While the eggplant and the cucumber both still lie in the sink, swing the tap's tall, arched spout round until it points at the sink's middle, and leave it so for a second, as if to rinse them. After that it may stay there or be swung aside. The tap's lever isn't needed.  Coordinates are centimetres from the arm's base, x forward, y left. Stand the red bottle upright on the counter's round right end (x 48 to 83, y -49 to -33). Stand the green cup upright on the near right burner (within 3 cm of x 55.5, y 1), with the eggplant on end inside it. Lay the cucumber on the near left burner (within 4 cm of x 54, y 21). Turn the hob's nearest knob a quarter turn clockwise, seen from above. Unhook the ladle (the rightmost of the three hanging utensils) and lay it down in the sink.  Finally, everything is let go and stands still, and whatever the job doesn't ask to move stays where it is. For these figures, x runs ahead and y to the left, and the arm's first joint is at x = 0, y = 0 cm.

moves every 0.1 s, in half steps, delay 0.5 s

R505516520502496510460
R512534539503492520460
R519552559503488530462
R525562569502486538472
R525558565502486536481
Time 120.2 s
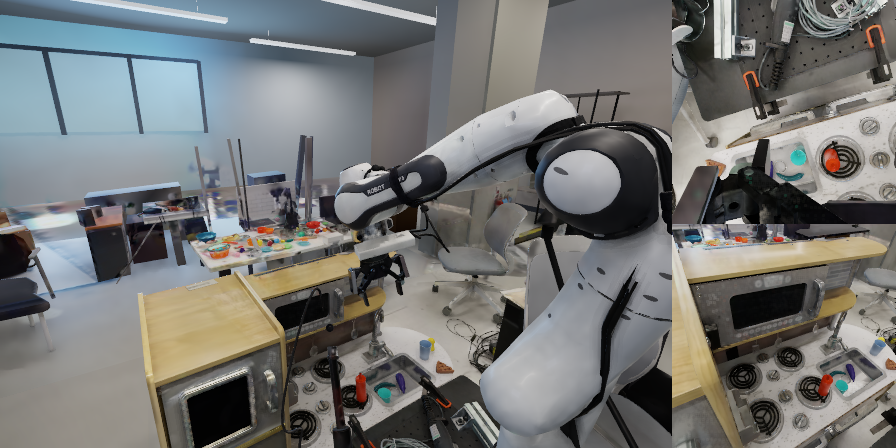C517 R530609435524596484405520477088e583513351

R525558565502486536491
R521558567504484538500
R517554563504486536500
R519556567504486536500
R521558571506484536500
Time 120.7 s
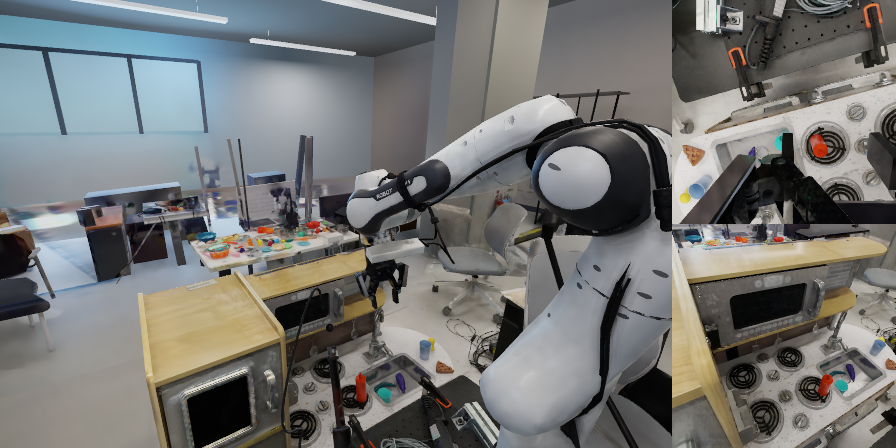C517 R533615443512598486404508472053e584512353

R521556569506484532500
R523558573508484532500
R522560577510484533500
R522560579512484533500
R524560583515484531500
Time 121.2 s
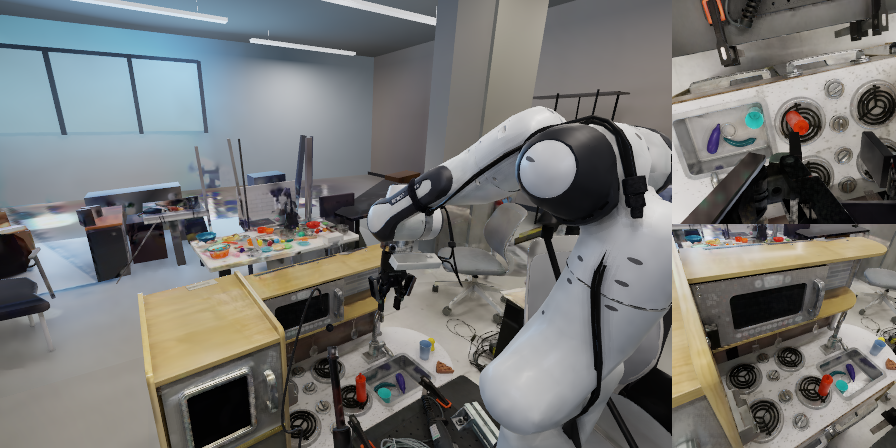C517 R536626454491599488408487463048e584512359

R526560589517484529500
R526560591517484529500
R526562593519484527500
R525564597521484527500
R527564597523484525500
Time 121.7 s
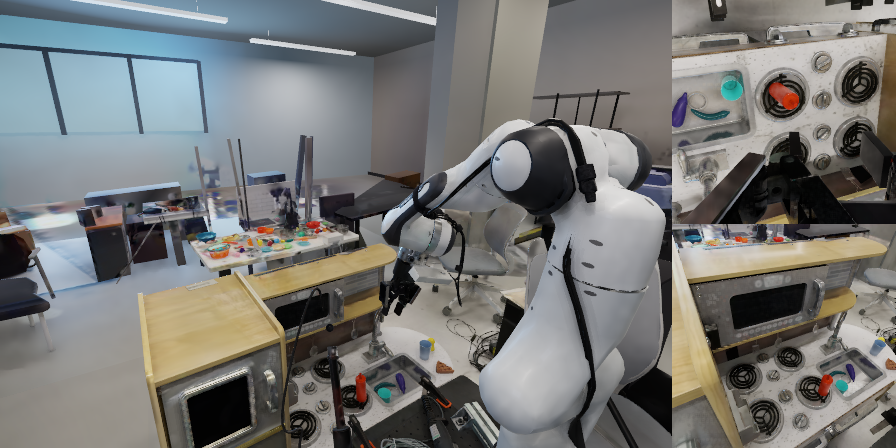C517 R540637465471595491417470454048e582514371

R527566597525484525500
R525566597525482525500
R522564593525482525500
R520562595525482525500
R518560595527484525500
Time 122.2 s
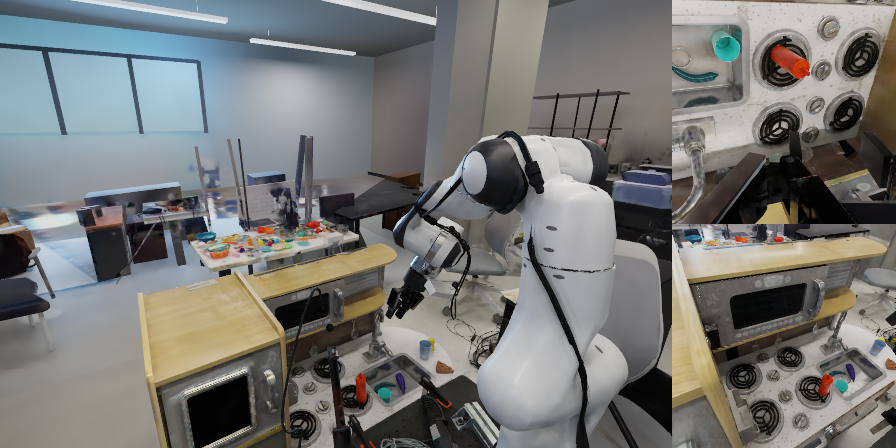C517 R545647478454589496428460444048e578518386

R516558593529484525500
R518558593531484525500
R518560593533484524500
R518556591533486524500
R518558591533486524500
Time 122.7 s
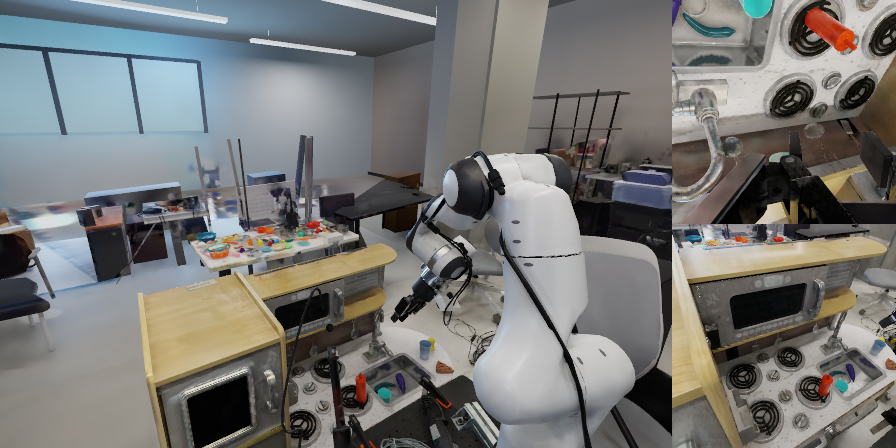C517 R550660492442581504439460432048e577527402

R518558593533486524500
R518554591533488524500
R518556593535488524500
R520558595535488524500
R520556591535488524500
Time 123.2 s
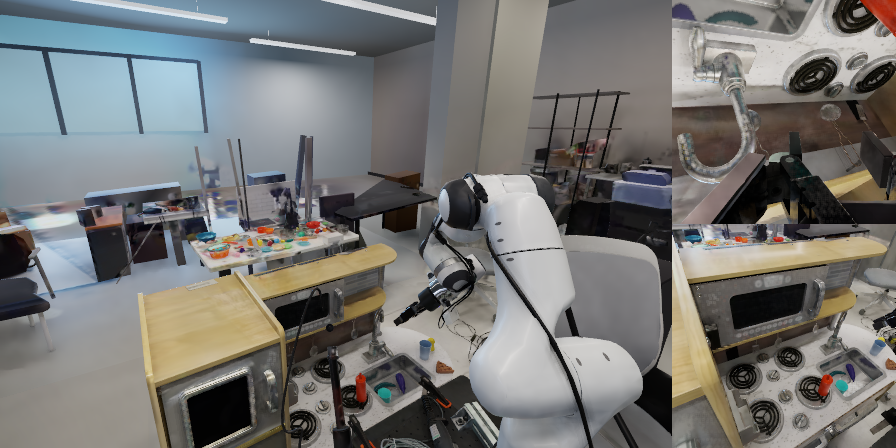C517 R554671505431572512450466420048e581539417

R511552599535486526500
R503546604537486526500
R497538604535488524500
R479526605533490522500
R463512606531490521500
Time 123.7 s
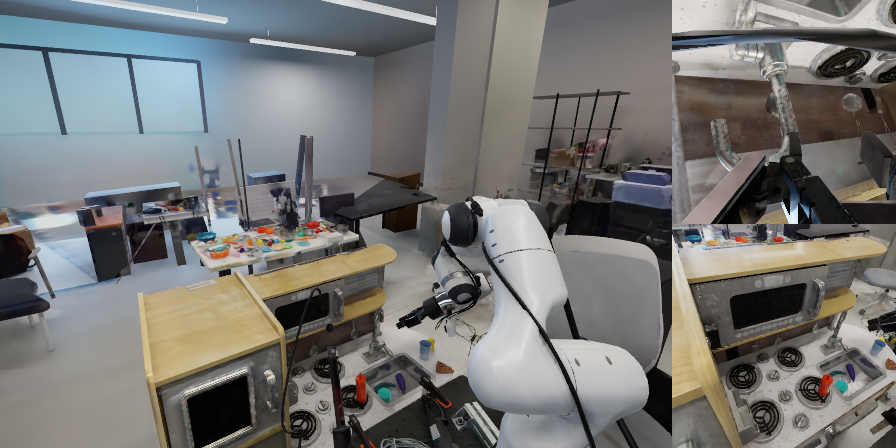C517 R558681518422560519460476412048e588555428

R453500604531490519500
R462496584525492517500
R461500570519494513500
R463504554516496511500
R464504546512498509500
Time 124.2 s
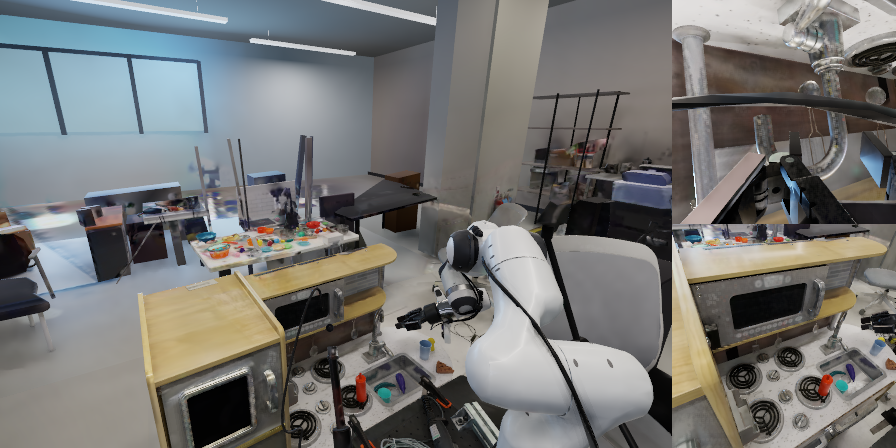C517 R558689532415547522469488406048e595574435

R464504538510498508500
R468504533508498506500
R471504527506500504500
R475504521
R477504519
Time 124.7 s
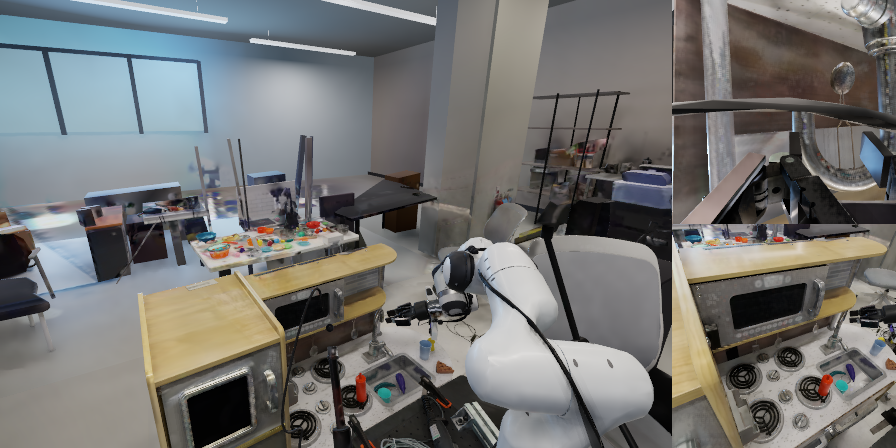C517 R550690544411538524473497404048e595589438

R479504519
R481504519
R483504519
R489502518
R493502518
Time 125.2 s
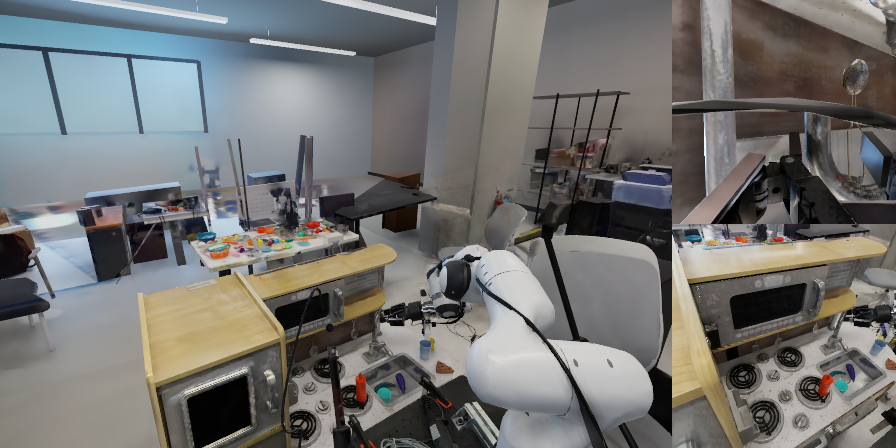C517 R545692547410536524475499403048e593595438

R497500518
R499500518
R499500516
R499500516
R497500512
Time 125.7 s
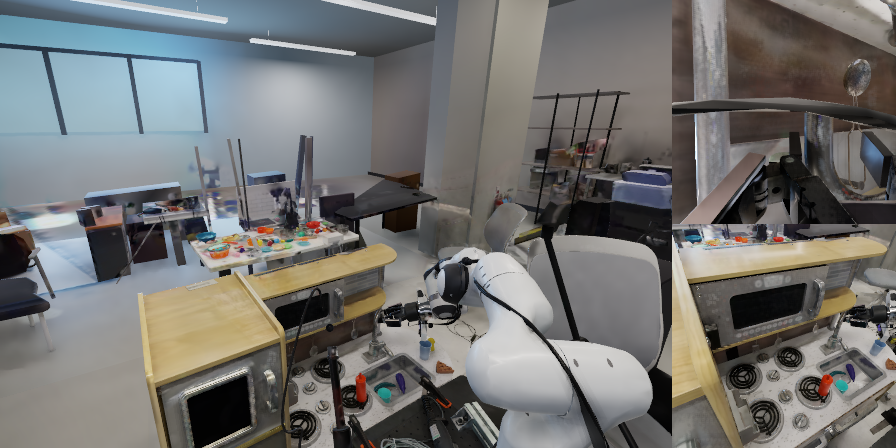C517 R542692548409535523475500403048e592597438

R498500508
R498500504
hold
hold
hold
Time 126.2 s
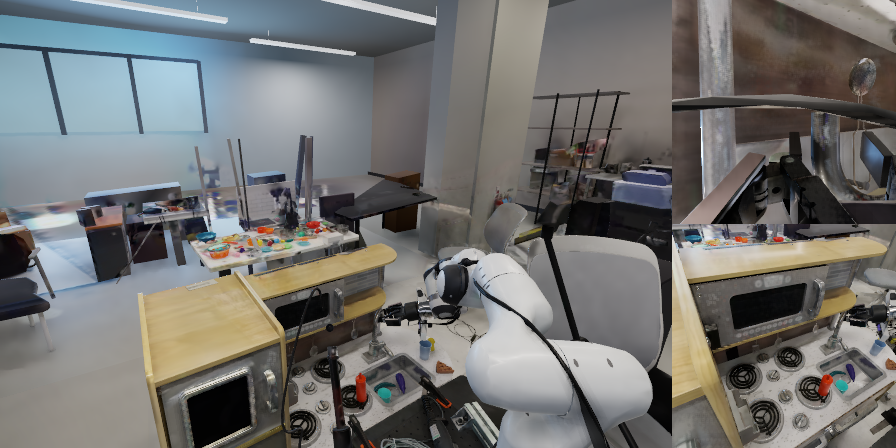C517 R542692549409535524474500403048e592598438

hold
R497500484500500500488
R493500470500500500488
R496500468500500500490
R499496470
R509490474500500496500
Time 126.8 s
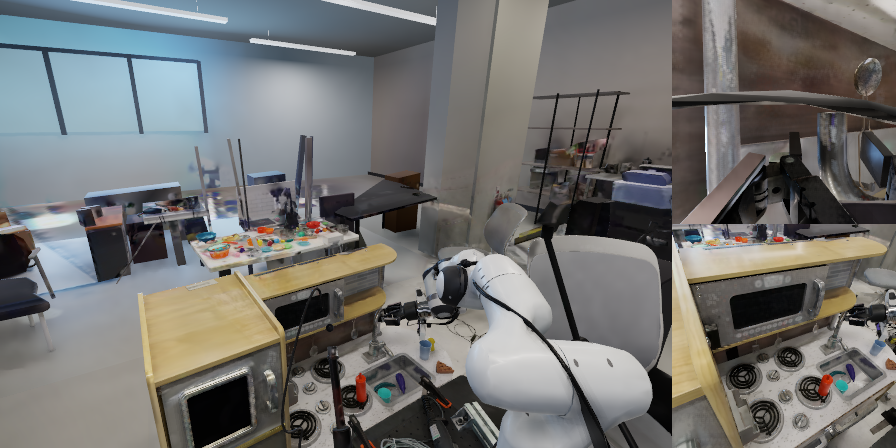C517 R541692550410535525474500404048e591599438

R515488471500500494500
R524488465500504492500
R532488461498506490500
R542488452499508486500
R549486444497510484500
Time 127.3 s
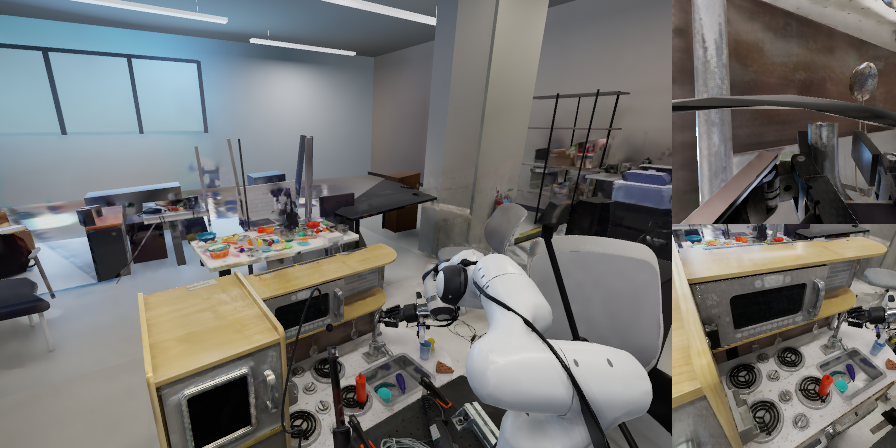C517 R541694548410535525472499404036e591598438

R553484430495512480500
R556482417495514478500
R551480400493516476500
R543478386491518474500
R526478373489518471500
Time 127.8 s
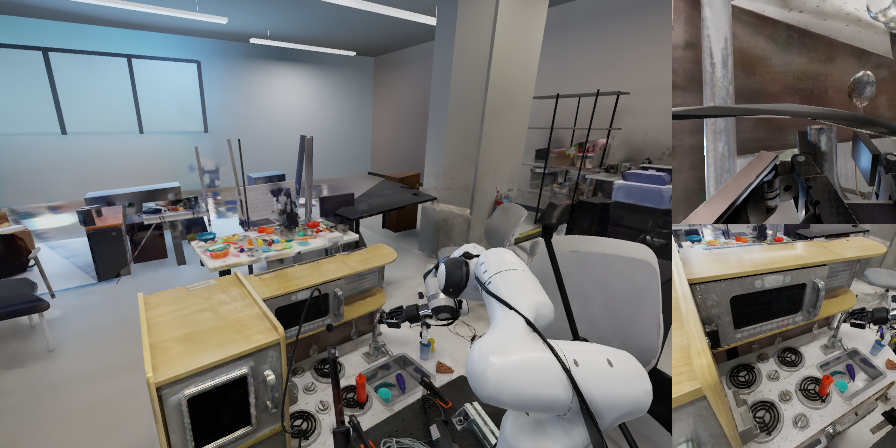C517 R544695547413539529468498405036e592592438

R508478364487516471500
R484478365487514473500
R468476374487512475500
R467476392491508480500
R472476411493506482500
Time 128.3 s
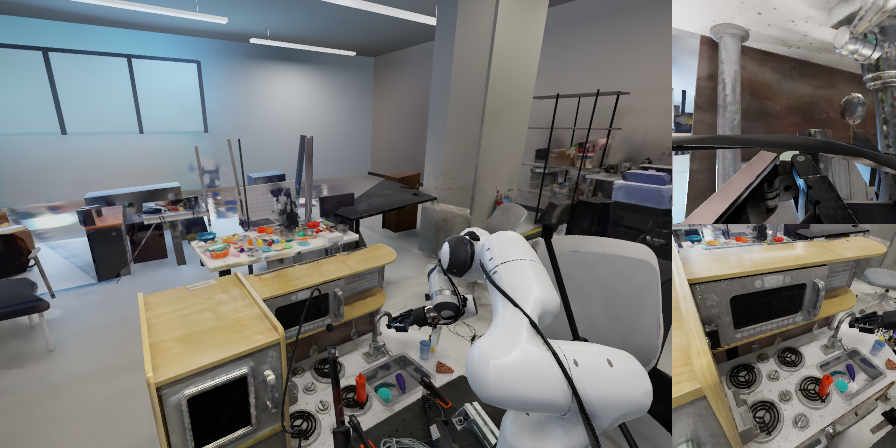C517 R554696539423551538456499410036e591576436

R479478427495504486500
R487480439495504488500
R488480449496502490500
R496480458498500492500
R496480462500500492500
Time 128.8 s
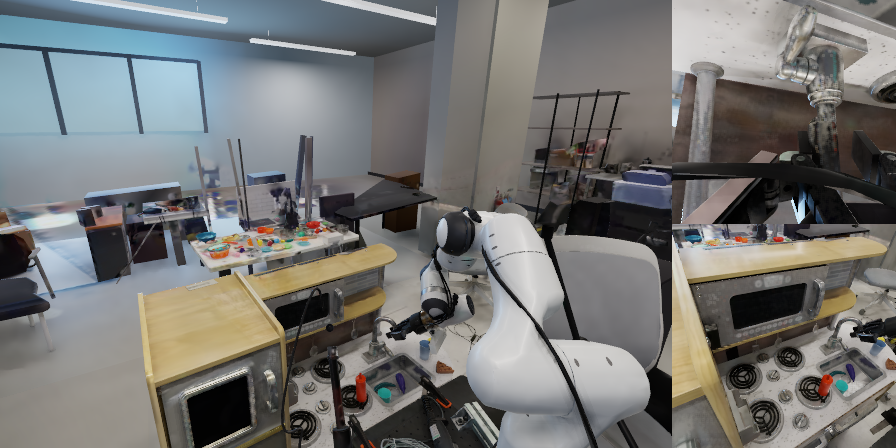C517 R551696524435564541445498417036e586561431

R494482464500500492500e477466479
R492482466500500492500e475466479
R495482470500498492500
R505482478500496494500
R511482480500496494500
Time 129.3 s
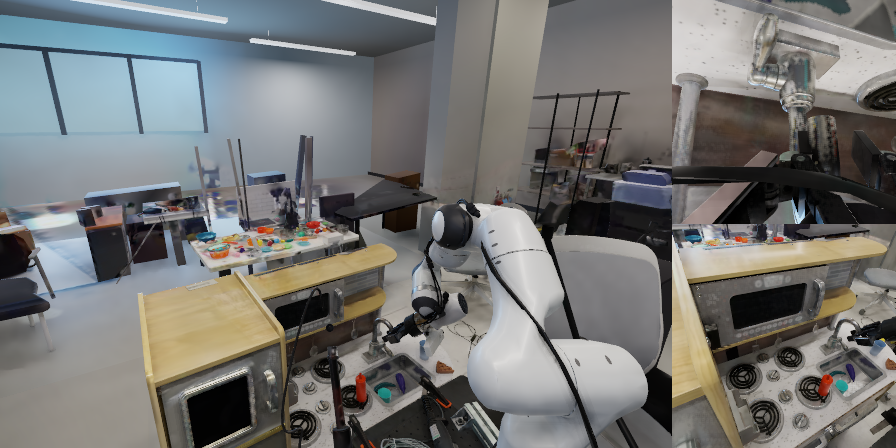C517 R547695518440569541441498419036e582556429

R515482483
R513484481
R509484480
R507484480
R507484480
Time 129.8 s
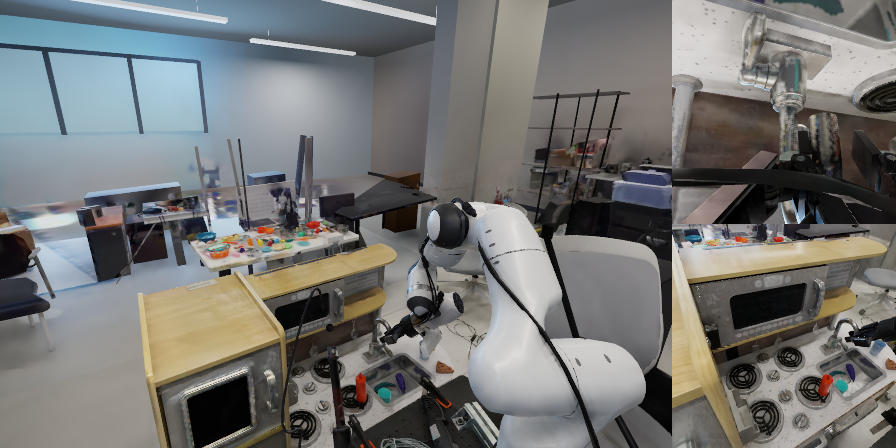C517 R545695517442570542440499420036e579555428

R507484480
R505488482
R503492486
R500498492
hold
R498504502
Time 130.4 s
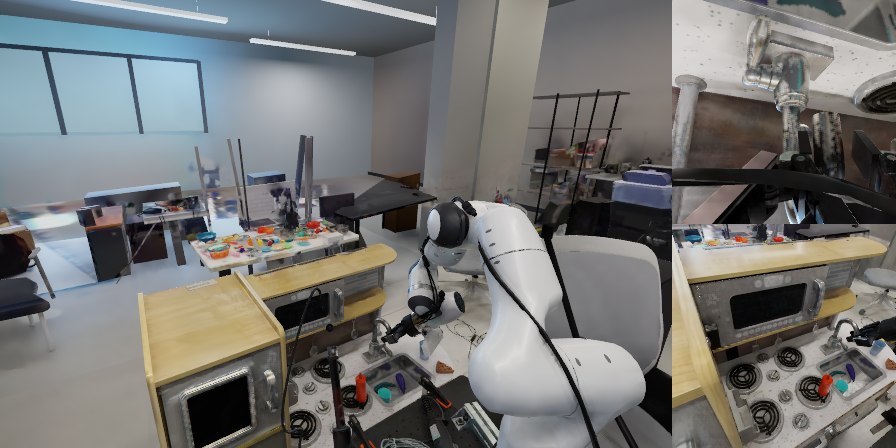C517 R546694517443571542440499420036e579554428

R500504504
R500504504
R500504504
R500504504
R500504504
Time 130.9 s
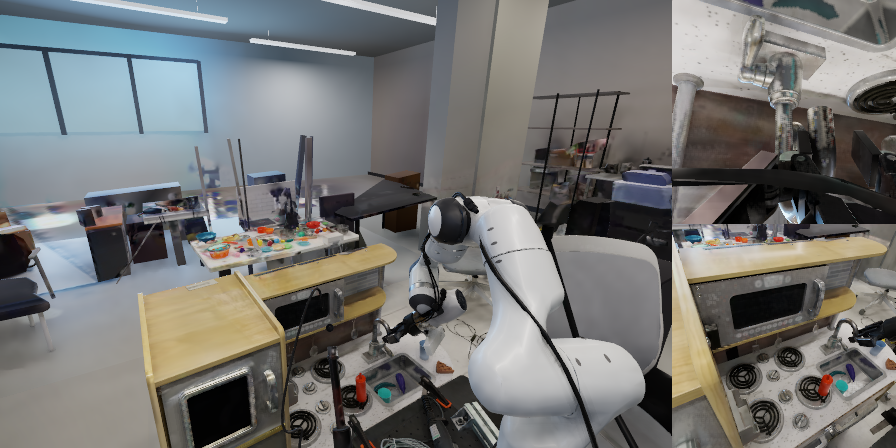C517 R546692514443572541441500419036e579551426

R500504504
R500504504
R500504504
R500504504
R500504504
R500504504
R500504506
R500502506
R500502504
hold
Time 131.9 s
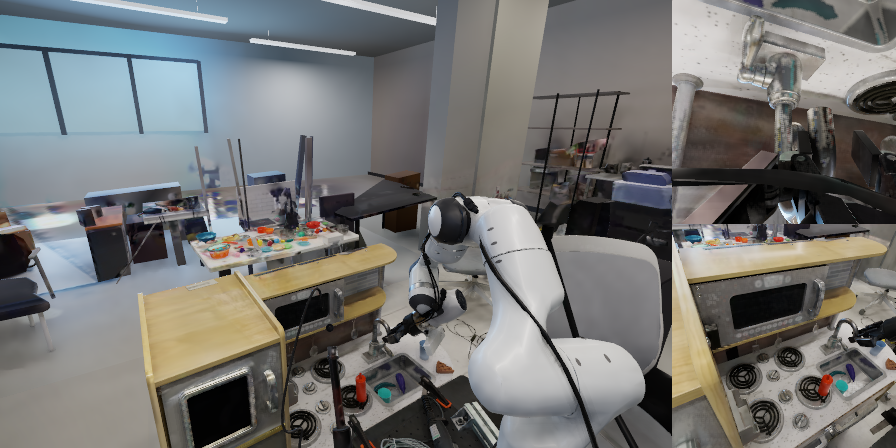C517 R546693514443572541441500419036e579551426

hold
hold
hold
R521498517506494508500
R540496536509488514500
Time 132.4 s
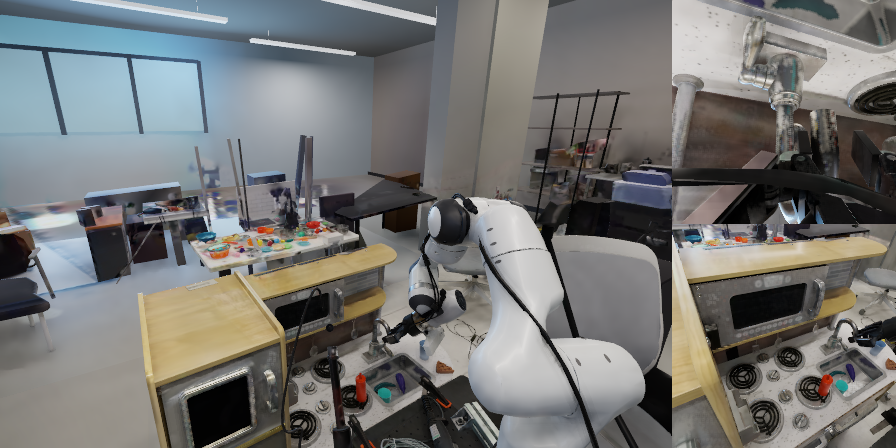C517 R546693515443572541441500419036e579552427

R553496561513482521500
R558500577515480525500
R543504564511484523500
R525506571509484522500
R506506580507480524500
R490502586507480526500
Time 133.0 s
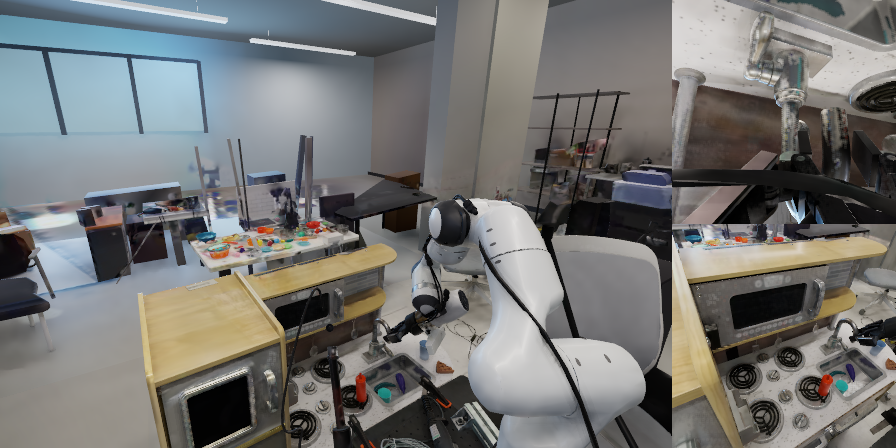C517 R549693517440569540445501417036e580553427

R486502589507480526500
R512492553503486520500
R541480518499492512500
R556468493498498508500
R536462460492502500500
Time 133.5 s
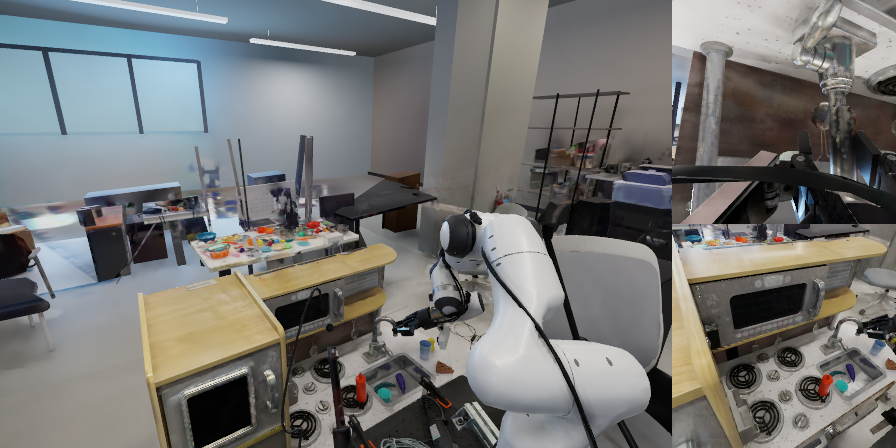C517 R557692529427557538455502411036e589563432

R505462432488504491500
R478462409487504487500
R459466396485504479500
R447470389485504475500
R441474387485506475500
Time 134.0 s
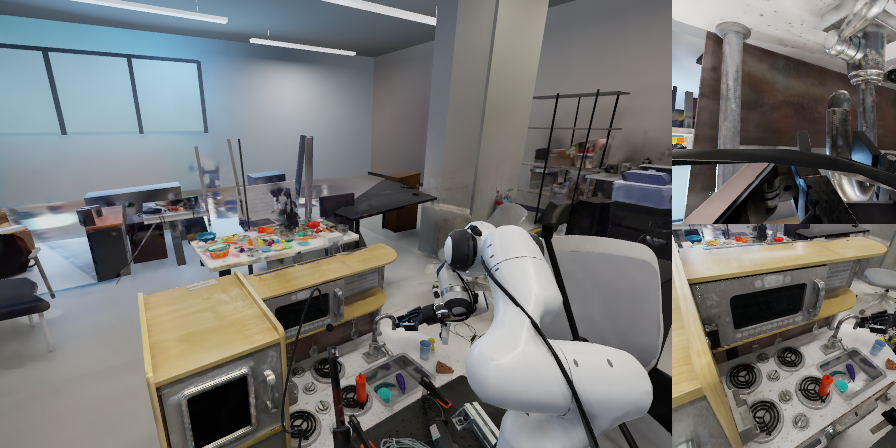C517 R561691536421550534461502408036e593571435

R456476410489506481500
R458478408491508482500
R462480408491508482500
R457480400489510477500
R466480418491506484500
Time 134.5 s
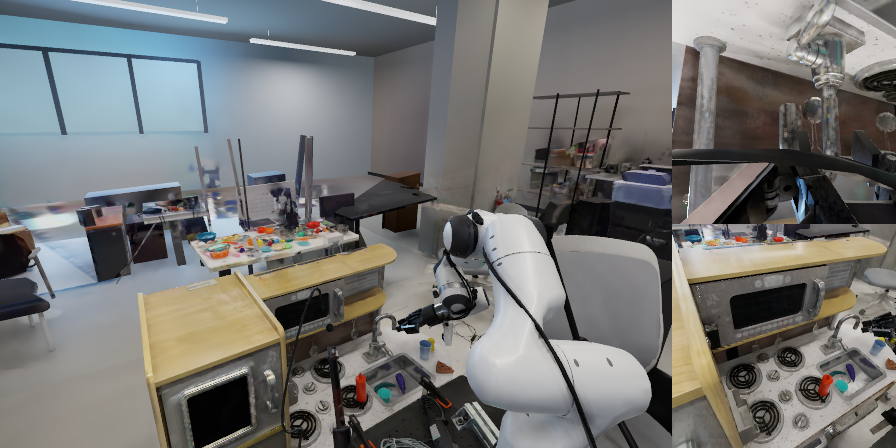C517 R558689525426559532460499408036e590561431

R462476414491506482500
R460476412491508482500
R457480402489510477500
R466478418491508484500
R462478416491508482500
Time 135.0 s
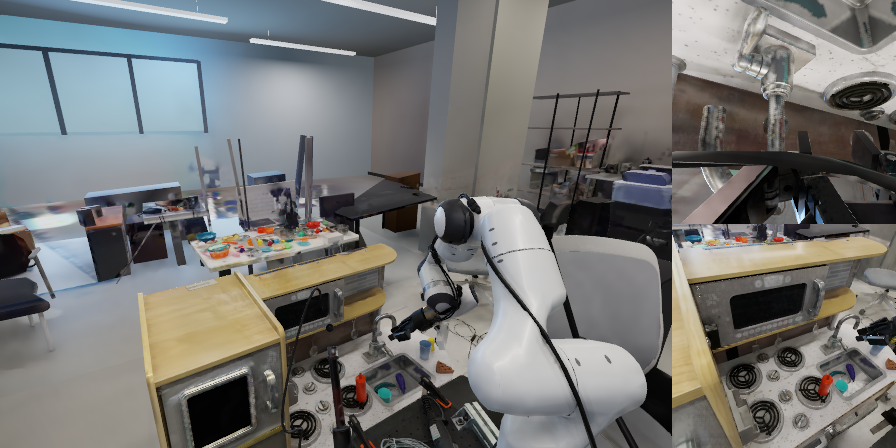C517 R550689512434569530458499409036e582550426

R464478414489510481500
R460480406487510479500
R468478422489510483500
R464478418489510483500
R466478418489510483500
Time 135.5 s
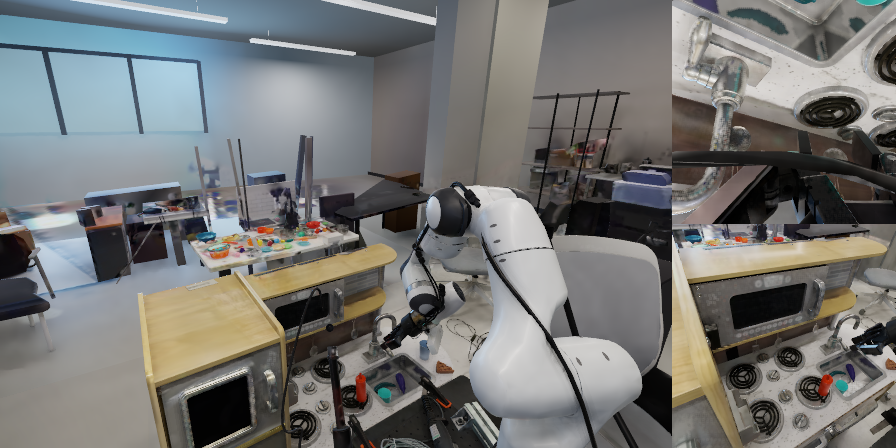C517 R542689500444578527456500410036e575543420

R468480416489510481500
R472480423491510484500
R475478433493510486500
R481478441493510488500
R488480449494510490500
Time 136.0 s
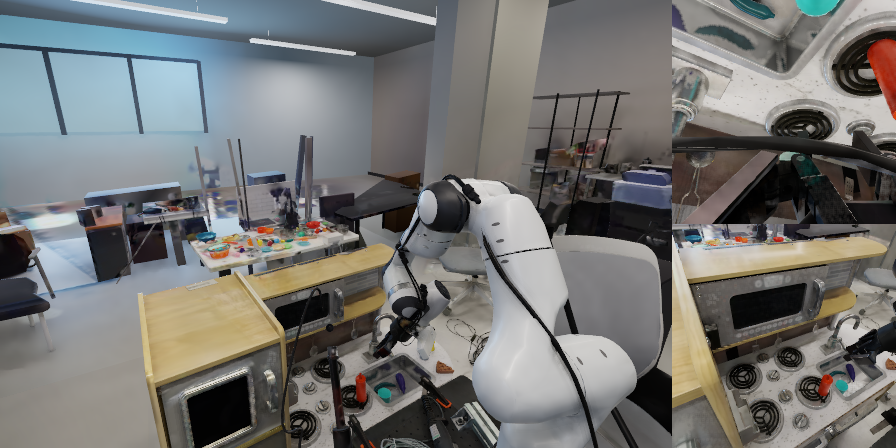C517 R534689488454585524454500411036e568539415

R492480458494508492500
R494480462496508494500
R496480466496508494500
R496480466496508494500
R496480466496508494500
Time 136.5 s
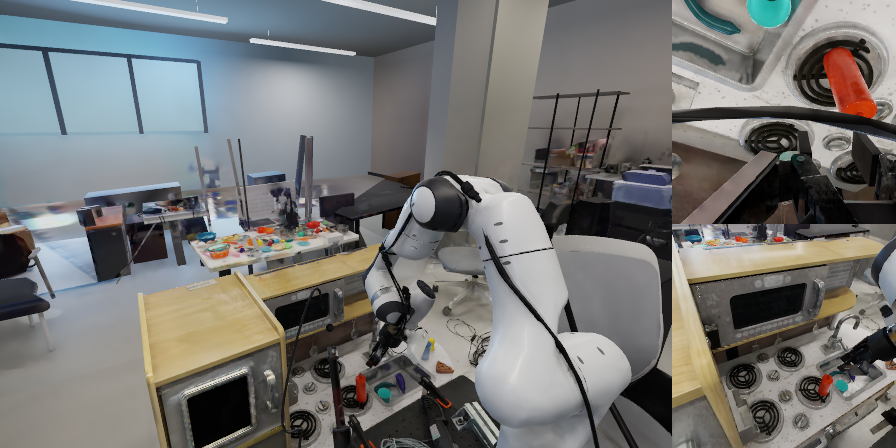C517 R528689477462590521452500412036e563537411

R496480466496506494500
R499480472498506496500
R501480478498504498500
R505480482
R507482484498506498500
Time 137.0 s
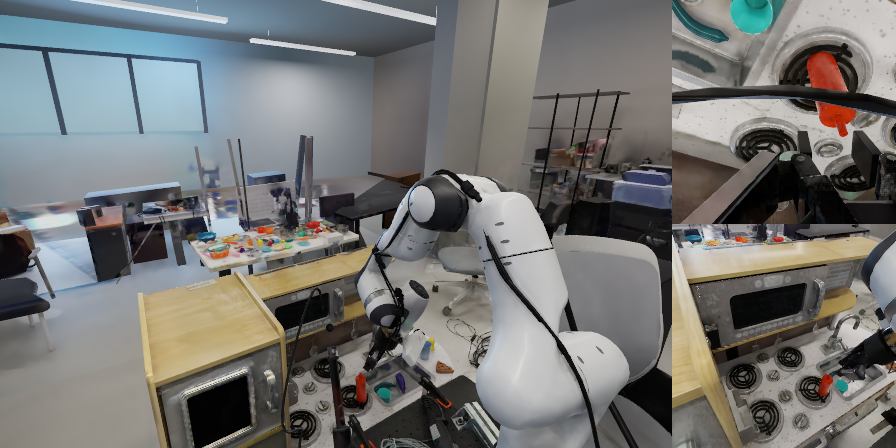C517 R526689473466592520451500413036e561536410

R507482484
R507482484
R505482486
R502486490
R500490494
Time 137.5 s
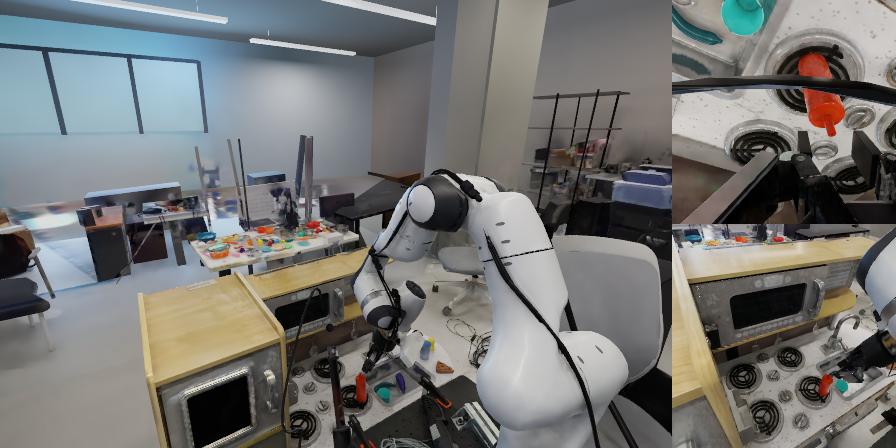C517 R525689471467593519450500413036e560536409

R500498496
hold
R500506502
R500506502
R500504504
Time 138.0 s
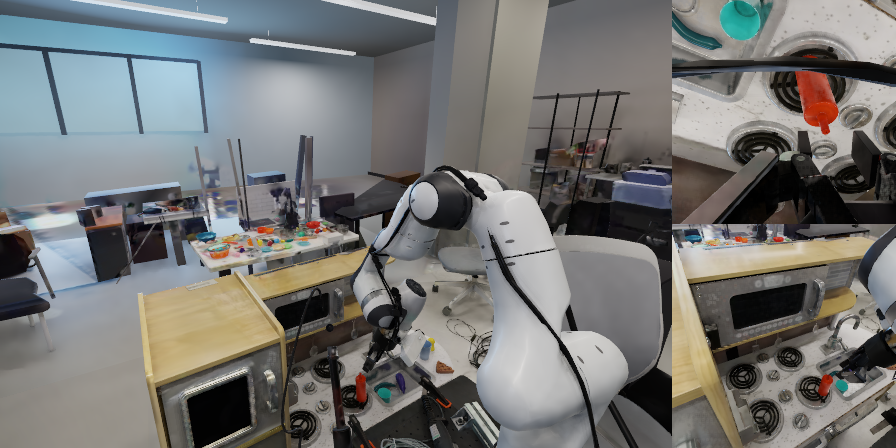C517 R525687470468593519448500415036e560534407

R500504504
R500504504
R500504504
R500504504
R500504504
R492534508500500500526
R483560511500500500526
R483562511500500500523
R481572515502498500514
R481568519502498500506
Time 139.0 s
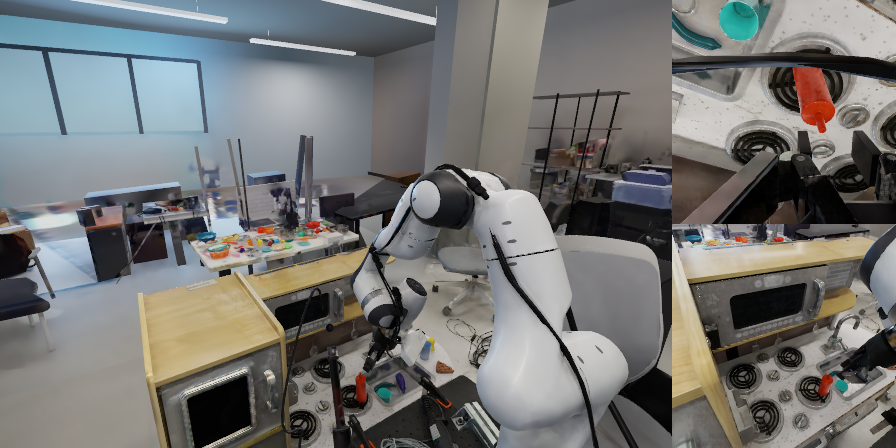C517 R525686469469593519448500414036e560534407

R479562523
R477554523
R479544521
R481536519
R483528517
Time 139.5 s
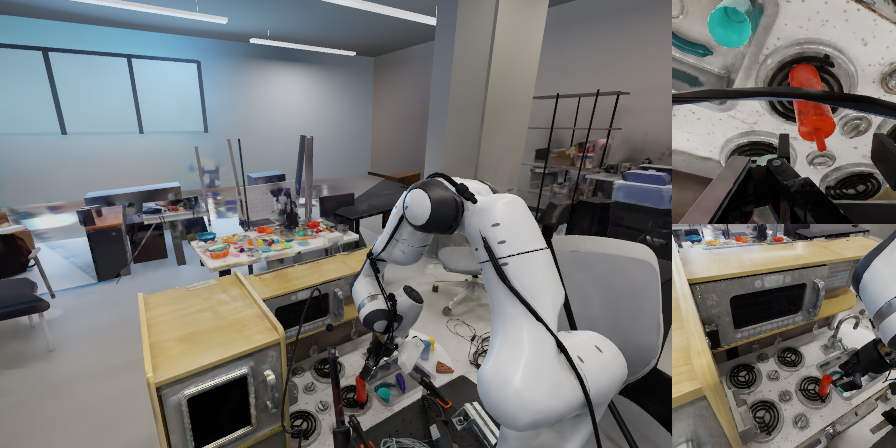C517 R524694469469593518448499415062e558539411

R485524517
R485524515
R485524515
R487522513
R489518512e480516501
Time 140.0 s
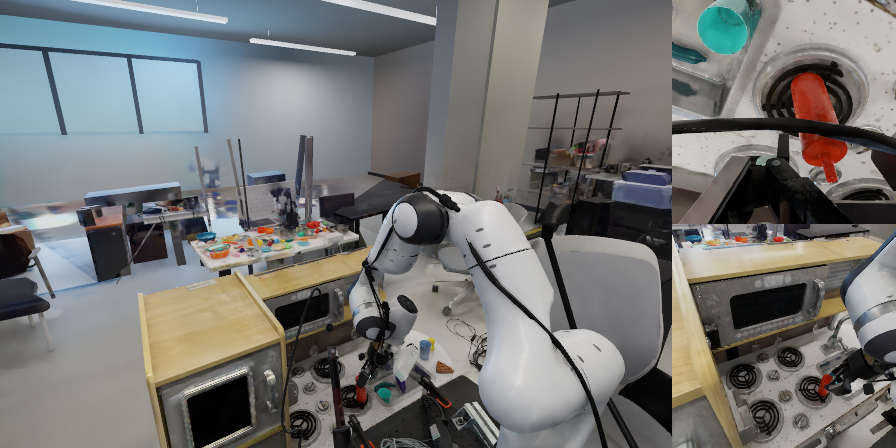C517 R521702470470594518448499415063e554546415

R490512510e482512499
R492506510
R490502508
R492502508
R492502508
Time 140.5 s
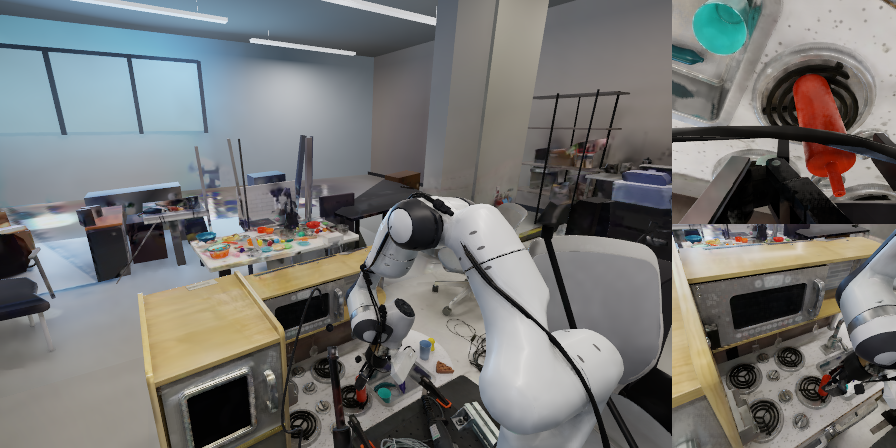C517 R520705472470594518448499415063e552549417

R494502508
R496502504
hold
hold
hold
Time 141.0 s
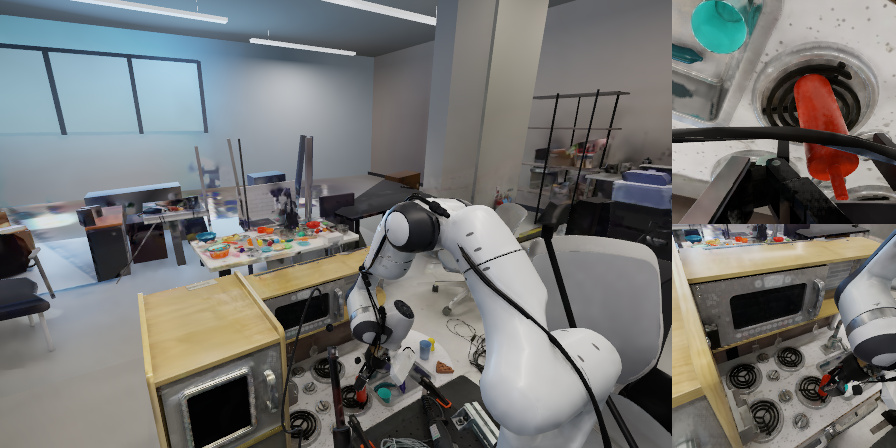C517 R520706472469593518448500415063e551550417

hold
hold
R500500500500500500460
R500500500500500500460
R500500500500500500460
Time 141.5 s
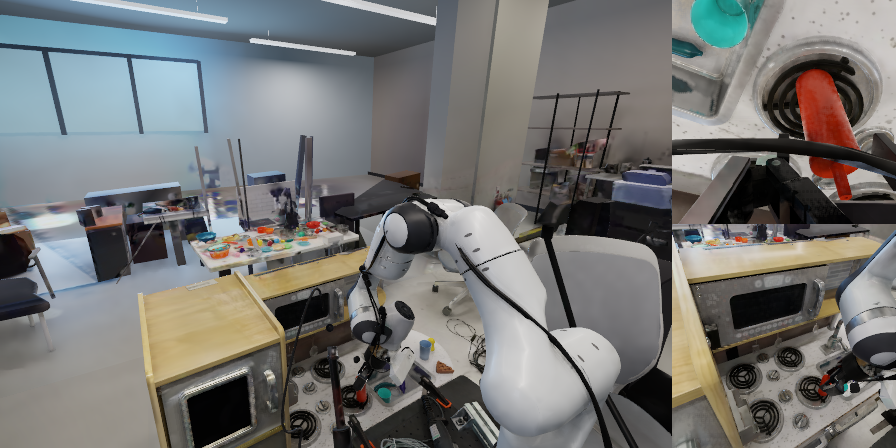C517 R519707473468593519448500414063e550550417

R500500500500500500460
R500500500500500500460
R500500500500500500466
R500500498500500500467
R500500498500500500467
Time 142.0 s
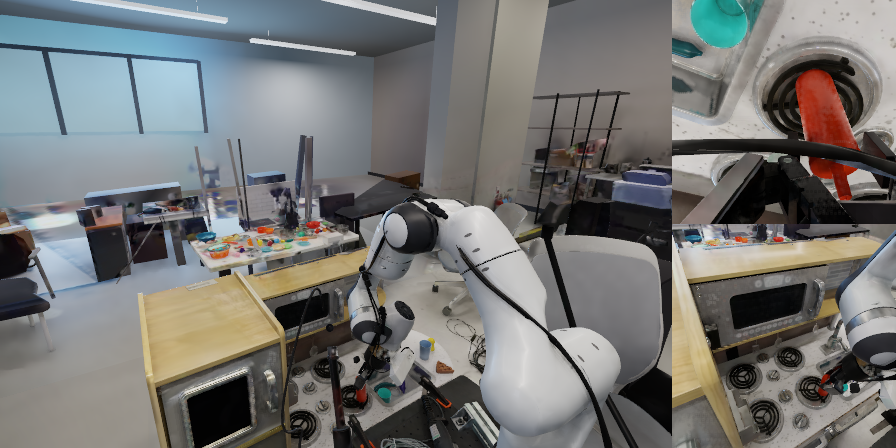C517 R519707473468593519448500414046e550550417

R500500498500500500467
hold
hold
hold
hold
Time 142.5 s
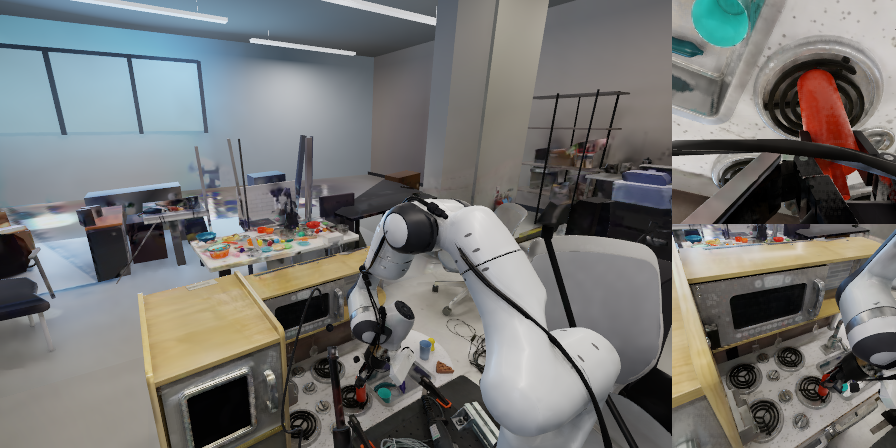C517 R519706473468593519448500414033e550550417

R506470500
R514440501
R542404510
R567372517500504500490
R589384528500508500490
R599408533500510500490
R599438531498510500490
R571464517496508502490
R567478519496508502490
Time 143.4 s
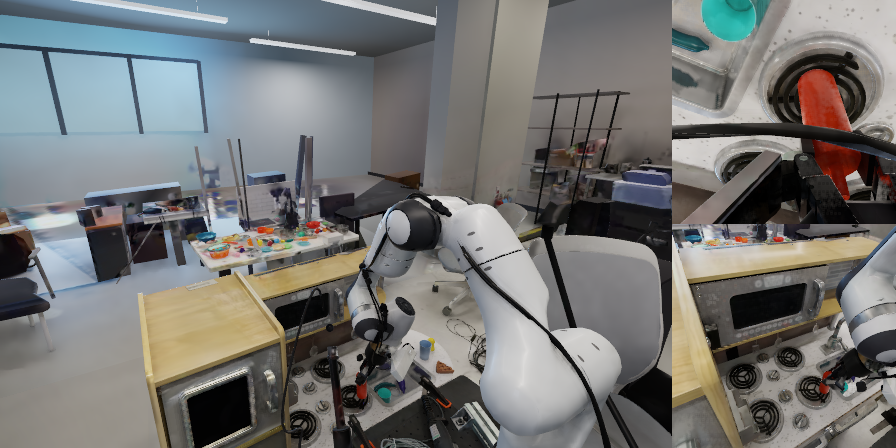C517 R521702475468593519450500414033e552547416

R569482525496508504490
R576480536498508504490
R563480529498508504490
R566478535498508504490
R566478543500508504490
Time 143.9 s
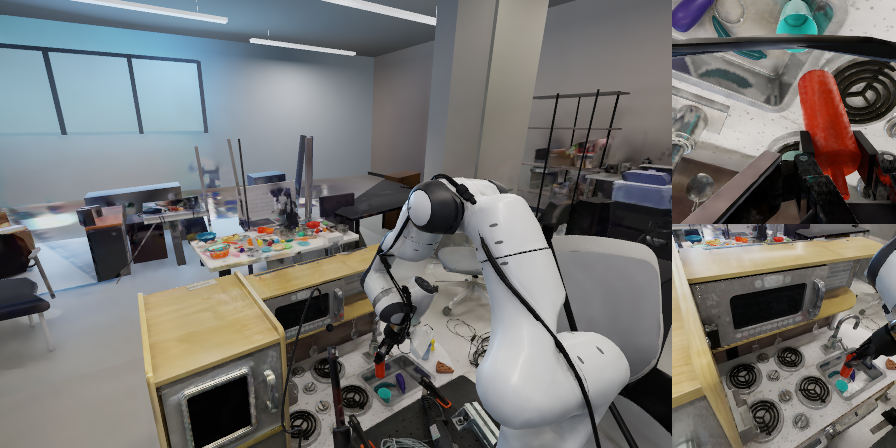C517 R536691483470593521446502416033e562538413

R574478551500510502490
R558480543500508504490
R562482545498508504490
R566486545498508504490
R576488552498510502490
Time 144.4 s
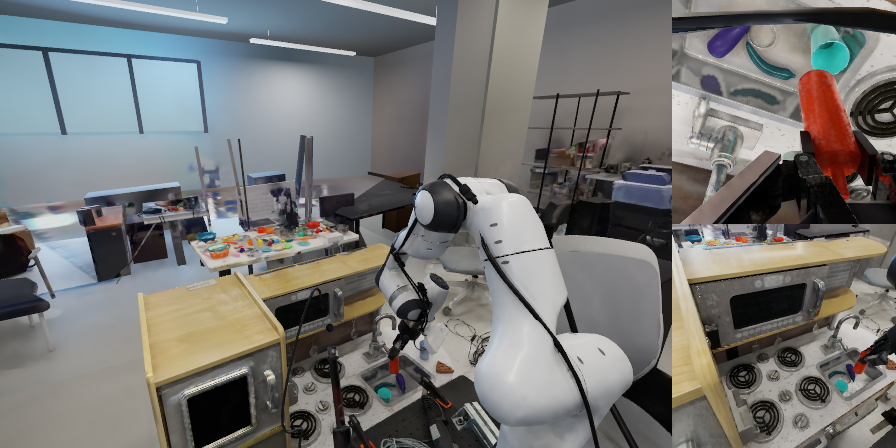C517 R549690488471593521443501418033e567538414

R562492543498508502490
R564496545498508502490
R568498549498508502490
R577498556498510502490
R564500547498508502490
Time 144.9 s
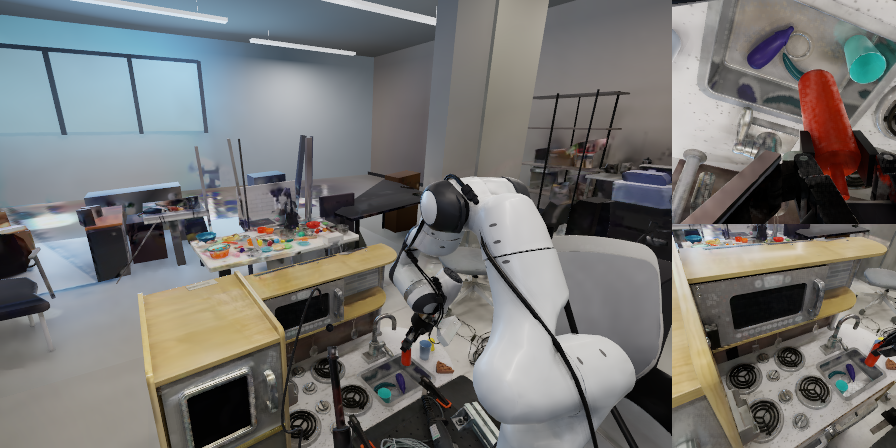C517 R562688495471593523440501420033e571538415

R566500547498510502490
R570502549496510502490
R577500556496510502490
R564500547498508502490
R568502549498508502490
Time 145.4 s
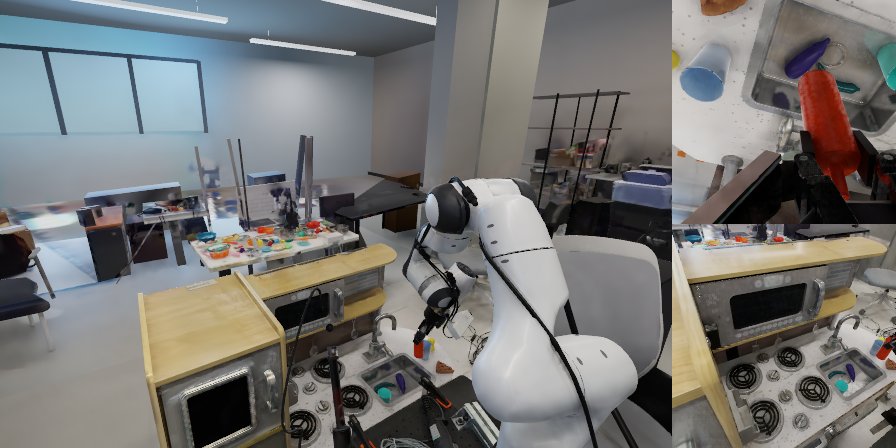C517 R574687503472593525437502423033e574540417

R572502549498508502490
R581500556496510502490
R566502547496508502490
R566514551496508502490
R566528553496508502490
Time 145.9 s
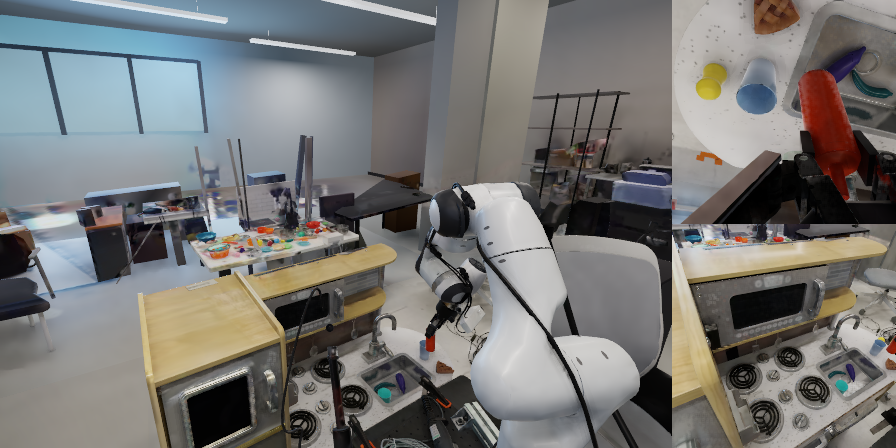C517 R587686511473593526433502426033e578543420

R567538557496508502490
R553560557496508500490
R540580554496506500490e540586546
R524586547e536586544
R512586541
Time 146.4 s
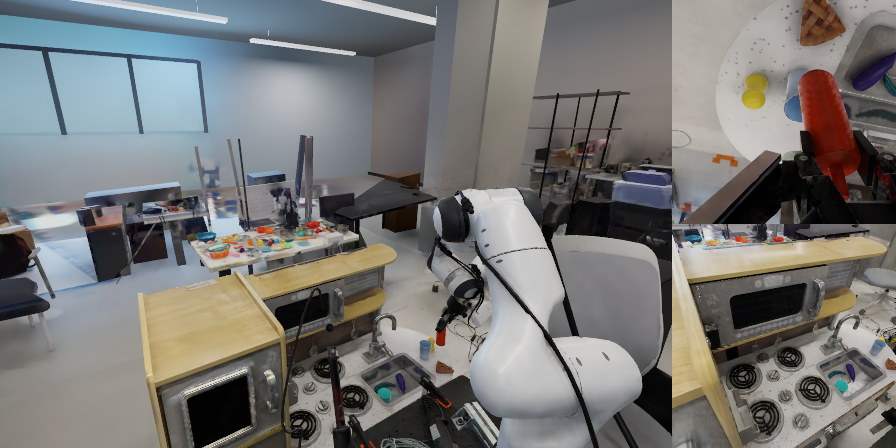C517 R599686518474593527431501428033e581548424

R512576537
R512562533
R513550531502506500490
R513532527502506500490
R511526523502506500490
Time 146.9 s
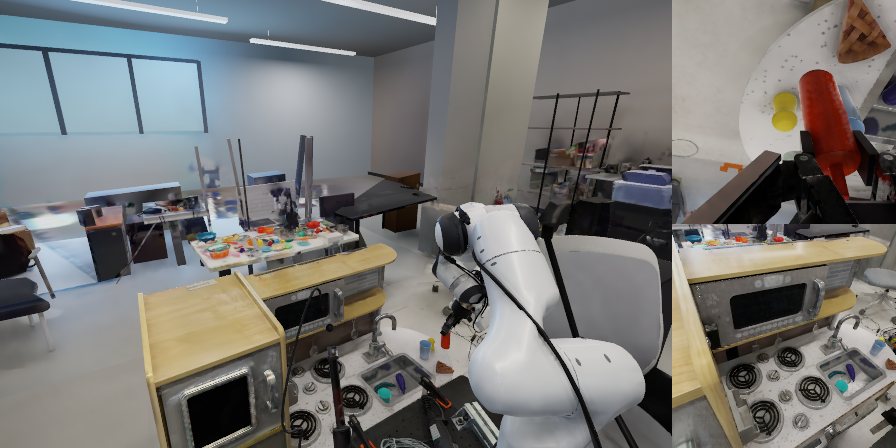C517 R605696525474593526430500429033e585558430

R511520521502506500490
R511520519502506500490
R511520517502508500490
R511522515502508500490
R511522513502508500490
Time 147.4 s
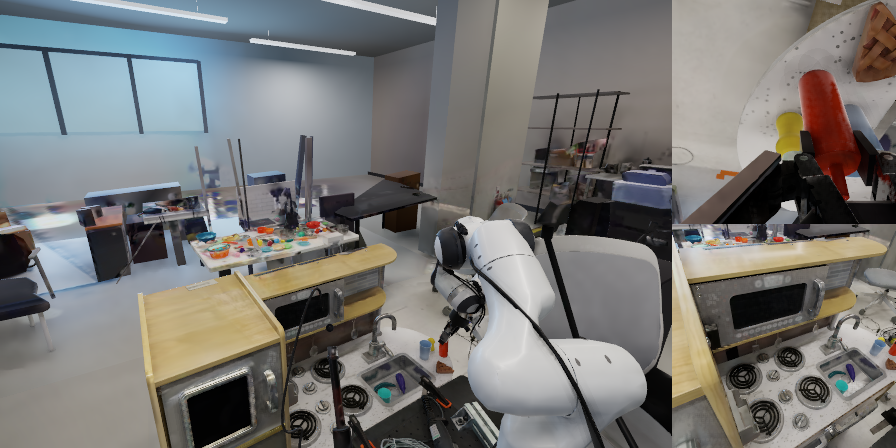C517 R606707528474593525430499429033e587568434

R511518513502506500490
R509512514502506500490
R509506514504506500490
R509506512502506500490
R510506510502506500490
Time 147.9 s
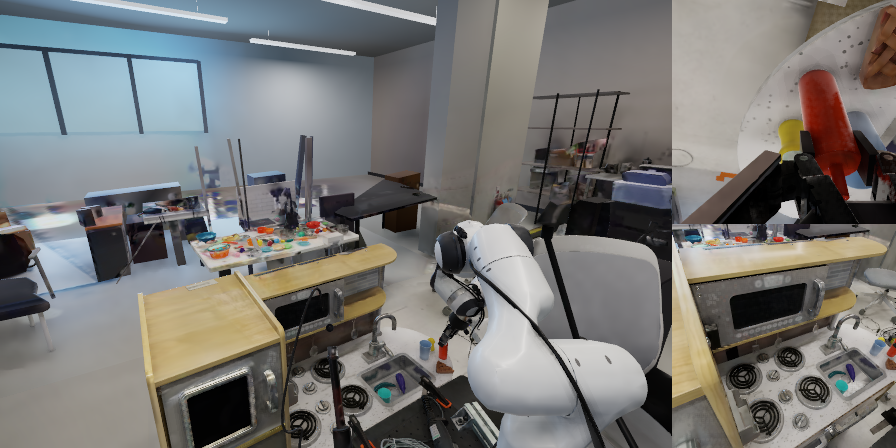C517 R606710528474593525430499429033e587571435

R510506510502506500490
R510506508502506500490
R508506504
R506506502
R504506498
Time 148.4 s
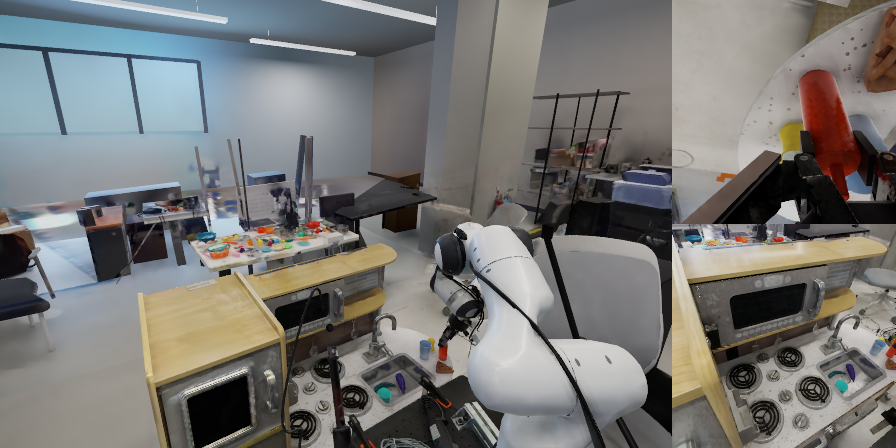C517 R606711529474593525430499429033e588572435

R502506498
R500506496
R500506496
R500506496
R500506496
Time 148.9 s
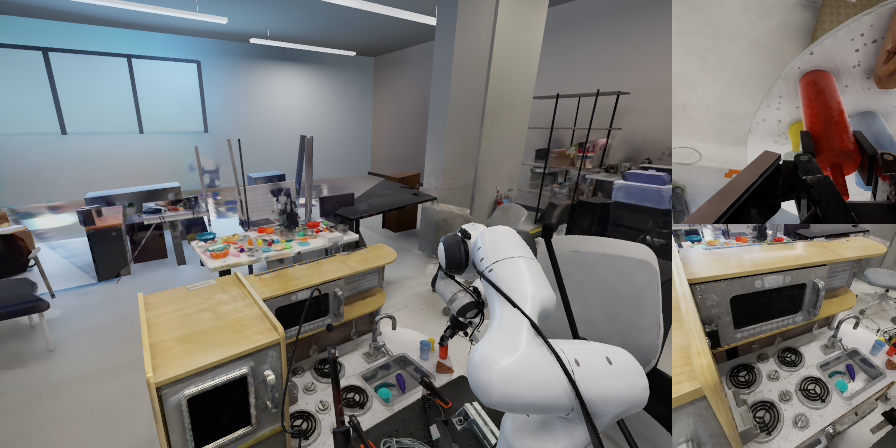C517 R607711530474592527428500431033e590573436

R500504496
R500504496
R500504496
R500504496498500498519
R500504496498500498519
R500504496498500498519
R500500498500500500513
R498488506
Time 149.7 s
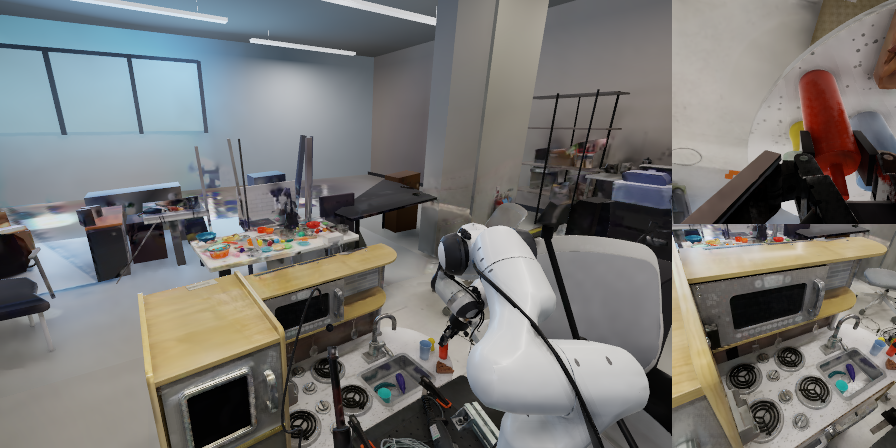C517 R607711530474593527428500431033e590573436

R496480510
R496480508
R496484502
R496488498
R498490494
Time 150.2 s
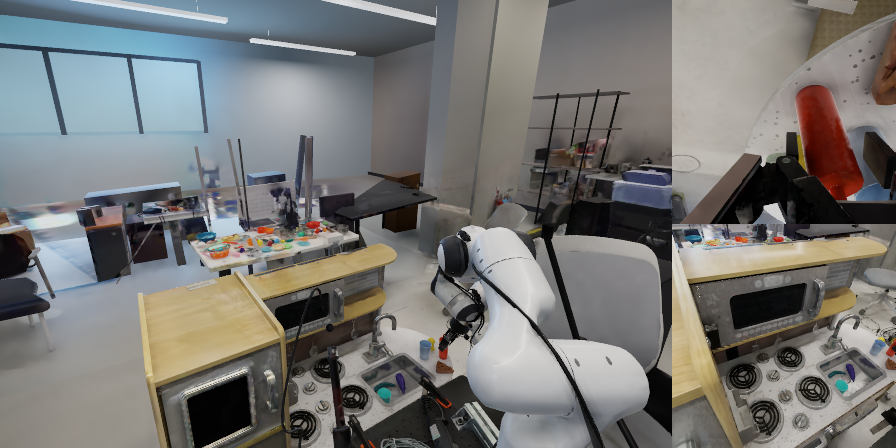C517 R607714529475593526428500431052e590574436

R498494494
R498496492
R505468482
R513440473
R510402462496506502500
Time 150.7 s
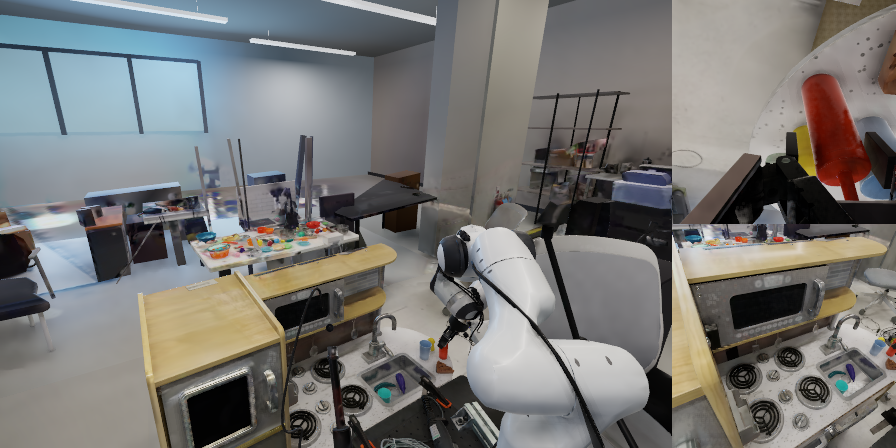C517 R607713531475593527428501431052e589574436

R502372452494510504500
R466388446490524506500
R433416443486534505500
R432454451486528503500
R426476452484532501500
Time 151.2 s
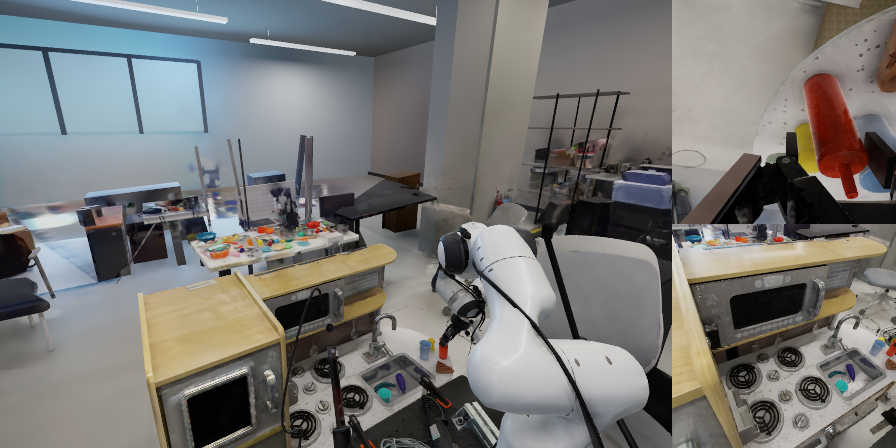C517 R609709530476593527427501432052e589570435

R430482459484538497500
R453488468488532497500
R447482470488534497500
R441478469488538497500
R457480476490530498500
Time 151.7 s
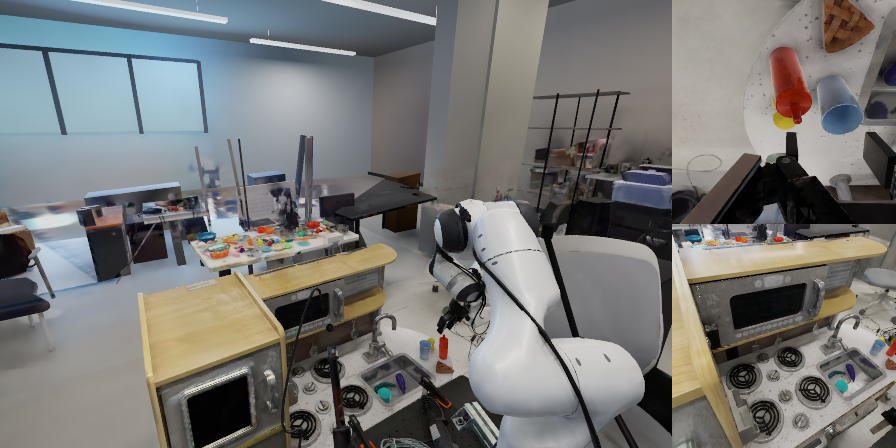C517 R602692524476594526417494444052e583554428

R447482474488534495500
R441486469486538495500
R434494463484546495500e447482472
R424498458484548495500e441484469
R422508454486550495500
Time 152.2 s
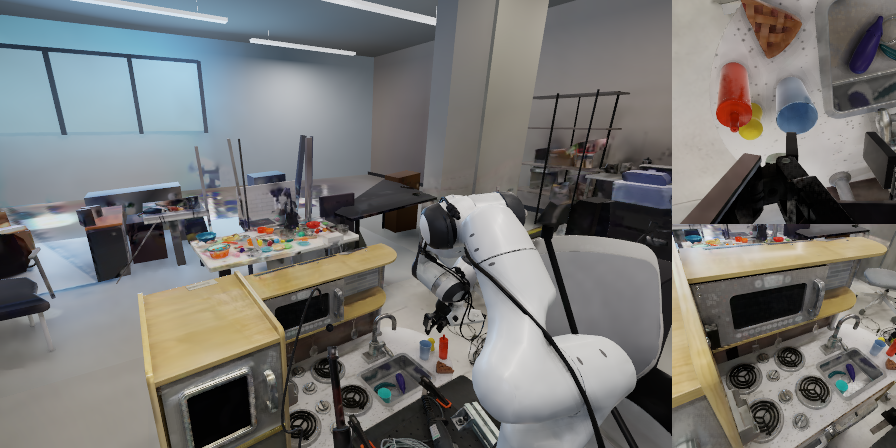C517 R590689518480595522407489465052e573550424

R426514452486552493500
R432522451486550493500
R436530451486550491500
R459526468492536492500
R465536470492534492500
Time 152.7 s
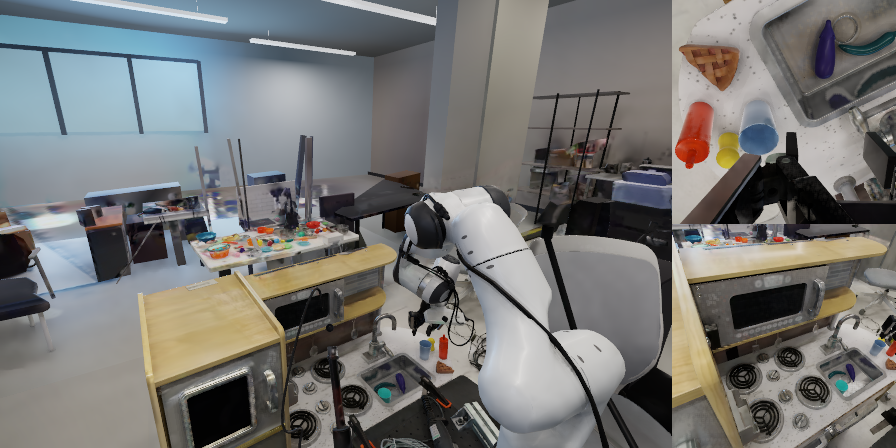C517 R576688511485597517401486494052e562547420

R465546470490536492500
R475544479492530492500
R465552474492532490500
R457556470490536490500
R465550474492530492500
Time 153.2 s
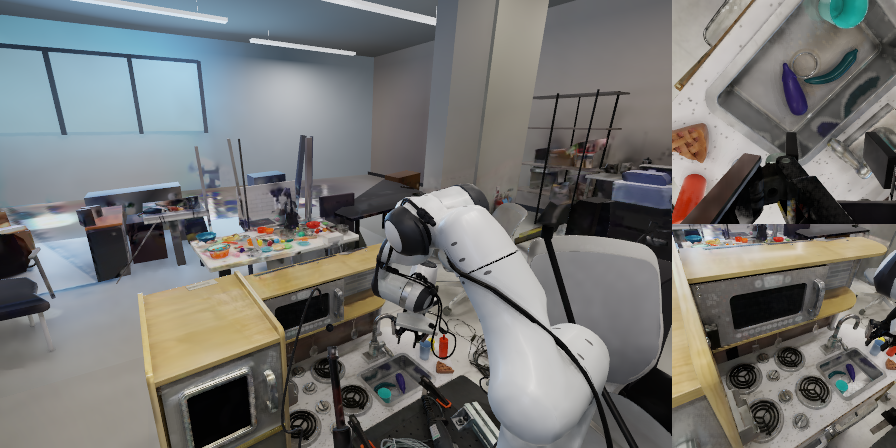C517 R561691501490599512404487525052e550546414

R461552474490530492500
R465550476490528494500
R467548478492528494500
R473542487494522496500
R474538491494518496500e478532503
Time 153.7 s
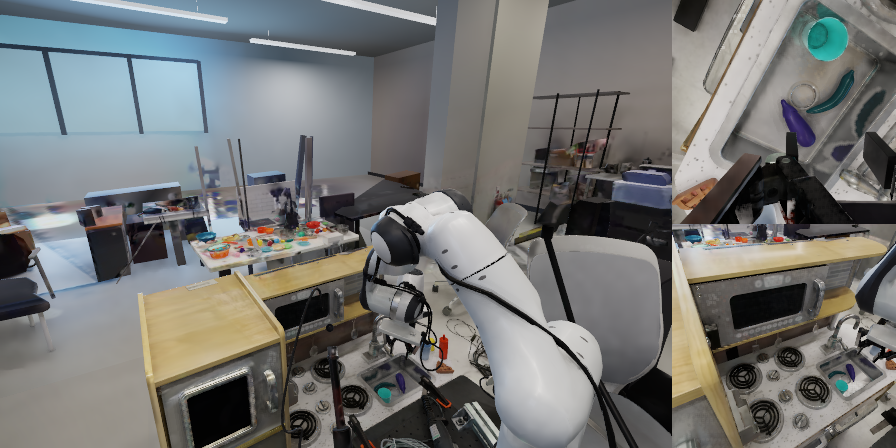C517 R554697493494600507412492548052e543549411

R478534497494514498500
R480532499494512498500
R480530501494508498500
R478530503496506498500
R478530503496506498500
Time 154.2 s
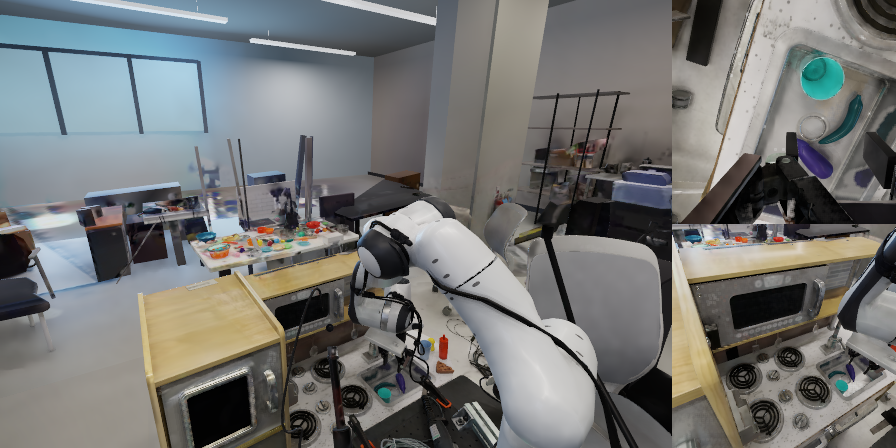C517 R547704486498600503422497563052e535554409

R478530501496506498500
R480528503496506498500
R484526505
R488522509
R489520512
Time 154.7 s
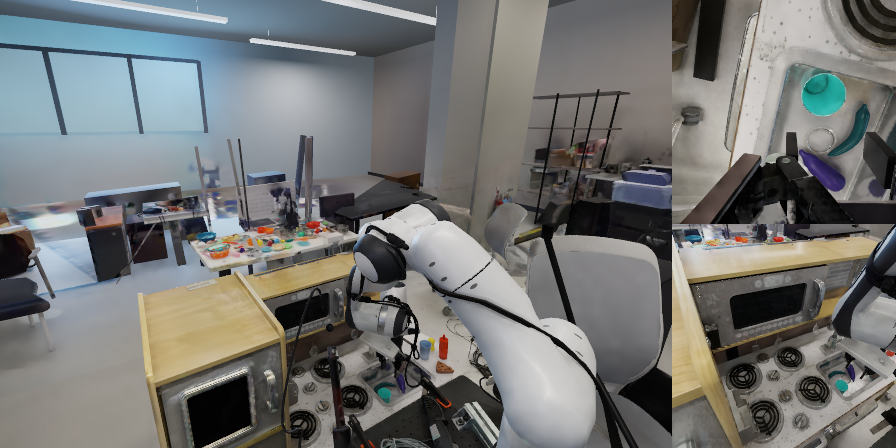C517 R545706484499600501429498570052e533555408

R489518514
R489518514
R493518512
R498514508
R500510504
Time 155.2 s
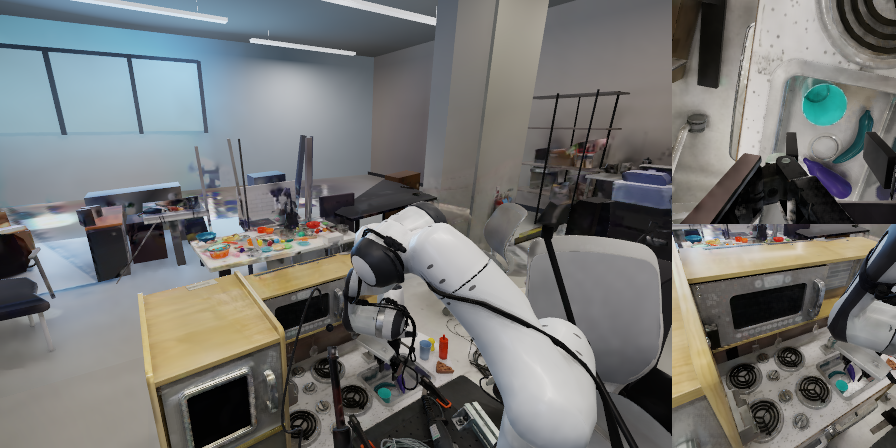C517 R543708482500600500432500573052e532557407

R500504502
hold
R500496500
R500494498
R498496498
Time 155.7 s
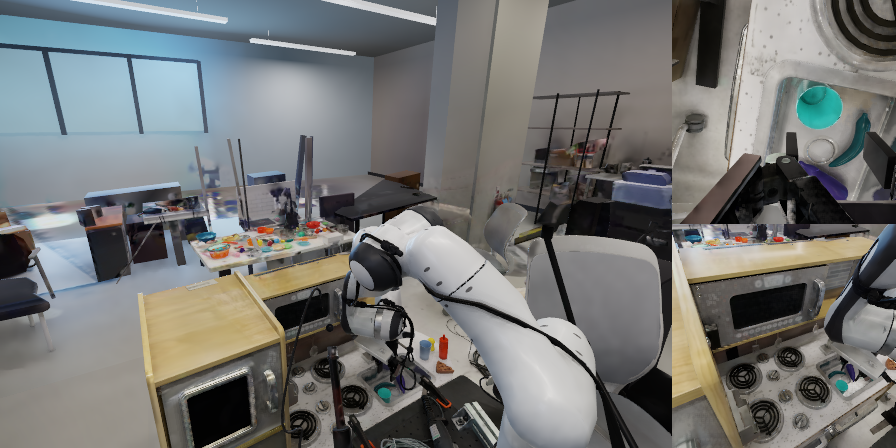C517 R542710484500600500431501572052e531559408

R496496496
R496494496
R496494498
R498494498
R498494498
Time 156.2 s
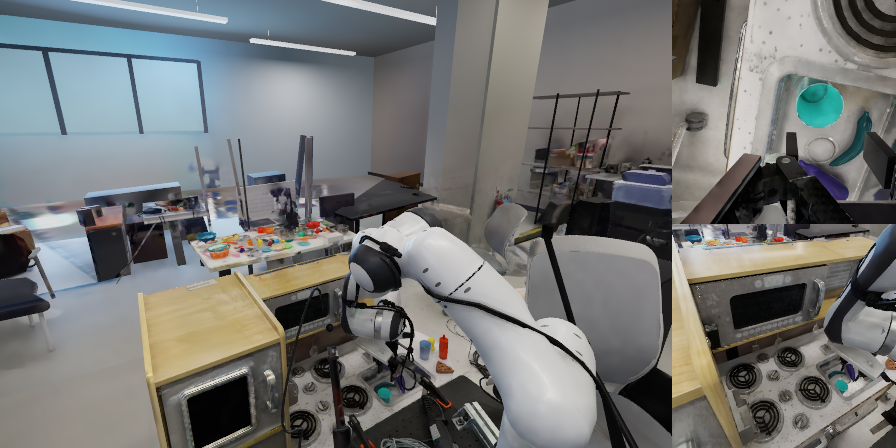C517 R542711484501600500431501572052e531560409

R500494498
R502496496
R502498496
R502500494
R502500494
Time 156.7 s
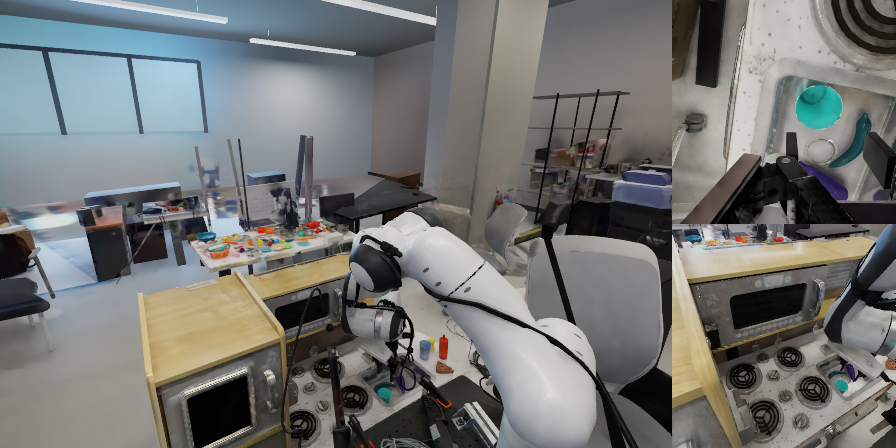C517 R542711484500600500431501572052e531560409

R502500496
hold
hold
hold
hold
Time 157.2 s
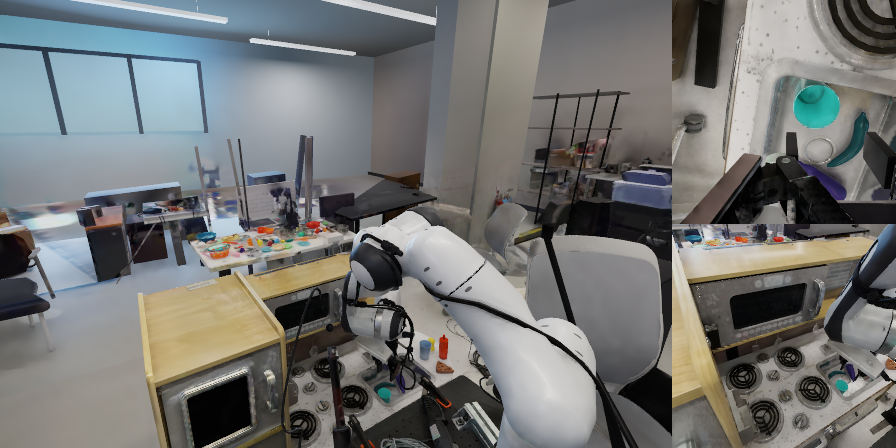C517 R542710484500600500431500572052e531559409

R500522500500498500507
R500544500500498500507
R500570502500498500505
R504586508
R505592518
R505576524506500496500
R503570526506500496500
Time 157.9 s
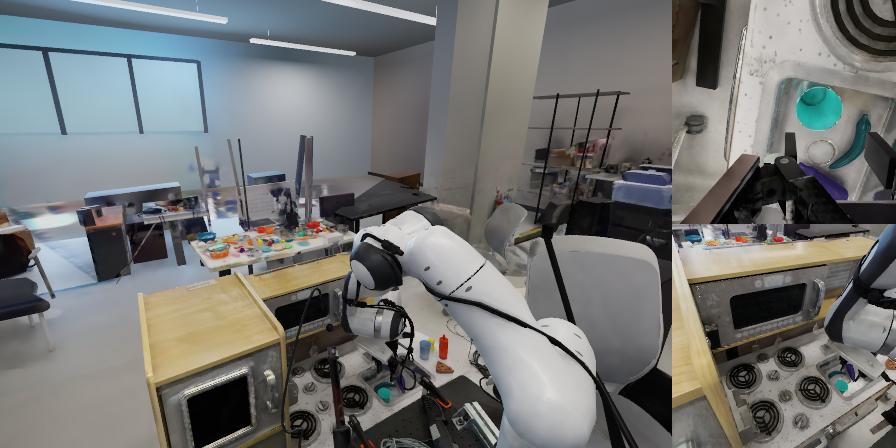C517 R542710483500600499431501572057e531560409

R501562526508500496500
R501558524508500498500
R503554522508500498500
R505546520506500498500
R505542520506500498500
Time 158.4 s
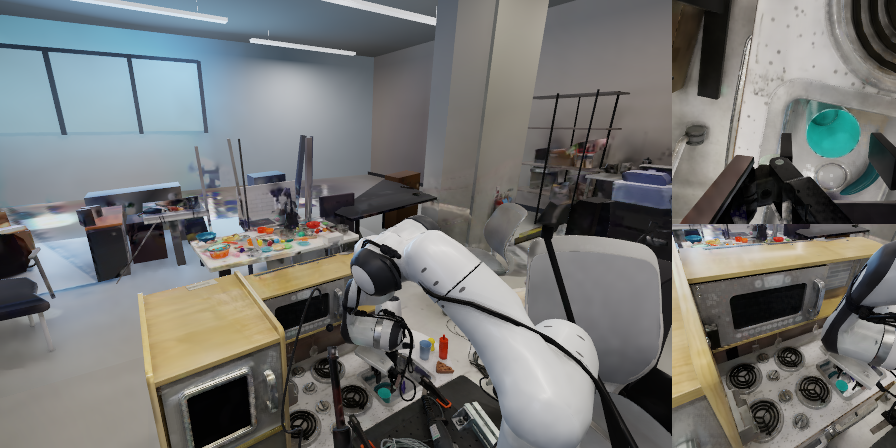C517 R541720481499600496430502572059e532565413

R505542520506500498500
R503542520506500498500
R505544518506500498500
R505542518506500498500
R505538518506502498500
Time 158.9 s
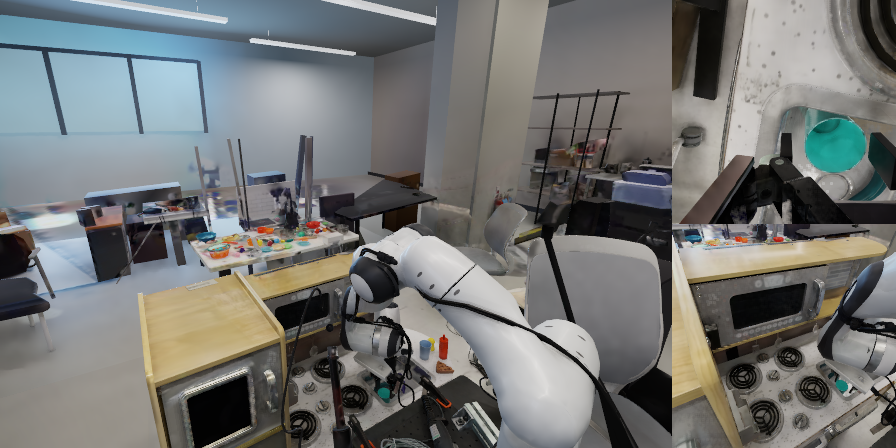C517 R541726482499600496430502572059e531570415

R505534516506502498500
R507530514506500498500
R507528512506500496500
R507528512506500496500
R507528512506500496500
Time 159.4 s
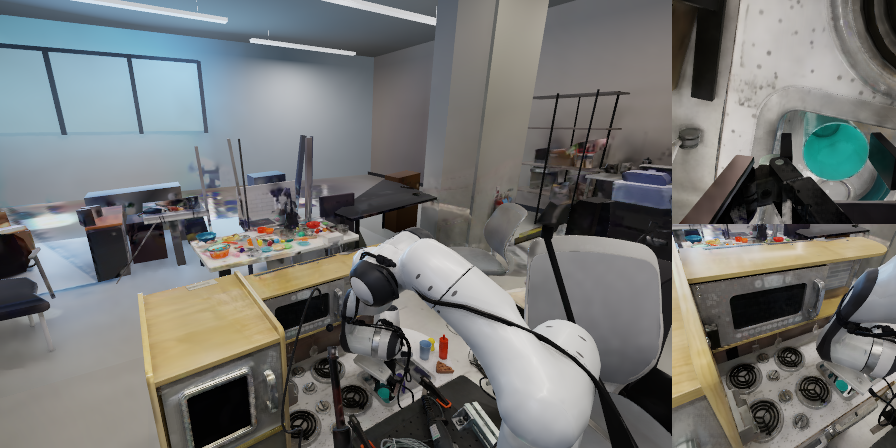C517 R541729482499600496430502572059e532573416

R508526510
R506520506
R504510504
hold
R498494500
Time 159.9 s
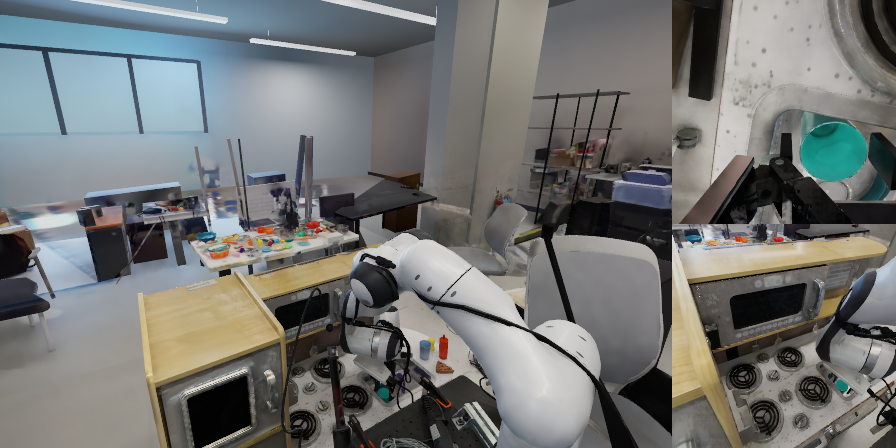C517 R541730483499600497431501572059e531574416

R498492498
R498492498
R498492498
R498492498
R498492498
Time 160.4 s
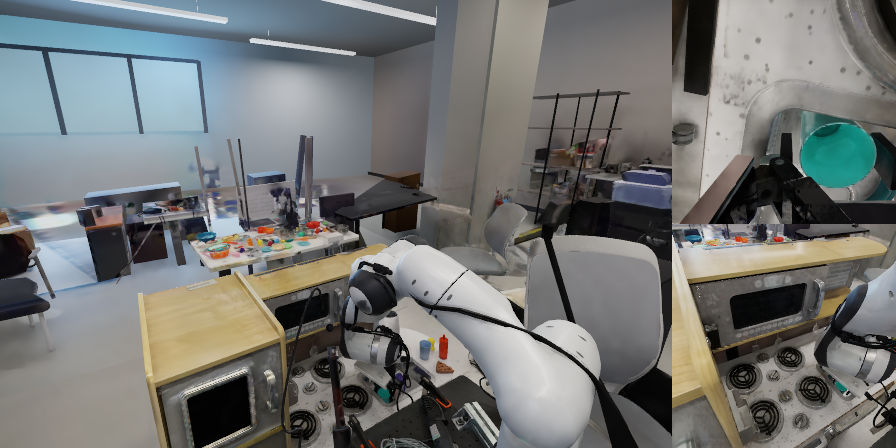C517 R542734484500600499430501572059e531578417

R498492498
R500492498
R500492498
R502494498
R502496496
R502496494
R502498494
R500500496
hold
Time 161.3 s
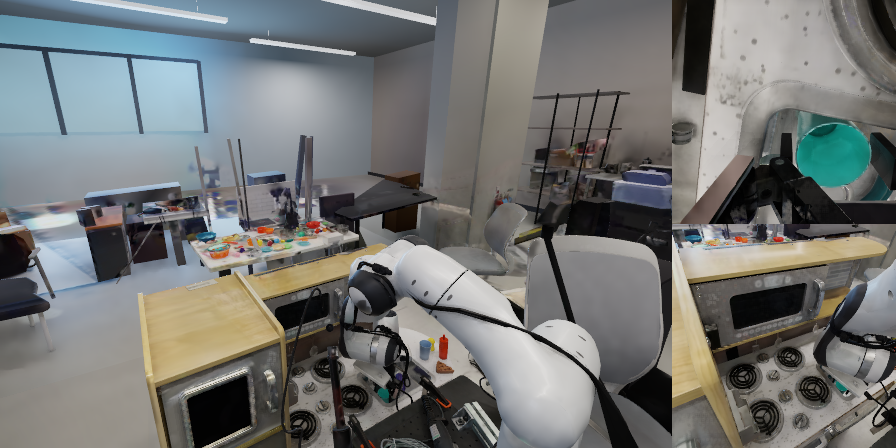C517 R541733485500600500430500572059e530578416

hold
hold
R498500500500500502460
R500500500500500502460
R500500500500500502460
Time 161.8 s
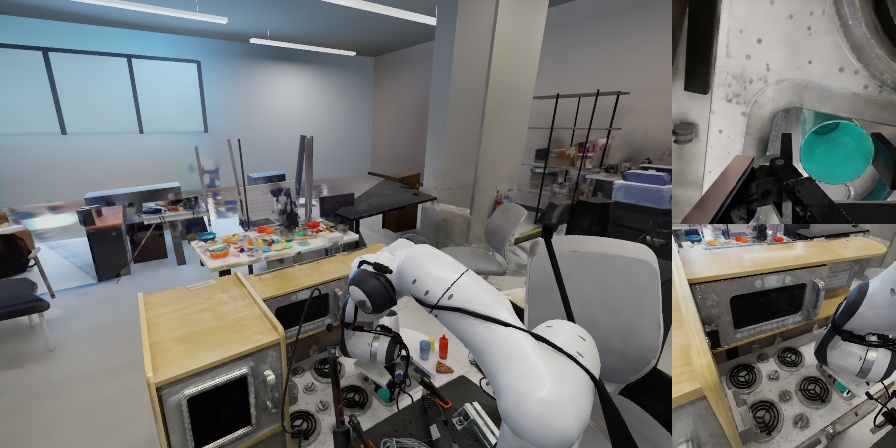C517 R542732484501600500430501572059e531577416

R500500500500500502460
R500502500500500500460
R498502500500500500460
hold
hold
hold
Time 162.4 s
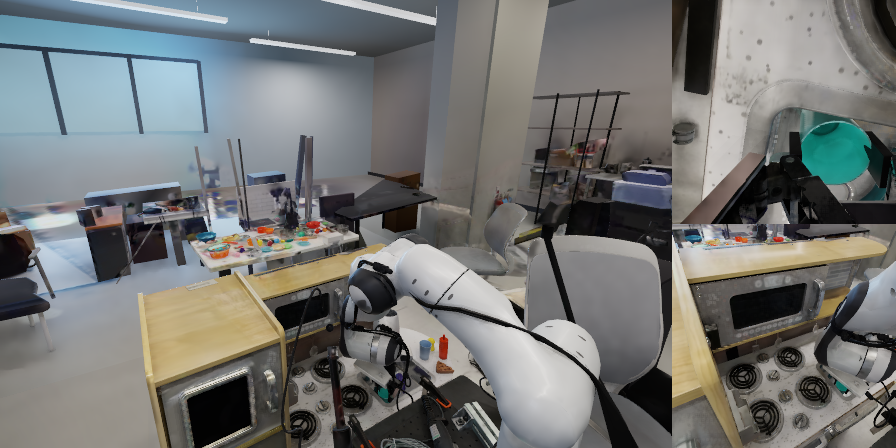C517 R542732484500600500430501572048e530577416

hold
R498472500
R498442500
R498398500500504500490
R498362496
R483350485496520500490
R467354472496536500490
R444392461496544500490
R428428455496544498490
R428460455496540496490
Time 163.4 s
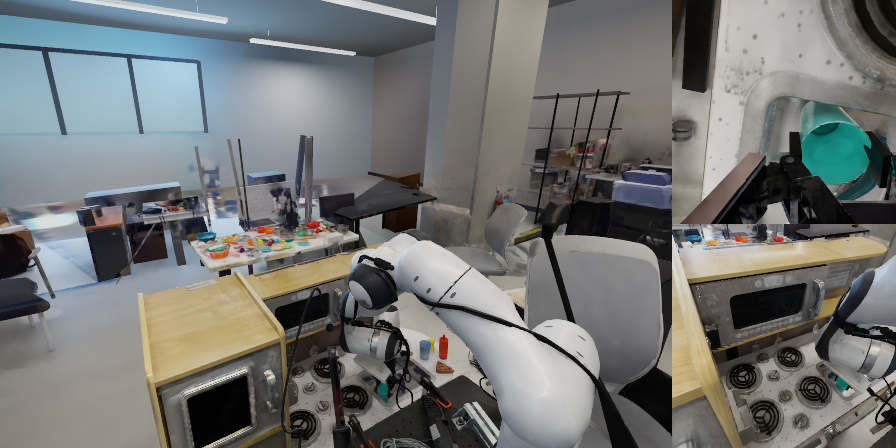C517 R541726486500600501431499572048e530572414

R428478461496538494490
R427486467496538492490
R429486473498536494490
R447488485498528494490e479502471
R462508494500526494490e483514487
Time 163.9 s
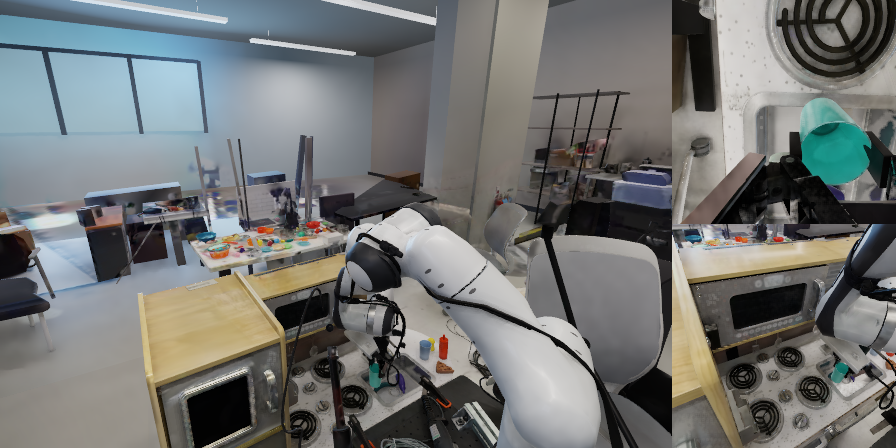C517 R531705483497600501446498584048e528557403

R476522503498524494490
R480532507498522496490
R482538509500518496490
R485536511500514496490
R489536514500510496490
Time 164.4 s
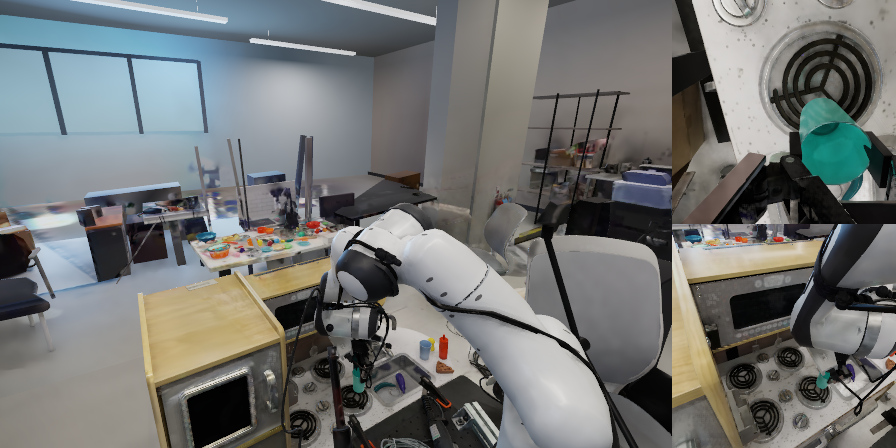C517 R517703476498600500463499593048e523555395

R493534518502508496490
R493532520502506498490
R493534522502506498490
R493534522502506498490
R493530522502506498490
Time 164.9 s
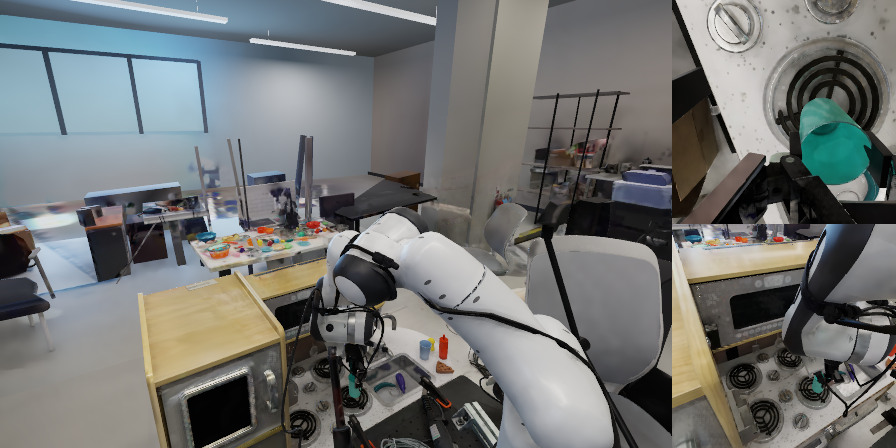C517 R514706473499600499472501596048e521557394

R493526522504506498490
R493520522504506500490
R493516522504506500490
R495514522504504500490
R495514522
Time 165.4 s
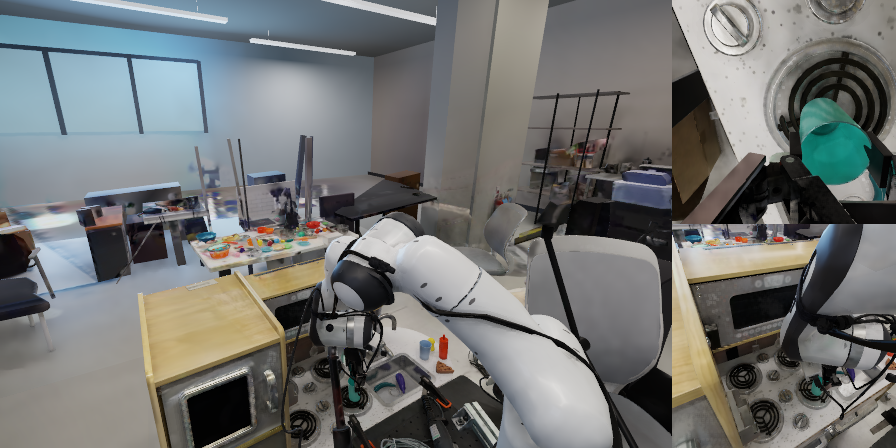C517 R514709473500600498473502596048e520560395

R495514518
R497512512
R500512506
R502510502
hold
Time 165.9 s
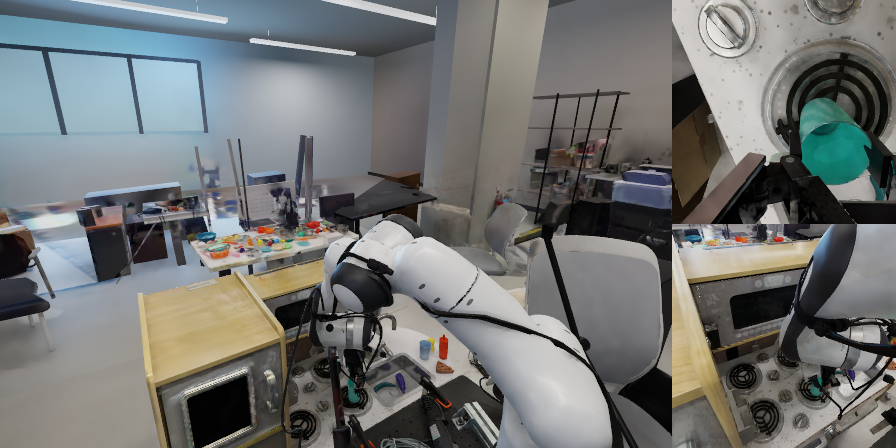C517 R514711474499600498474502597048e520561396

R502504500
R504504500
R504504500
R504504500
R504504500
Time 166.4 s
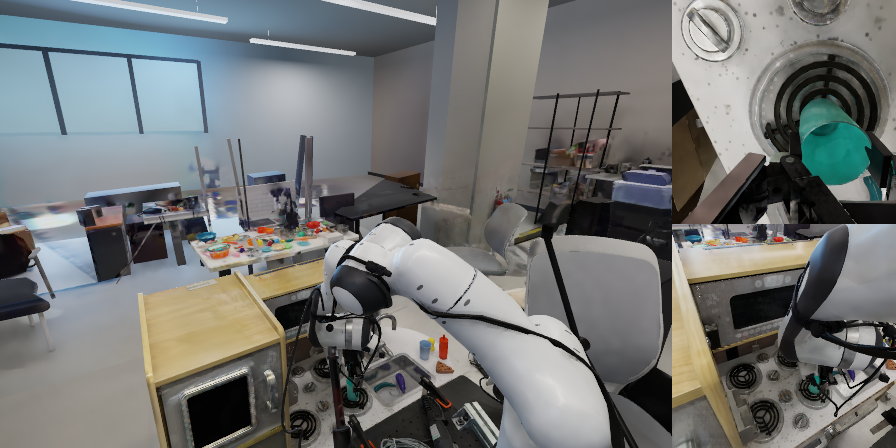C517 R513712476499600499476500597048e520563397

R504504500
R504504500
R504504498
R504504500
R504504498500500498518
R504504498500500498518
R504502498500500498518
R502500498500500498512
R498494500
R496488500
R496486500
R498488498
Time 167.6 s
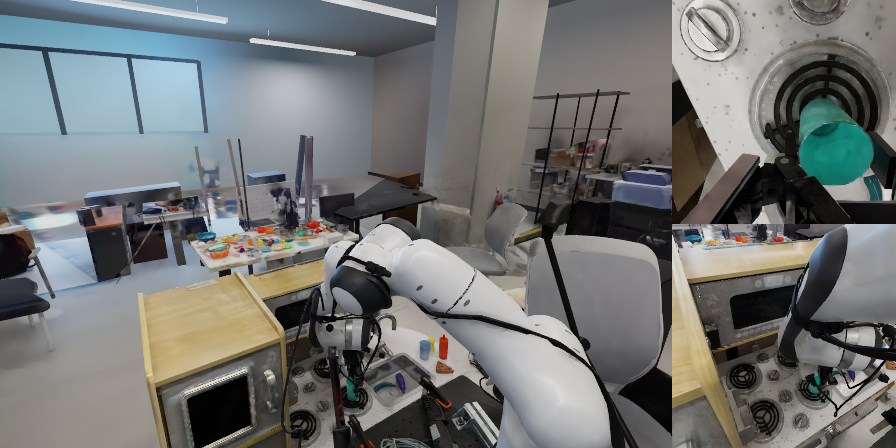C517 R513713476499600500476500597058e520563397

R500488496
R500488496
R500490494
R502492494
R504464492
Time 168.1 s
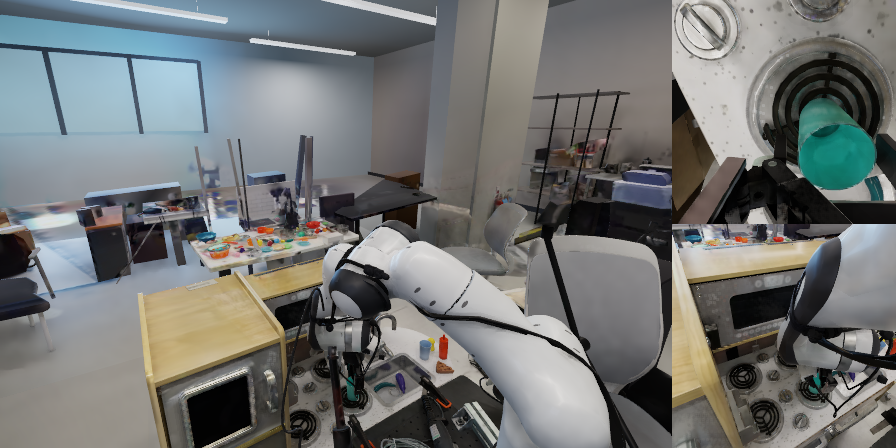C517 R514714476500600500476500597066e519565397

R504436490
R510422494496486498500
R514418497496472498500
R520444499494460498500
R528470501494450496500
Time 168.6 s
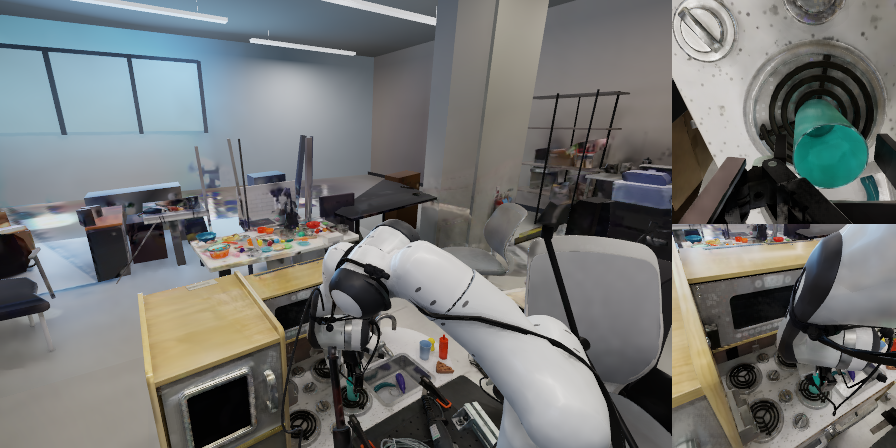C517 R513712477500600501476499597066e519564396

R532492503494444496500
R534504510494442496500
R531508515496442496500
R529508519496442496500
R525508521498440496500
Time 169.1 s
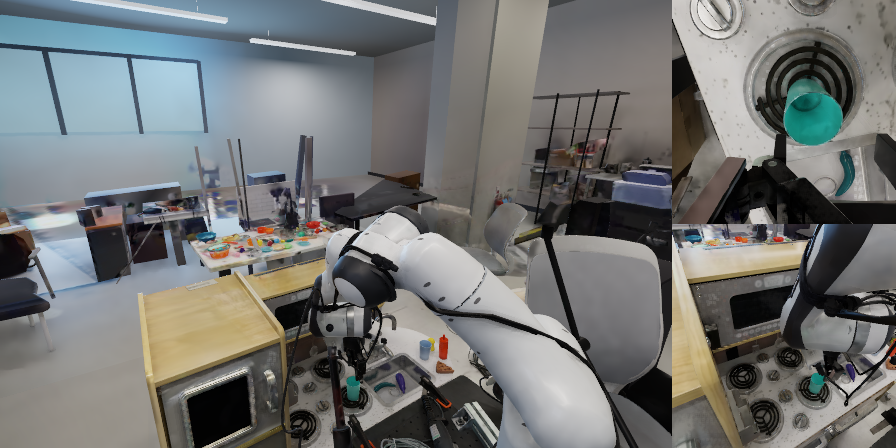C517 R514701479502600502465499594066e521557393

R523508523498440498500
R521508525500440498500e530494537
R521506525500440498500
R521506525500440498500
R523504525498440498500
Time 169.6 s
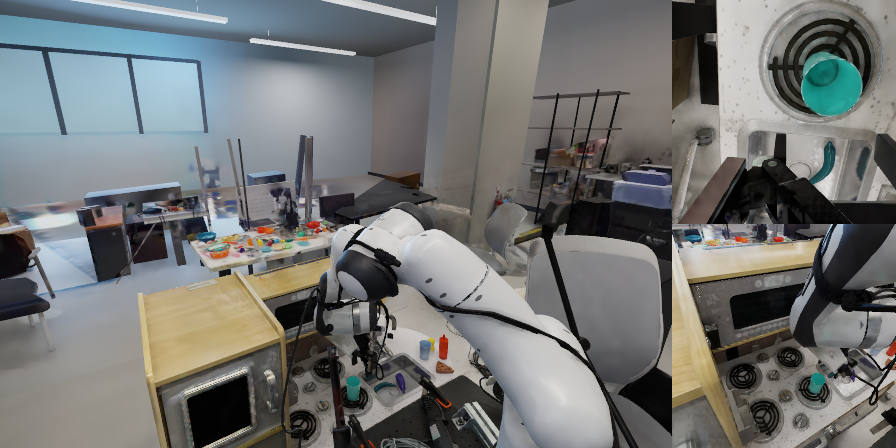C517 R521700480506600501437503577066e523555395

R523506523498440498500
R523508523498442498500
R523510523498442498500
R523510521498440498500
R523512523500440498500
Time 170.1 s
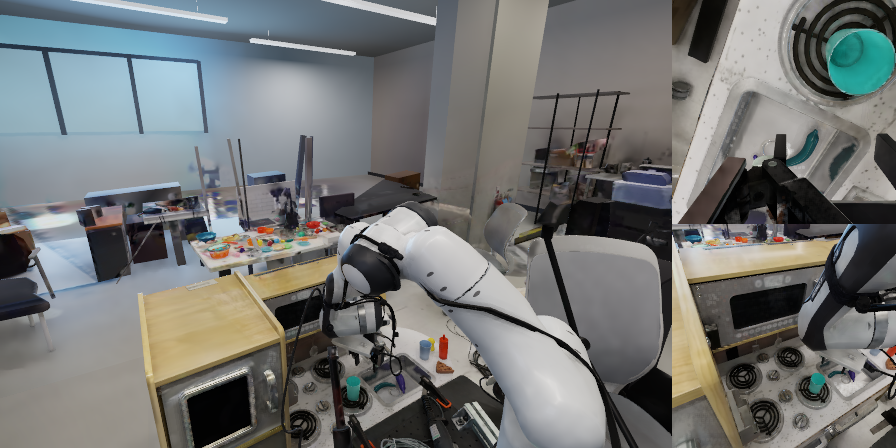C517 R525701484509600503414506551066e526555399

R523512523500440498500
R523514521500440498500
R523514521498440498500
R525514521498440498500
R525516521498442498500
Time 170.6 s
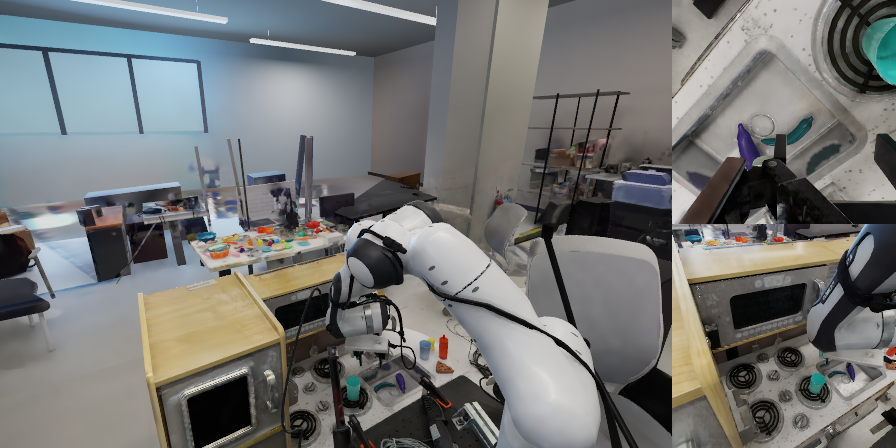C517 R530702488511599506402510519066e530555404

R525516521498442498500
R523518521500440498500
R523520521500440498500
R525522521500440496500
R525524521500442496500
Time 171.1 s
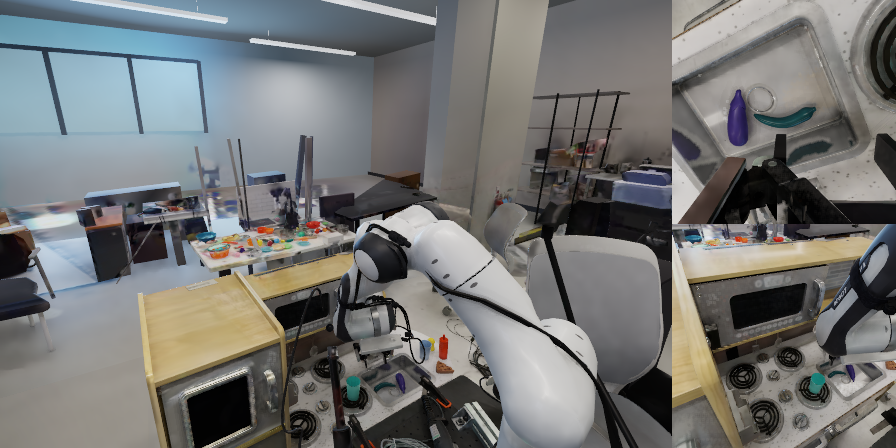C517 R535704492511599509402513485066e534556409

R527526523500442496500e552512544
R527530523500440496500e554516545
R529532523500440496500
R529534523500442496500
R527536525500442496500
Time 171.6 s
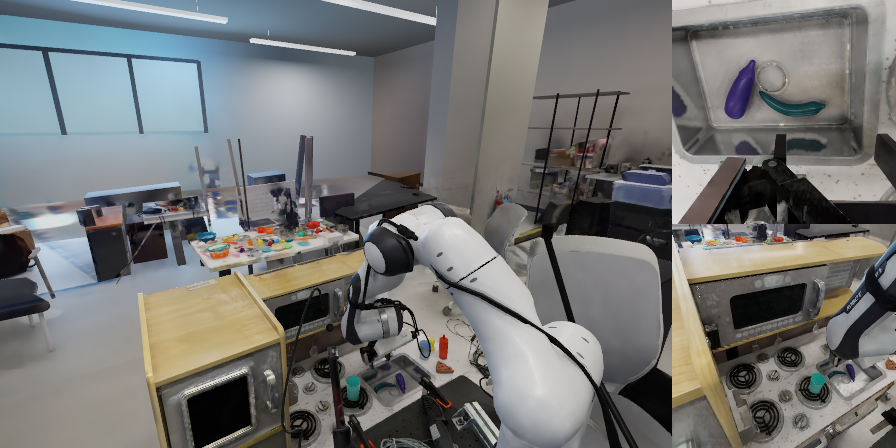C517 R539706495511599512413515453066e540556414

R525540525500442496500
R523540527500442496500
R515536525500456498500
R513534527502462500500
R511534527502464500500
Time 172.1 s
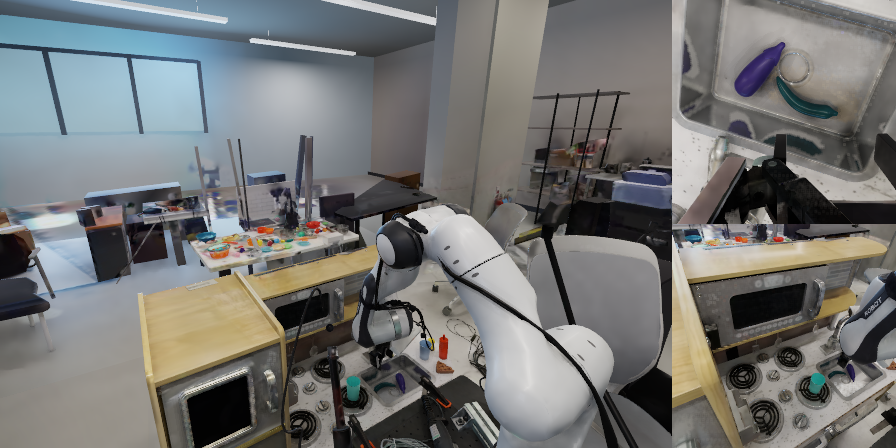C517 R544709498509598515435518426066e548557420

R511534525502464500500
R509532522502470500500
R511532525502472500500
R509532524502470500500
R511532525502468500500
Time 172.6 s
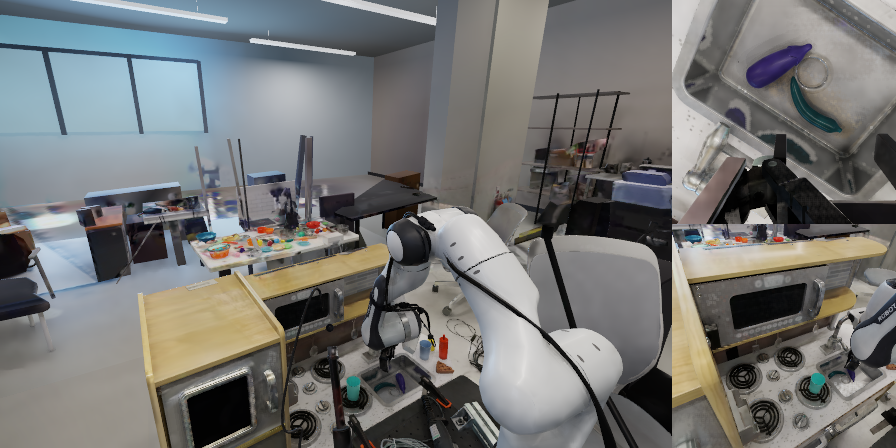C517 R548711501507598517458518411066e555558424

R507530522502476500500
R505528518502484500500
R501526516502490502500
R497524514502494502500
R497522514502494502500
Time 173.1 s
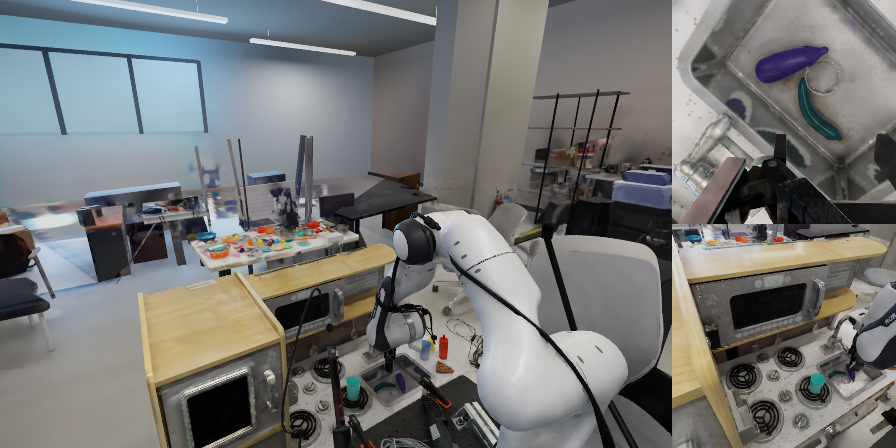C517 R550713502506598518474519405066e559560427

R499522514
R501520512
R504516510
R502510506
hold
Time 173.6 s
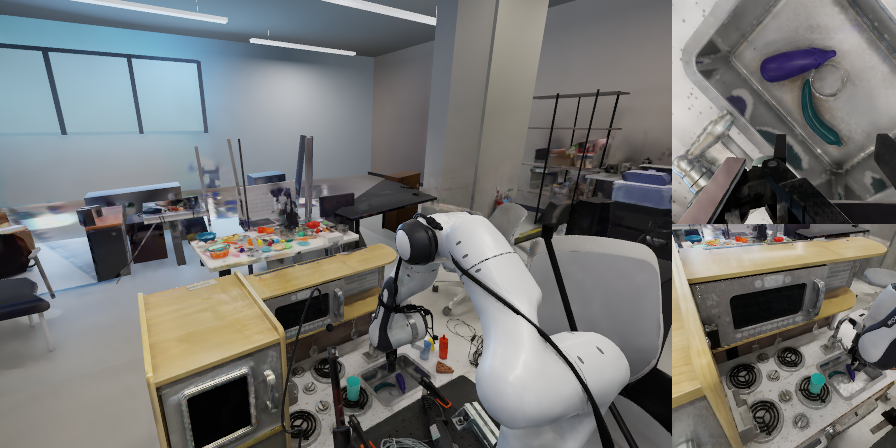C517 R550714503505598518481519404066e560561428

R496496500
R496494498
R498494496
R502496496
R502496496
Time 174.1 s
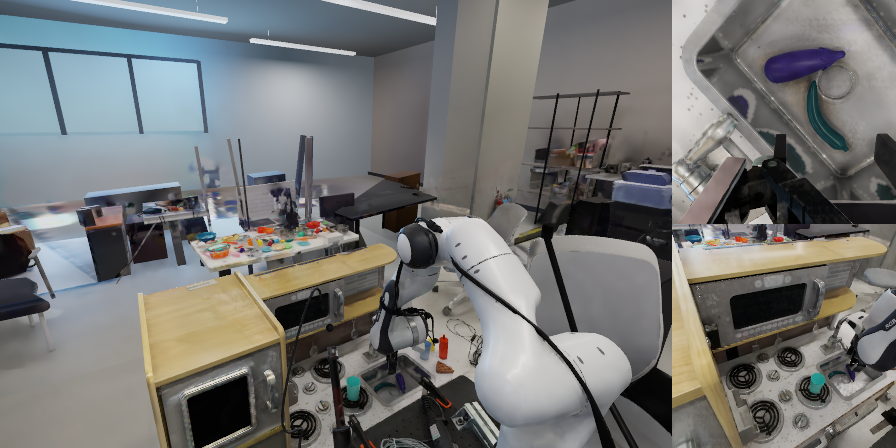C517 R551717505504598519483519403066e562564430

R502496496
R502496496
R502496496
R502496496
R502520500500500500461
R504546506500500500461
R505574512500498500464
R505596520500498500473
R505602528502498500483
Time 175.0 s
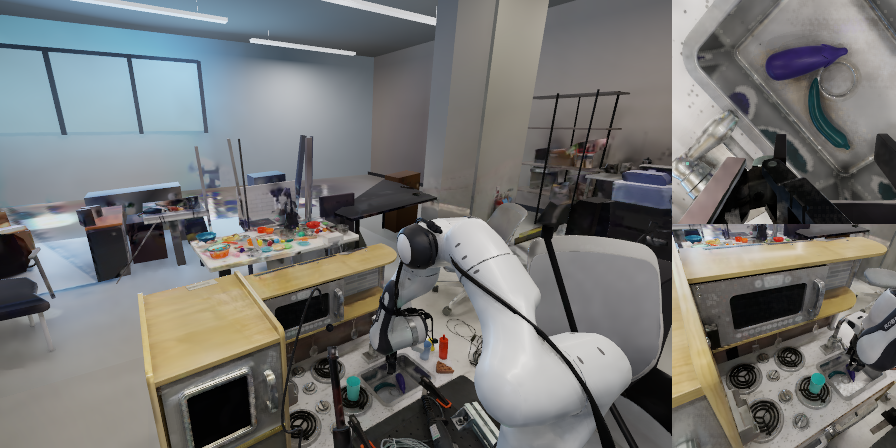C517 R550717505503598519483520403066e562565430

R503582530502498500492
R501574530
R499562530
R499556528
R499552524
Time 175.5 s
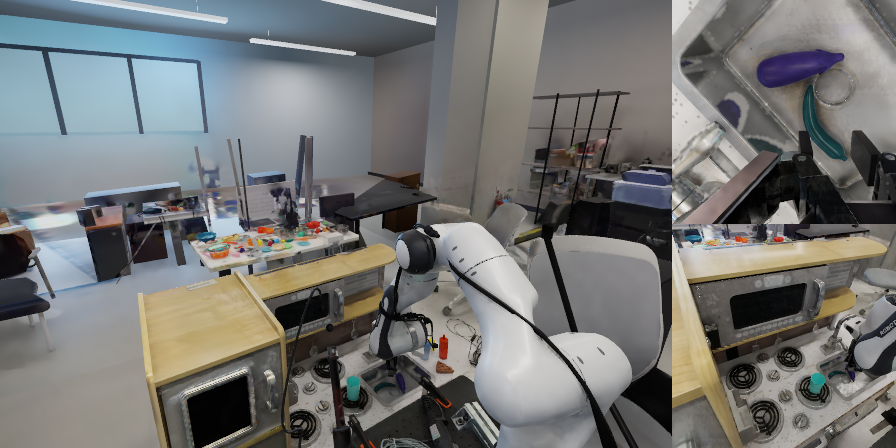C517 R551724505504598518483518403031e561569431

R501542520
R501538518
R501536516
R499536514
R499536514
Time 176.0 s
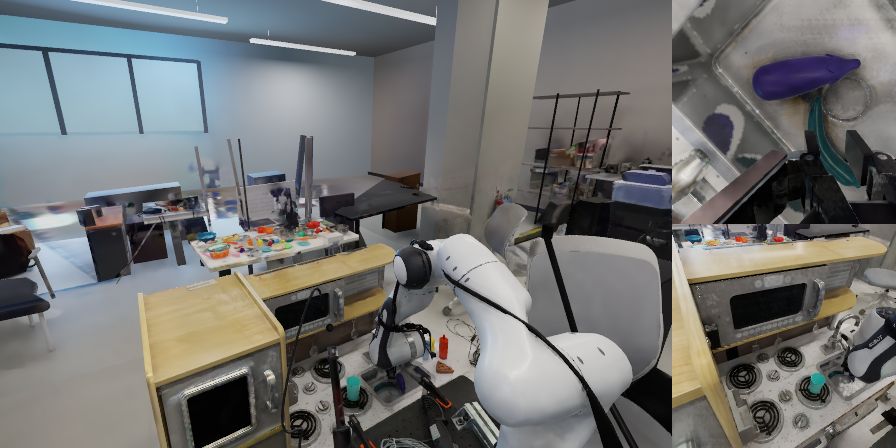C517 R551734507505598518484519403027e561580434

R499538512
R499532512
R500526510
R500522510
R500518510
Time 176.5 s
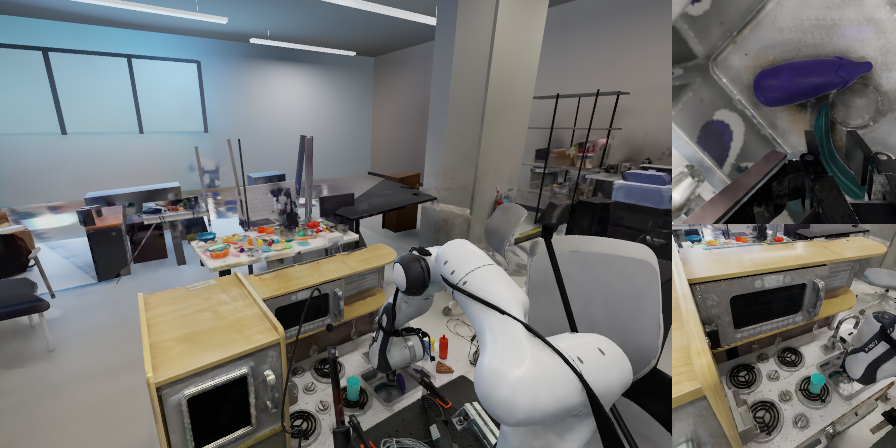C517 R552738508505598518484519403027e561584435

R500516508
R500516506
R500516504
R500512504
R498506502
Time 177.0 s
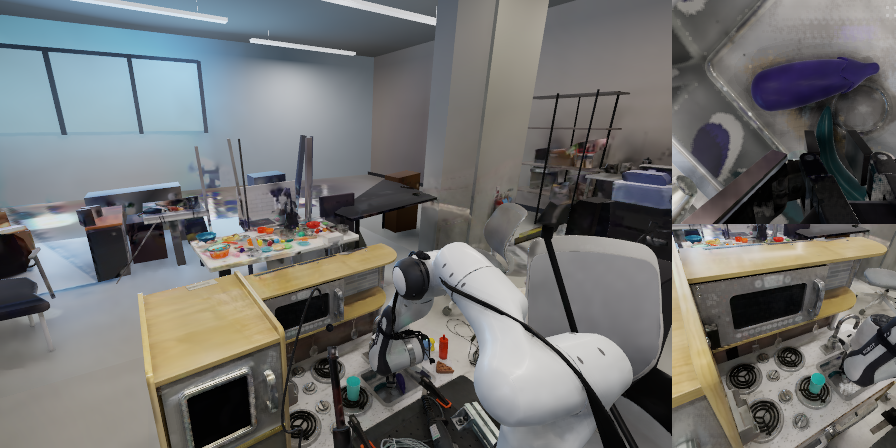C517 R551740509505598519484519403027e561587435

hold
hold
hold
hold
hold
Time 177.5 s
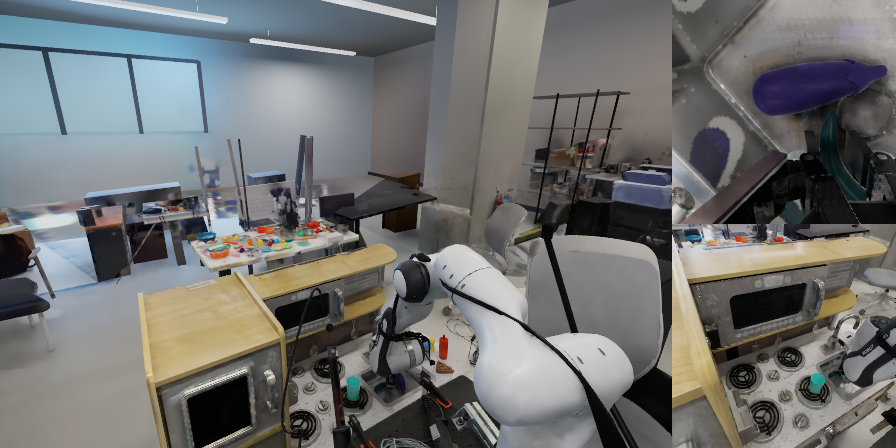C517 R552742510504598519484519403027e562589435

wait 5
R502498498500500500473
R502498498500500500473
R502498498500500500476
R502498498500500500485
R502498498500500500486
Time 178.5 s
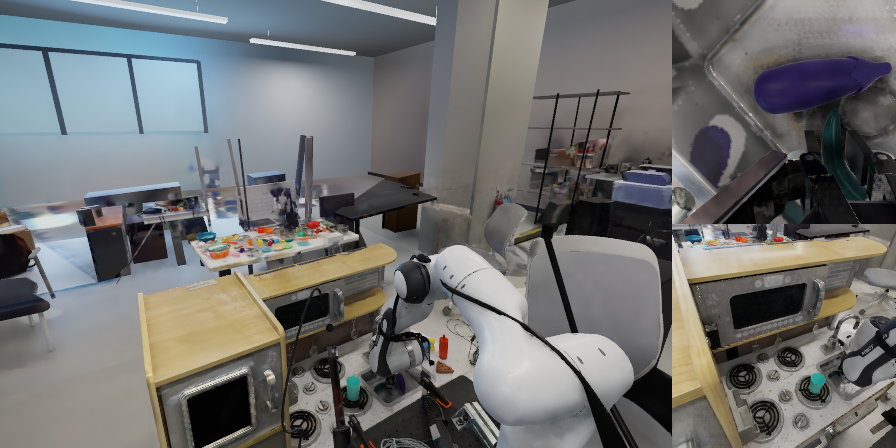C517 R551743510504598519484519403027e562589435

R502498498500500500486
R502498498500500500486
hold
hold
hold
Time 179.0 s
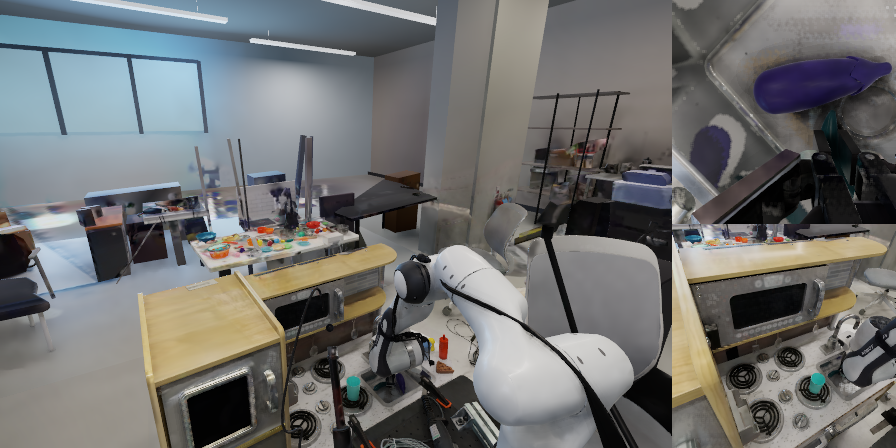C517 R551743510504598519484519403014e562589435

hold
R488470497504500500490
R476440495510500500490
R458400490516500501490
R447370481518500501490
R442354463516504501490
R444348447512506505490
R452352424504508508490
R460358408495510512490
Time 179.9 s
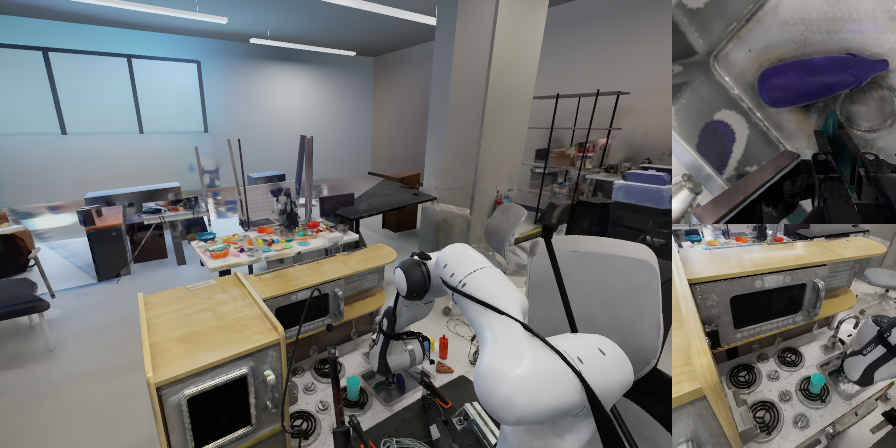C517 R550739510503598521484522404014e561586435

R465364396491510514490
R463368392489510516490
R453380384485508517490
R445390381483506517490
R441418391483504515490
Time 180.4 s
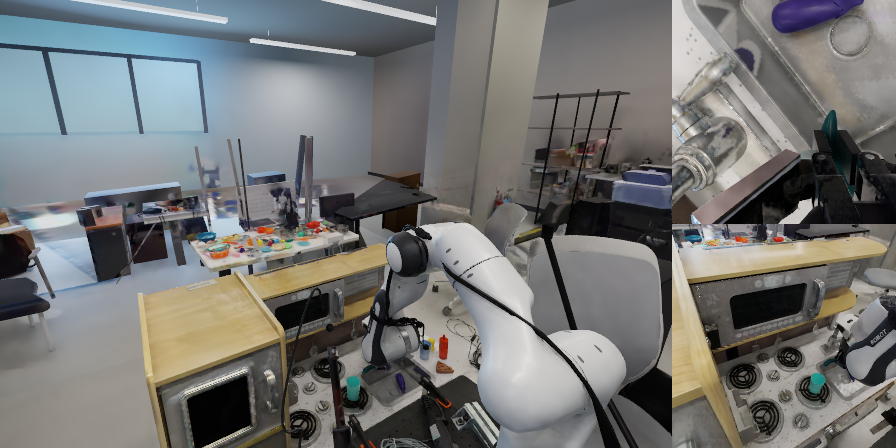C517 R539716505499596529486529405014e556565428

R438442405485504511490
R438462417486502509490
R453478444490504508490
R450492454490504506490
R444500457490502506490
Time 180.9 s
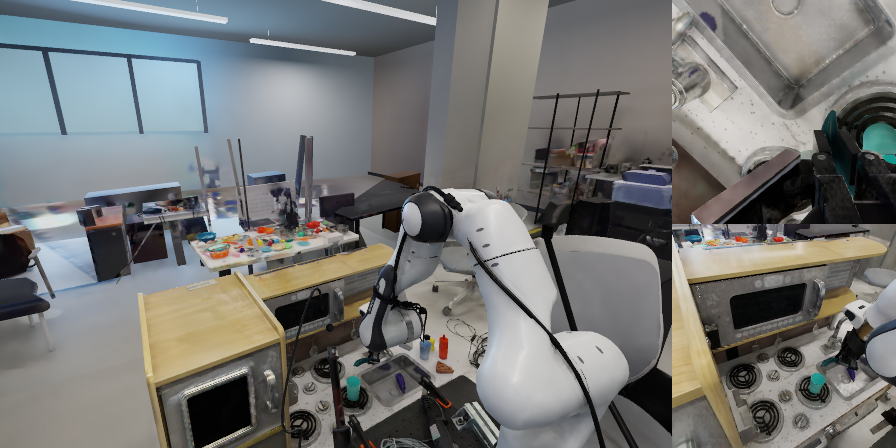C517 R529695486490597523484521404014e561544417

R432506451488502505490
R442504463490502506490
R437512467492504504490
R433520469492504504490
R422530462490504504490e463528512
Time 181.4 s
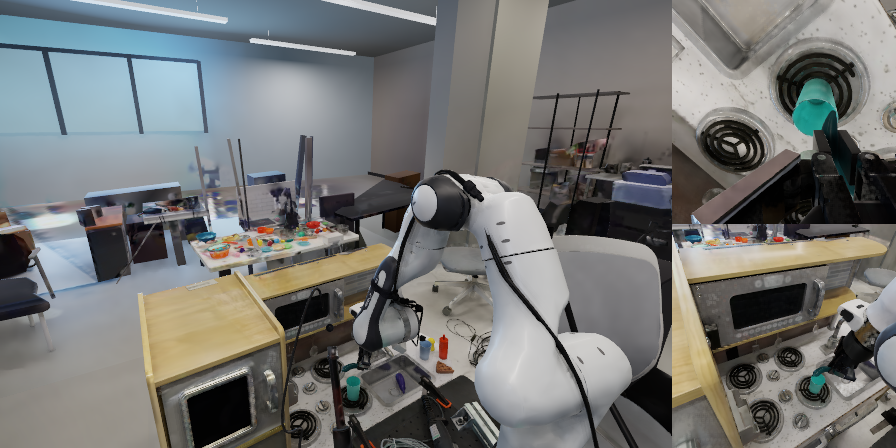C517 R519689471485597517487515402014e563536411

R431530471492504504490
R425542478492506504490
R420552490494506502490
R410562494494508504490
R424556500496508502490
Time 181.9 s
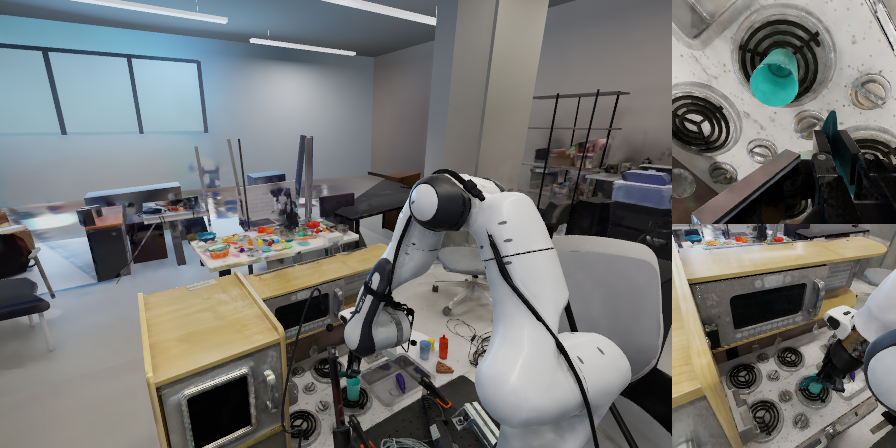C517 R509690463482598512490510401014e561536410

R424566504498510502490
R424572508498510500490
R416580508500512502490
R429568513500510502490
R437574513500510502490
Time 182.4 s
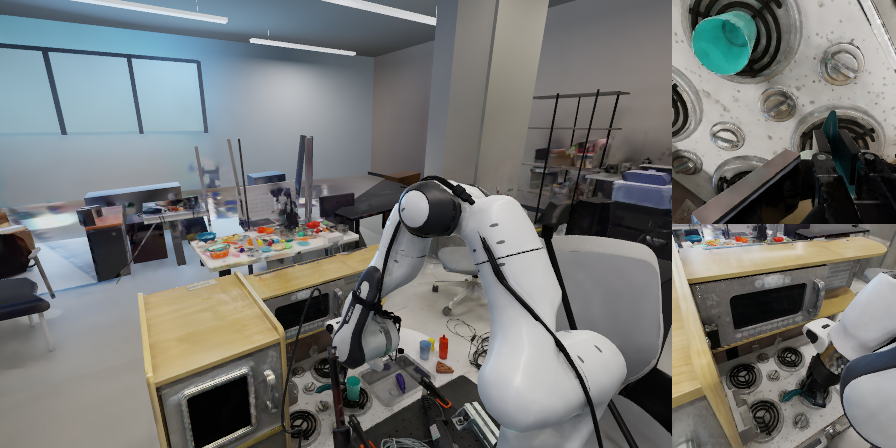C517 R498695455480598507492506401014e555540411

R449574516502510502490
R457572518502512502490
R459570516502510502490
R461562516502510500490
R469548519504510500490
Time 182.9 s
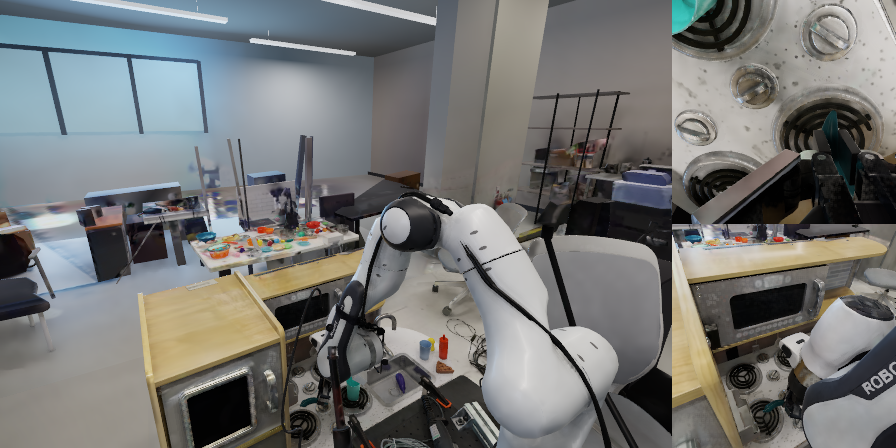C517 R487704451480598505492503400014e546548413

R473542521504510500490
R477538521504510502490
R481538519504510502490
R483540519504510502490
R483542519504510500490
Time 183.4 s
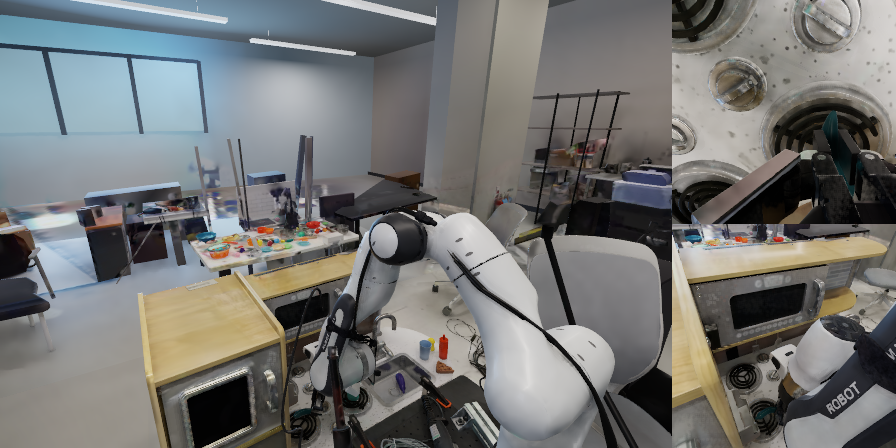C517 R482713450480598504491502400014e541556415

R483542519502508500490
R481536519502508500490
R481530519504508500490
R483524517504508500490
R485522517504508500490
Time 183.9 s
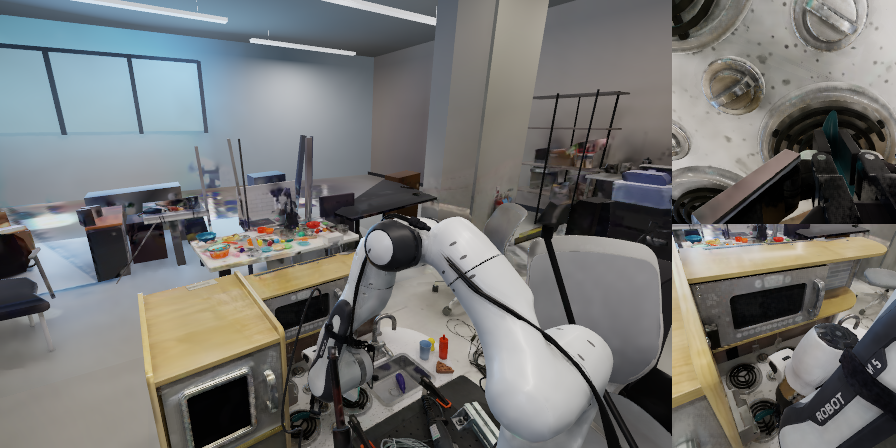C517 R481716450480598505491503400014e539560416

R485520517504508502490
R485520517504510502490
R487518515502508500490
R492516510
R494508506
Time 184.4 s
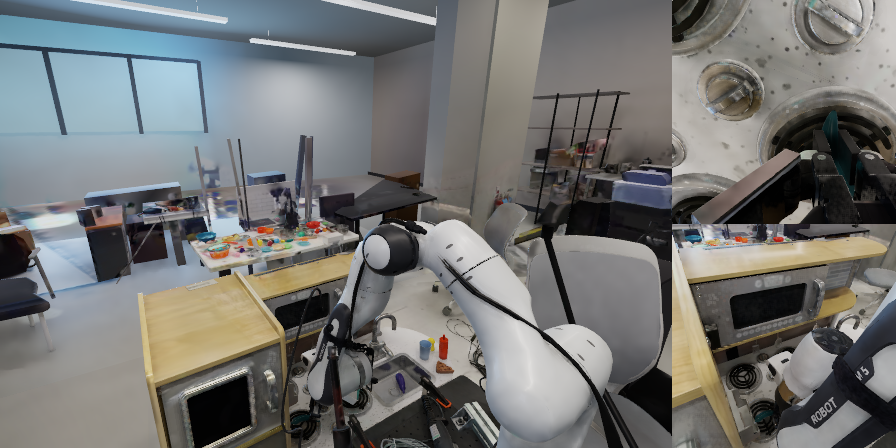C517 R481719450480598505491503400014e538562416

R498504502
R502506498
R504504496
R506504496
R506504496
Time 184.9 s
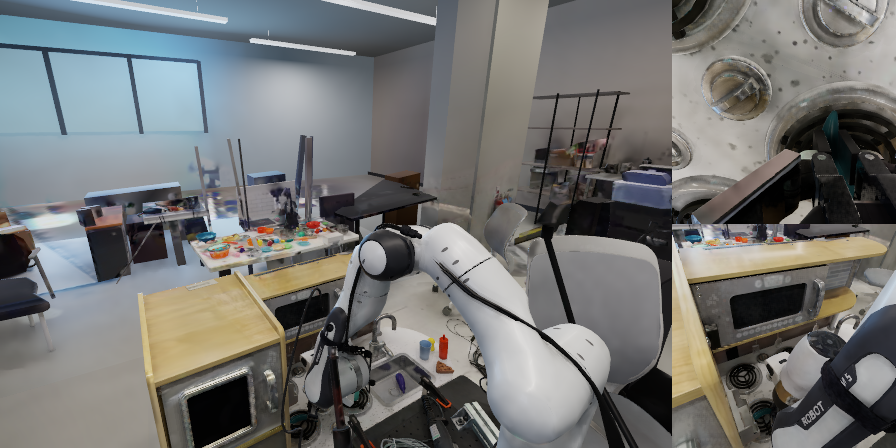C517 R479721452480598507487504401014e536564416

R504504496
R504504496
R504504496
R504504496
R504504496
R504504496498500500535
R504504496498500500535
R504504496498500500534
R500498500500500500525
R498498498500498500516
R498496498500498500507
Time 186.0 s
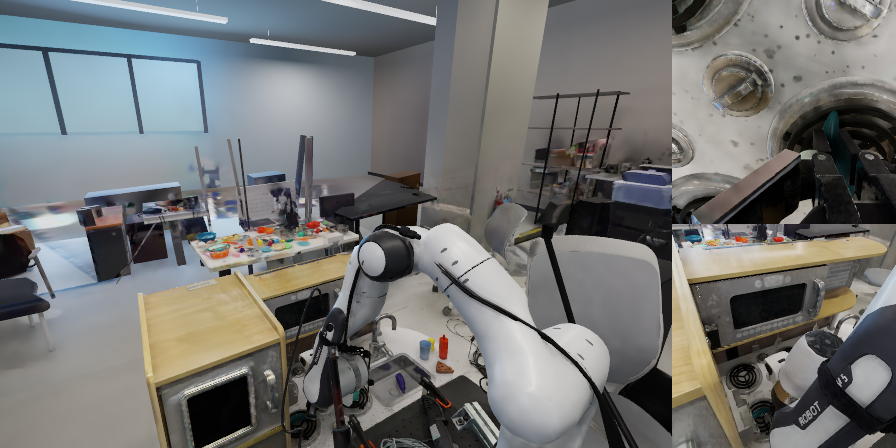C517 R478721453480598507487505401014e535565416

R496494498
R496494498
R496494498
R496494498
R496494498
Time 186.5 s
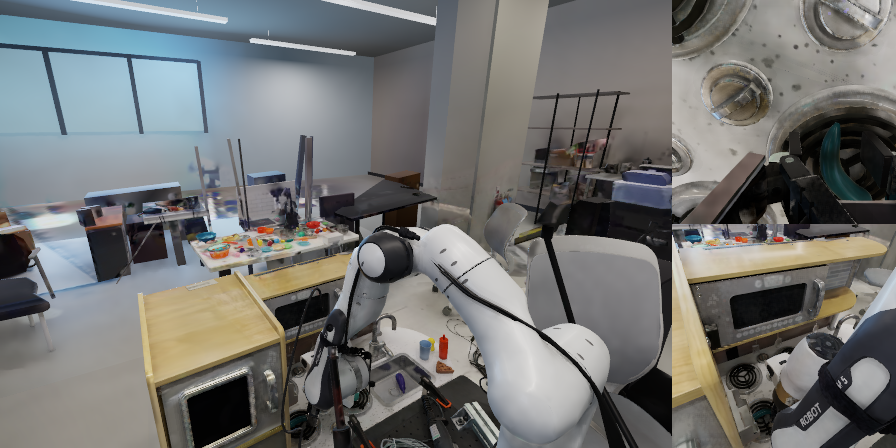C517 R480722452481598507486504401048e536565416

R496494498
R496494498
R506464498500500502500
R514434499
R543404514500514500500
R571376529500528500500
R588376538498538500500
R596388539498540500500
R591406532498538500500
R587420530498538498500
R585426532498538498500
R577428532498536498500
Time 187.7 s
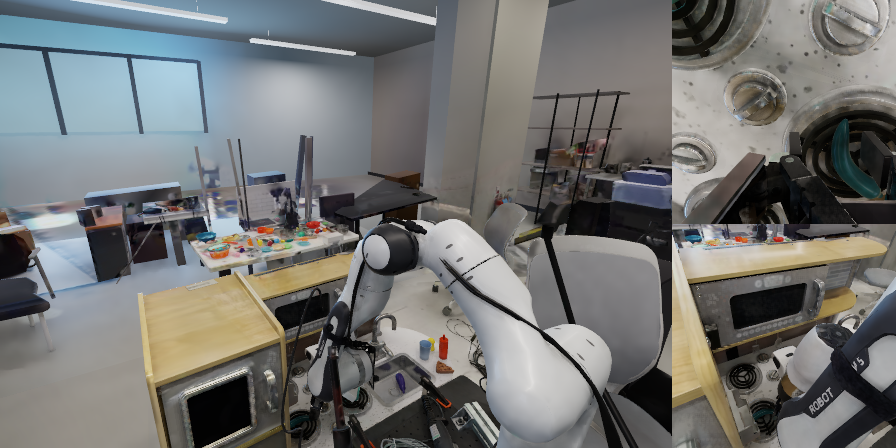C517 R484715456481598508479504402048e539560416

R579432534500538500500
R582434538500540500500
R579440534500538500500
R580448536498538500500
R582454538498540500500
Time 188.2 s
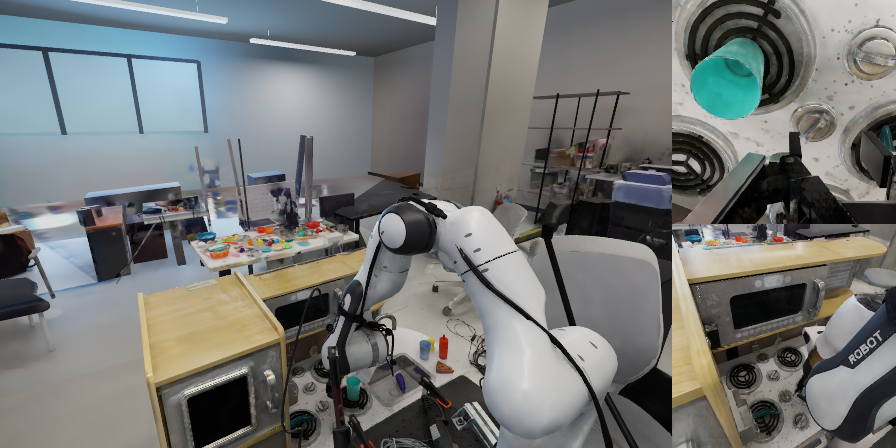C517 R499705464484598512456503410048e547549414

R576460536498538502500
R578468538498538502500
R580476540498538502500
R576480540498538502500
R574490544498538502500
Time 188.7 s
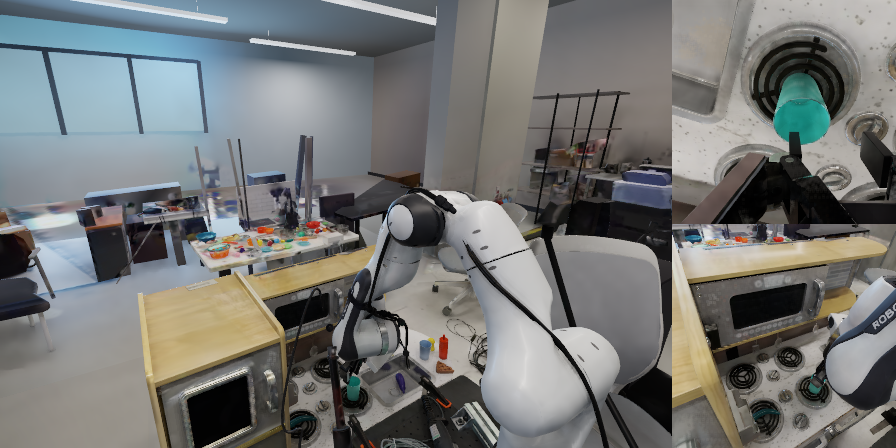C517 R513700472488598514436503423048e551545413

R572500547498538502500
R572508553498538502500
R571522555498538502500
R571530557500536500500
R569536559500536500500
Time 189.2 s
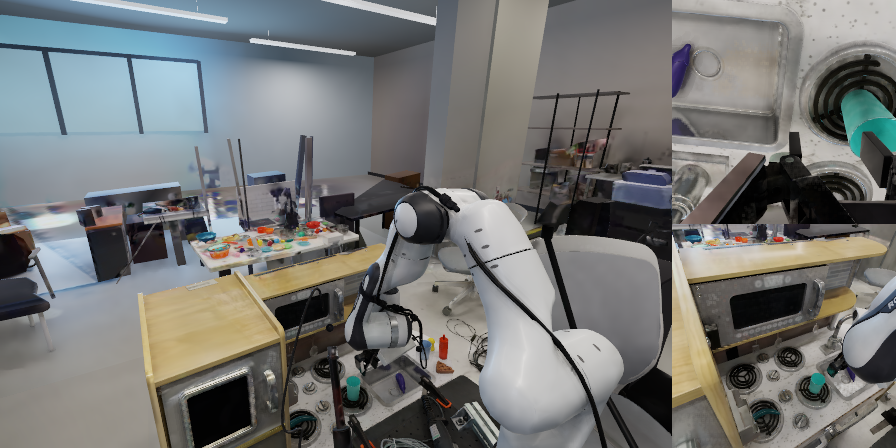C517 R528699480491598515420502440048e556544415

R550526548500528502500e517532529
R548528548500528502500e521534529
R550528550500528502500
R554528553500528502500
R550524550500524502500
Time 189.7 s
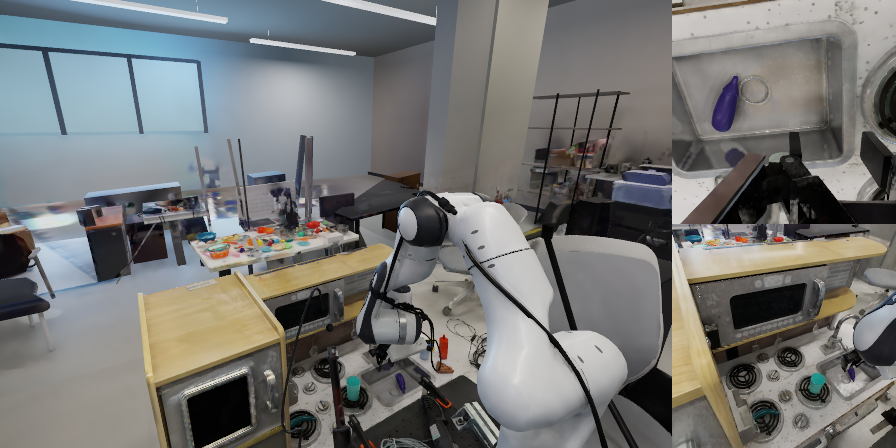C517 R543704487495599515408501460048e559548419

R544520546500522502500
R534514540500518502500
R526508535500516500500
R521502531500514500500
R517500529502512500500
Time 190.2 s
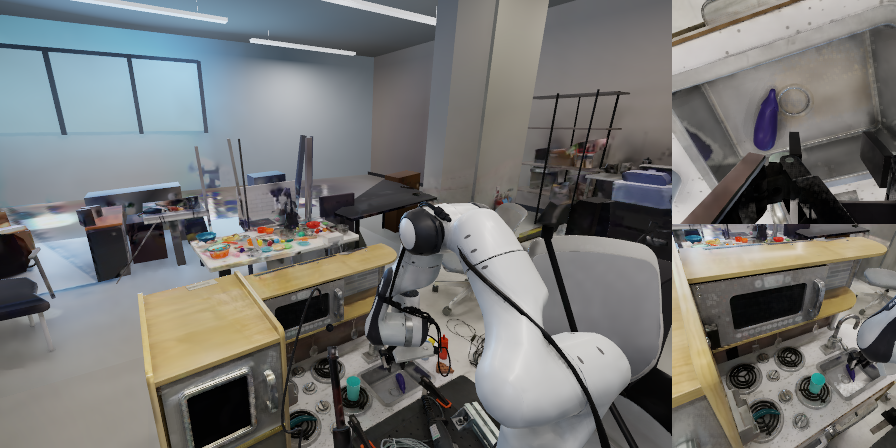C517 R553711494498599514403501477048e562555425

R513496525502510500500
R513496523502510502500
R513496523502510502500
R515496523502508502500
R511492521500506502500
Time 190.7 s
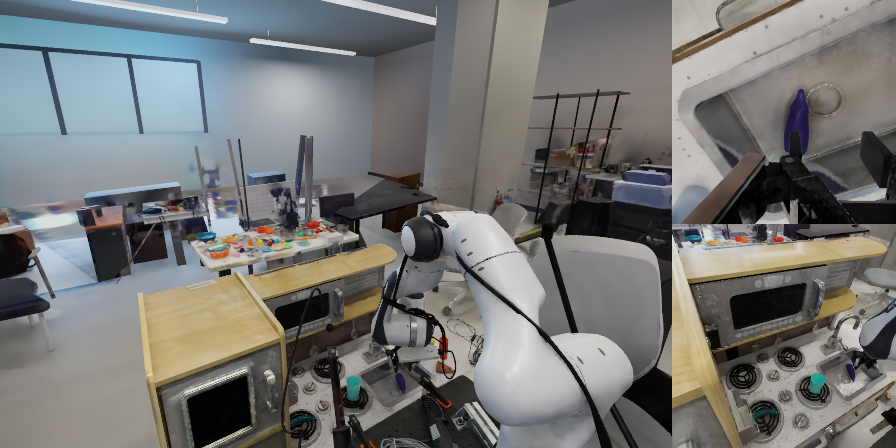C517 R560716498499599513401501487048e564560428

R507490518
R503486516
R499484514
R499484512
R499484512
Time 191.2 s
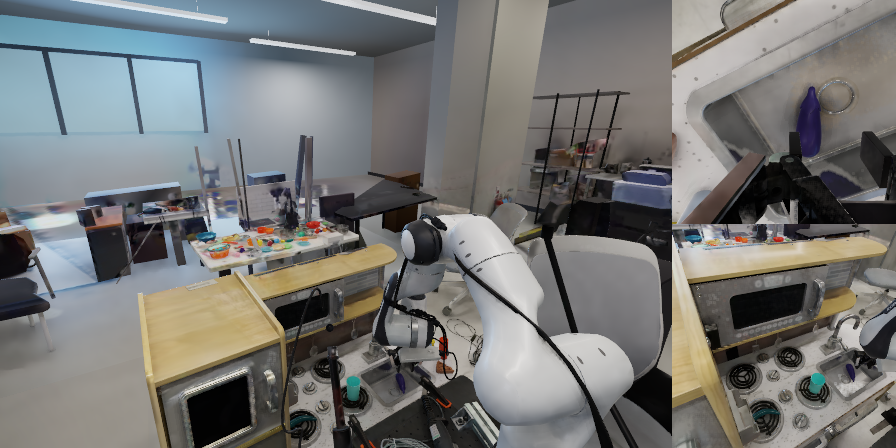C517 R563718500500599513400501491048e564562430

R500486510
R502488506
R500490502
R500490498
R500492496
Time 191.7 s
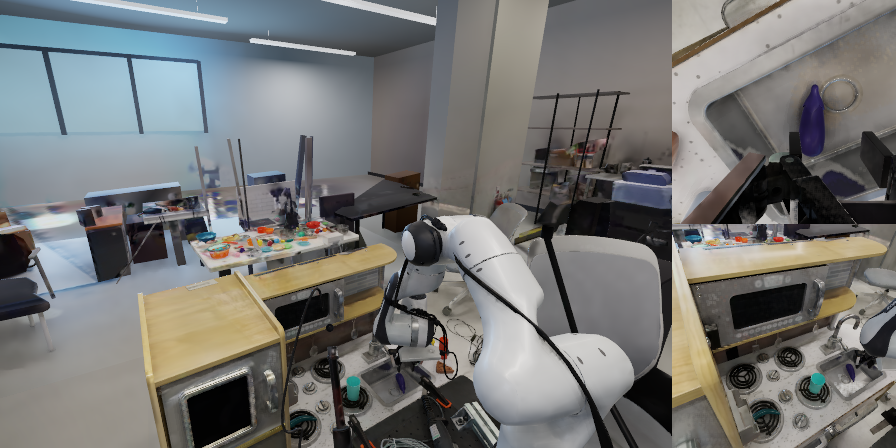C517 R563718501499599512400500492048e565563430

R500492496
R500494494
R500498494
R500498492
R500500494
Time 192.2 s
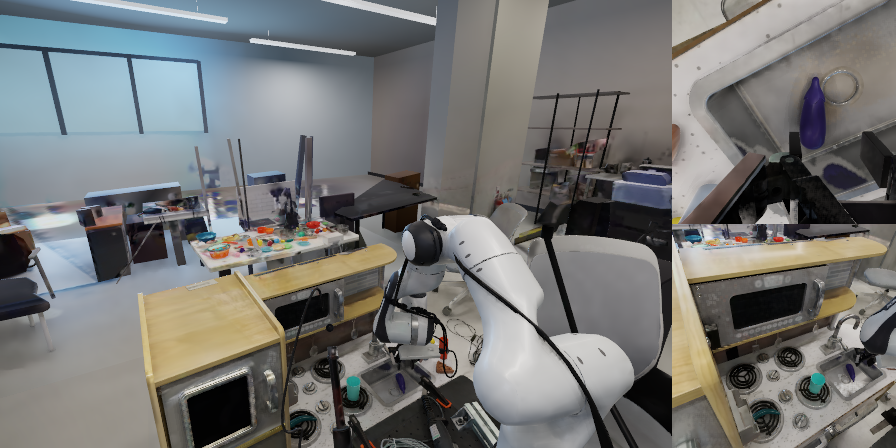C517 R563717503499599513400500493048e565563430

R500500496
hold
hold
hold
hold
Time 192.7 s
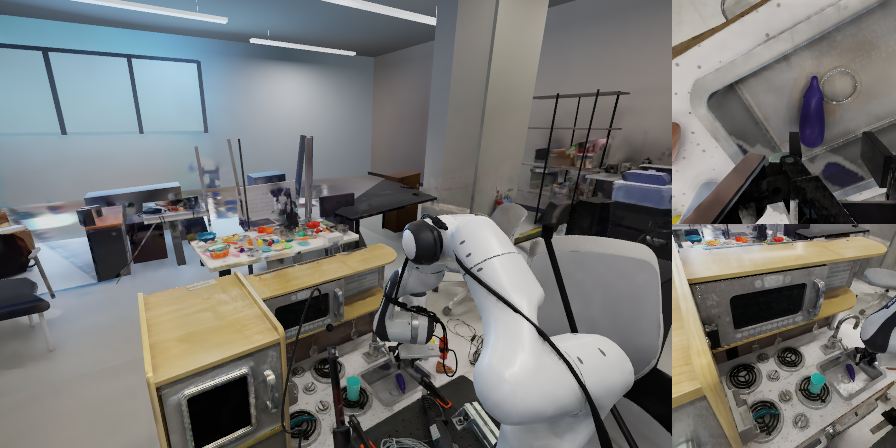C517 R563717502499599513400500493048e565562430

R500526504
R500550508
R499580512
R497600518
R497608526
R497588530506500500500
R497580532508500500500
R497570532508500500500
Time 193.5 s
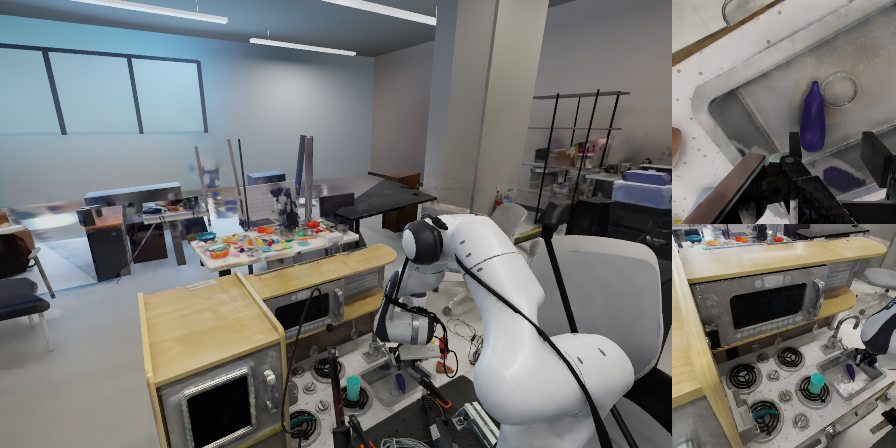C517 R563718501499599512400500493048e565563430

R497562532506500500500
R497558530506500500500
R497550526506500500500
R499546524
R499542522
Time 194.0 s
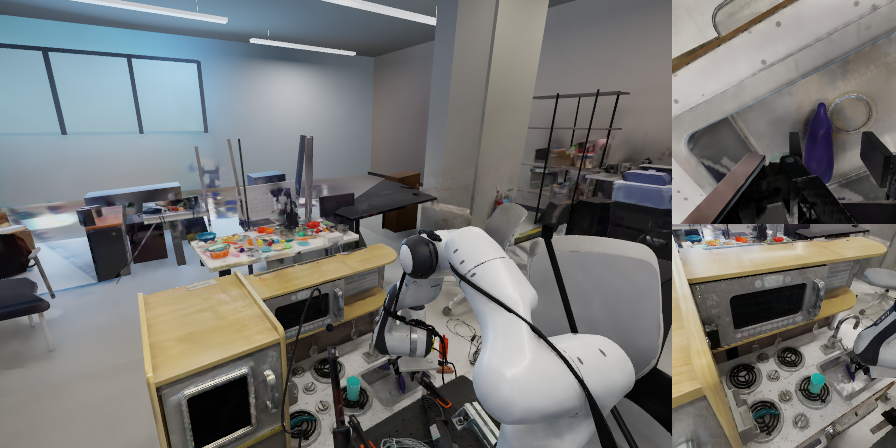C517 R563730501500599510400500493048e565573433

R499542522
R499542520
R497544520
R497538518
R497532518
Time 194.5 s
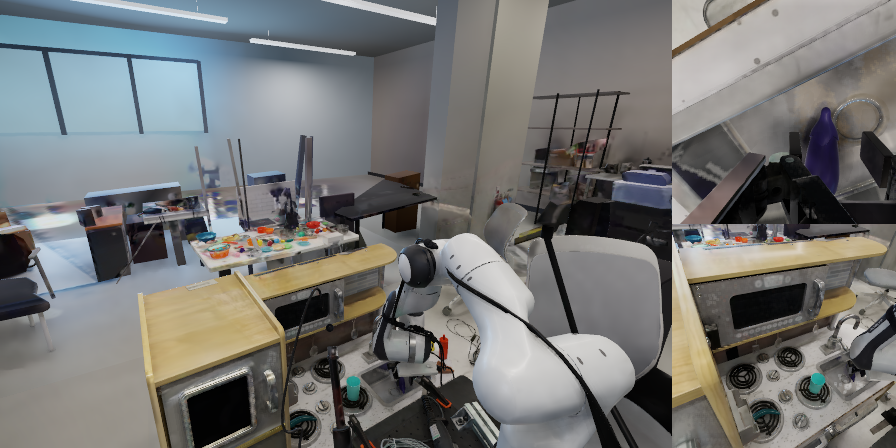C517 R563736503500599511400500493048e564579435

R497528516
R497524516
R497522516
R499520514
R500516510
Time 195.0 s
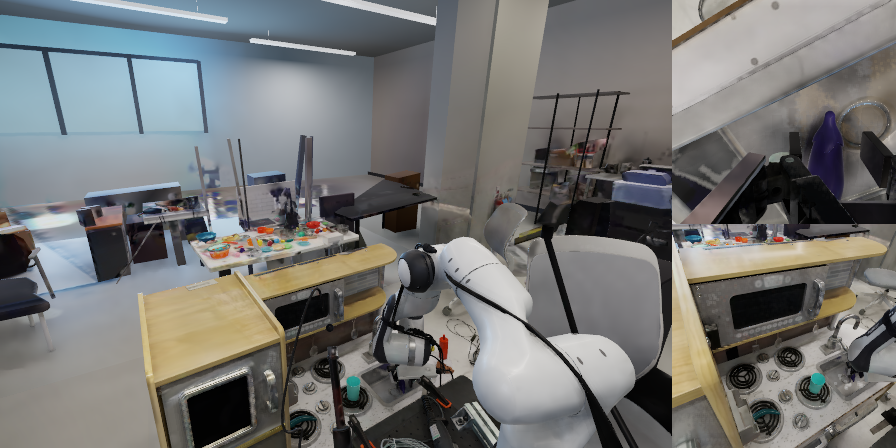C517 R563739503500599511400501493048e564583435

R500510506
hold
hold
R500494498
R500494498
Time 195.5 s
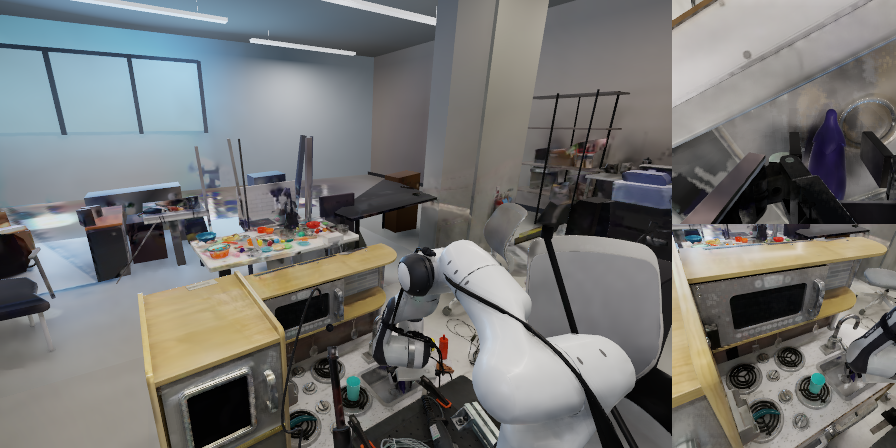C517 R563742505499599512400500493048e565585436

R500494496
R500494496
R500494496
R500496496
R500496496
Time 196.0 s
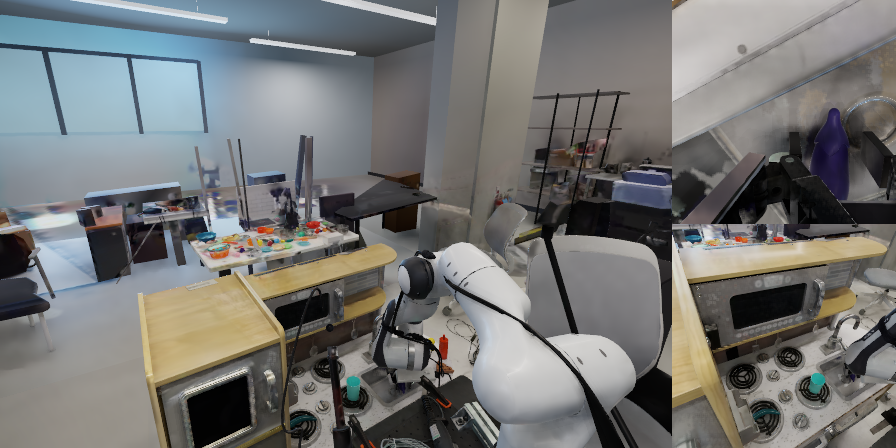C517 R563743506499599514400500493048e565587436

R500496496
R500496496500500500460
R500496496500500500460
R500496496500500500460
R500496496500500500464
R502496496500500500474
R502498498500500500478
R502498498500500500479
R500500500500500500479
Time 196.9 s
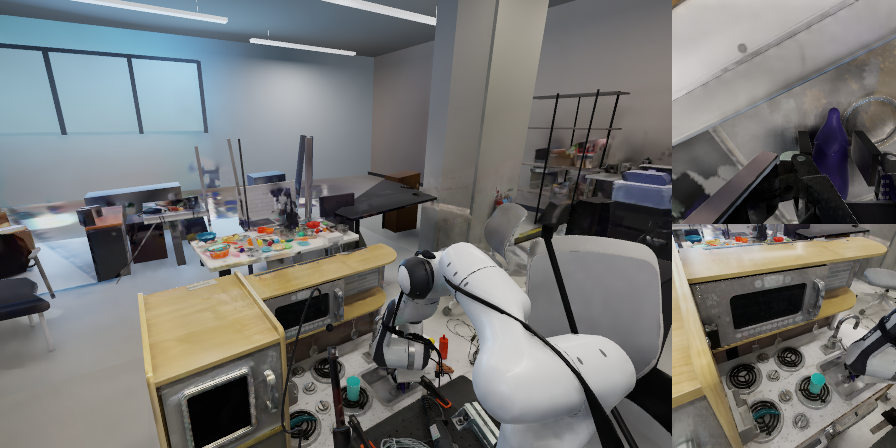C517 R563743506499599514400500493031e565587436

hold
hold
hold
hold
R500470496
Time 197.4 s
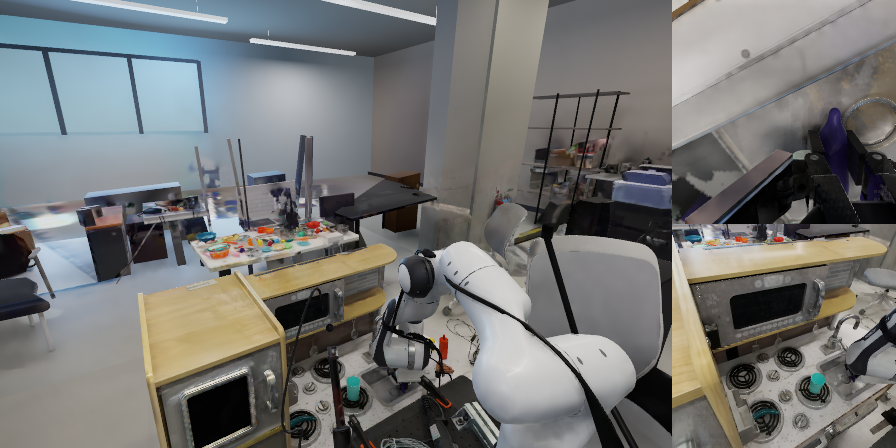C517 R563743505499599513400500493022e565586436

R500438492
R499394484
R497360476496500502490
R484354463484508507490
R472362451471514513490
R460394446461522518490
R456420448457526520490
R454444454455528520490
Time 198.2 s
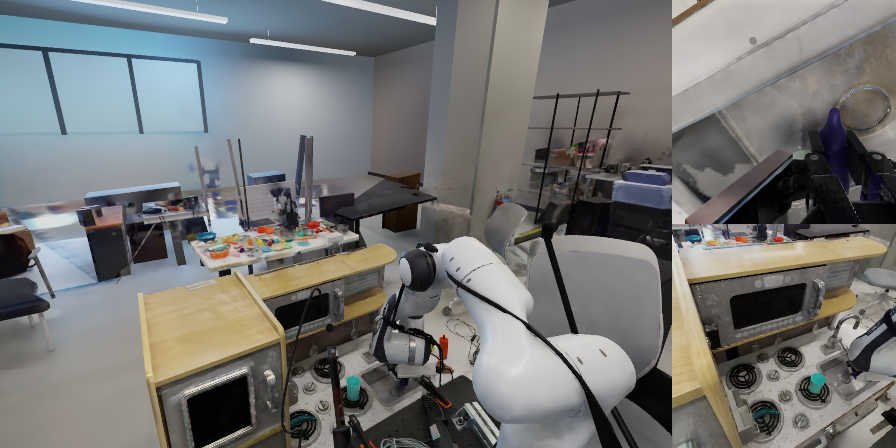C517 R563735506499599515400500493022e565580435

R454458460455530522490
R451464470455530522490
R447466477455532524490
R441464483455532526490
R437462485457532526490
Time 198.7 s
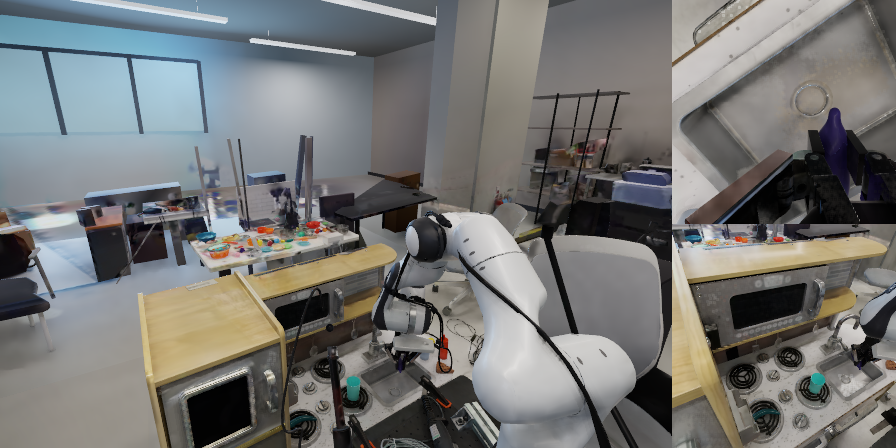C517 R557714500491600498400491503022e567561429

R435462487457532528490
R433464487457532528490
R432466489457532528490
R432470491455530526490
R432474491455530526490
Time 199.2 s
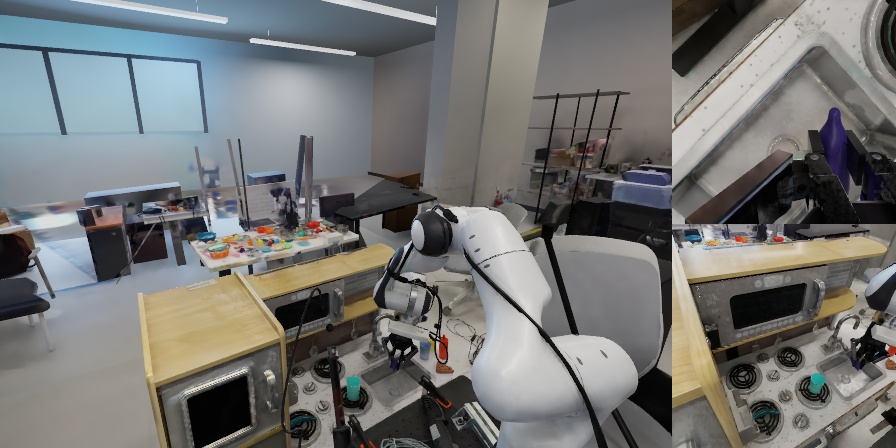C517 R550707492477594474405483524022e570557429

R430474491455530526490
R430474493455532528490
R430472493455532528490
R430470493455532528490
R432468493455532528490
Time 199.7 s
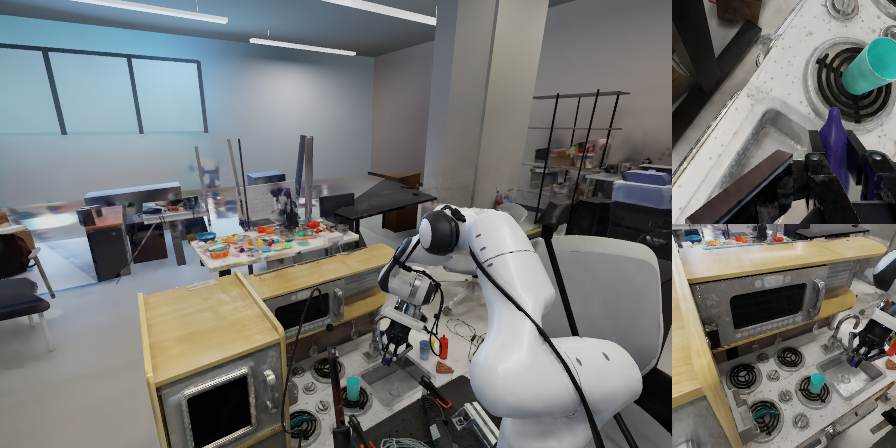C517 R541698486458580457414479546022e575559430

R432466495455532528490
R432464495455530528490
R430470493457530528490
R432478493459528526490
R440486495465524522490
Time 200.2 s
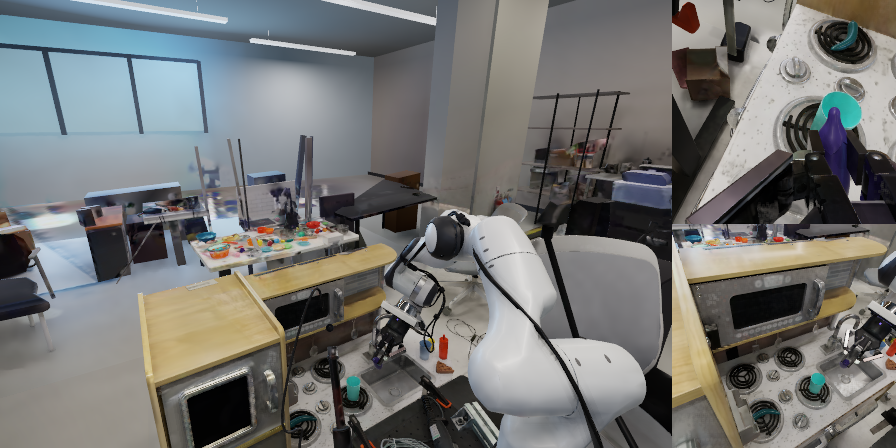C517 R531692481439560448427483566022e580564433

R448496496473518519490
R454502498479514515490
R460502500481512513490
R464502502483510511490
R468502503486510509490
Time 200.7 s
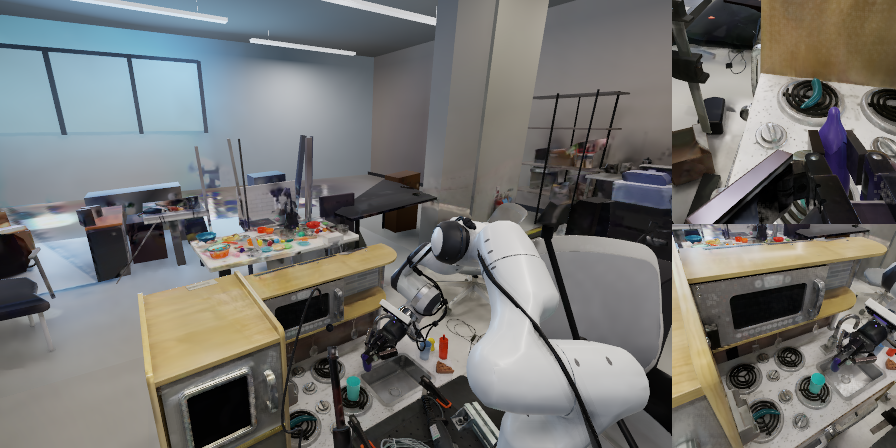C517 R521686477423537448441492581021e584568434

R470502505488510509490
R472502503488510509490
R474502503488510509490
R480502505490508510490
R484500507492506508490
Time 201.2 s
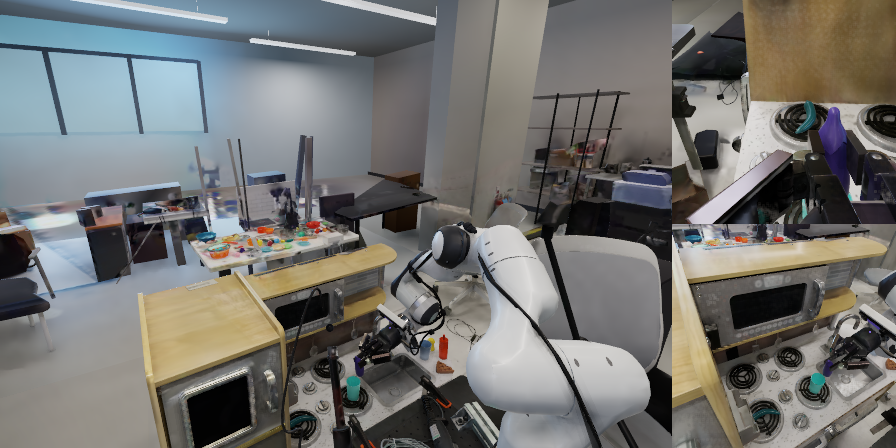C517 R515686474418528449447498585021e585572436

R488498509494506508490
R487496511494506506490
R487496511494506506490
R487496511494506506490
R490500510496504506490
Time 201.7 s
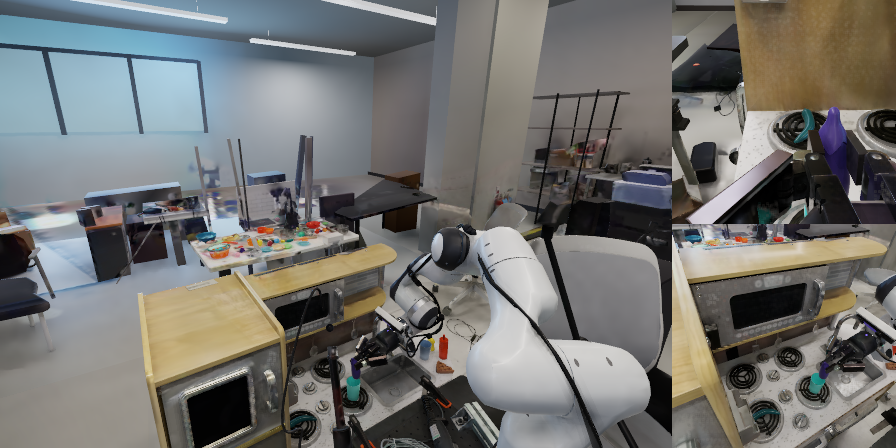C517 R513687473417524450449500586021e585574436

R494502508
R498504508
R500504506
R500502504
hold
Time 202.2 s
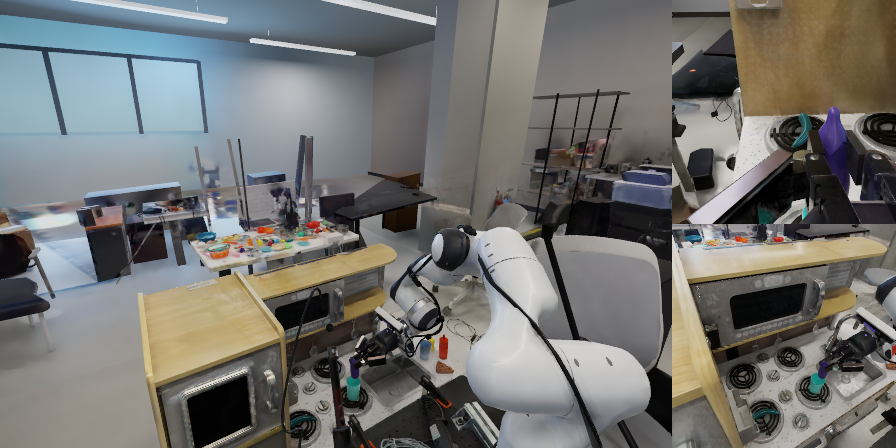C517 R512686473415522452451501587021e585574436

hold
hold
hold
hold
R502522498
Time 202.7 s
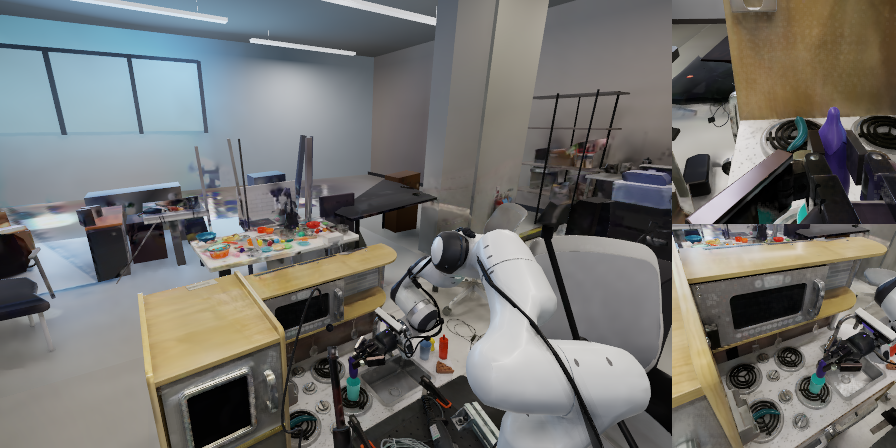C517 R511687474414520452451501587021e585577437

R502542498
R502542498
R500552498
R500554500
R500554502
R500546502
R502542502504496498490
R502536502506496498490
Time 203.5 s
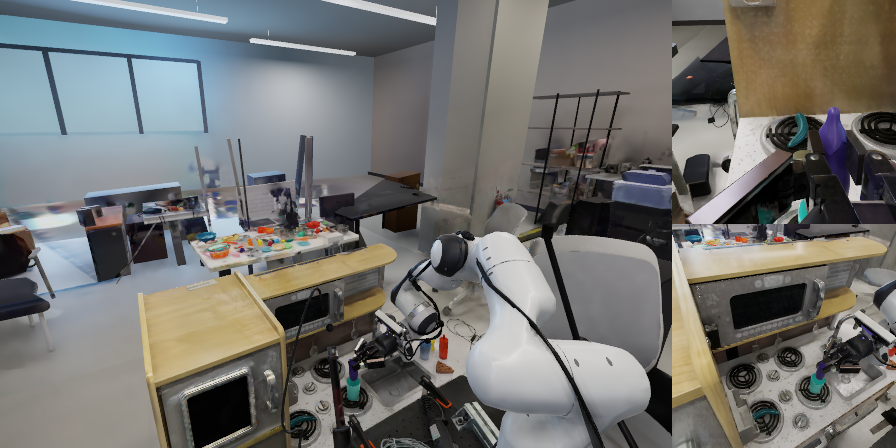C517 R511690474414519452452501588021e585579437

R502534500506496498490
R502534498506496498490
R502534498506494496490
R502534496506494496490
R502530496506494496490
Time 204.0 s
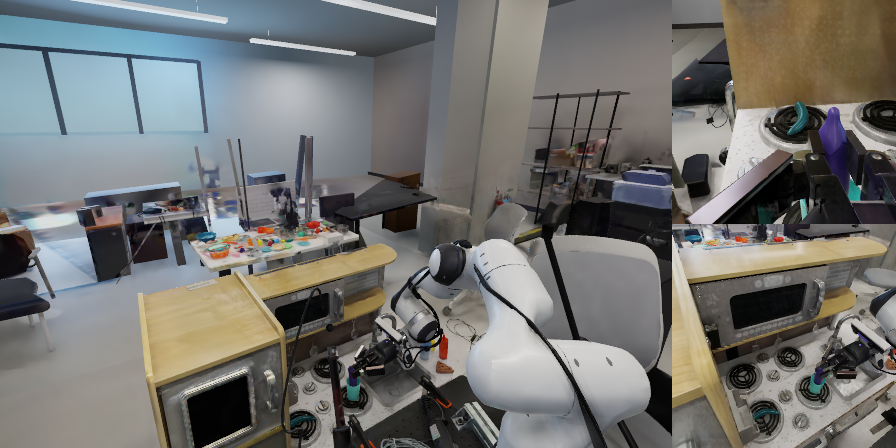C517 R511697474414518453453502588021e585586438

R502524496506494496490
R502520496506494496490
R502516496506494496490
R502514494506494496490
R500512496506496498490
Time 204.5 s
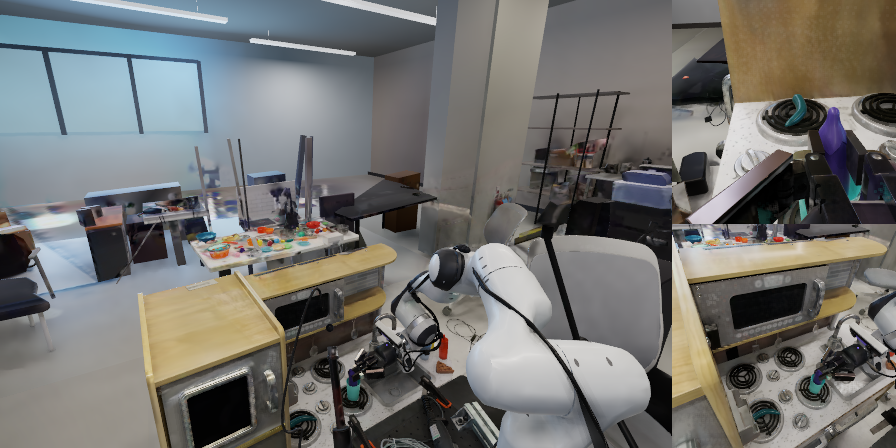C517 R511700475413518453453502588021e585589438

R500510496
R500508498
R502506500
hold
hold
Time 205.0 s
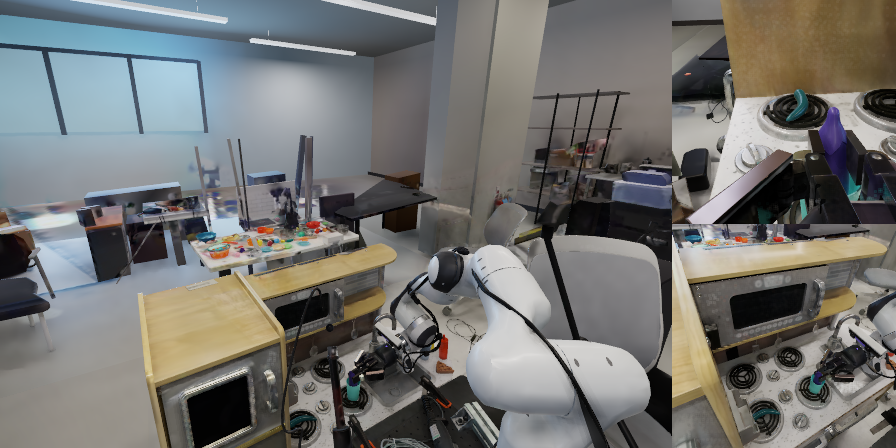C517 R511702475414519452452502588021e585590438

hold
hold
hold
R500498500498500500525
R500498500498500500525
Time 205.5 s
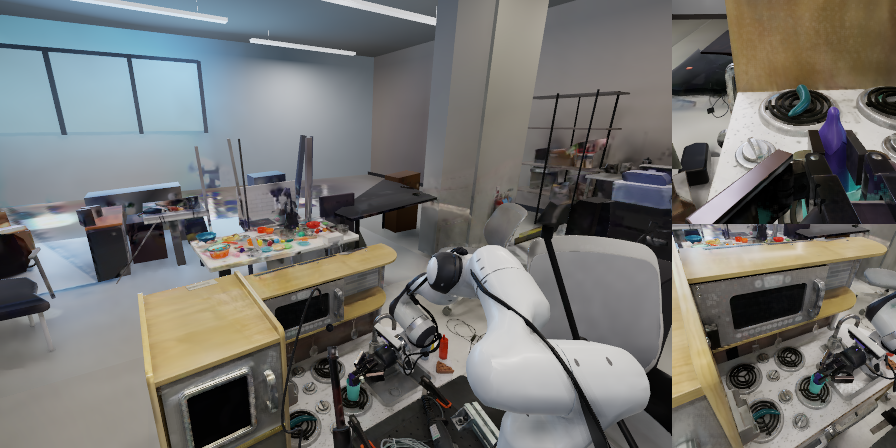C517 R511703474415520452451500587021e584591438

R500498500498500500525
R500498500498500500517
R500498500498500500508
hold
hold
hold
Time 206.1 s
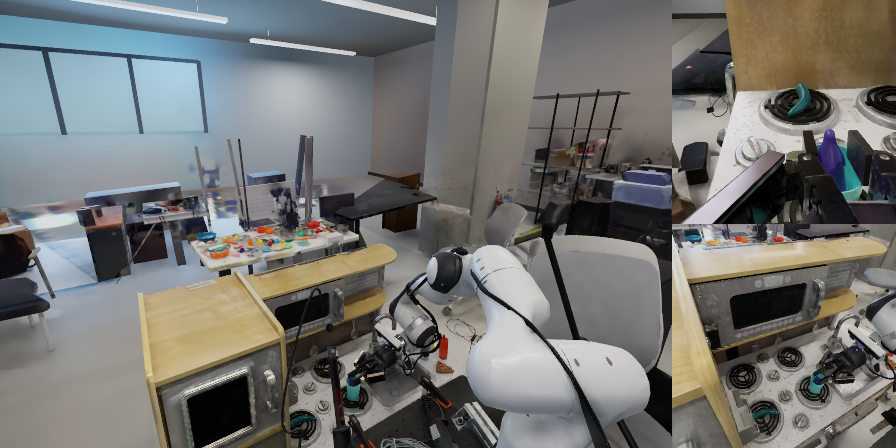C517 R511703474415520452451500587034e584591438

hold
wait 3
R521480513
R545462524
R575436520508500490500
R598416509517500483500
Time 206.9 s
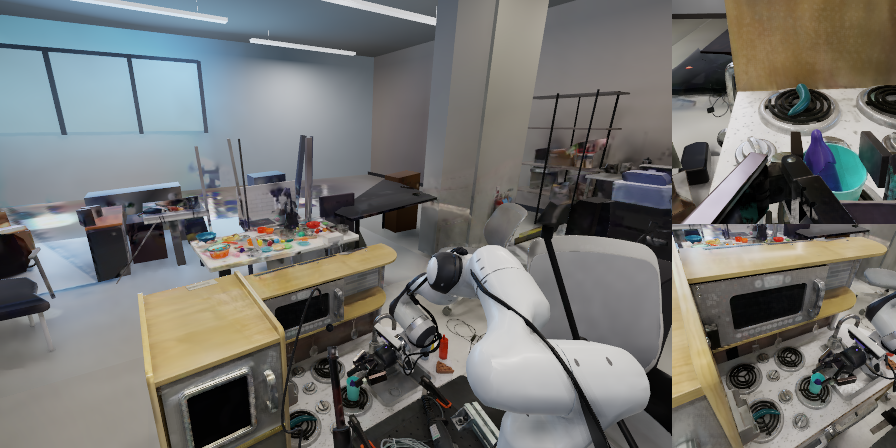C517 R511703474415520452451501587046e584591438

R597406479527498471500
R588404450534496464500
R576408423540496458500
R570414407542494456500
R571418397542494454500
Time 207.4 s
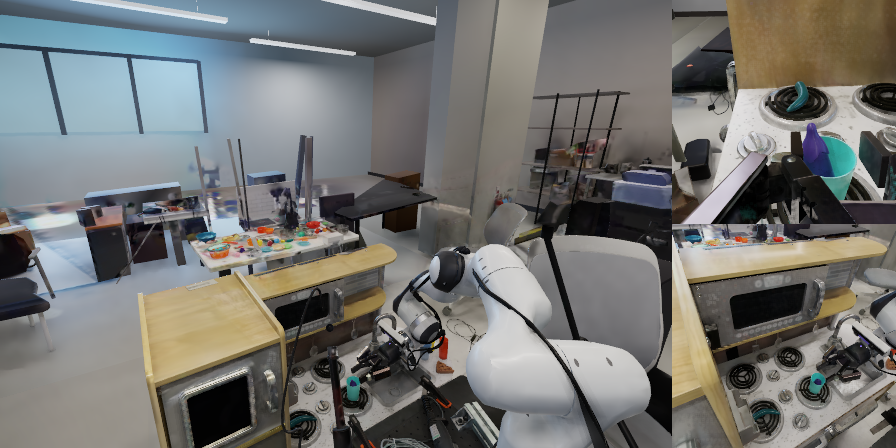C517 R517701477415523452451501587046e586587438

R575420395544494454500
R577420397544494454500
R581420398544494454500
R581418400544494454500
R581418402544494456500
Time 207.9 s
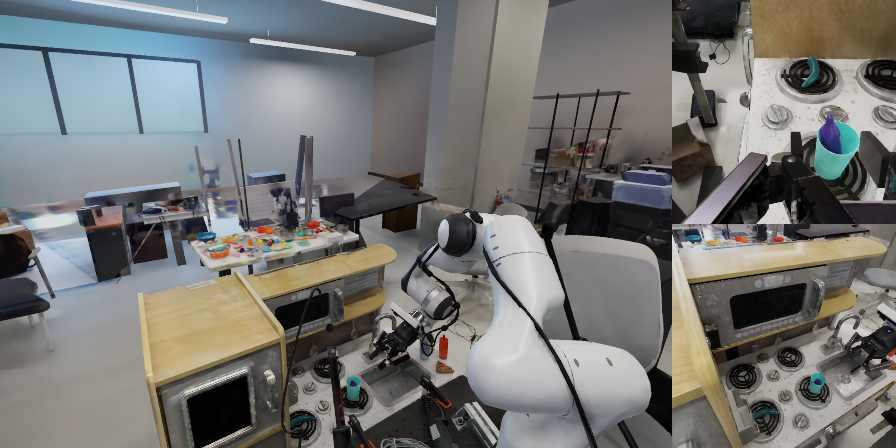C517 R531687475423547458450495586046e587560430

R579418404544494456500
R576418407542494456500
R568420417542494456500
R559422427540494456500
R547426444540492456500
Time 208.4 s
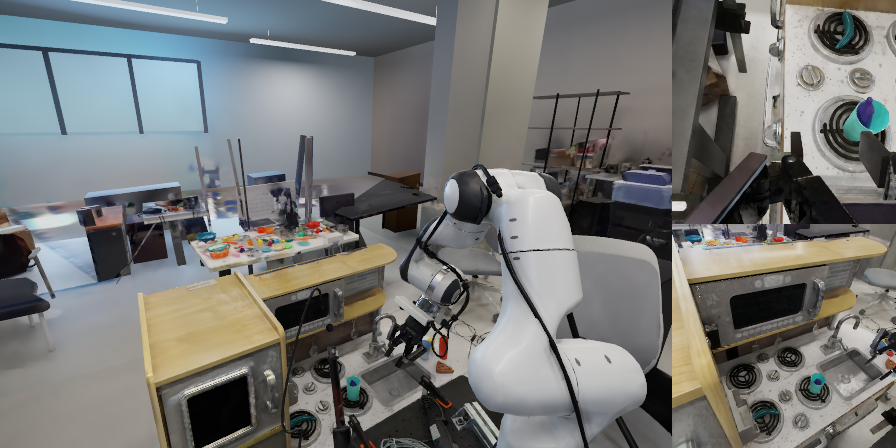C517 R543676463441575471446489583046e582532409

R536430458538490456500
R519438475536488456500
R509444488534488458500
R496450508532486457500
R493456524530484455500
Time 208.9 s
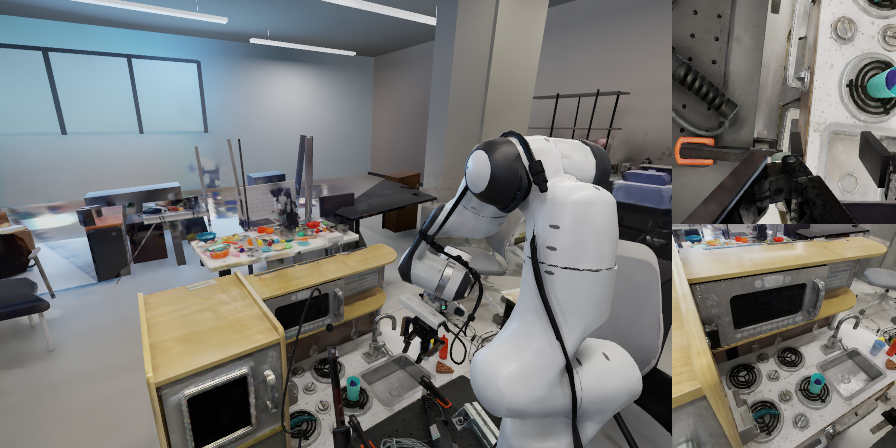C517 R555665453465593488438487577046e580517383

R484464541528482455500
R475468555526480455500
R469478569524478459500
R464490578522478459500
R464510584522476465500
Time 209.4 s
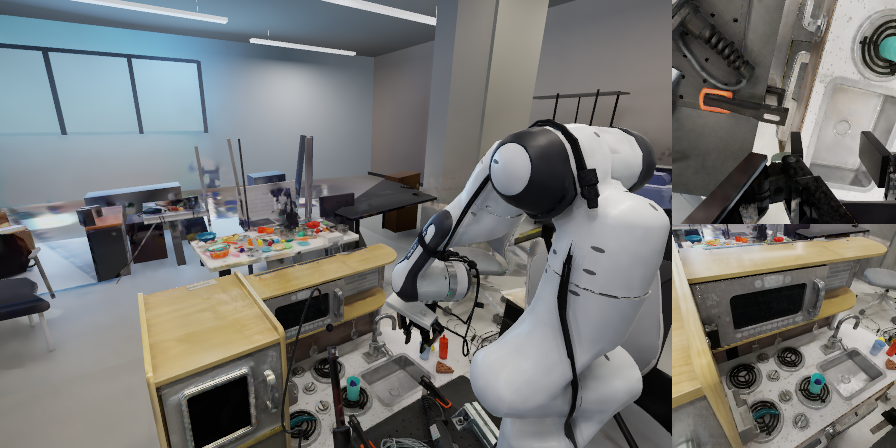C517 R555655453494600506428492569046e580513365

R460528590521472469500
R469534569515478481500
R471548567513478487500
R471556569515476489500
R475552563515476489500
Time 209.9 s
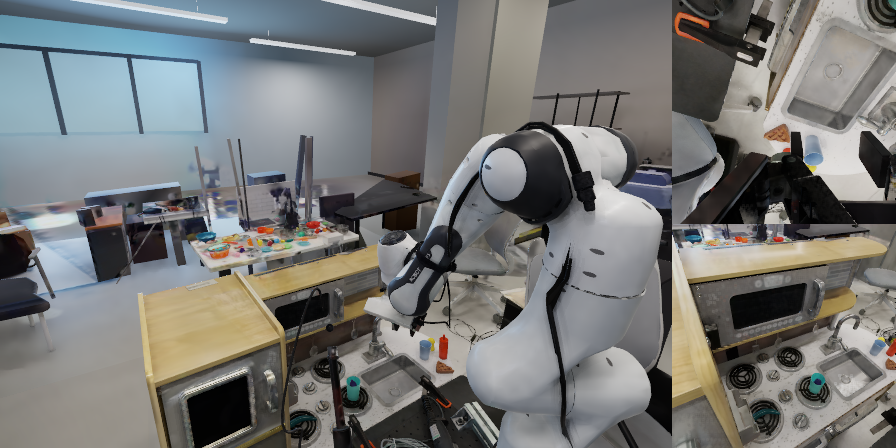C517 R550649463521594526418503557046e576513366

R473564563514474493500
R473570563516472495500
R473572559516472495500
R473578559516472495500
R469580561516470495500
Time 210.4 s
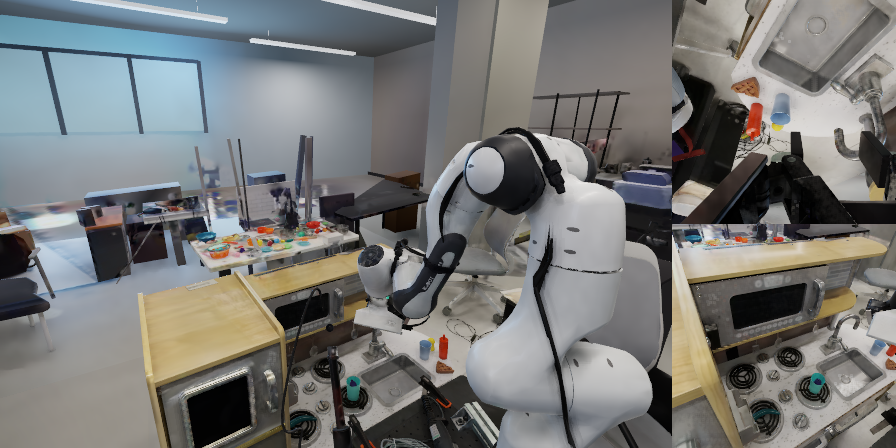C517 R544653477527586543411507544046e577517383

R469578559516470495500
R469580561516470495500
R469582561518470495500
R469580561518470497500
R467576563520476497500
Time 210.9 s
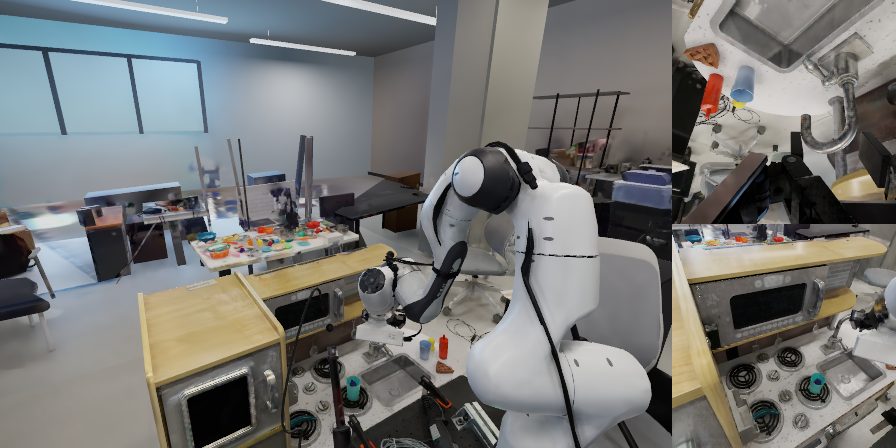C517 R541663489522579558404505529046e578525399

R465574566522482497500
R461570570524484495500
R466558550518488497500
R466554552520492497500
R467550559524496497500
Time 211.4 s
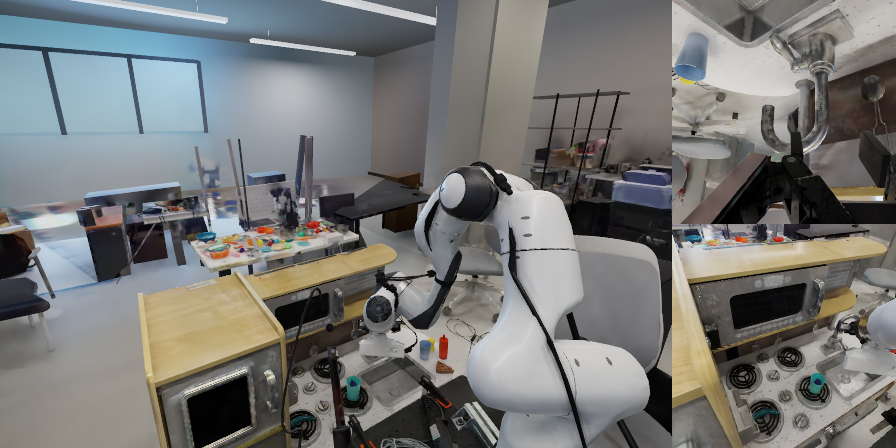C517 R537675502511569572401504512046e578536414

R463550568528500497500e482594551
R470544549520500497500e490578542
R468550551520500497500
R467552557522500497500
R465550566526500497500
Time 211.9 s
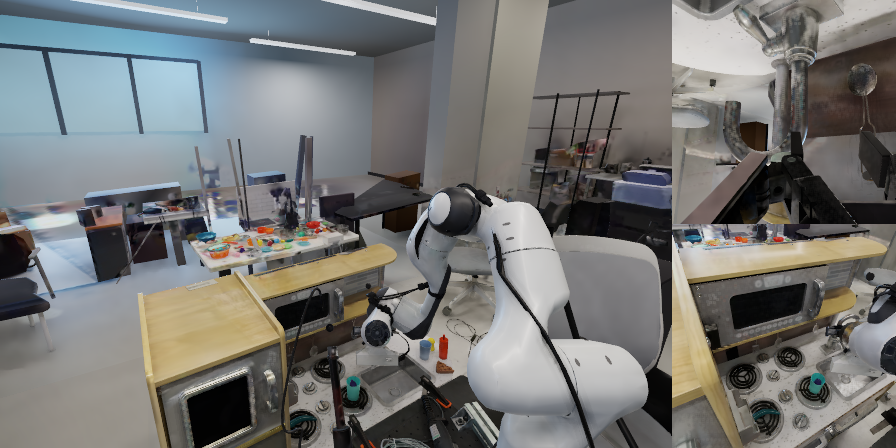C517 R532684515506556583400502506046e576549425

R470544549520500497500
R468544547516500497500
R470540543514500497500
R472532543512500497500
R474530539510498494500
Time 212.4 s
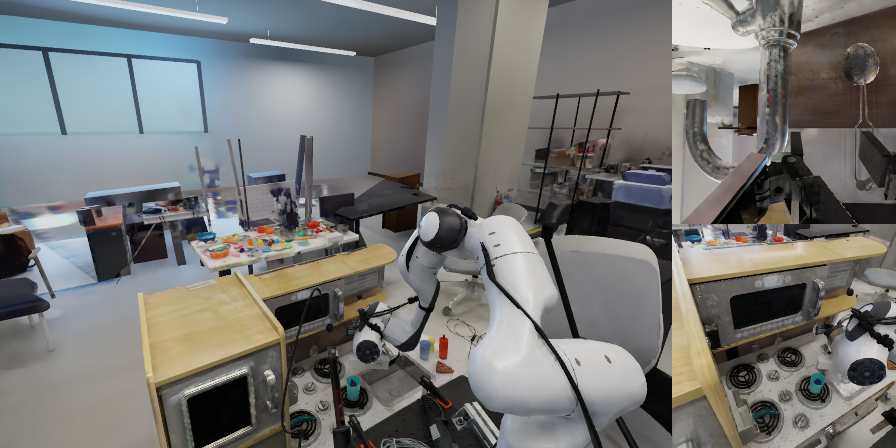C517 R527689527507540591400500508046e573563432

R481528529508498494500
R483524521504498494500
R483522515500498494500
R483518513498498494500
R481516511498496492500
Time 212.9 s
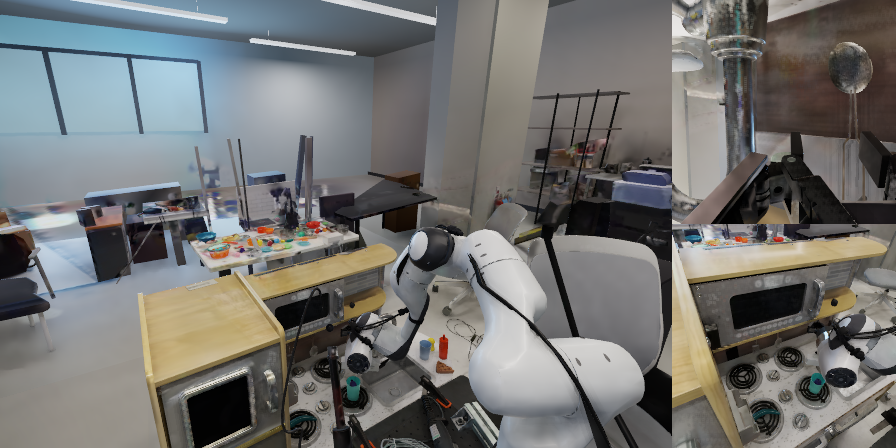C517 R522694537508529595400497510046e569576435

R482516509496496492500
R482518509496496492500
R484520505494496490500
R486522499492494490500
R488522493492494490500
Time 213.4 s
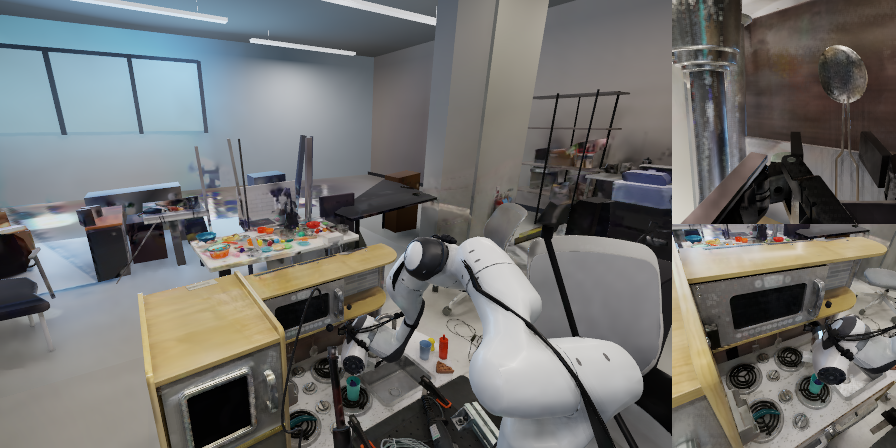C517 R520695542509525596401496511046e567582436

R490520492492494490500
R490518492492494490500
R490518492492494490500
R492514492494496492500
R496510494496498494500
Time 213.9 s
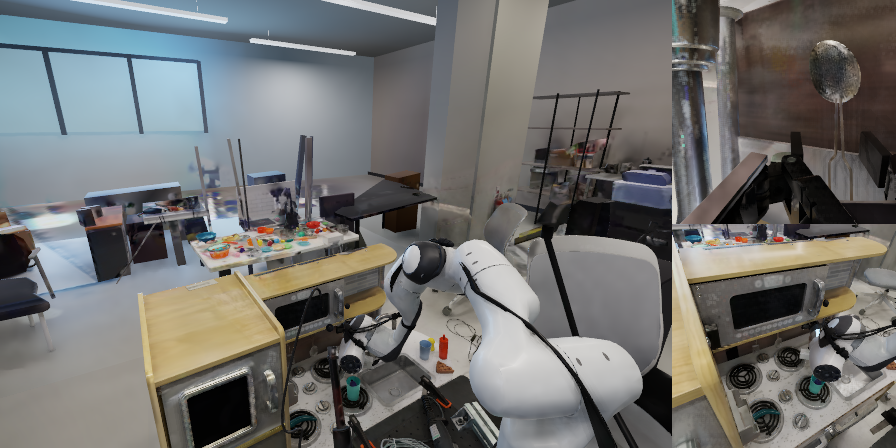C517 R518695545510524597401495511046e566585436

R500506496
hold
hold
hold
hold
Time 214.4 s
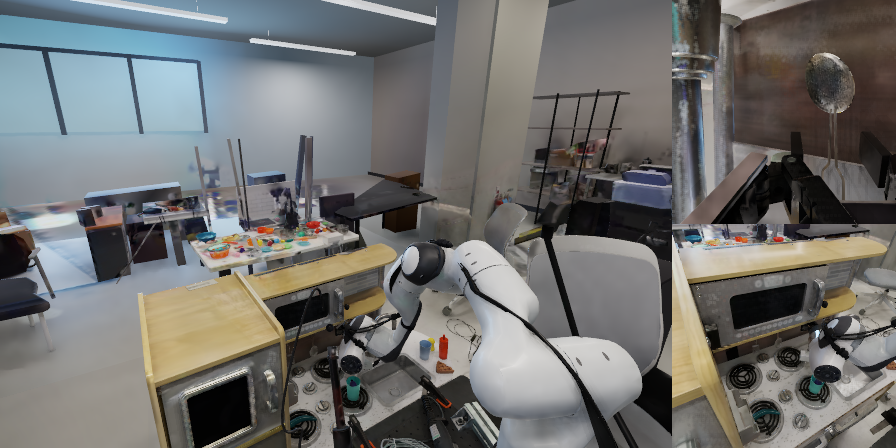C517 R517697544508526596400499509046e566585436

hold
hold
hold
R498498500500500500460
R498498500500500500460
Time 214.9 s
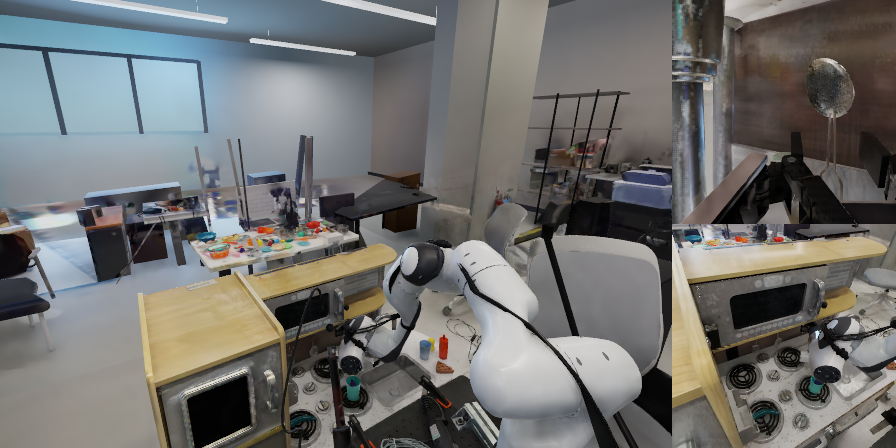C517 R517698543508526596400500509046e565585436

R498498500500500500460
R500498500500500500466
R500500500500500500475
R500500500500500500485
R500500500500500500493
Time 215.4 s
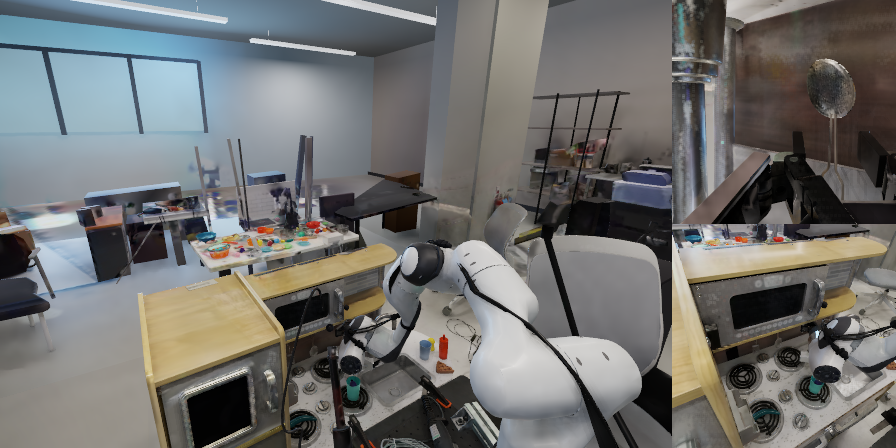C517 R517698543509526596400500509039e565585436

R500500500500500500494
R500500500500500500494
hold
hold
hold
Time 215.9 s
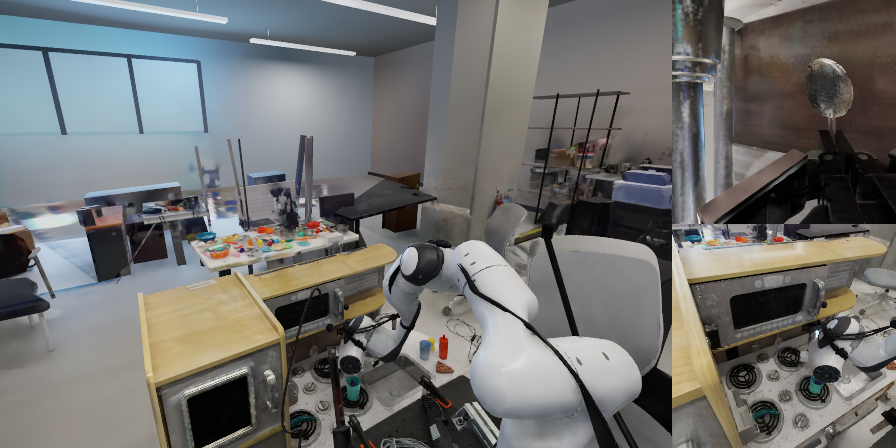C517 R517698544509526596400500509007e565585436

hold
R502488496
R506478490
R515478475
R526478459498498502494
R530484449486498507494
R535488446475496515494
R533492443463494520494
R537498442455494526495
R546502426451500524500
R550502410449506522500
R551496398453514516500e575428483
R549490392458518508498e565428479
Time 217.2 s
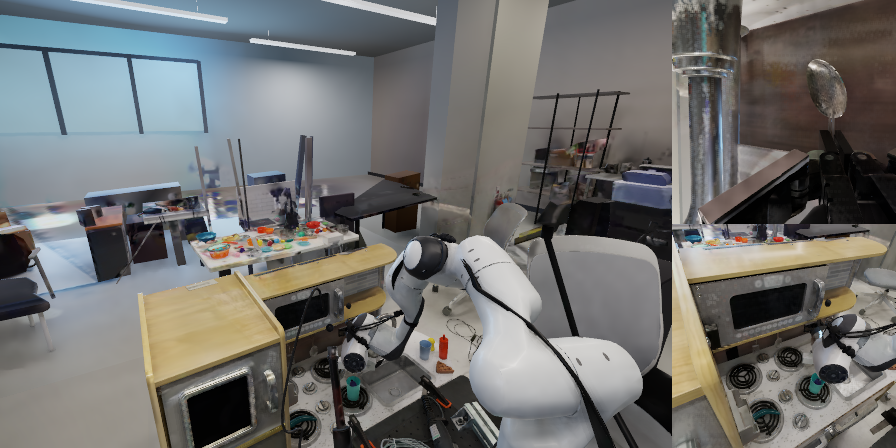C517 R519697540506533594400499507004e568580436

R540488406468514503498
R545488404468516501498
R549490400466516498498
R546488412470514499498
R550488410466516500498
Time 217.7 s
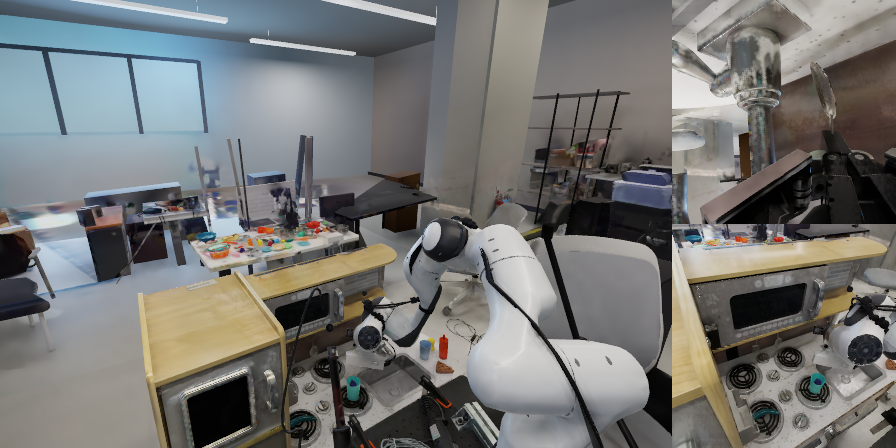C517 R526700529502560580401489512002e578569434

R558492409462518500498
R549490428472514501498
R551498434470512503498
R551506436464514504498
R555520444455514510498
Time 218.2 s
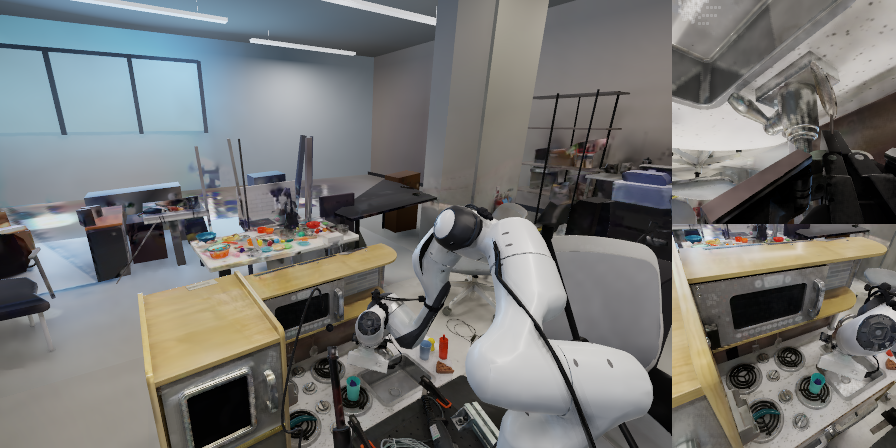C517 R531701514509576564403491524002e584562432

R554528454453514512498
R553538470453512516498
R547550480453512520498
R539562488453512522498
R530568493451512526498
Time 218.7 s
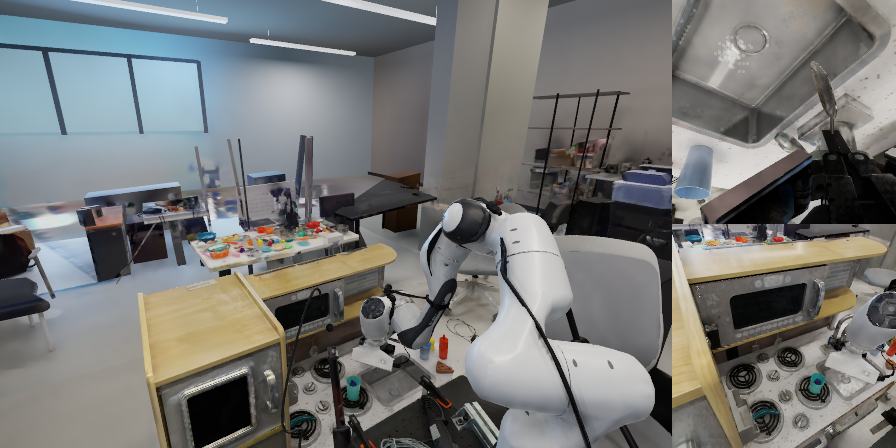C517 R538703503513588545406496535002e588558430

R528572497451512526498
R528574497451512524498
R524586497453510522498
R518596495455510520498
R508584492465506516498
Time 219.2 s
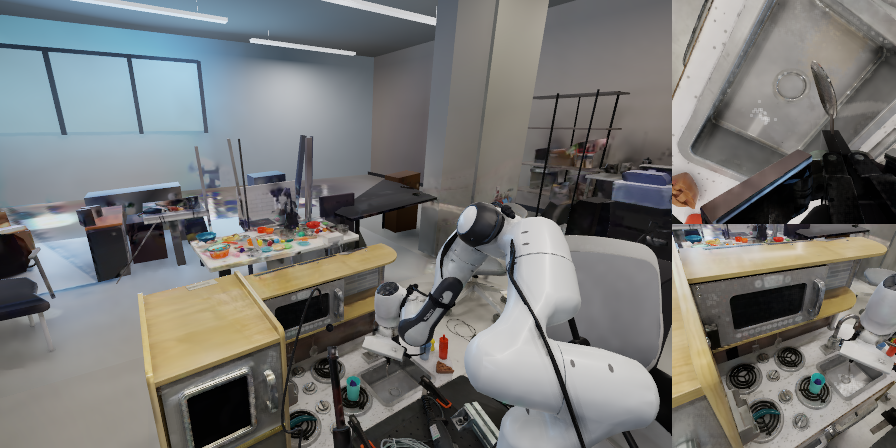C517 R547709499507598516410499544002e598563431

R500582492477504511498
R496576492486502505498e490574510
R496566490488502501498e484560509
R498556490490502500498
R500548492492500498498
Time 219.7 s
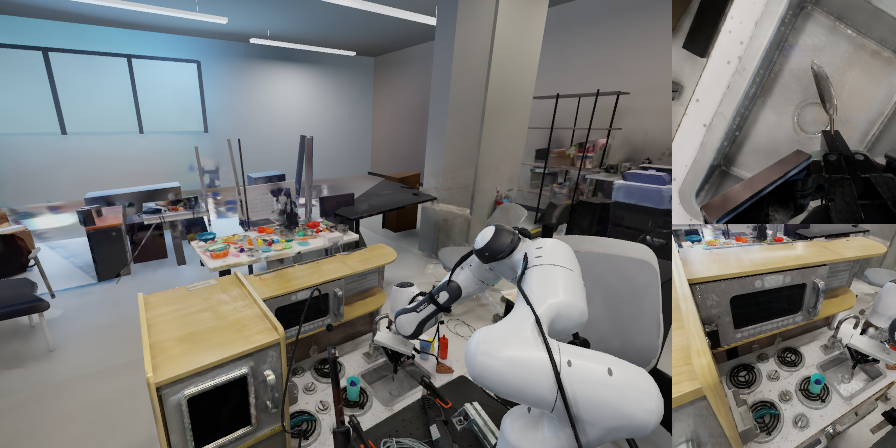C517 R554721500494599490413500550003e609579433

R502534492494500496498
R504530492494500496498
R504526490494500496498
R506528490496500496498
R507528488494500496498
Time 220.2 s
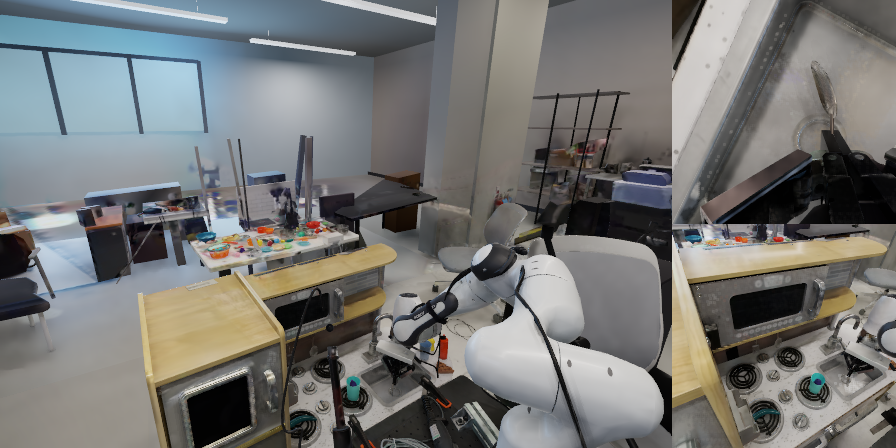C517 R553733500488598484414498552003e610592434

R505530488496500496498
R504530490496498496498
R502524490e480508505
R502518490e482504505
R502512492
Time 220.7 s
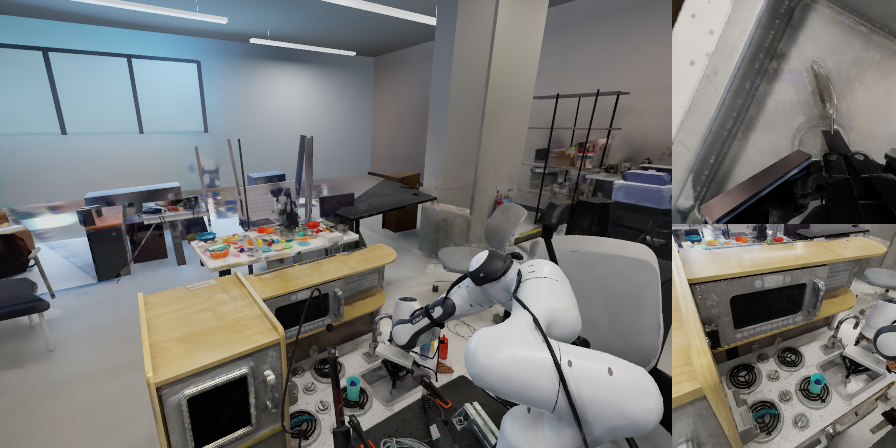C517 R553737500488598483415498552003e608596435

R504508492
R504506490
R506506490
R504504490
R504504490
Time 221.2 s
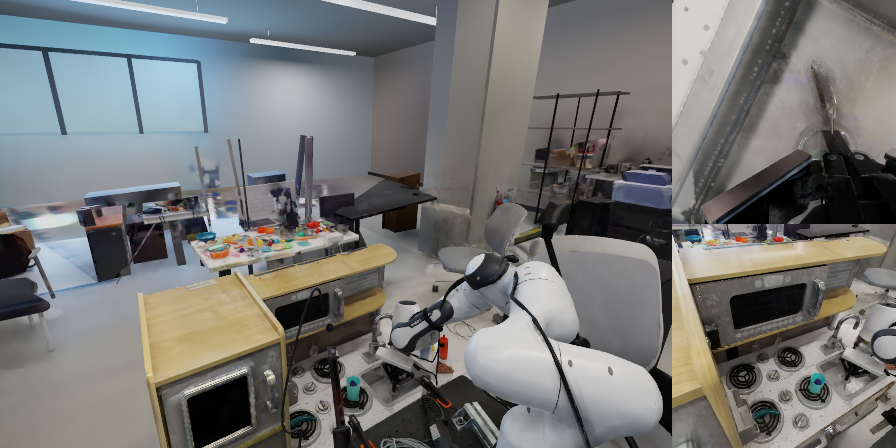C517 R553740500488598483414499551003e607598435

R504504490
R504504490
R504504490
R504504490
R504502492
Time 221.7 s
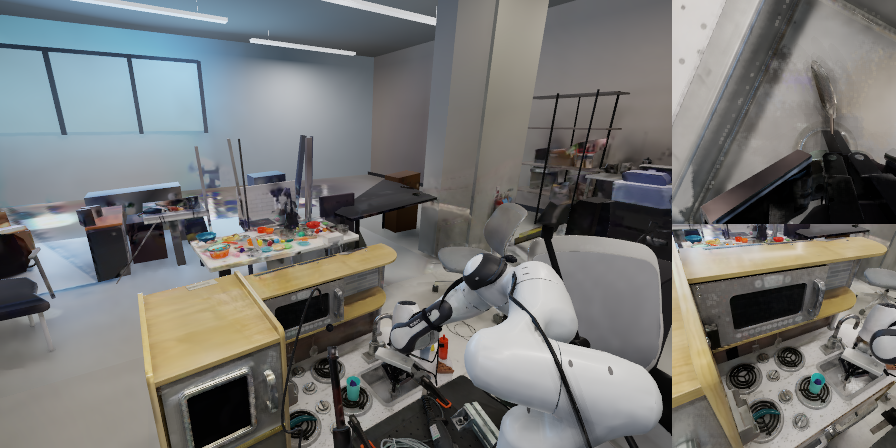C517 R553741500488598482414499551003e606598435

R504502492
R504502492
R504502492
R504502492
R504502492
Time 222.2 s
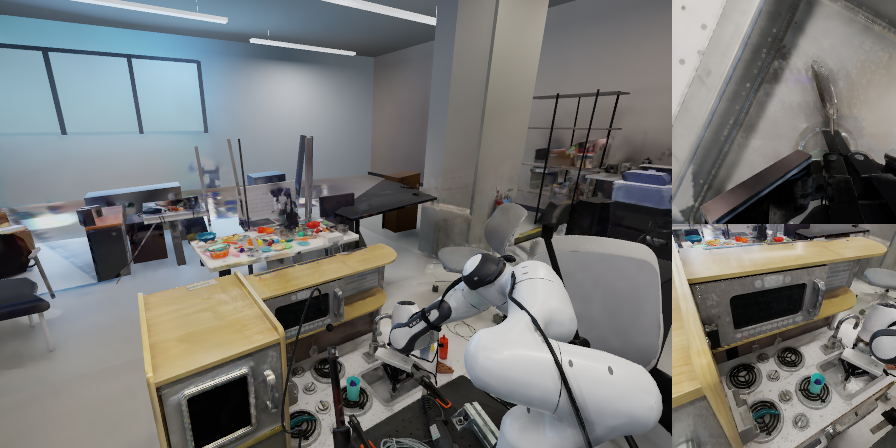C517 R553741500489598482414500551002e605598436

R500500496
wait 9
R498498502500502500540
R498498502500502500540
R498498502500502500540
R500496506502502500540
R502496508502500500533
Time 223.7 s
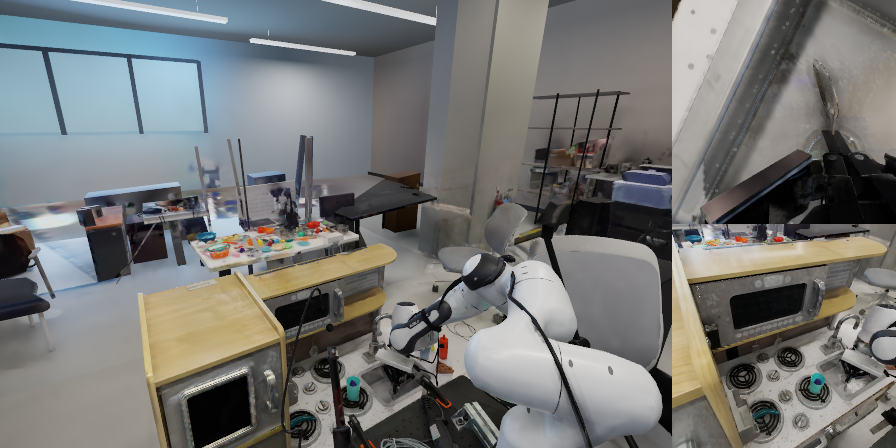C517 R554742498490598481414501551002e605598436

R502496508502500500524
R502496508502500500516
R502496508502500500507
R502496508
R500496506
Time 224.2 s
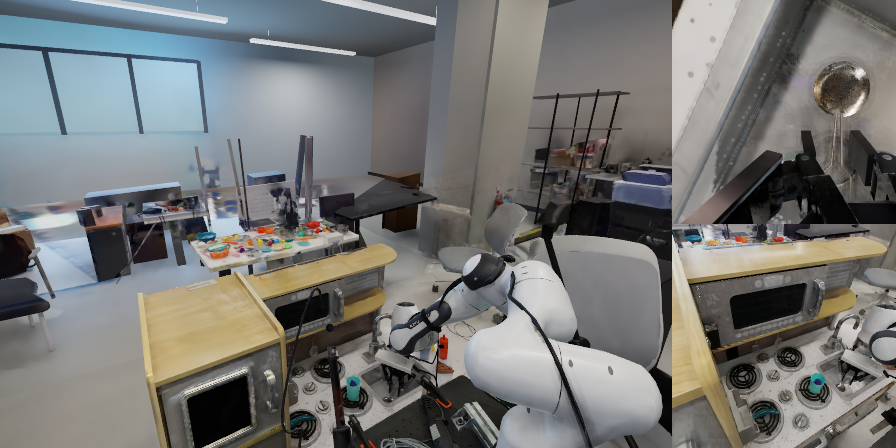C517 R554742498490598481414501551036e605598436

R500498504
hold
hold
hold
hold
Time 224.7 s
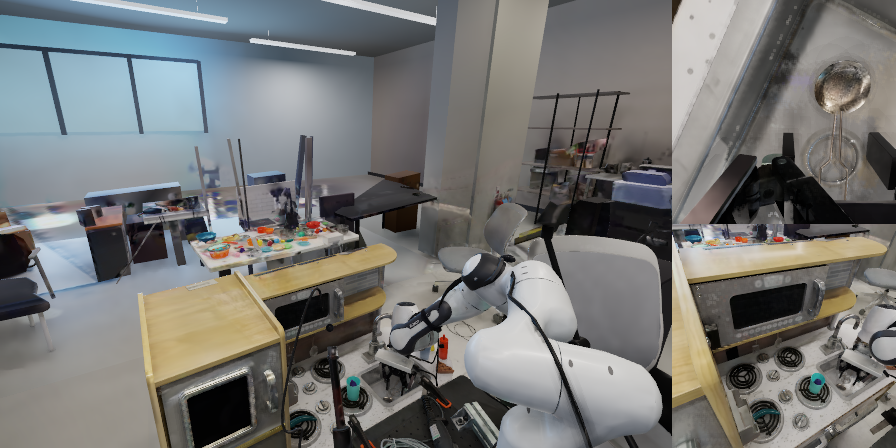C517 R554742498490598481414501552056e605598436

R498470500500498502500
R498438498500496502500
R496400492500480500500
R497374478498464500500
R492360460496450498500
R489358445496444496500
R473366427496442496500e499368476
R460374412498440496500e491370472
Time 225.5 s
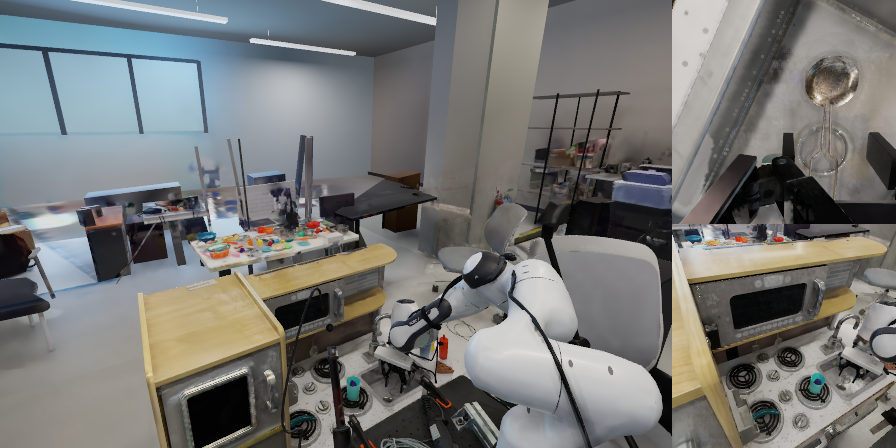C517 R553738500489598483414500551056e606595435

R449382399498442496500
R441384393498442496500
R439394391500442494500
R439404393502442494500
R445430401502444494500
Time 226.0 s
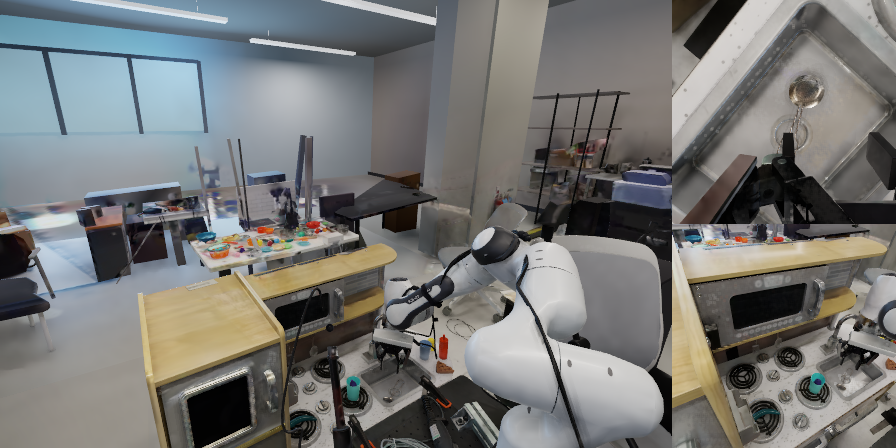C517 R547715497494598482403498526056e607579433

R450452412502448494500
R461470428502456494500e461448482
R461490436502456494500e454464490
R455502440504456496500
R454506448504458496500
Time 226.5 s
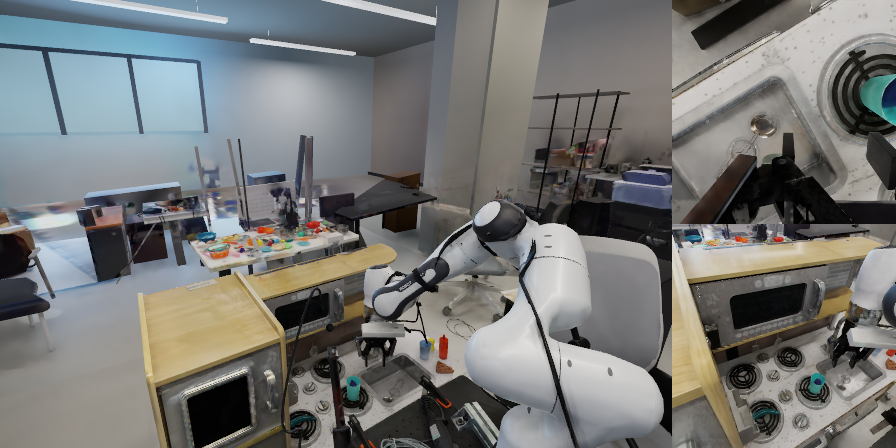C517 R530696481500598482400498493056e603562429

R450520450506460498500
R448530452506460500500
R448538454506460500500
R444548453502458500500
R440556453500458502500
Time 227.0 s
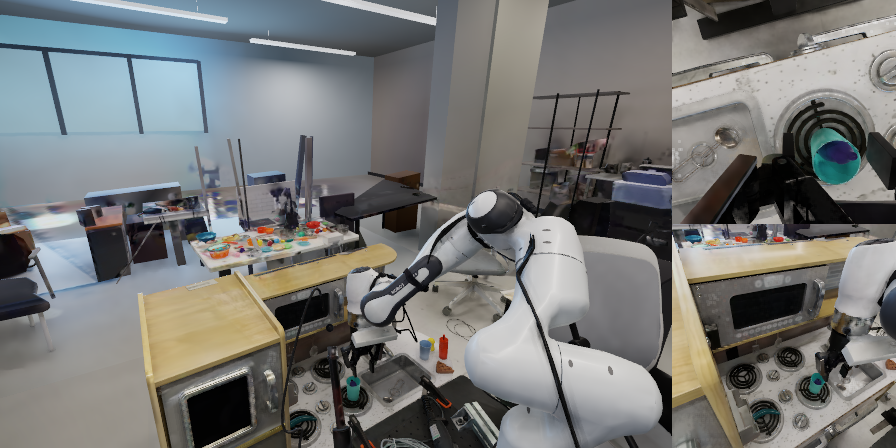C517 R520693466506599484406501467056e597556428

R440558457498460502500
R447572468494460500500e437554523
R453582482490458498500e435568525
R460578494490464498500
R468578503488468497500
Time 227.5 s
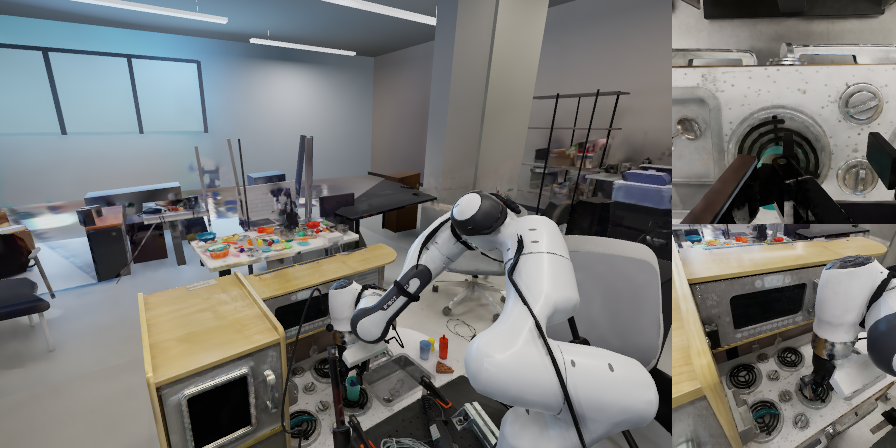C517 R511698456512599489416504446056e588557430

R478572505488472495500
R486566509488476495500
R490558510490480496500
R490544510492484496500
R494538508496490496500
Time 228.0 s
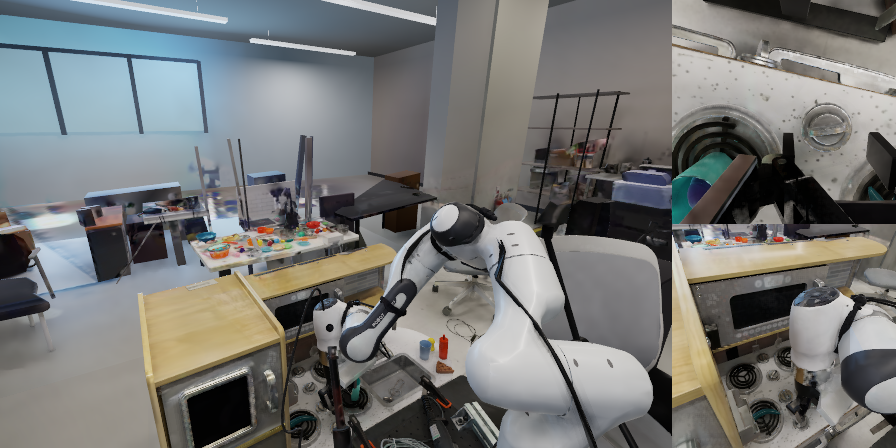C517 R503709448516598489430503428056e578564433

R496532506496492498500
R500532506498494498500
R502532504498494498500
R502532504498494498500
R498530504
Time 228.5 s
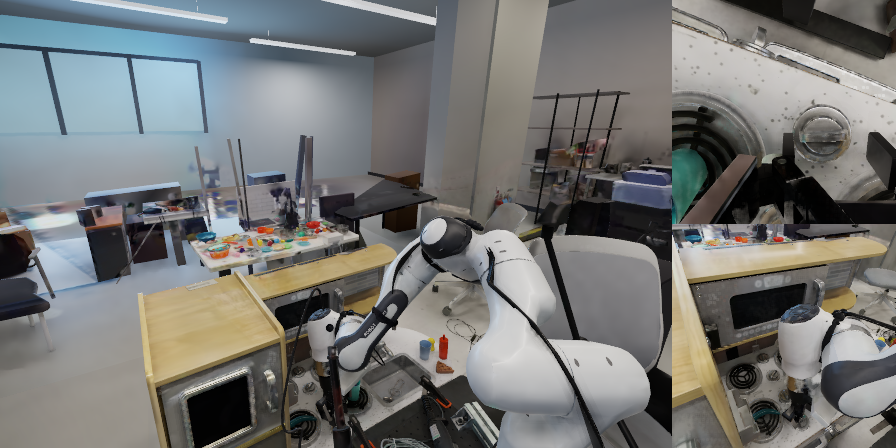C517 R502717448519597486439501421056e574573435

R496526504
R494520506
R494516506
R494514506
R494512506
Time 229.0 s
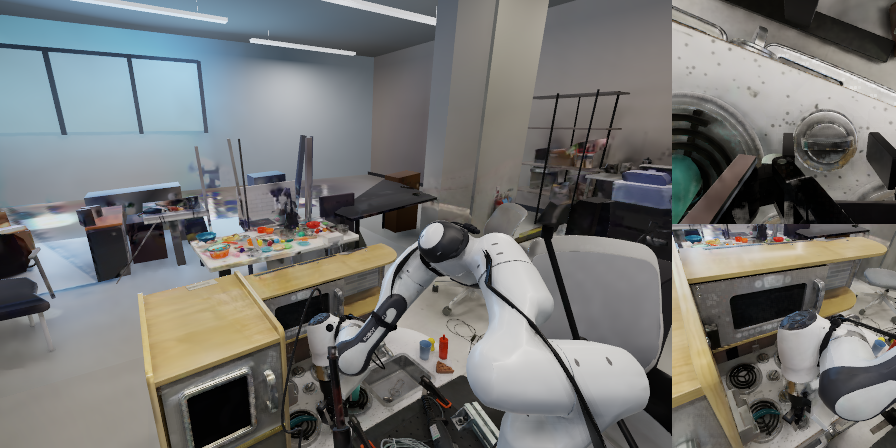C517 R502721448520597486440501420056e574576436

R496512506
R496510504
R498506502
hold
hold
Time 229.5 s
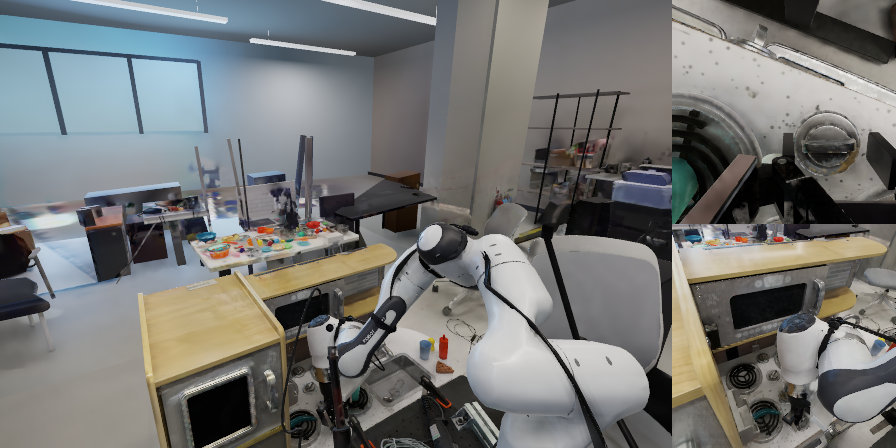C517 R502722448520597486440501420056e573577436

R502496498
R502496498
R502496498
R502496498
R502496498
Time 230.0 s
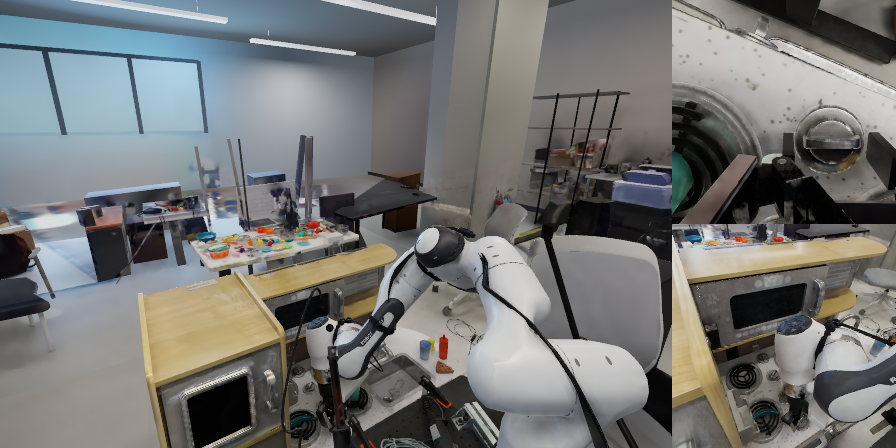C517 R501724448520597486442500419056e572579436

R502496498
R502496498
R502496498500500500460
R502496498500500500460
R502496498500500500460
R502496498500500500460
R504496500500500500460
R504496500500500500460
R504496500500500500460
R504496500
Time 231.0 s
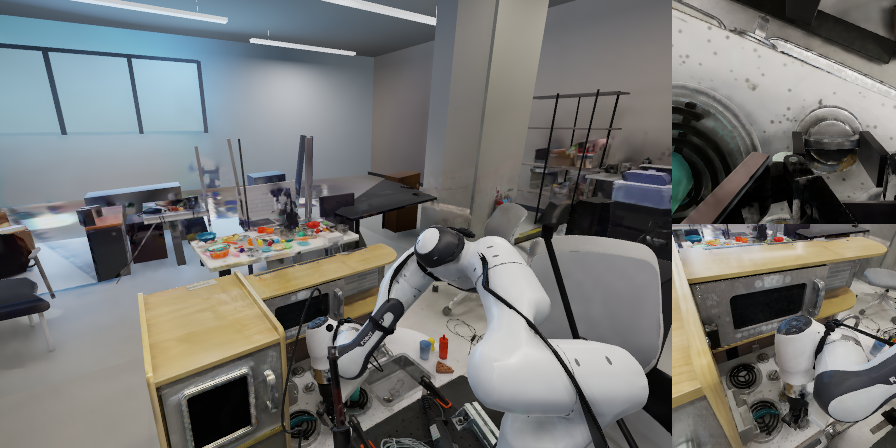C517 R501724448520597486441500419043e572579436

R504496500
R504496500
R504496500
R504498500500516500490
R504498500500534500490
R504498500500548500490
R504498500500556500490
R504498500500558500490
R504498500500560500490
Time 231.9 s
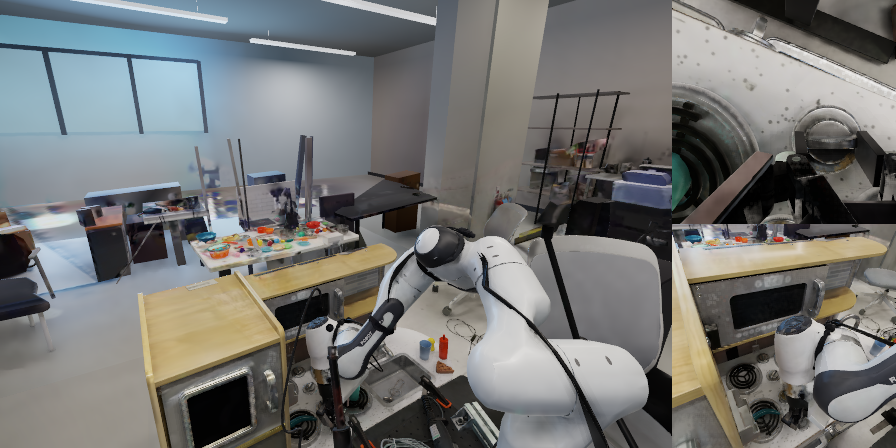C517 R501724448520597486441500419041e572579436

R504498500500560500490
R504498500500562500490
R504498500500562500490e508488498
R504498500502562500490e506484498
R502498500502560498490
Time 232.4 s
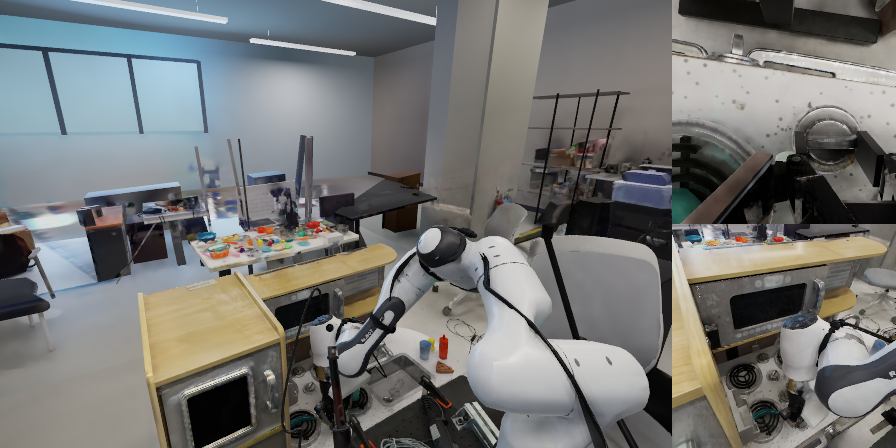C517 R501724448516597480422500438041e574579436

R502498500502560498490
R504498500502560498490
R504498500502560498490
R504498500502560498490
R504498500502560498490
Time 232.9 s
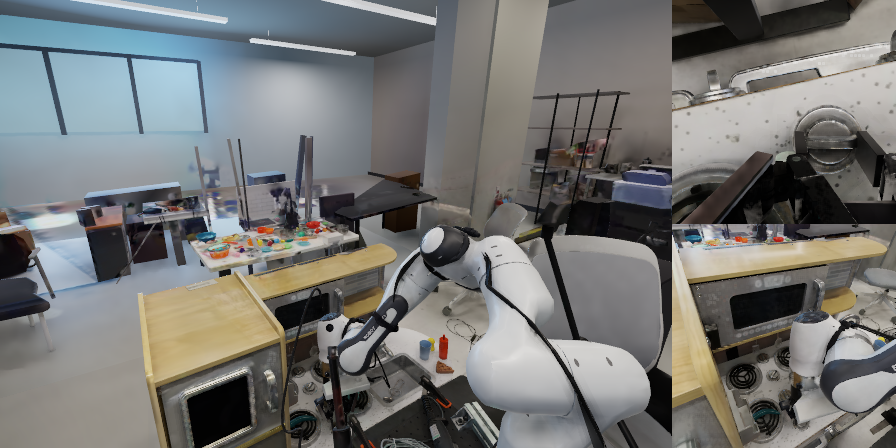C517 R501724448507597475405500470041e576578437

R504498500502562498490
R504498500502562498490
R504498500502562498490
R502498500502560498490
R502498500502560498490e480474491
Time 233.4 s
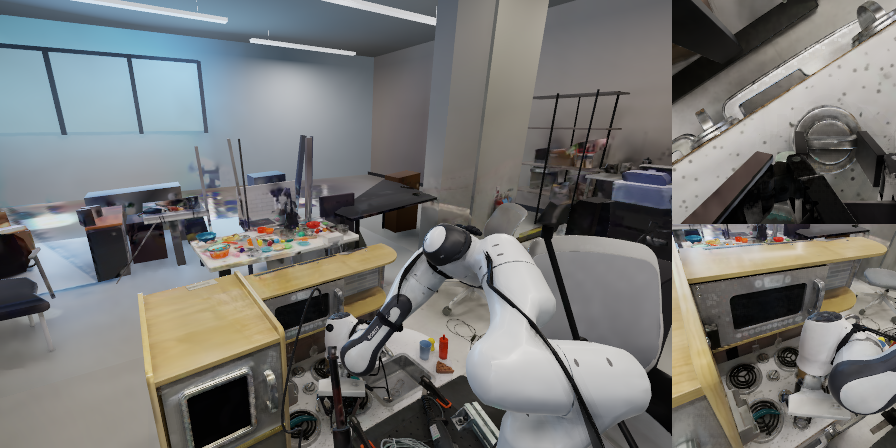C517 R501724448499597474400500505041e578577437

R502498500502560498490e474472491
R504498500502542496490
R504498500502526496490
R504498500502514496490
R504498500502508496490
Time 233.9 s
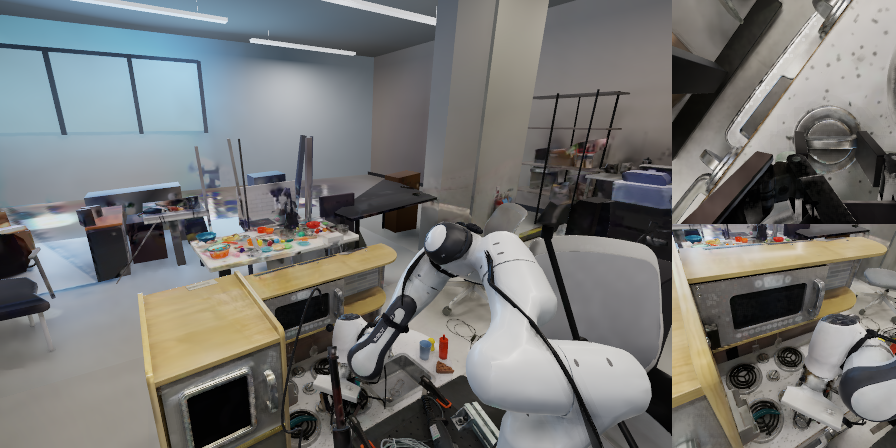C517 R501724448489597476408500540041e579575436

R504498500502506496490
R504498500502506496490
R504498500
R504498500
R504498500
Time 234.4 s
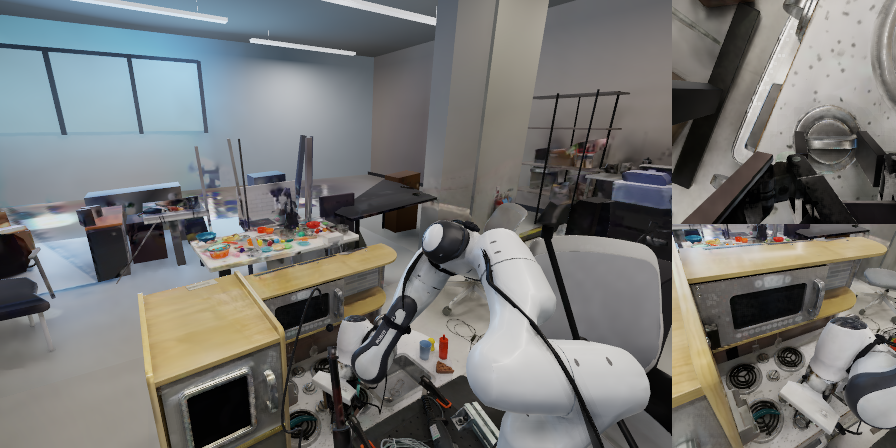C517 R500724448485596478418500558041e577573436

R504498500
R504498500
R504498500
R504498500
R504498500500498500521
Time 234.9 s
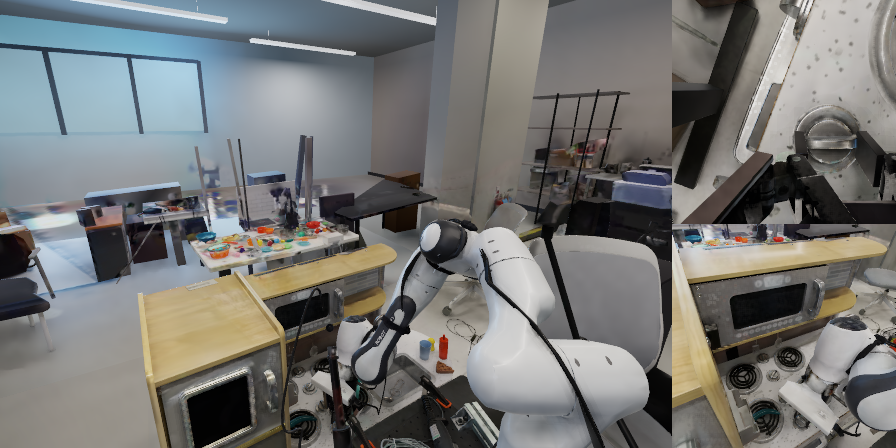C517 R500724448485597480420501560041e576572435

R504498500500498500521
R504498500500498500521
R498500498500498502515
R488504493498498502506
R484510491
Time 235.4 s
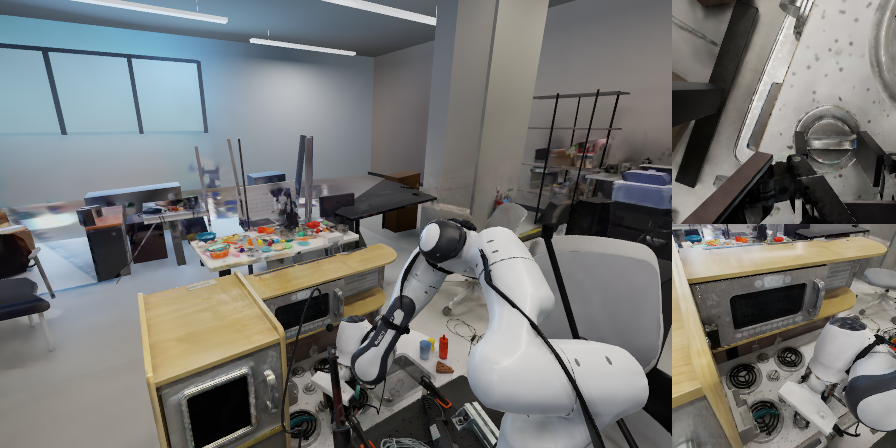C517 R500724448486597480420501560041e575572435

R484512493
R484512495
R486512497
R488510499
R492508506
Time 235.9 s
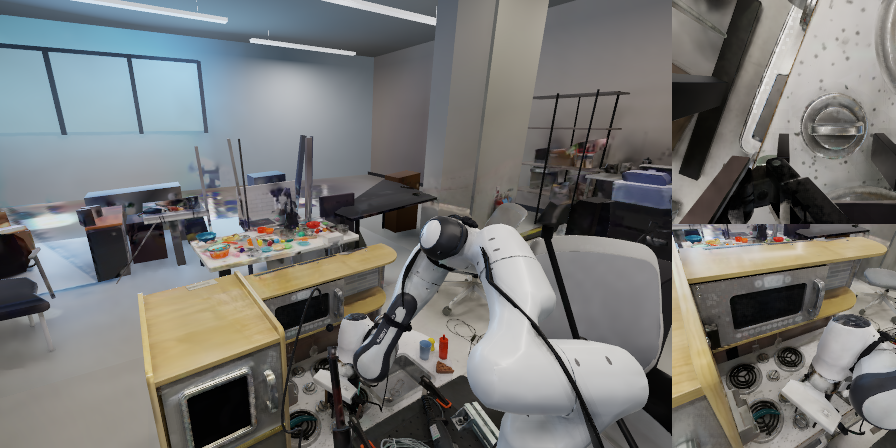C517 R503723449487597481420501560062e576570434

R496506508
R503474512
R511444517
R529406527504486500500
R552378536508476498500
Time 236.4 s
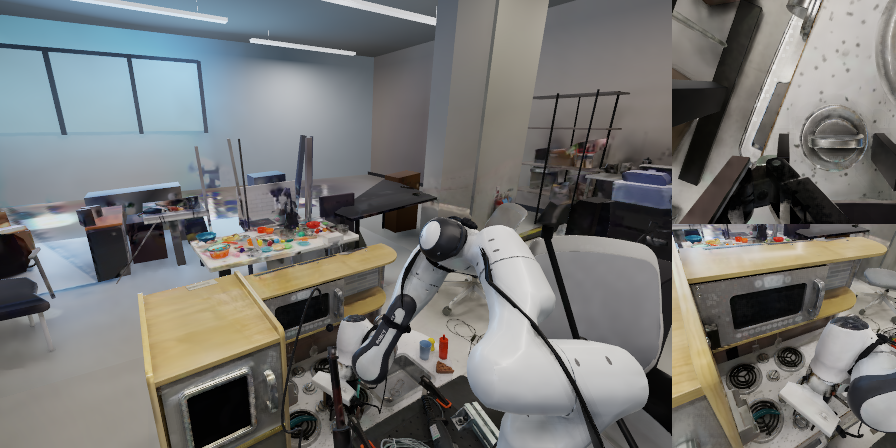C517 R501723447487597480420501559062e576571435

R574362540512464497500
R588356536514456493500
R595360530516452493500e547366428
R595364526516450491500
R595368524516448491500
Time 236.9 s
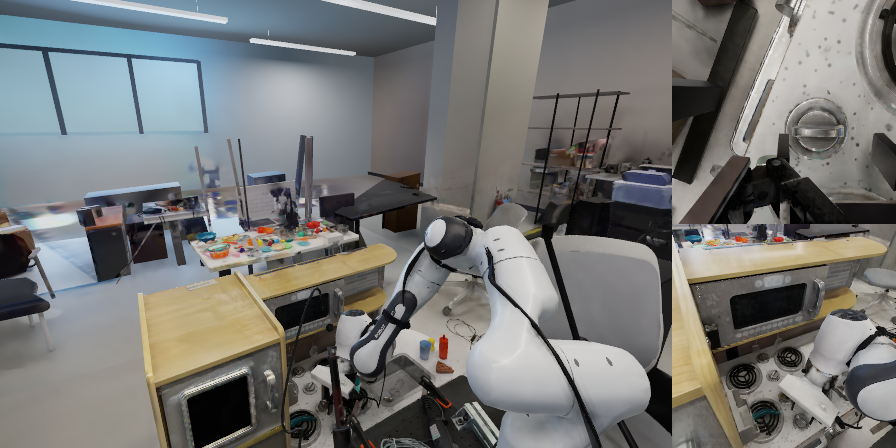C517 R500718451485597479418500557062e579569434

R595368524516448491500
R595370526516448491500
R595372526516448491500
R595374526517448489500
R593376526519448489500e507400390
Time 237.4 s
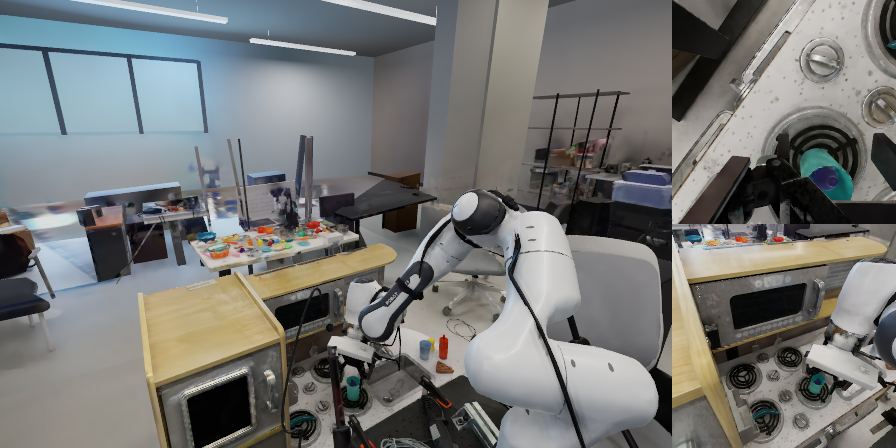C517 R511696462490598485406495533062e591553427

R589386522517452489500e497408392
R583396520517456489500
R564430505513470489500
R546462494508482490500
R529486483504492490500
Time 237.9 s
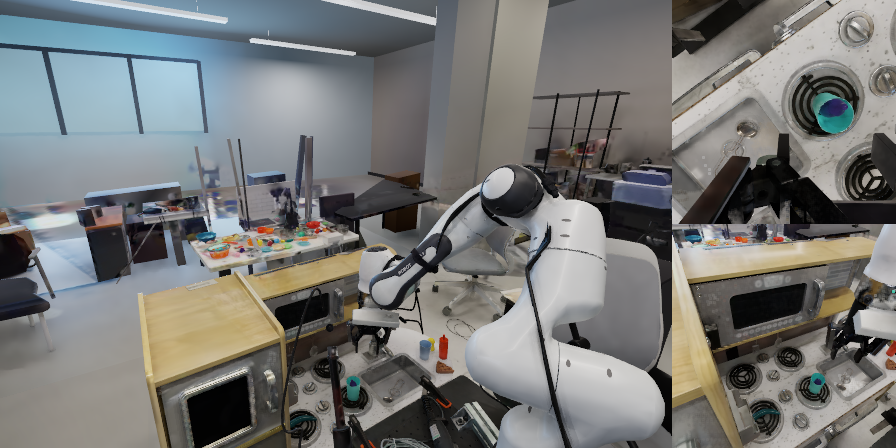C517 R524673472495600492400495501062e599538414

R519498481502496492500
R515498485502498494500
R515498489502498494500
R514496493502500494500
R512494497
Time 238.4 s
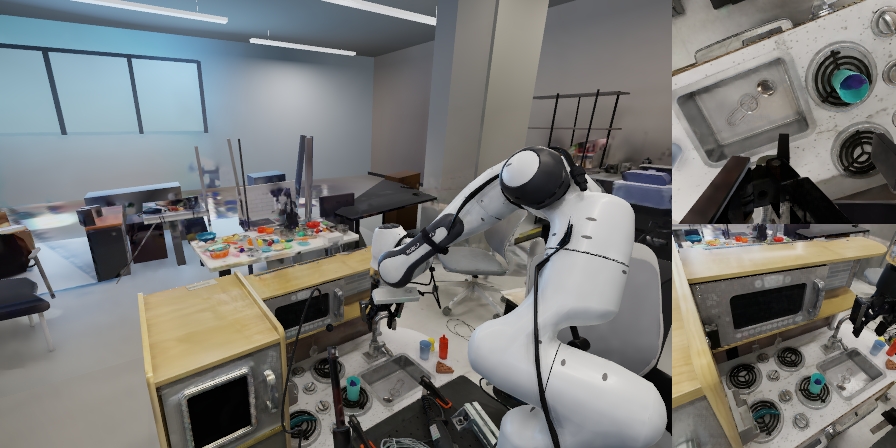C517 R534658477498600499402497479062e602529402

R508496500
R504498502
hold
R496502502
R494504504
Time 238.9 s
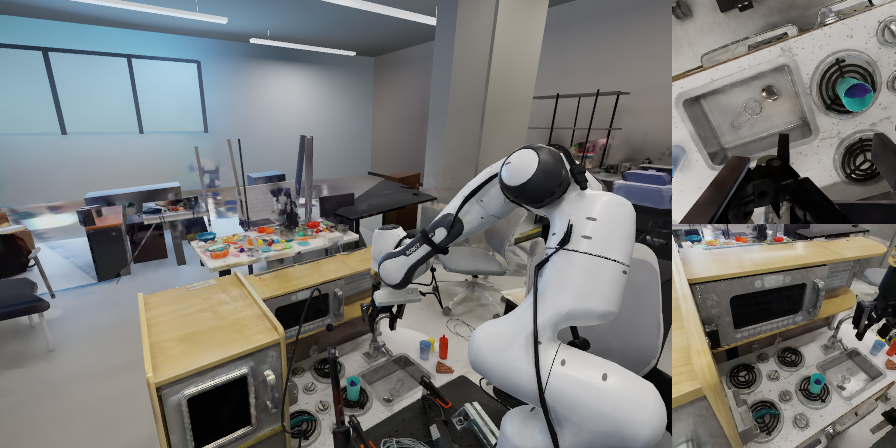C517 R536658475500600498403500478062e600527401

R494504504
R494504502
R496504502
R496504502
R496504500
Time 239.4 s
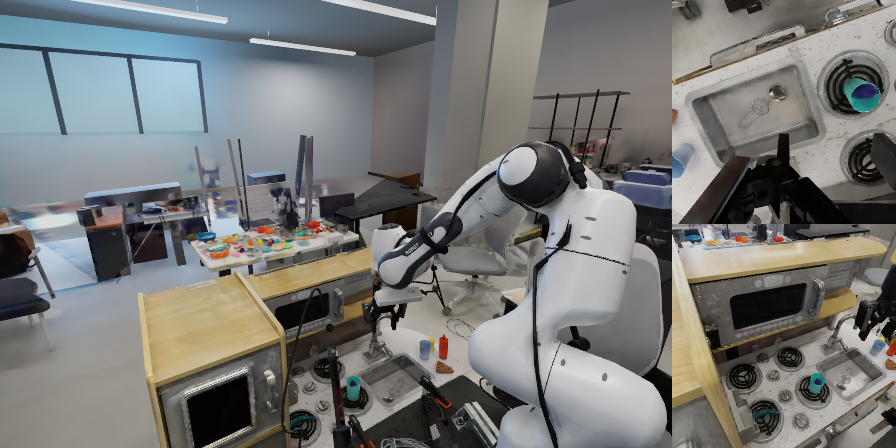C517 R537657475502600499403502478062e599526399

R496504500
R496502500
R496502500
hold
hold
hold
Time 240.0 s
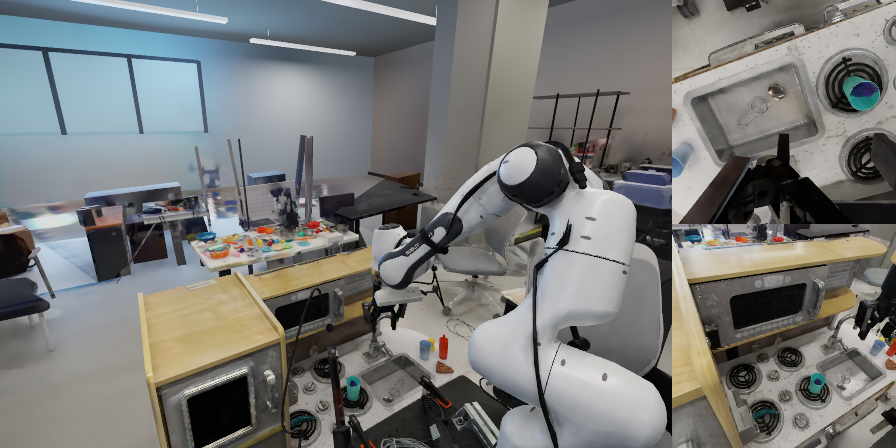C517 R537657475501600500402501478062e599526399

R500498504
R500498504
R500498504
R500498504
hold
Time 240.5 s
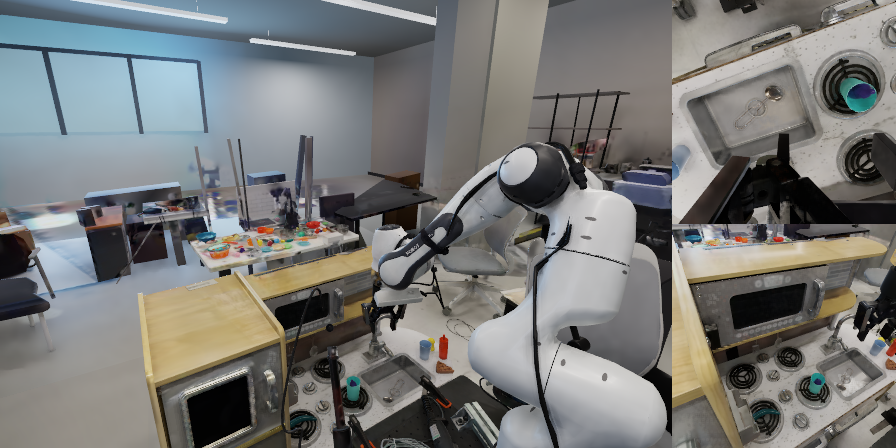C517 R536658475501600499402500478062e599526400

hold
hold
hold
hold
hold
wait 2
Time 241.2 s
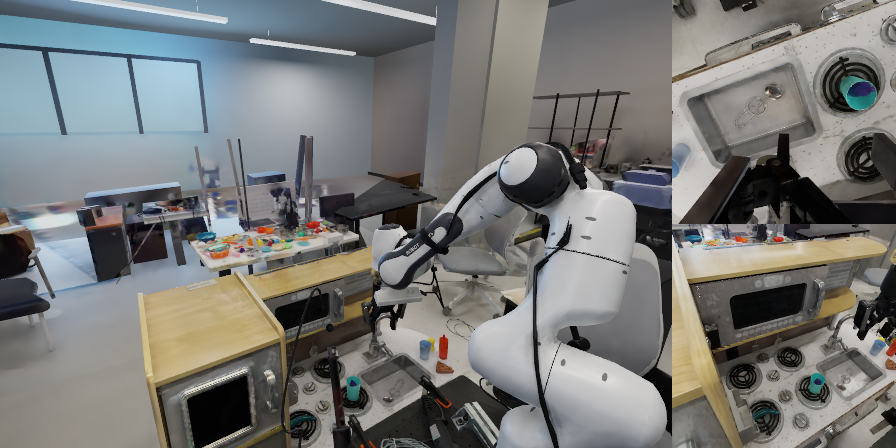C517 R536657475500600499402500478062e599526400

done
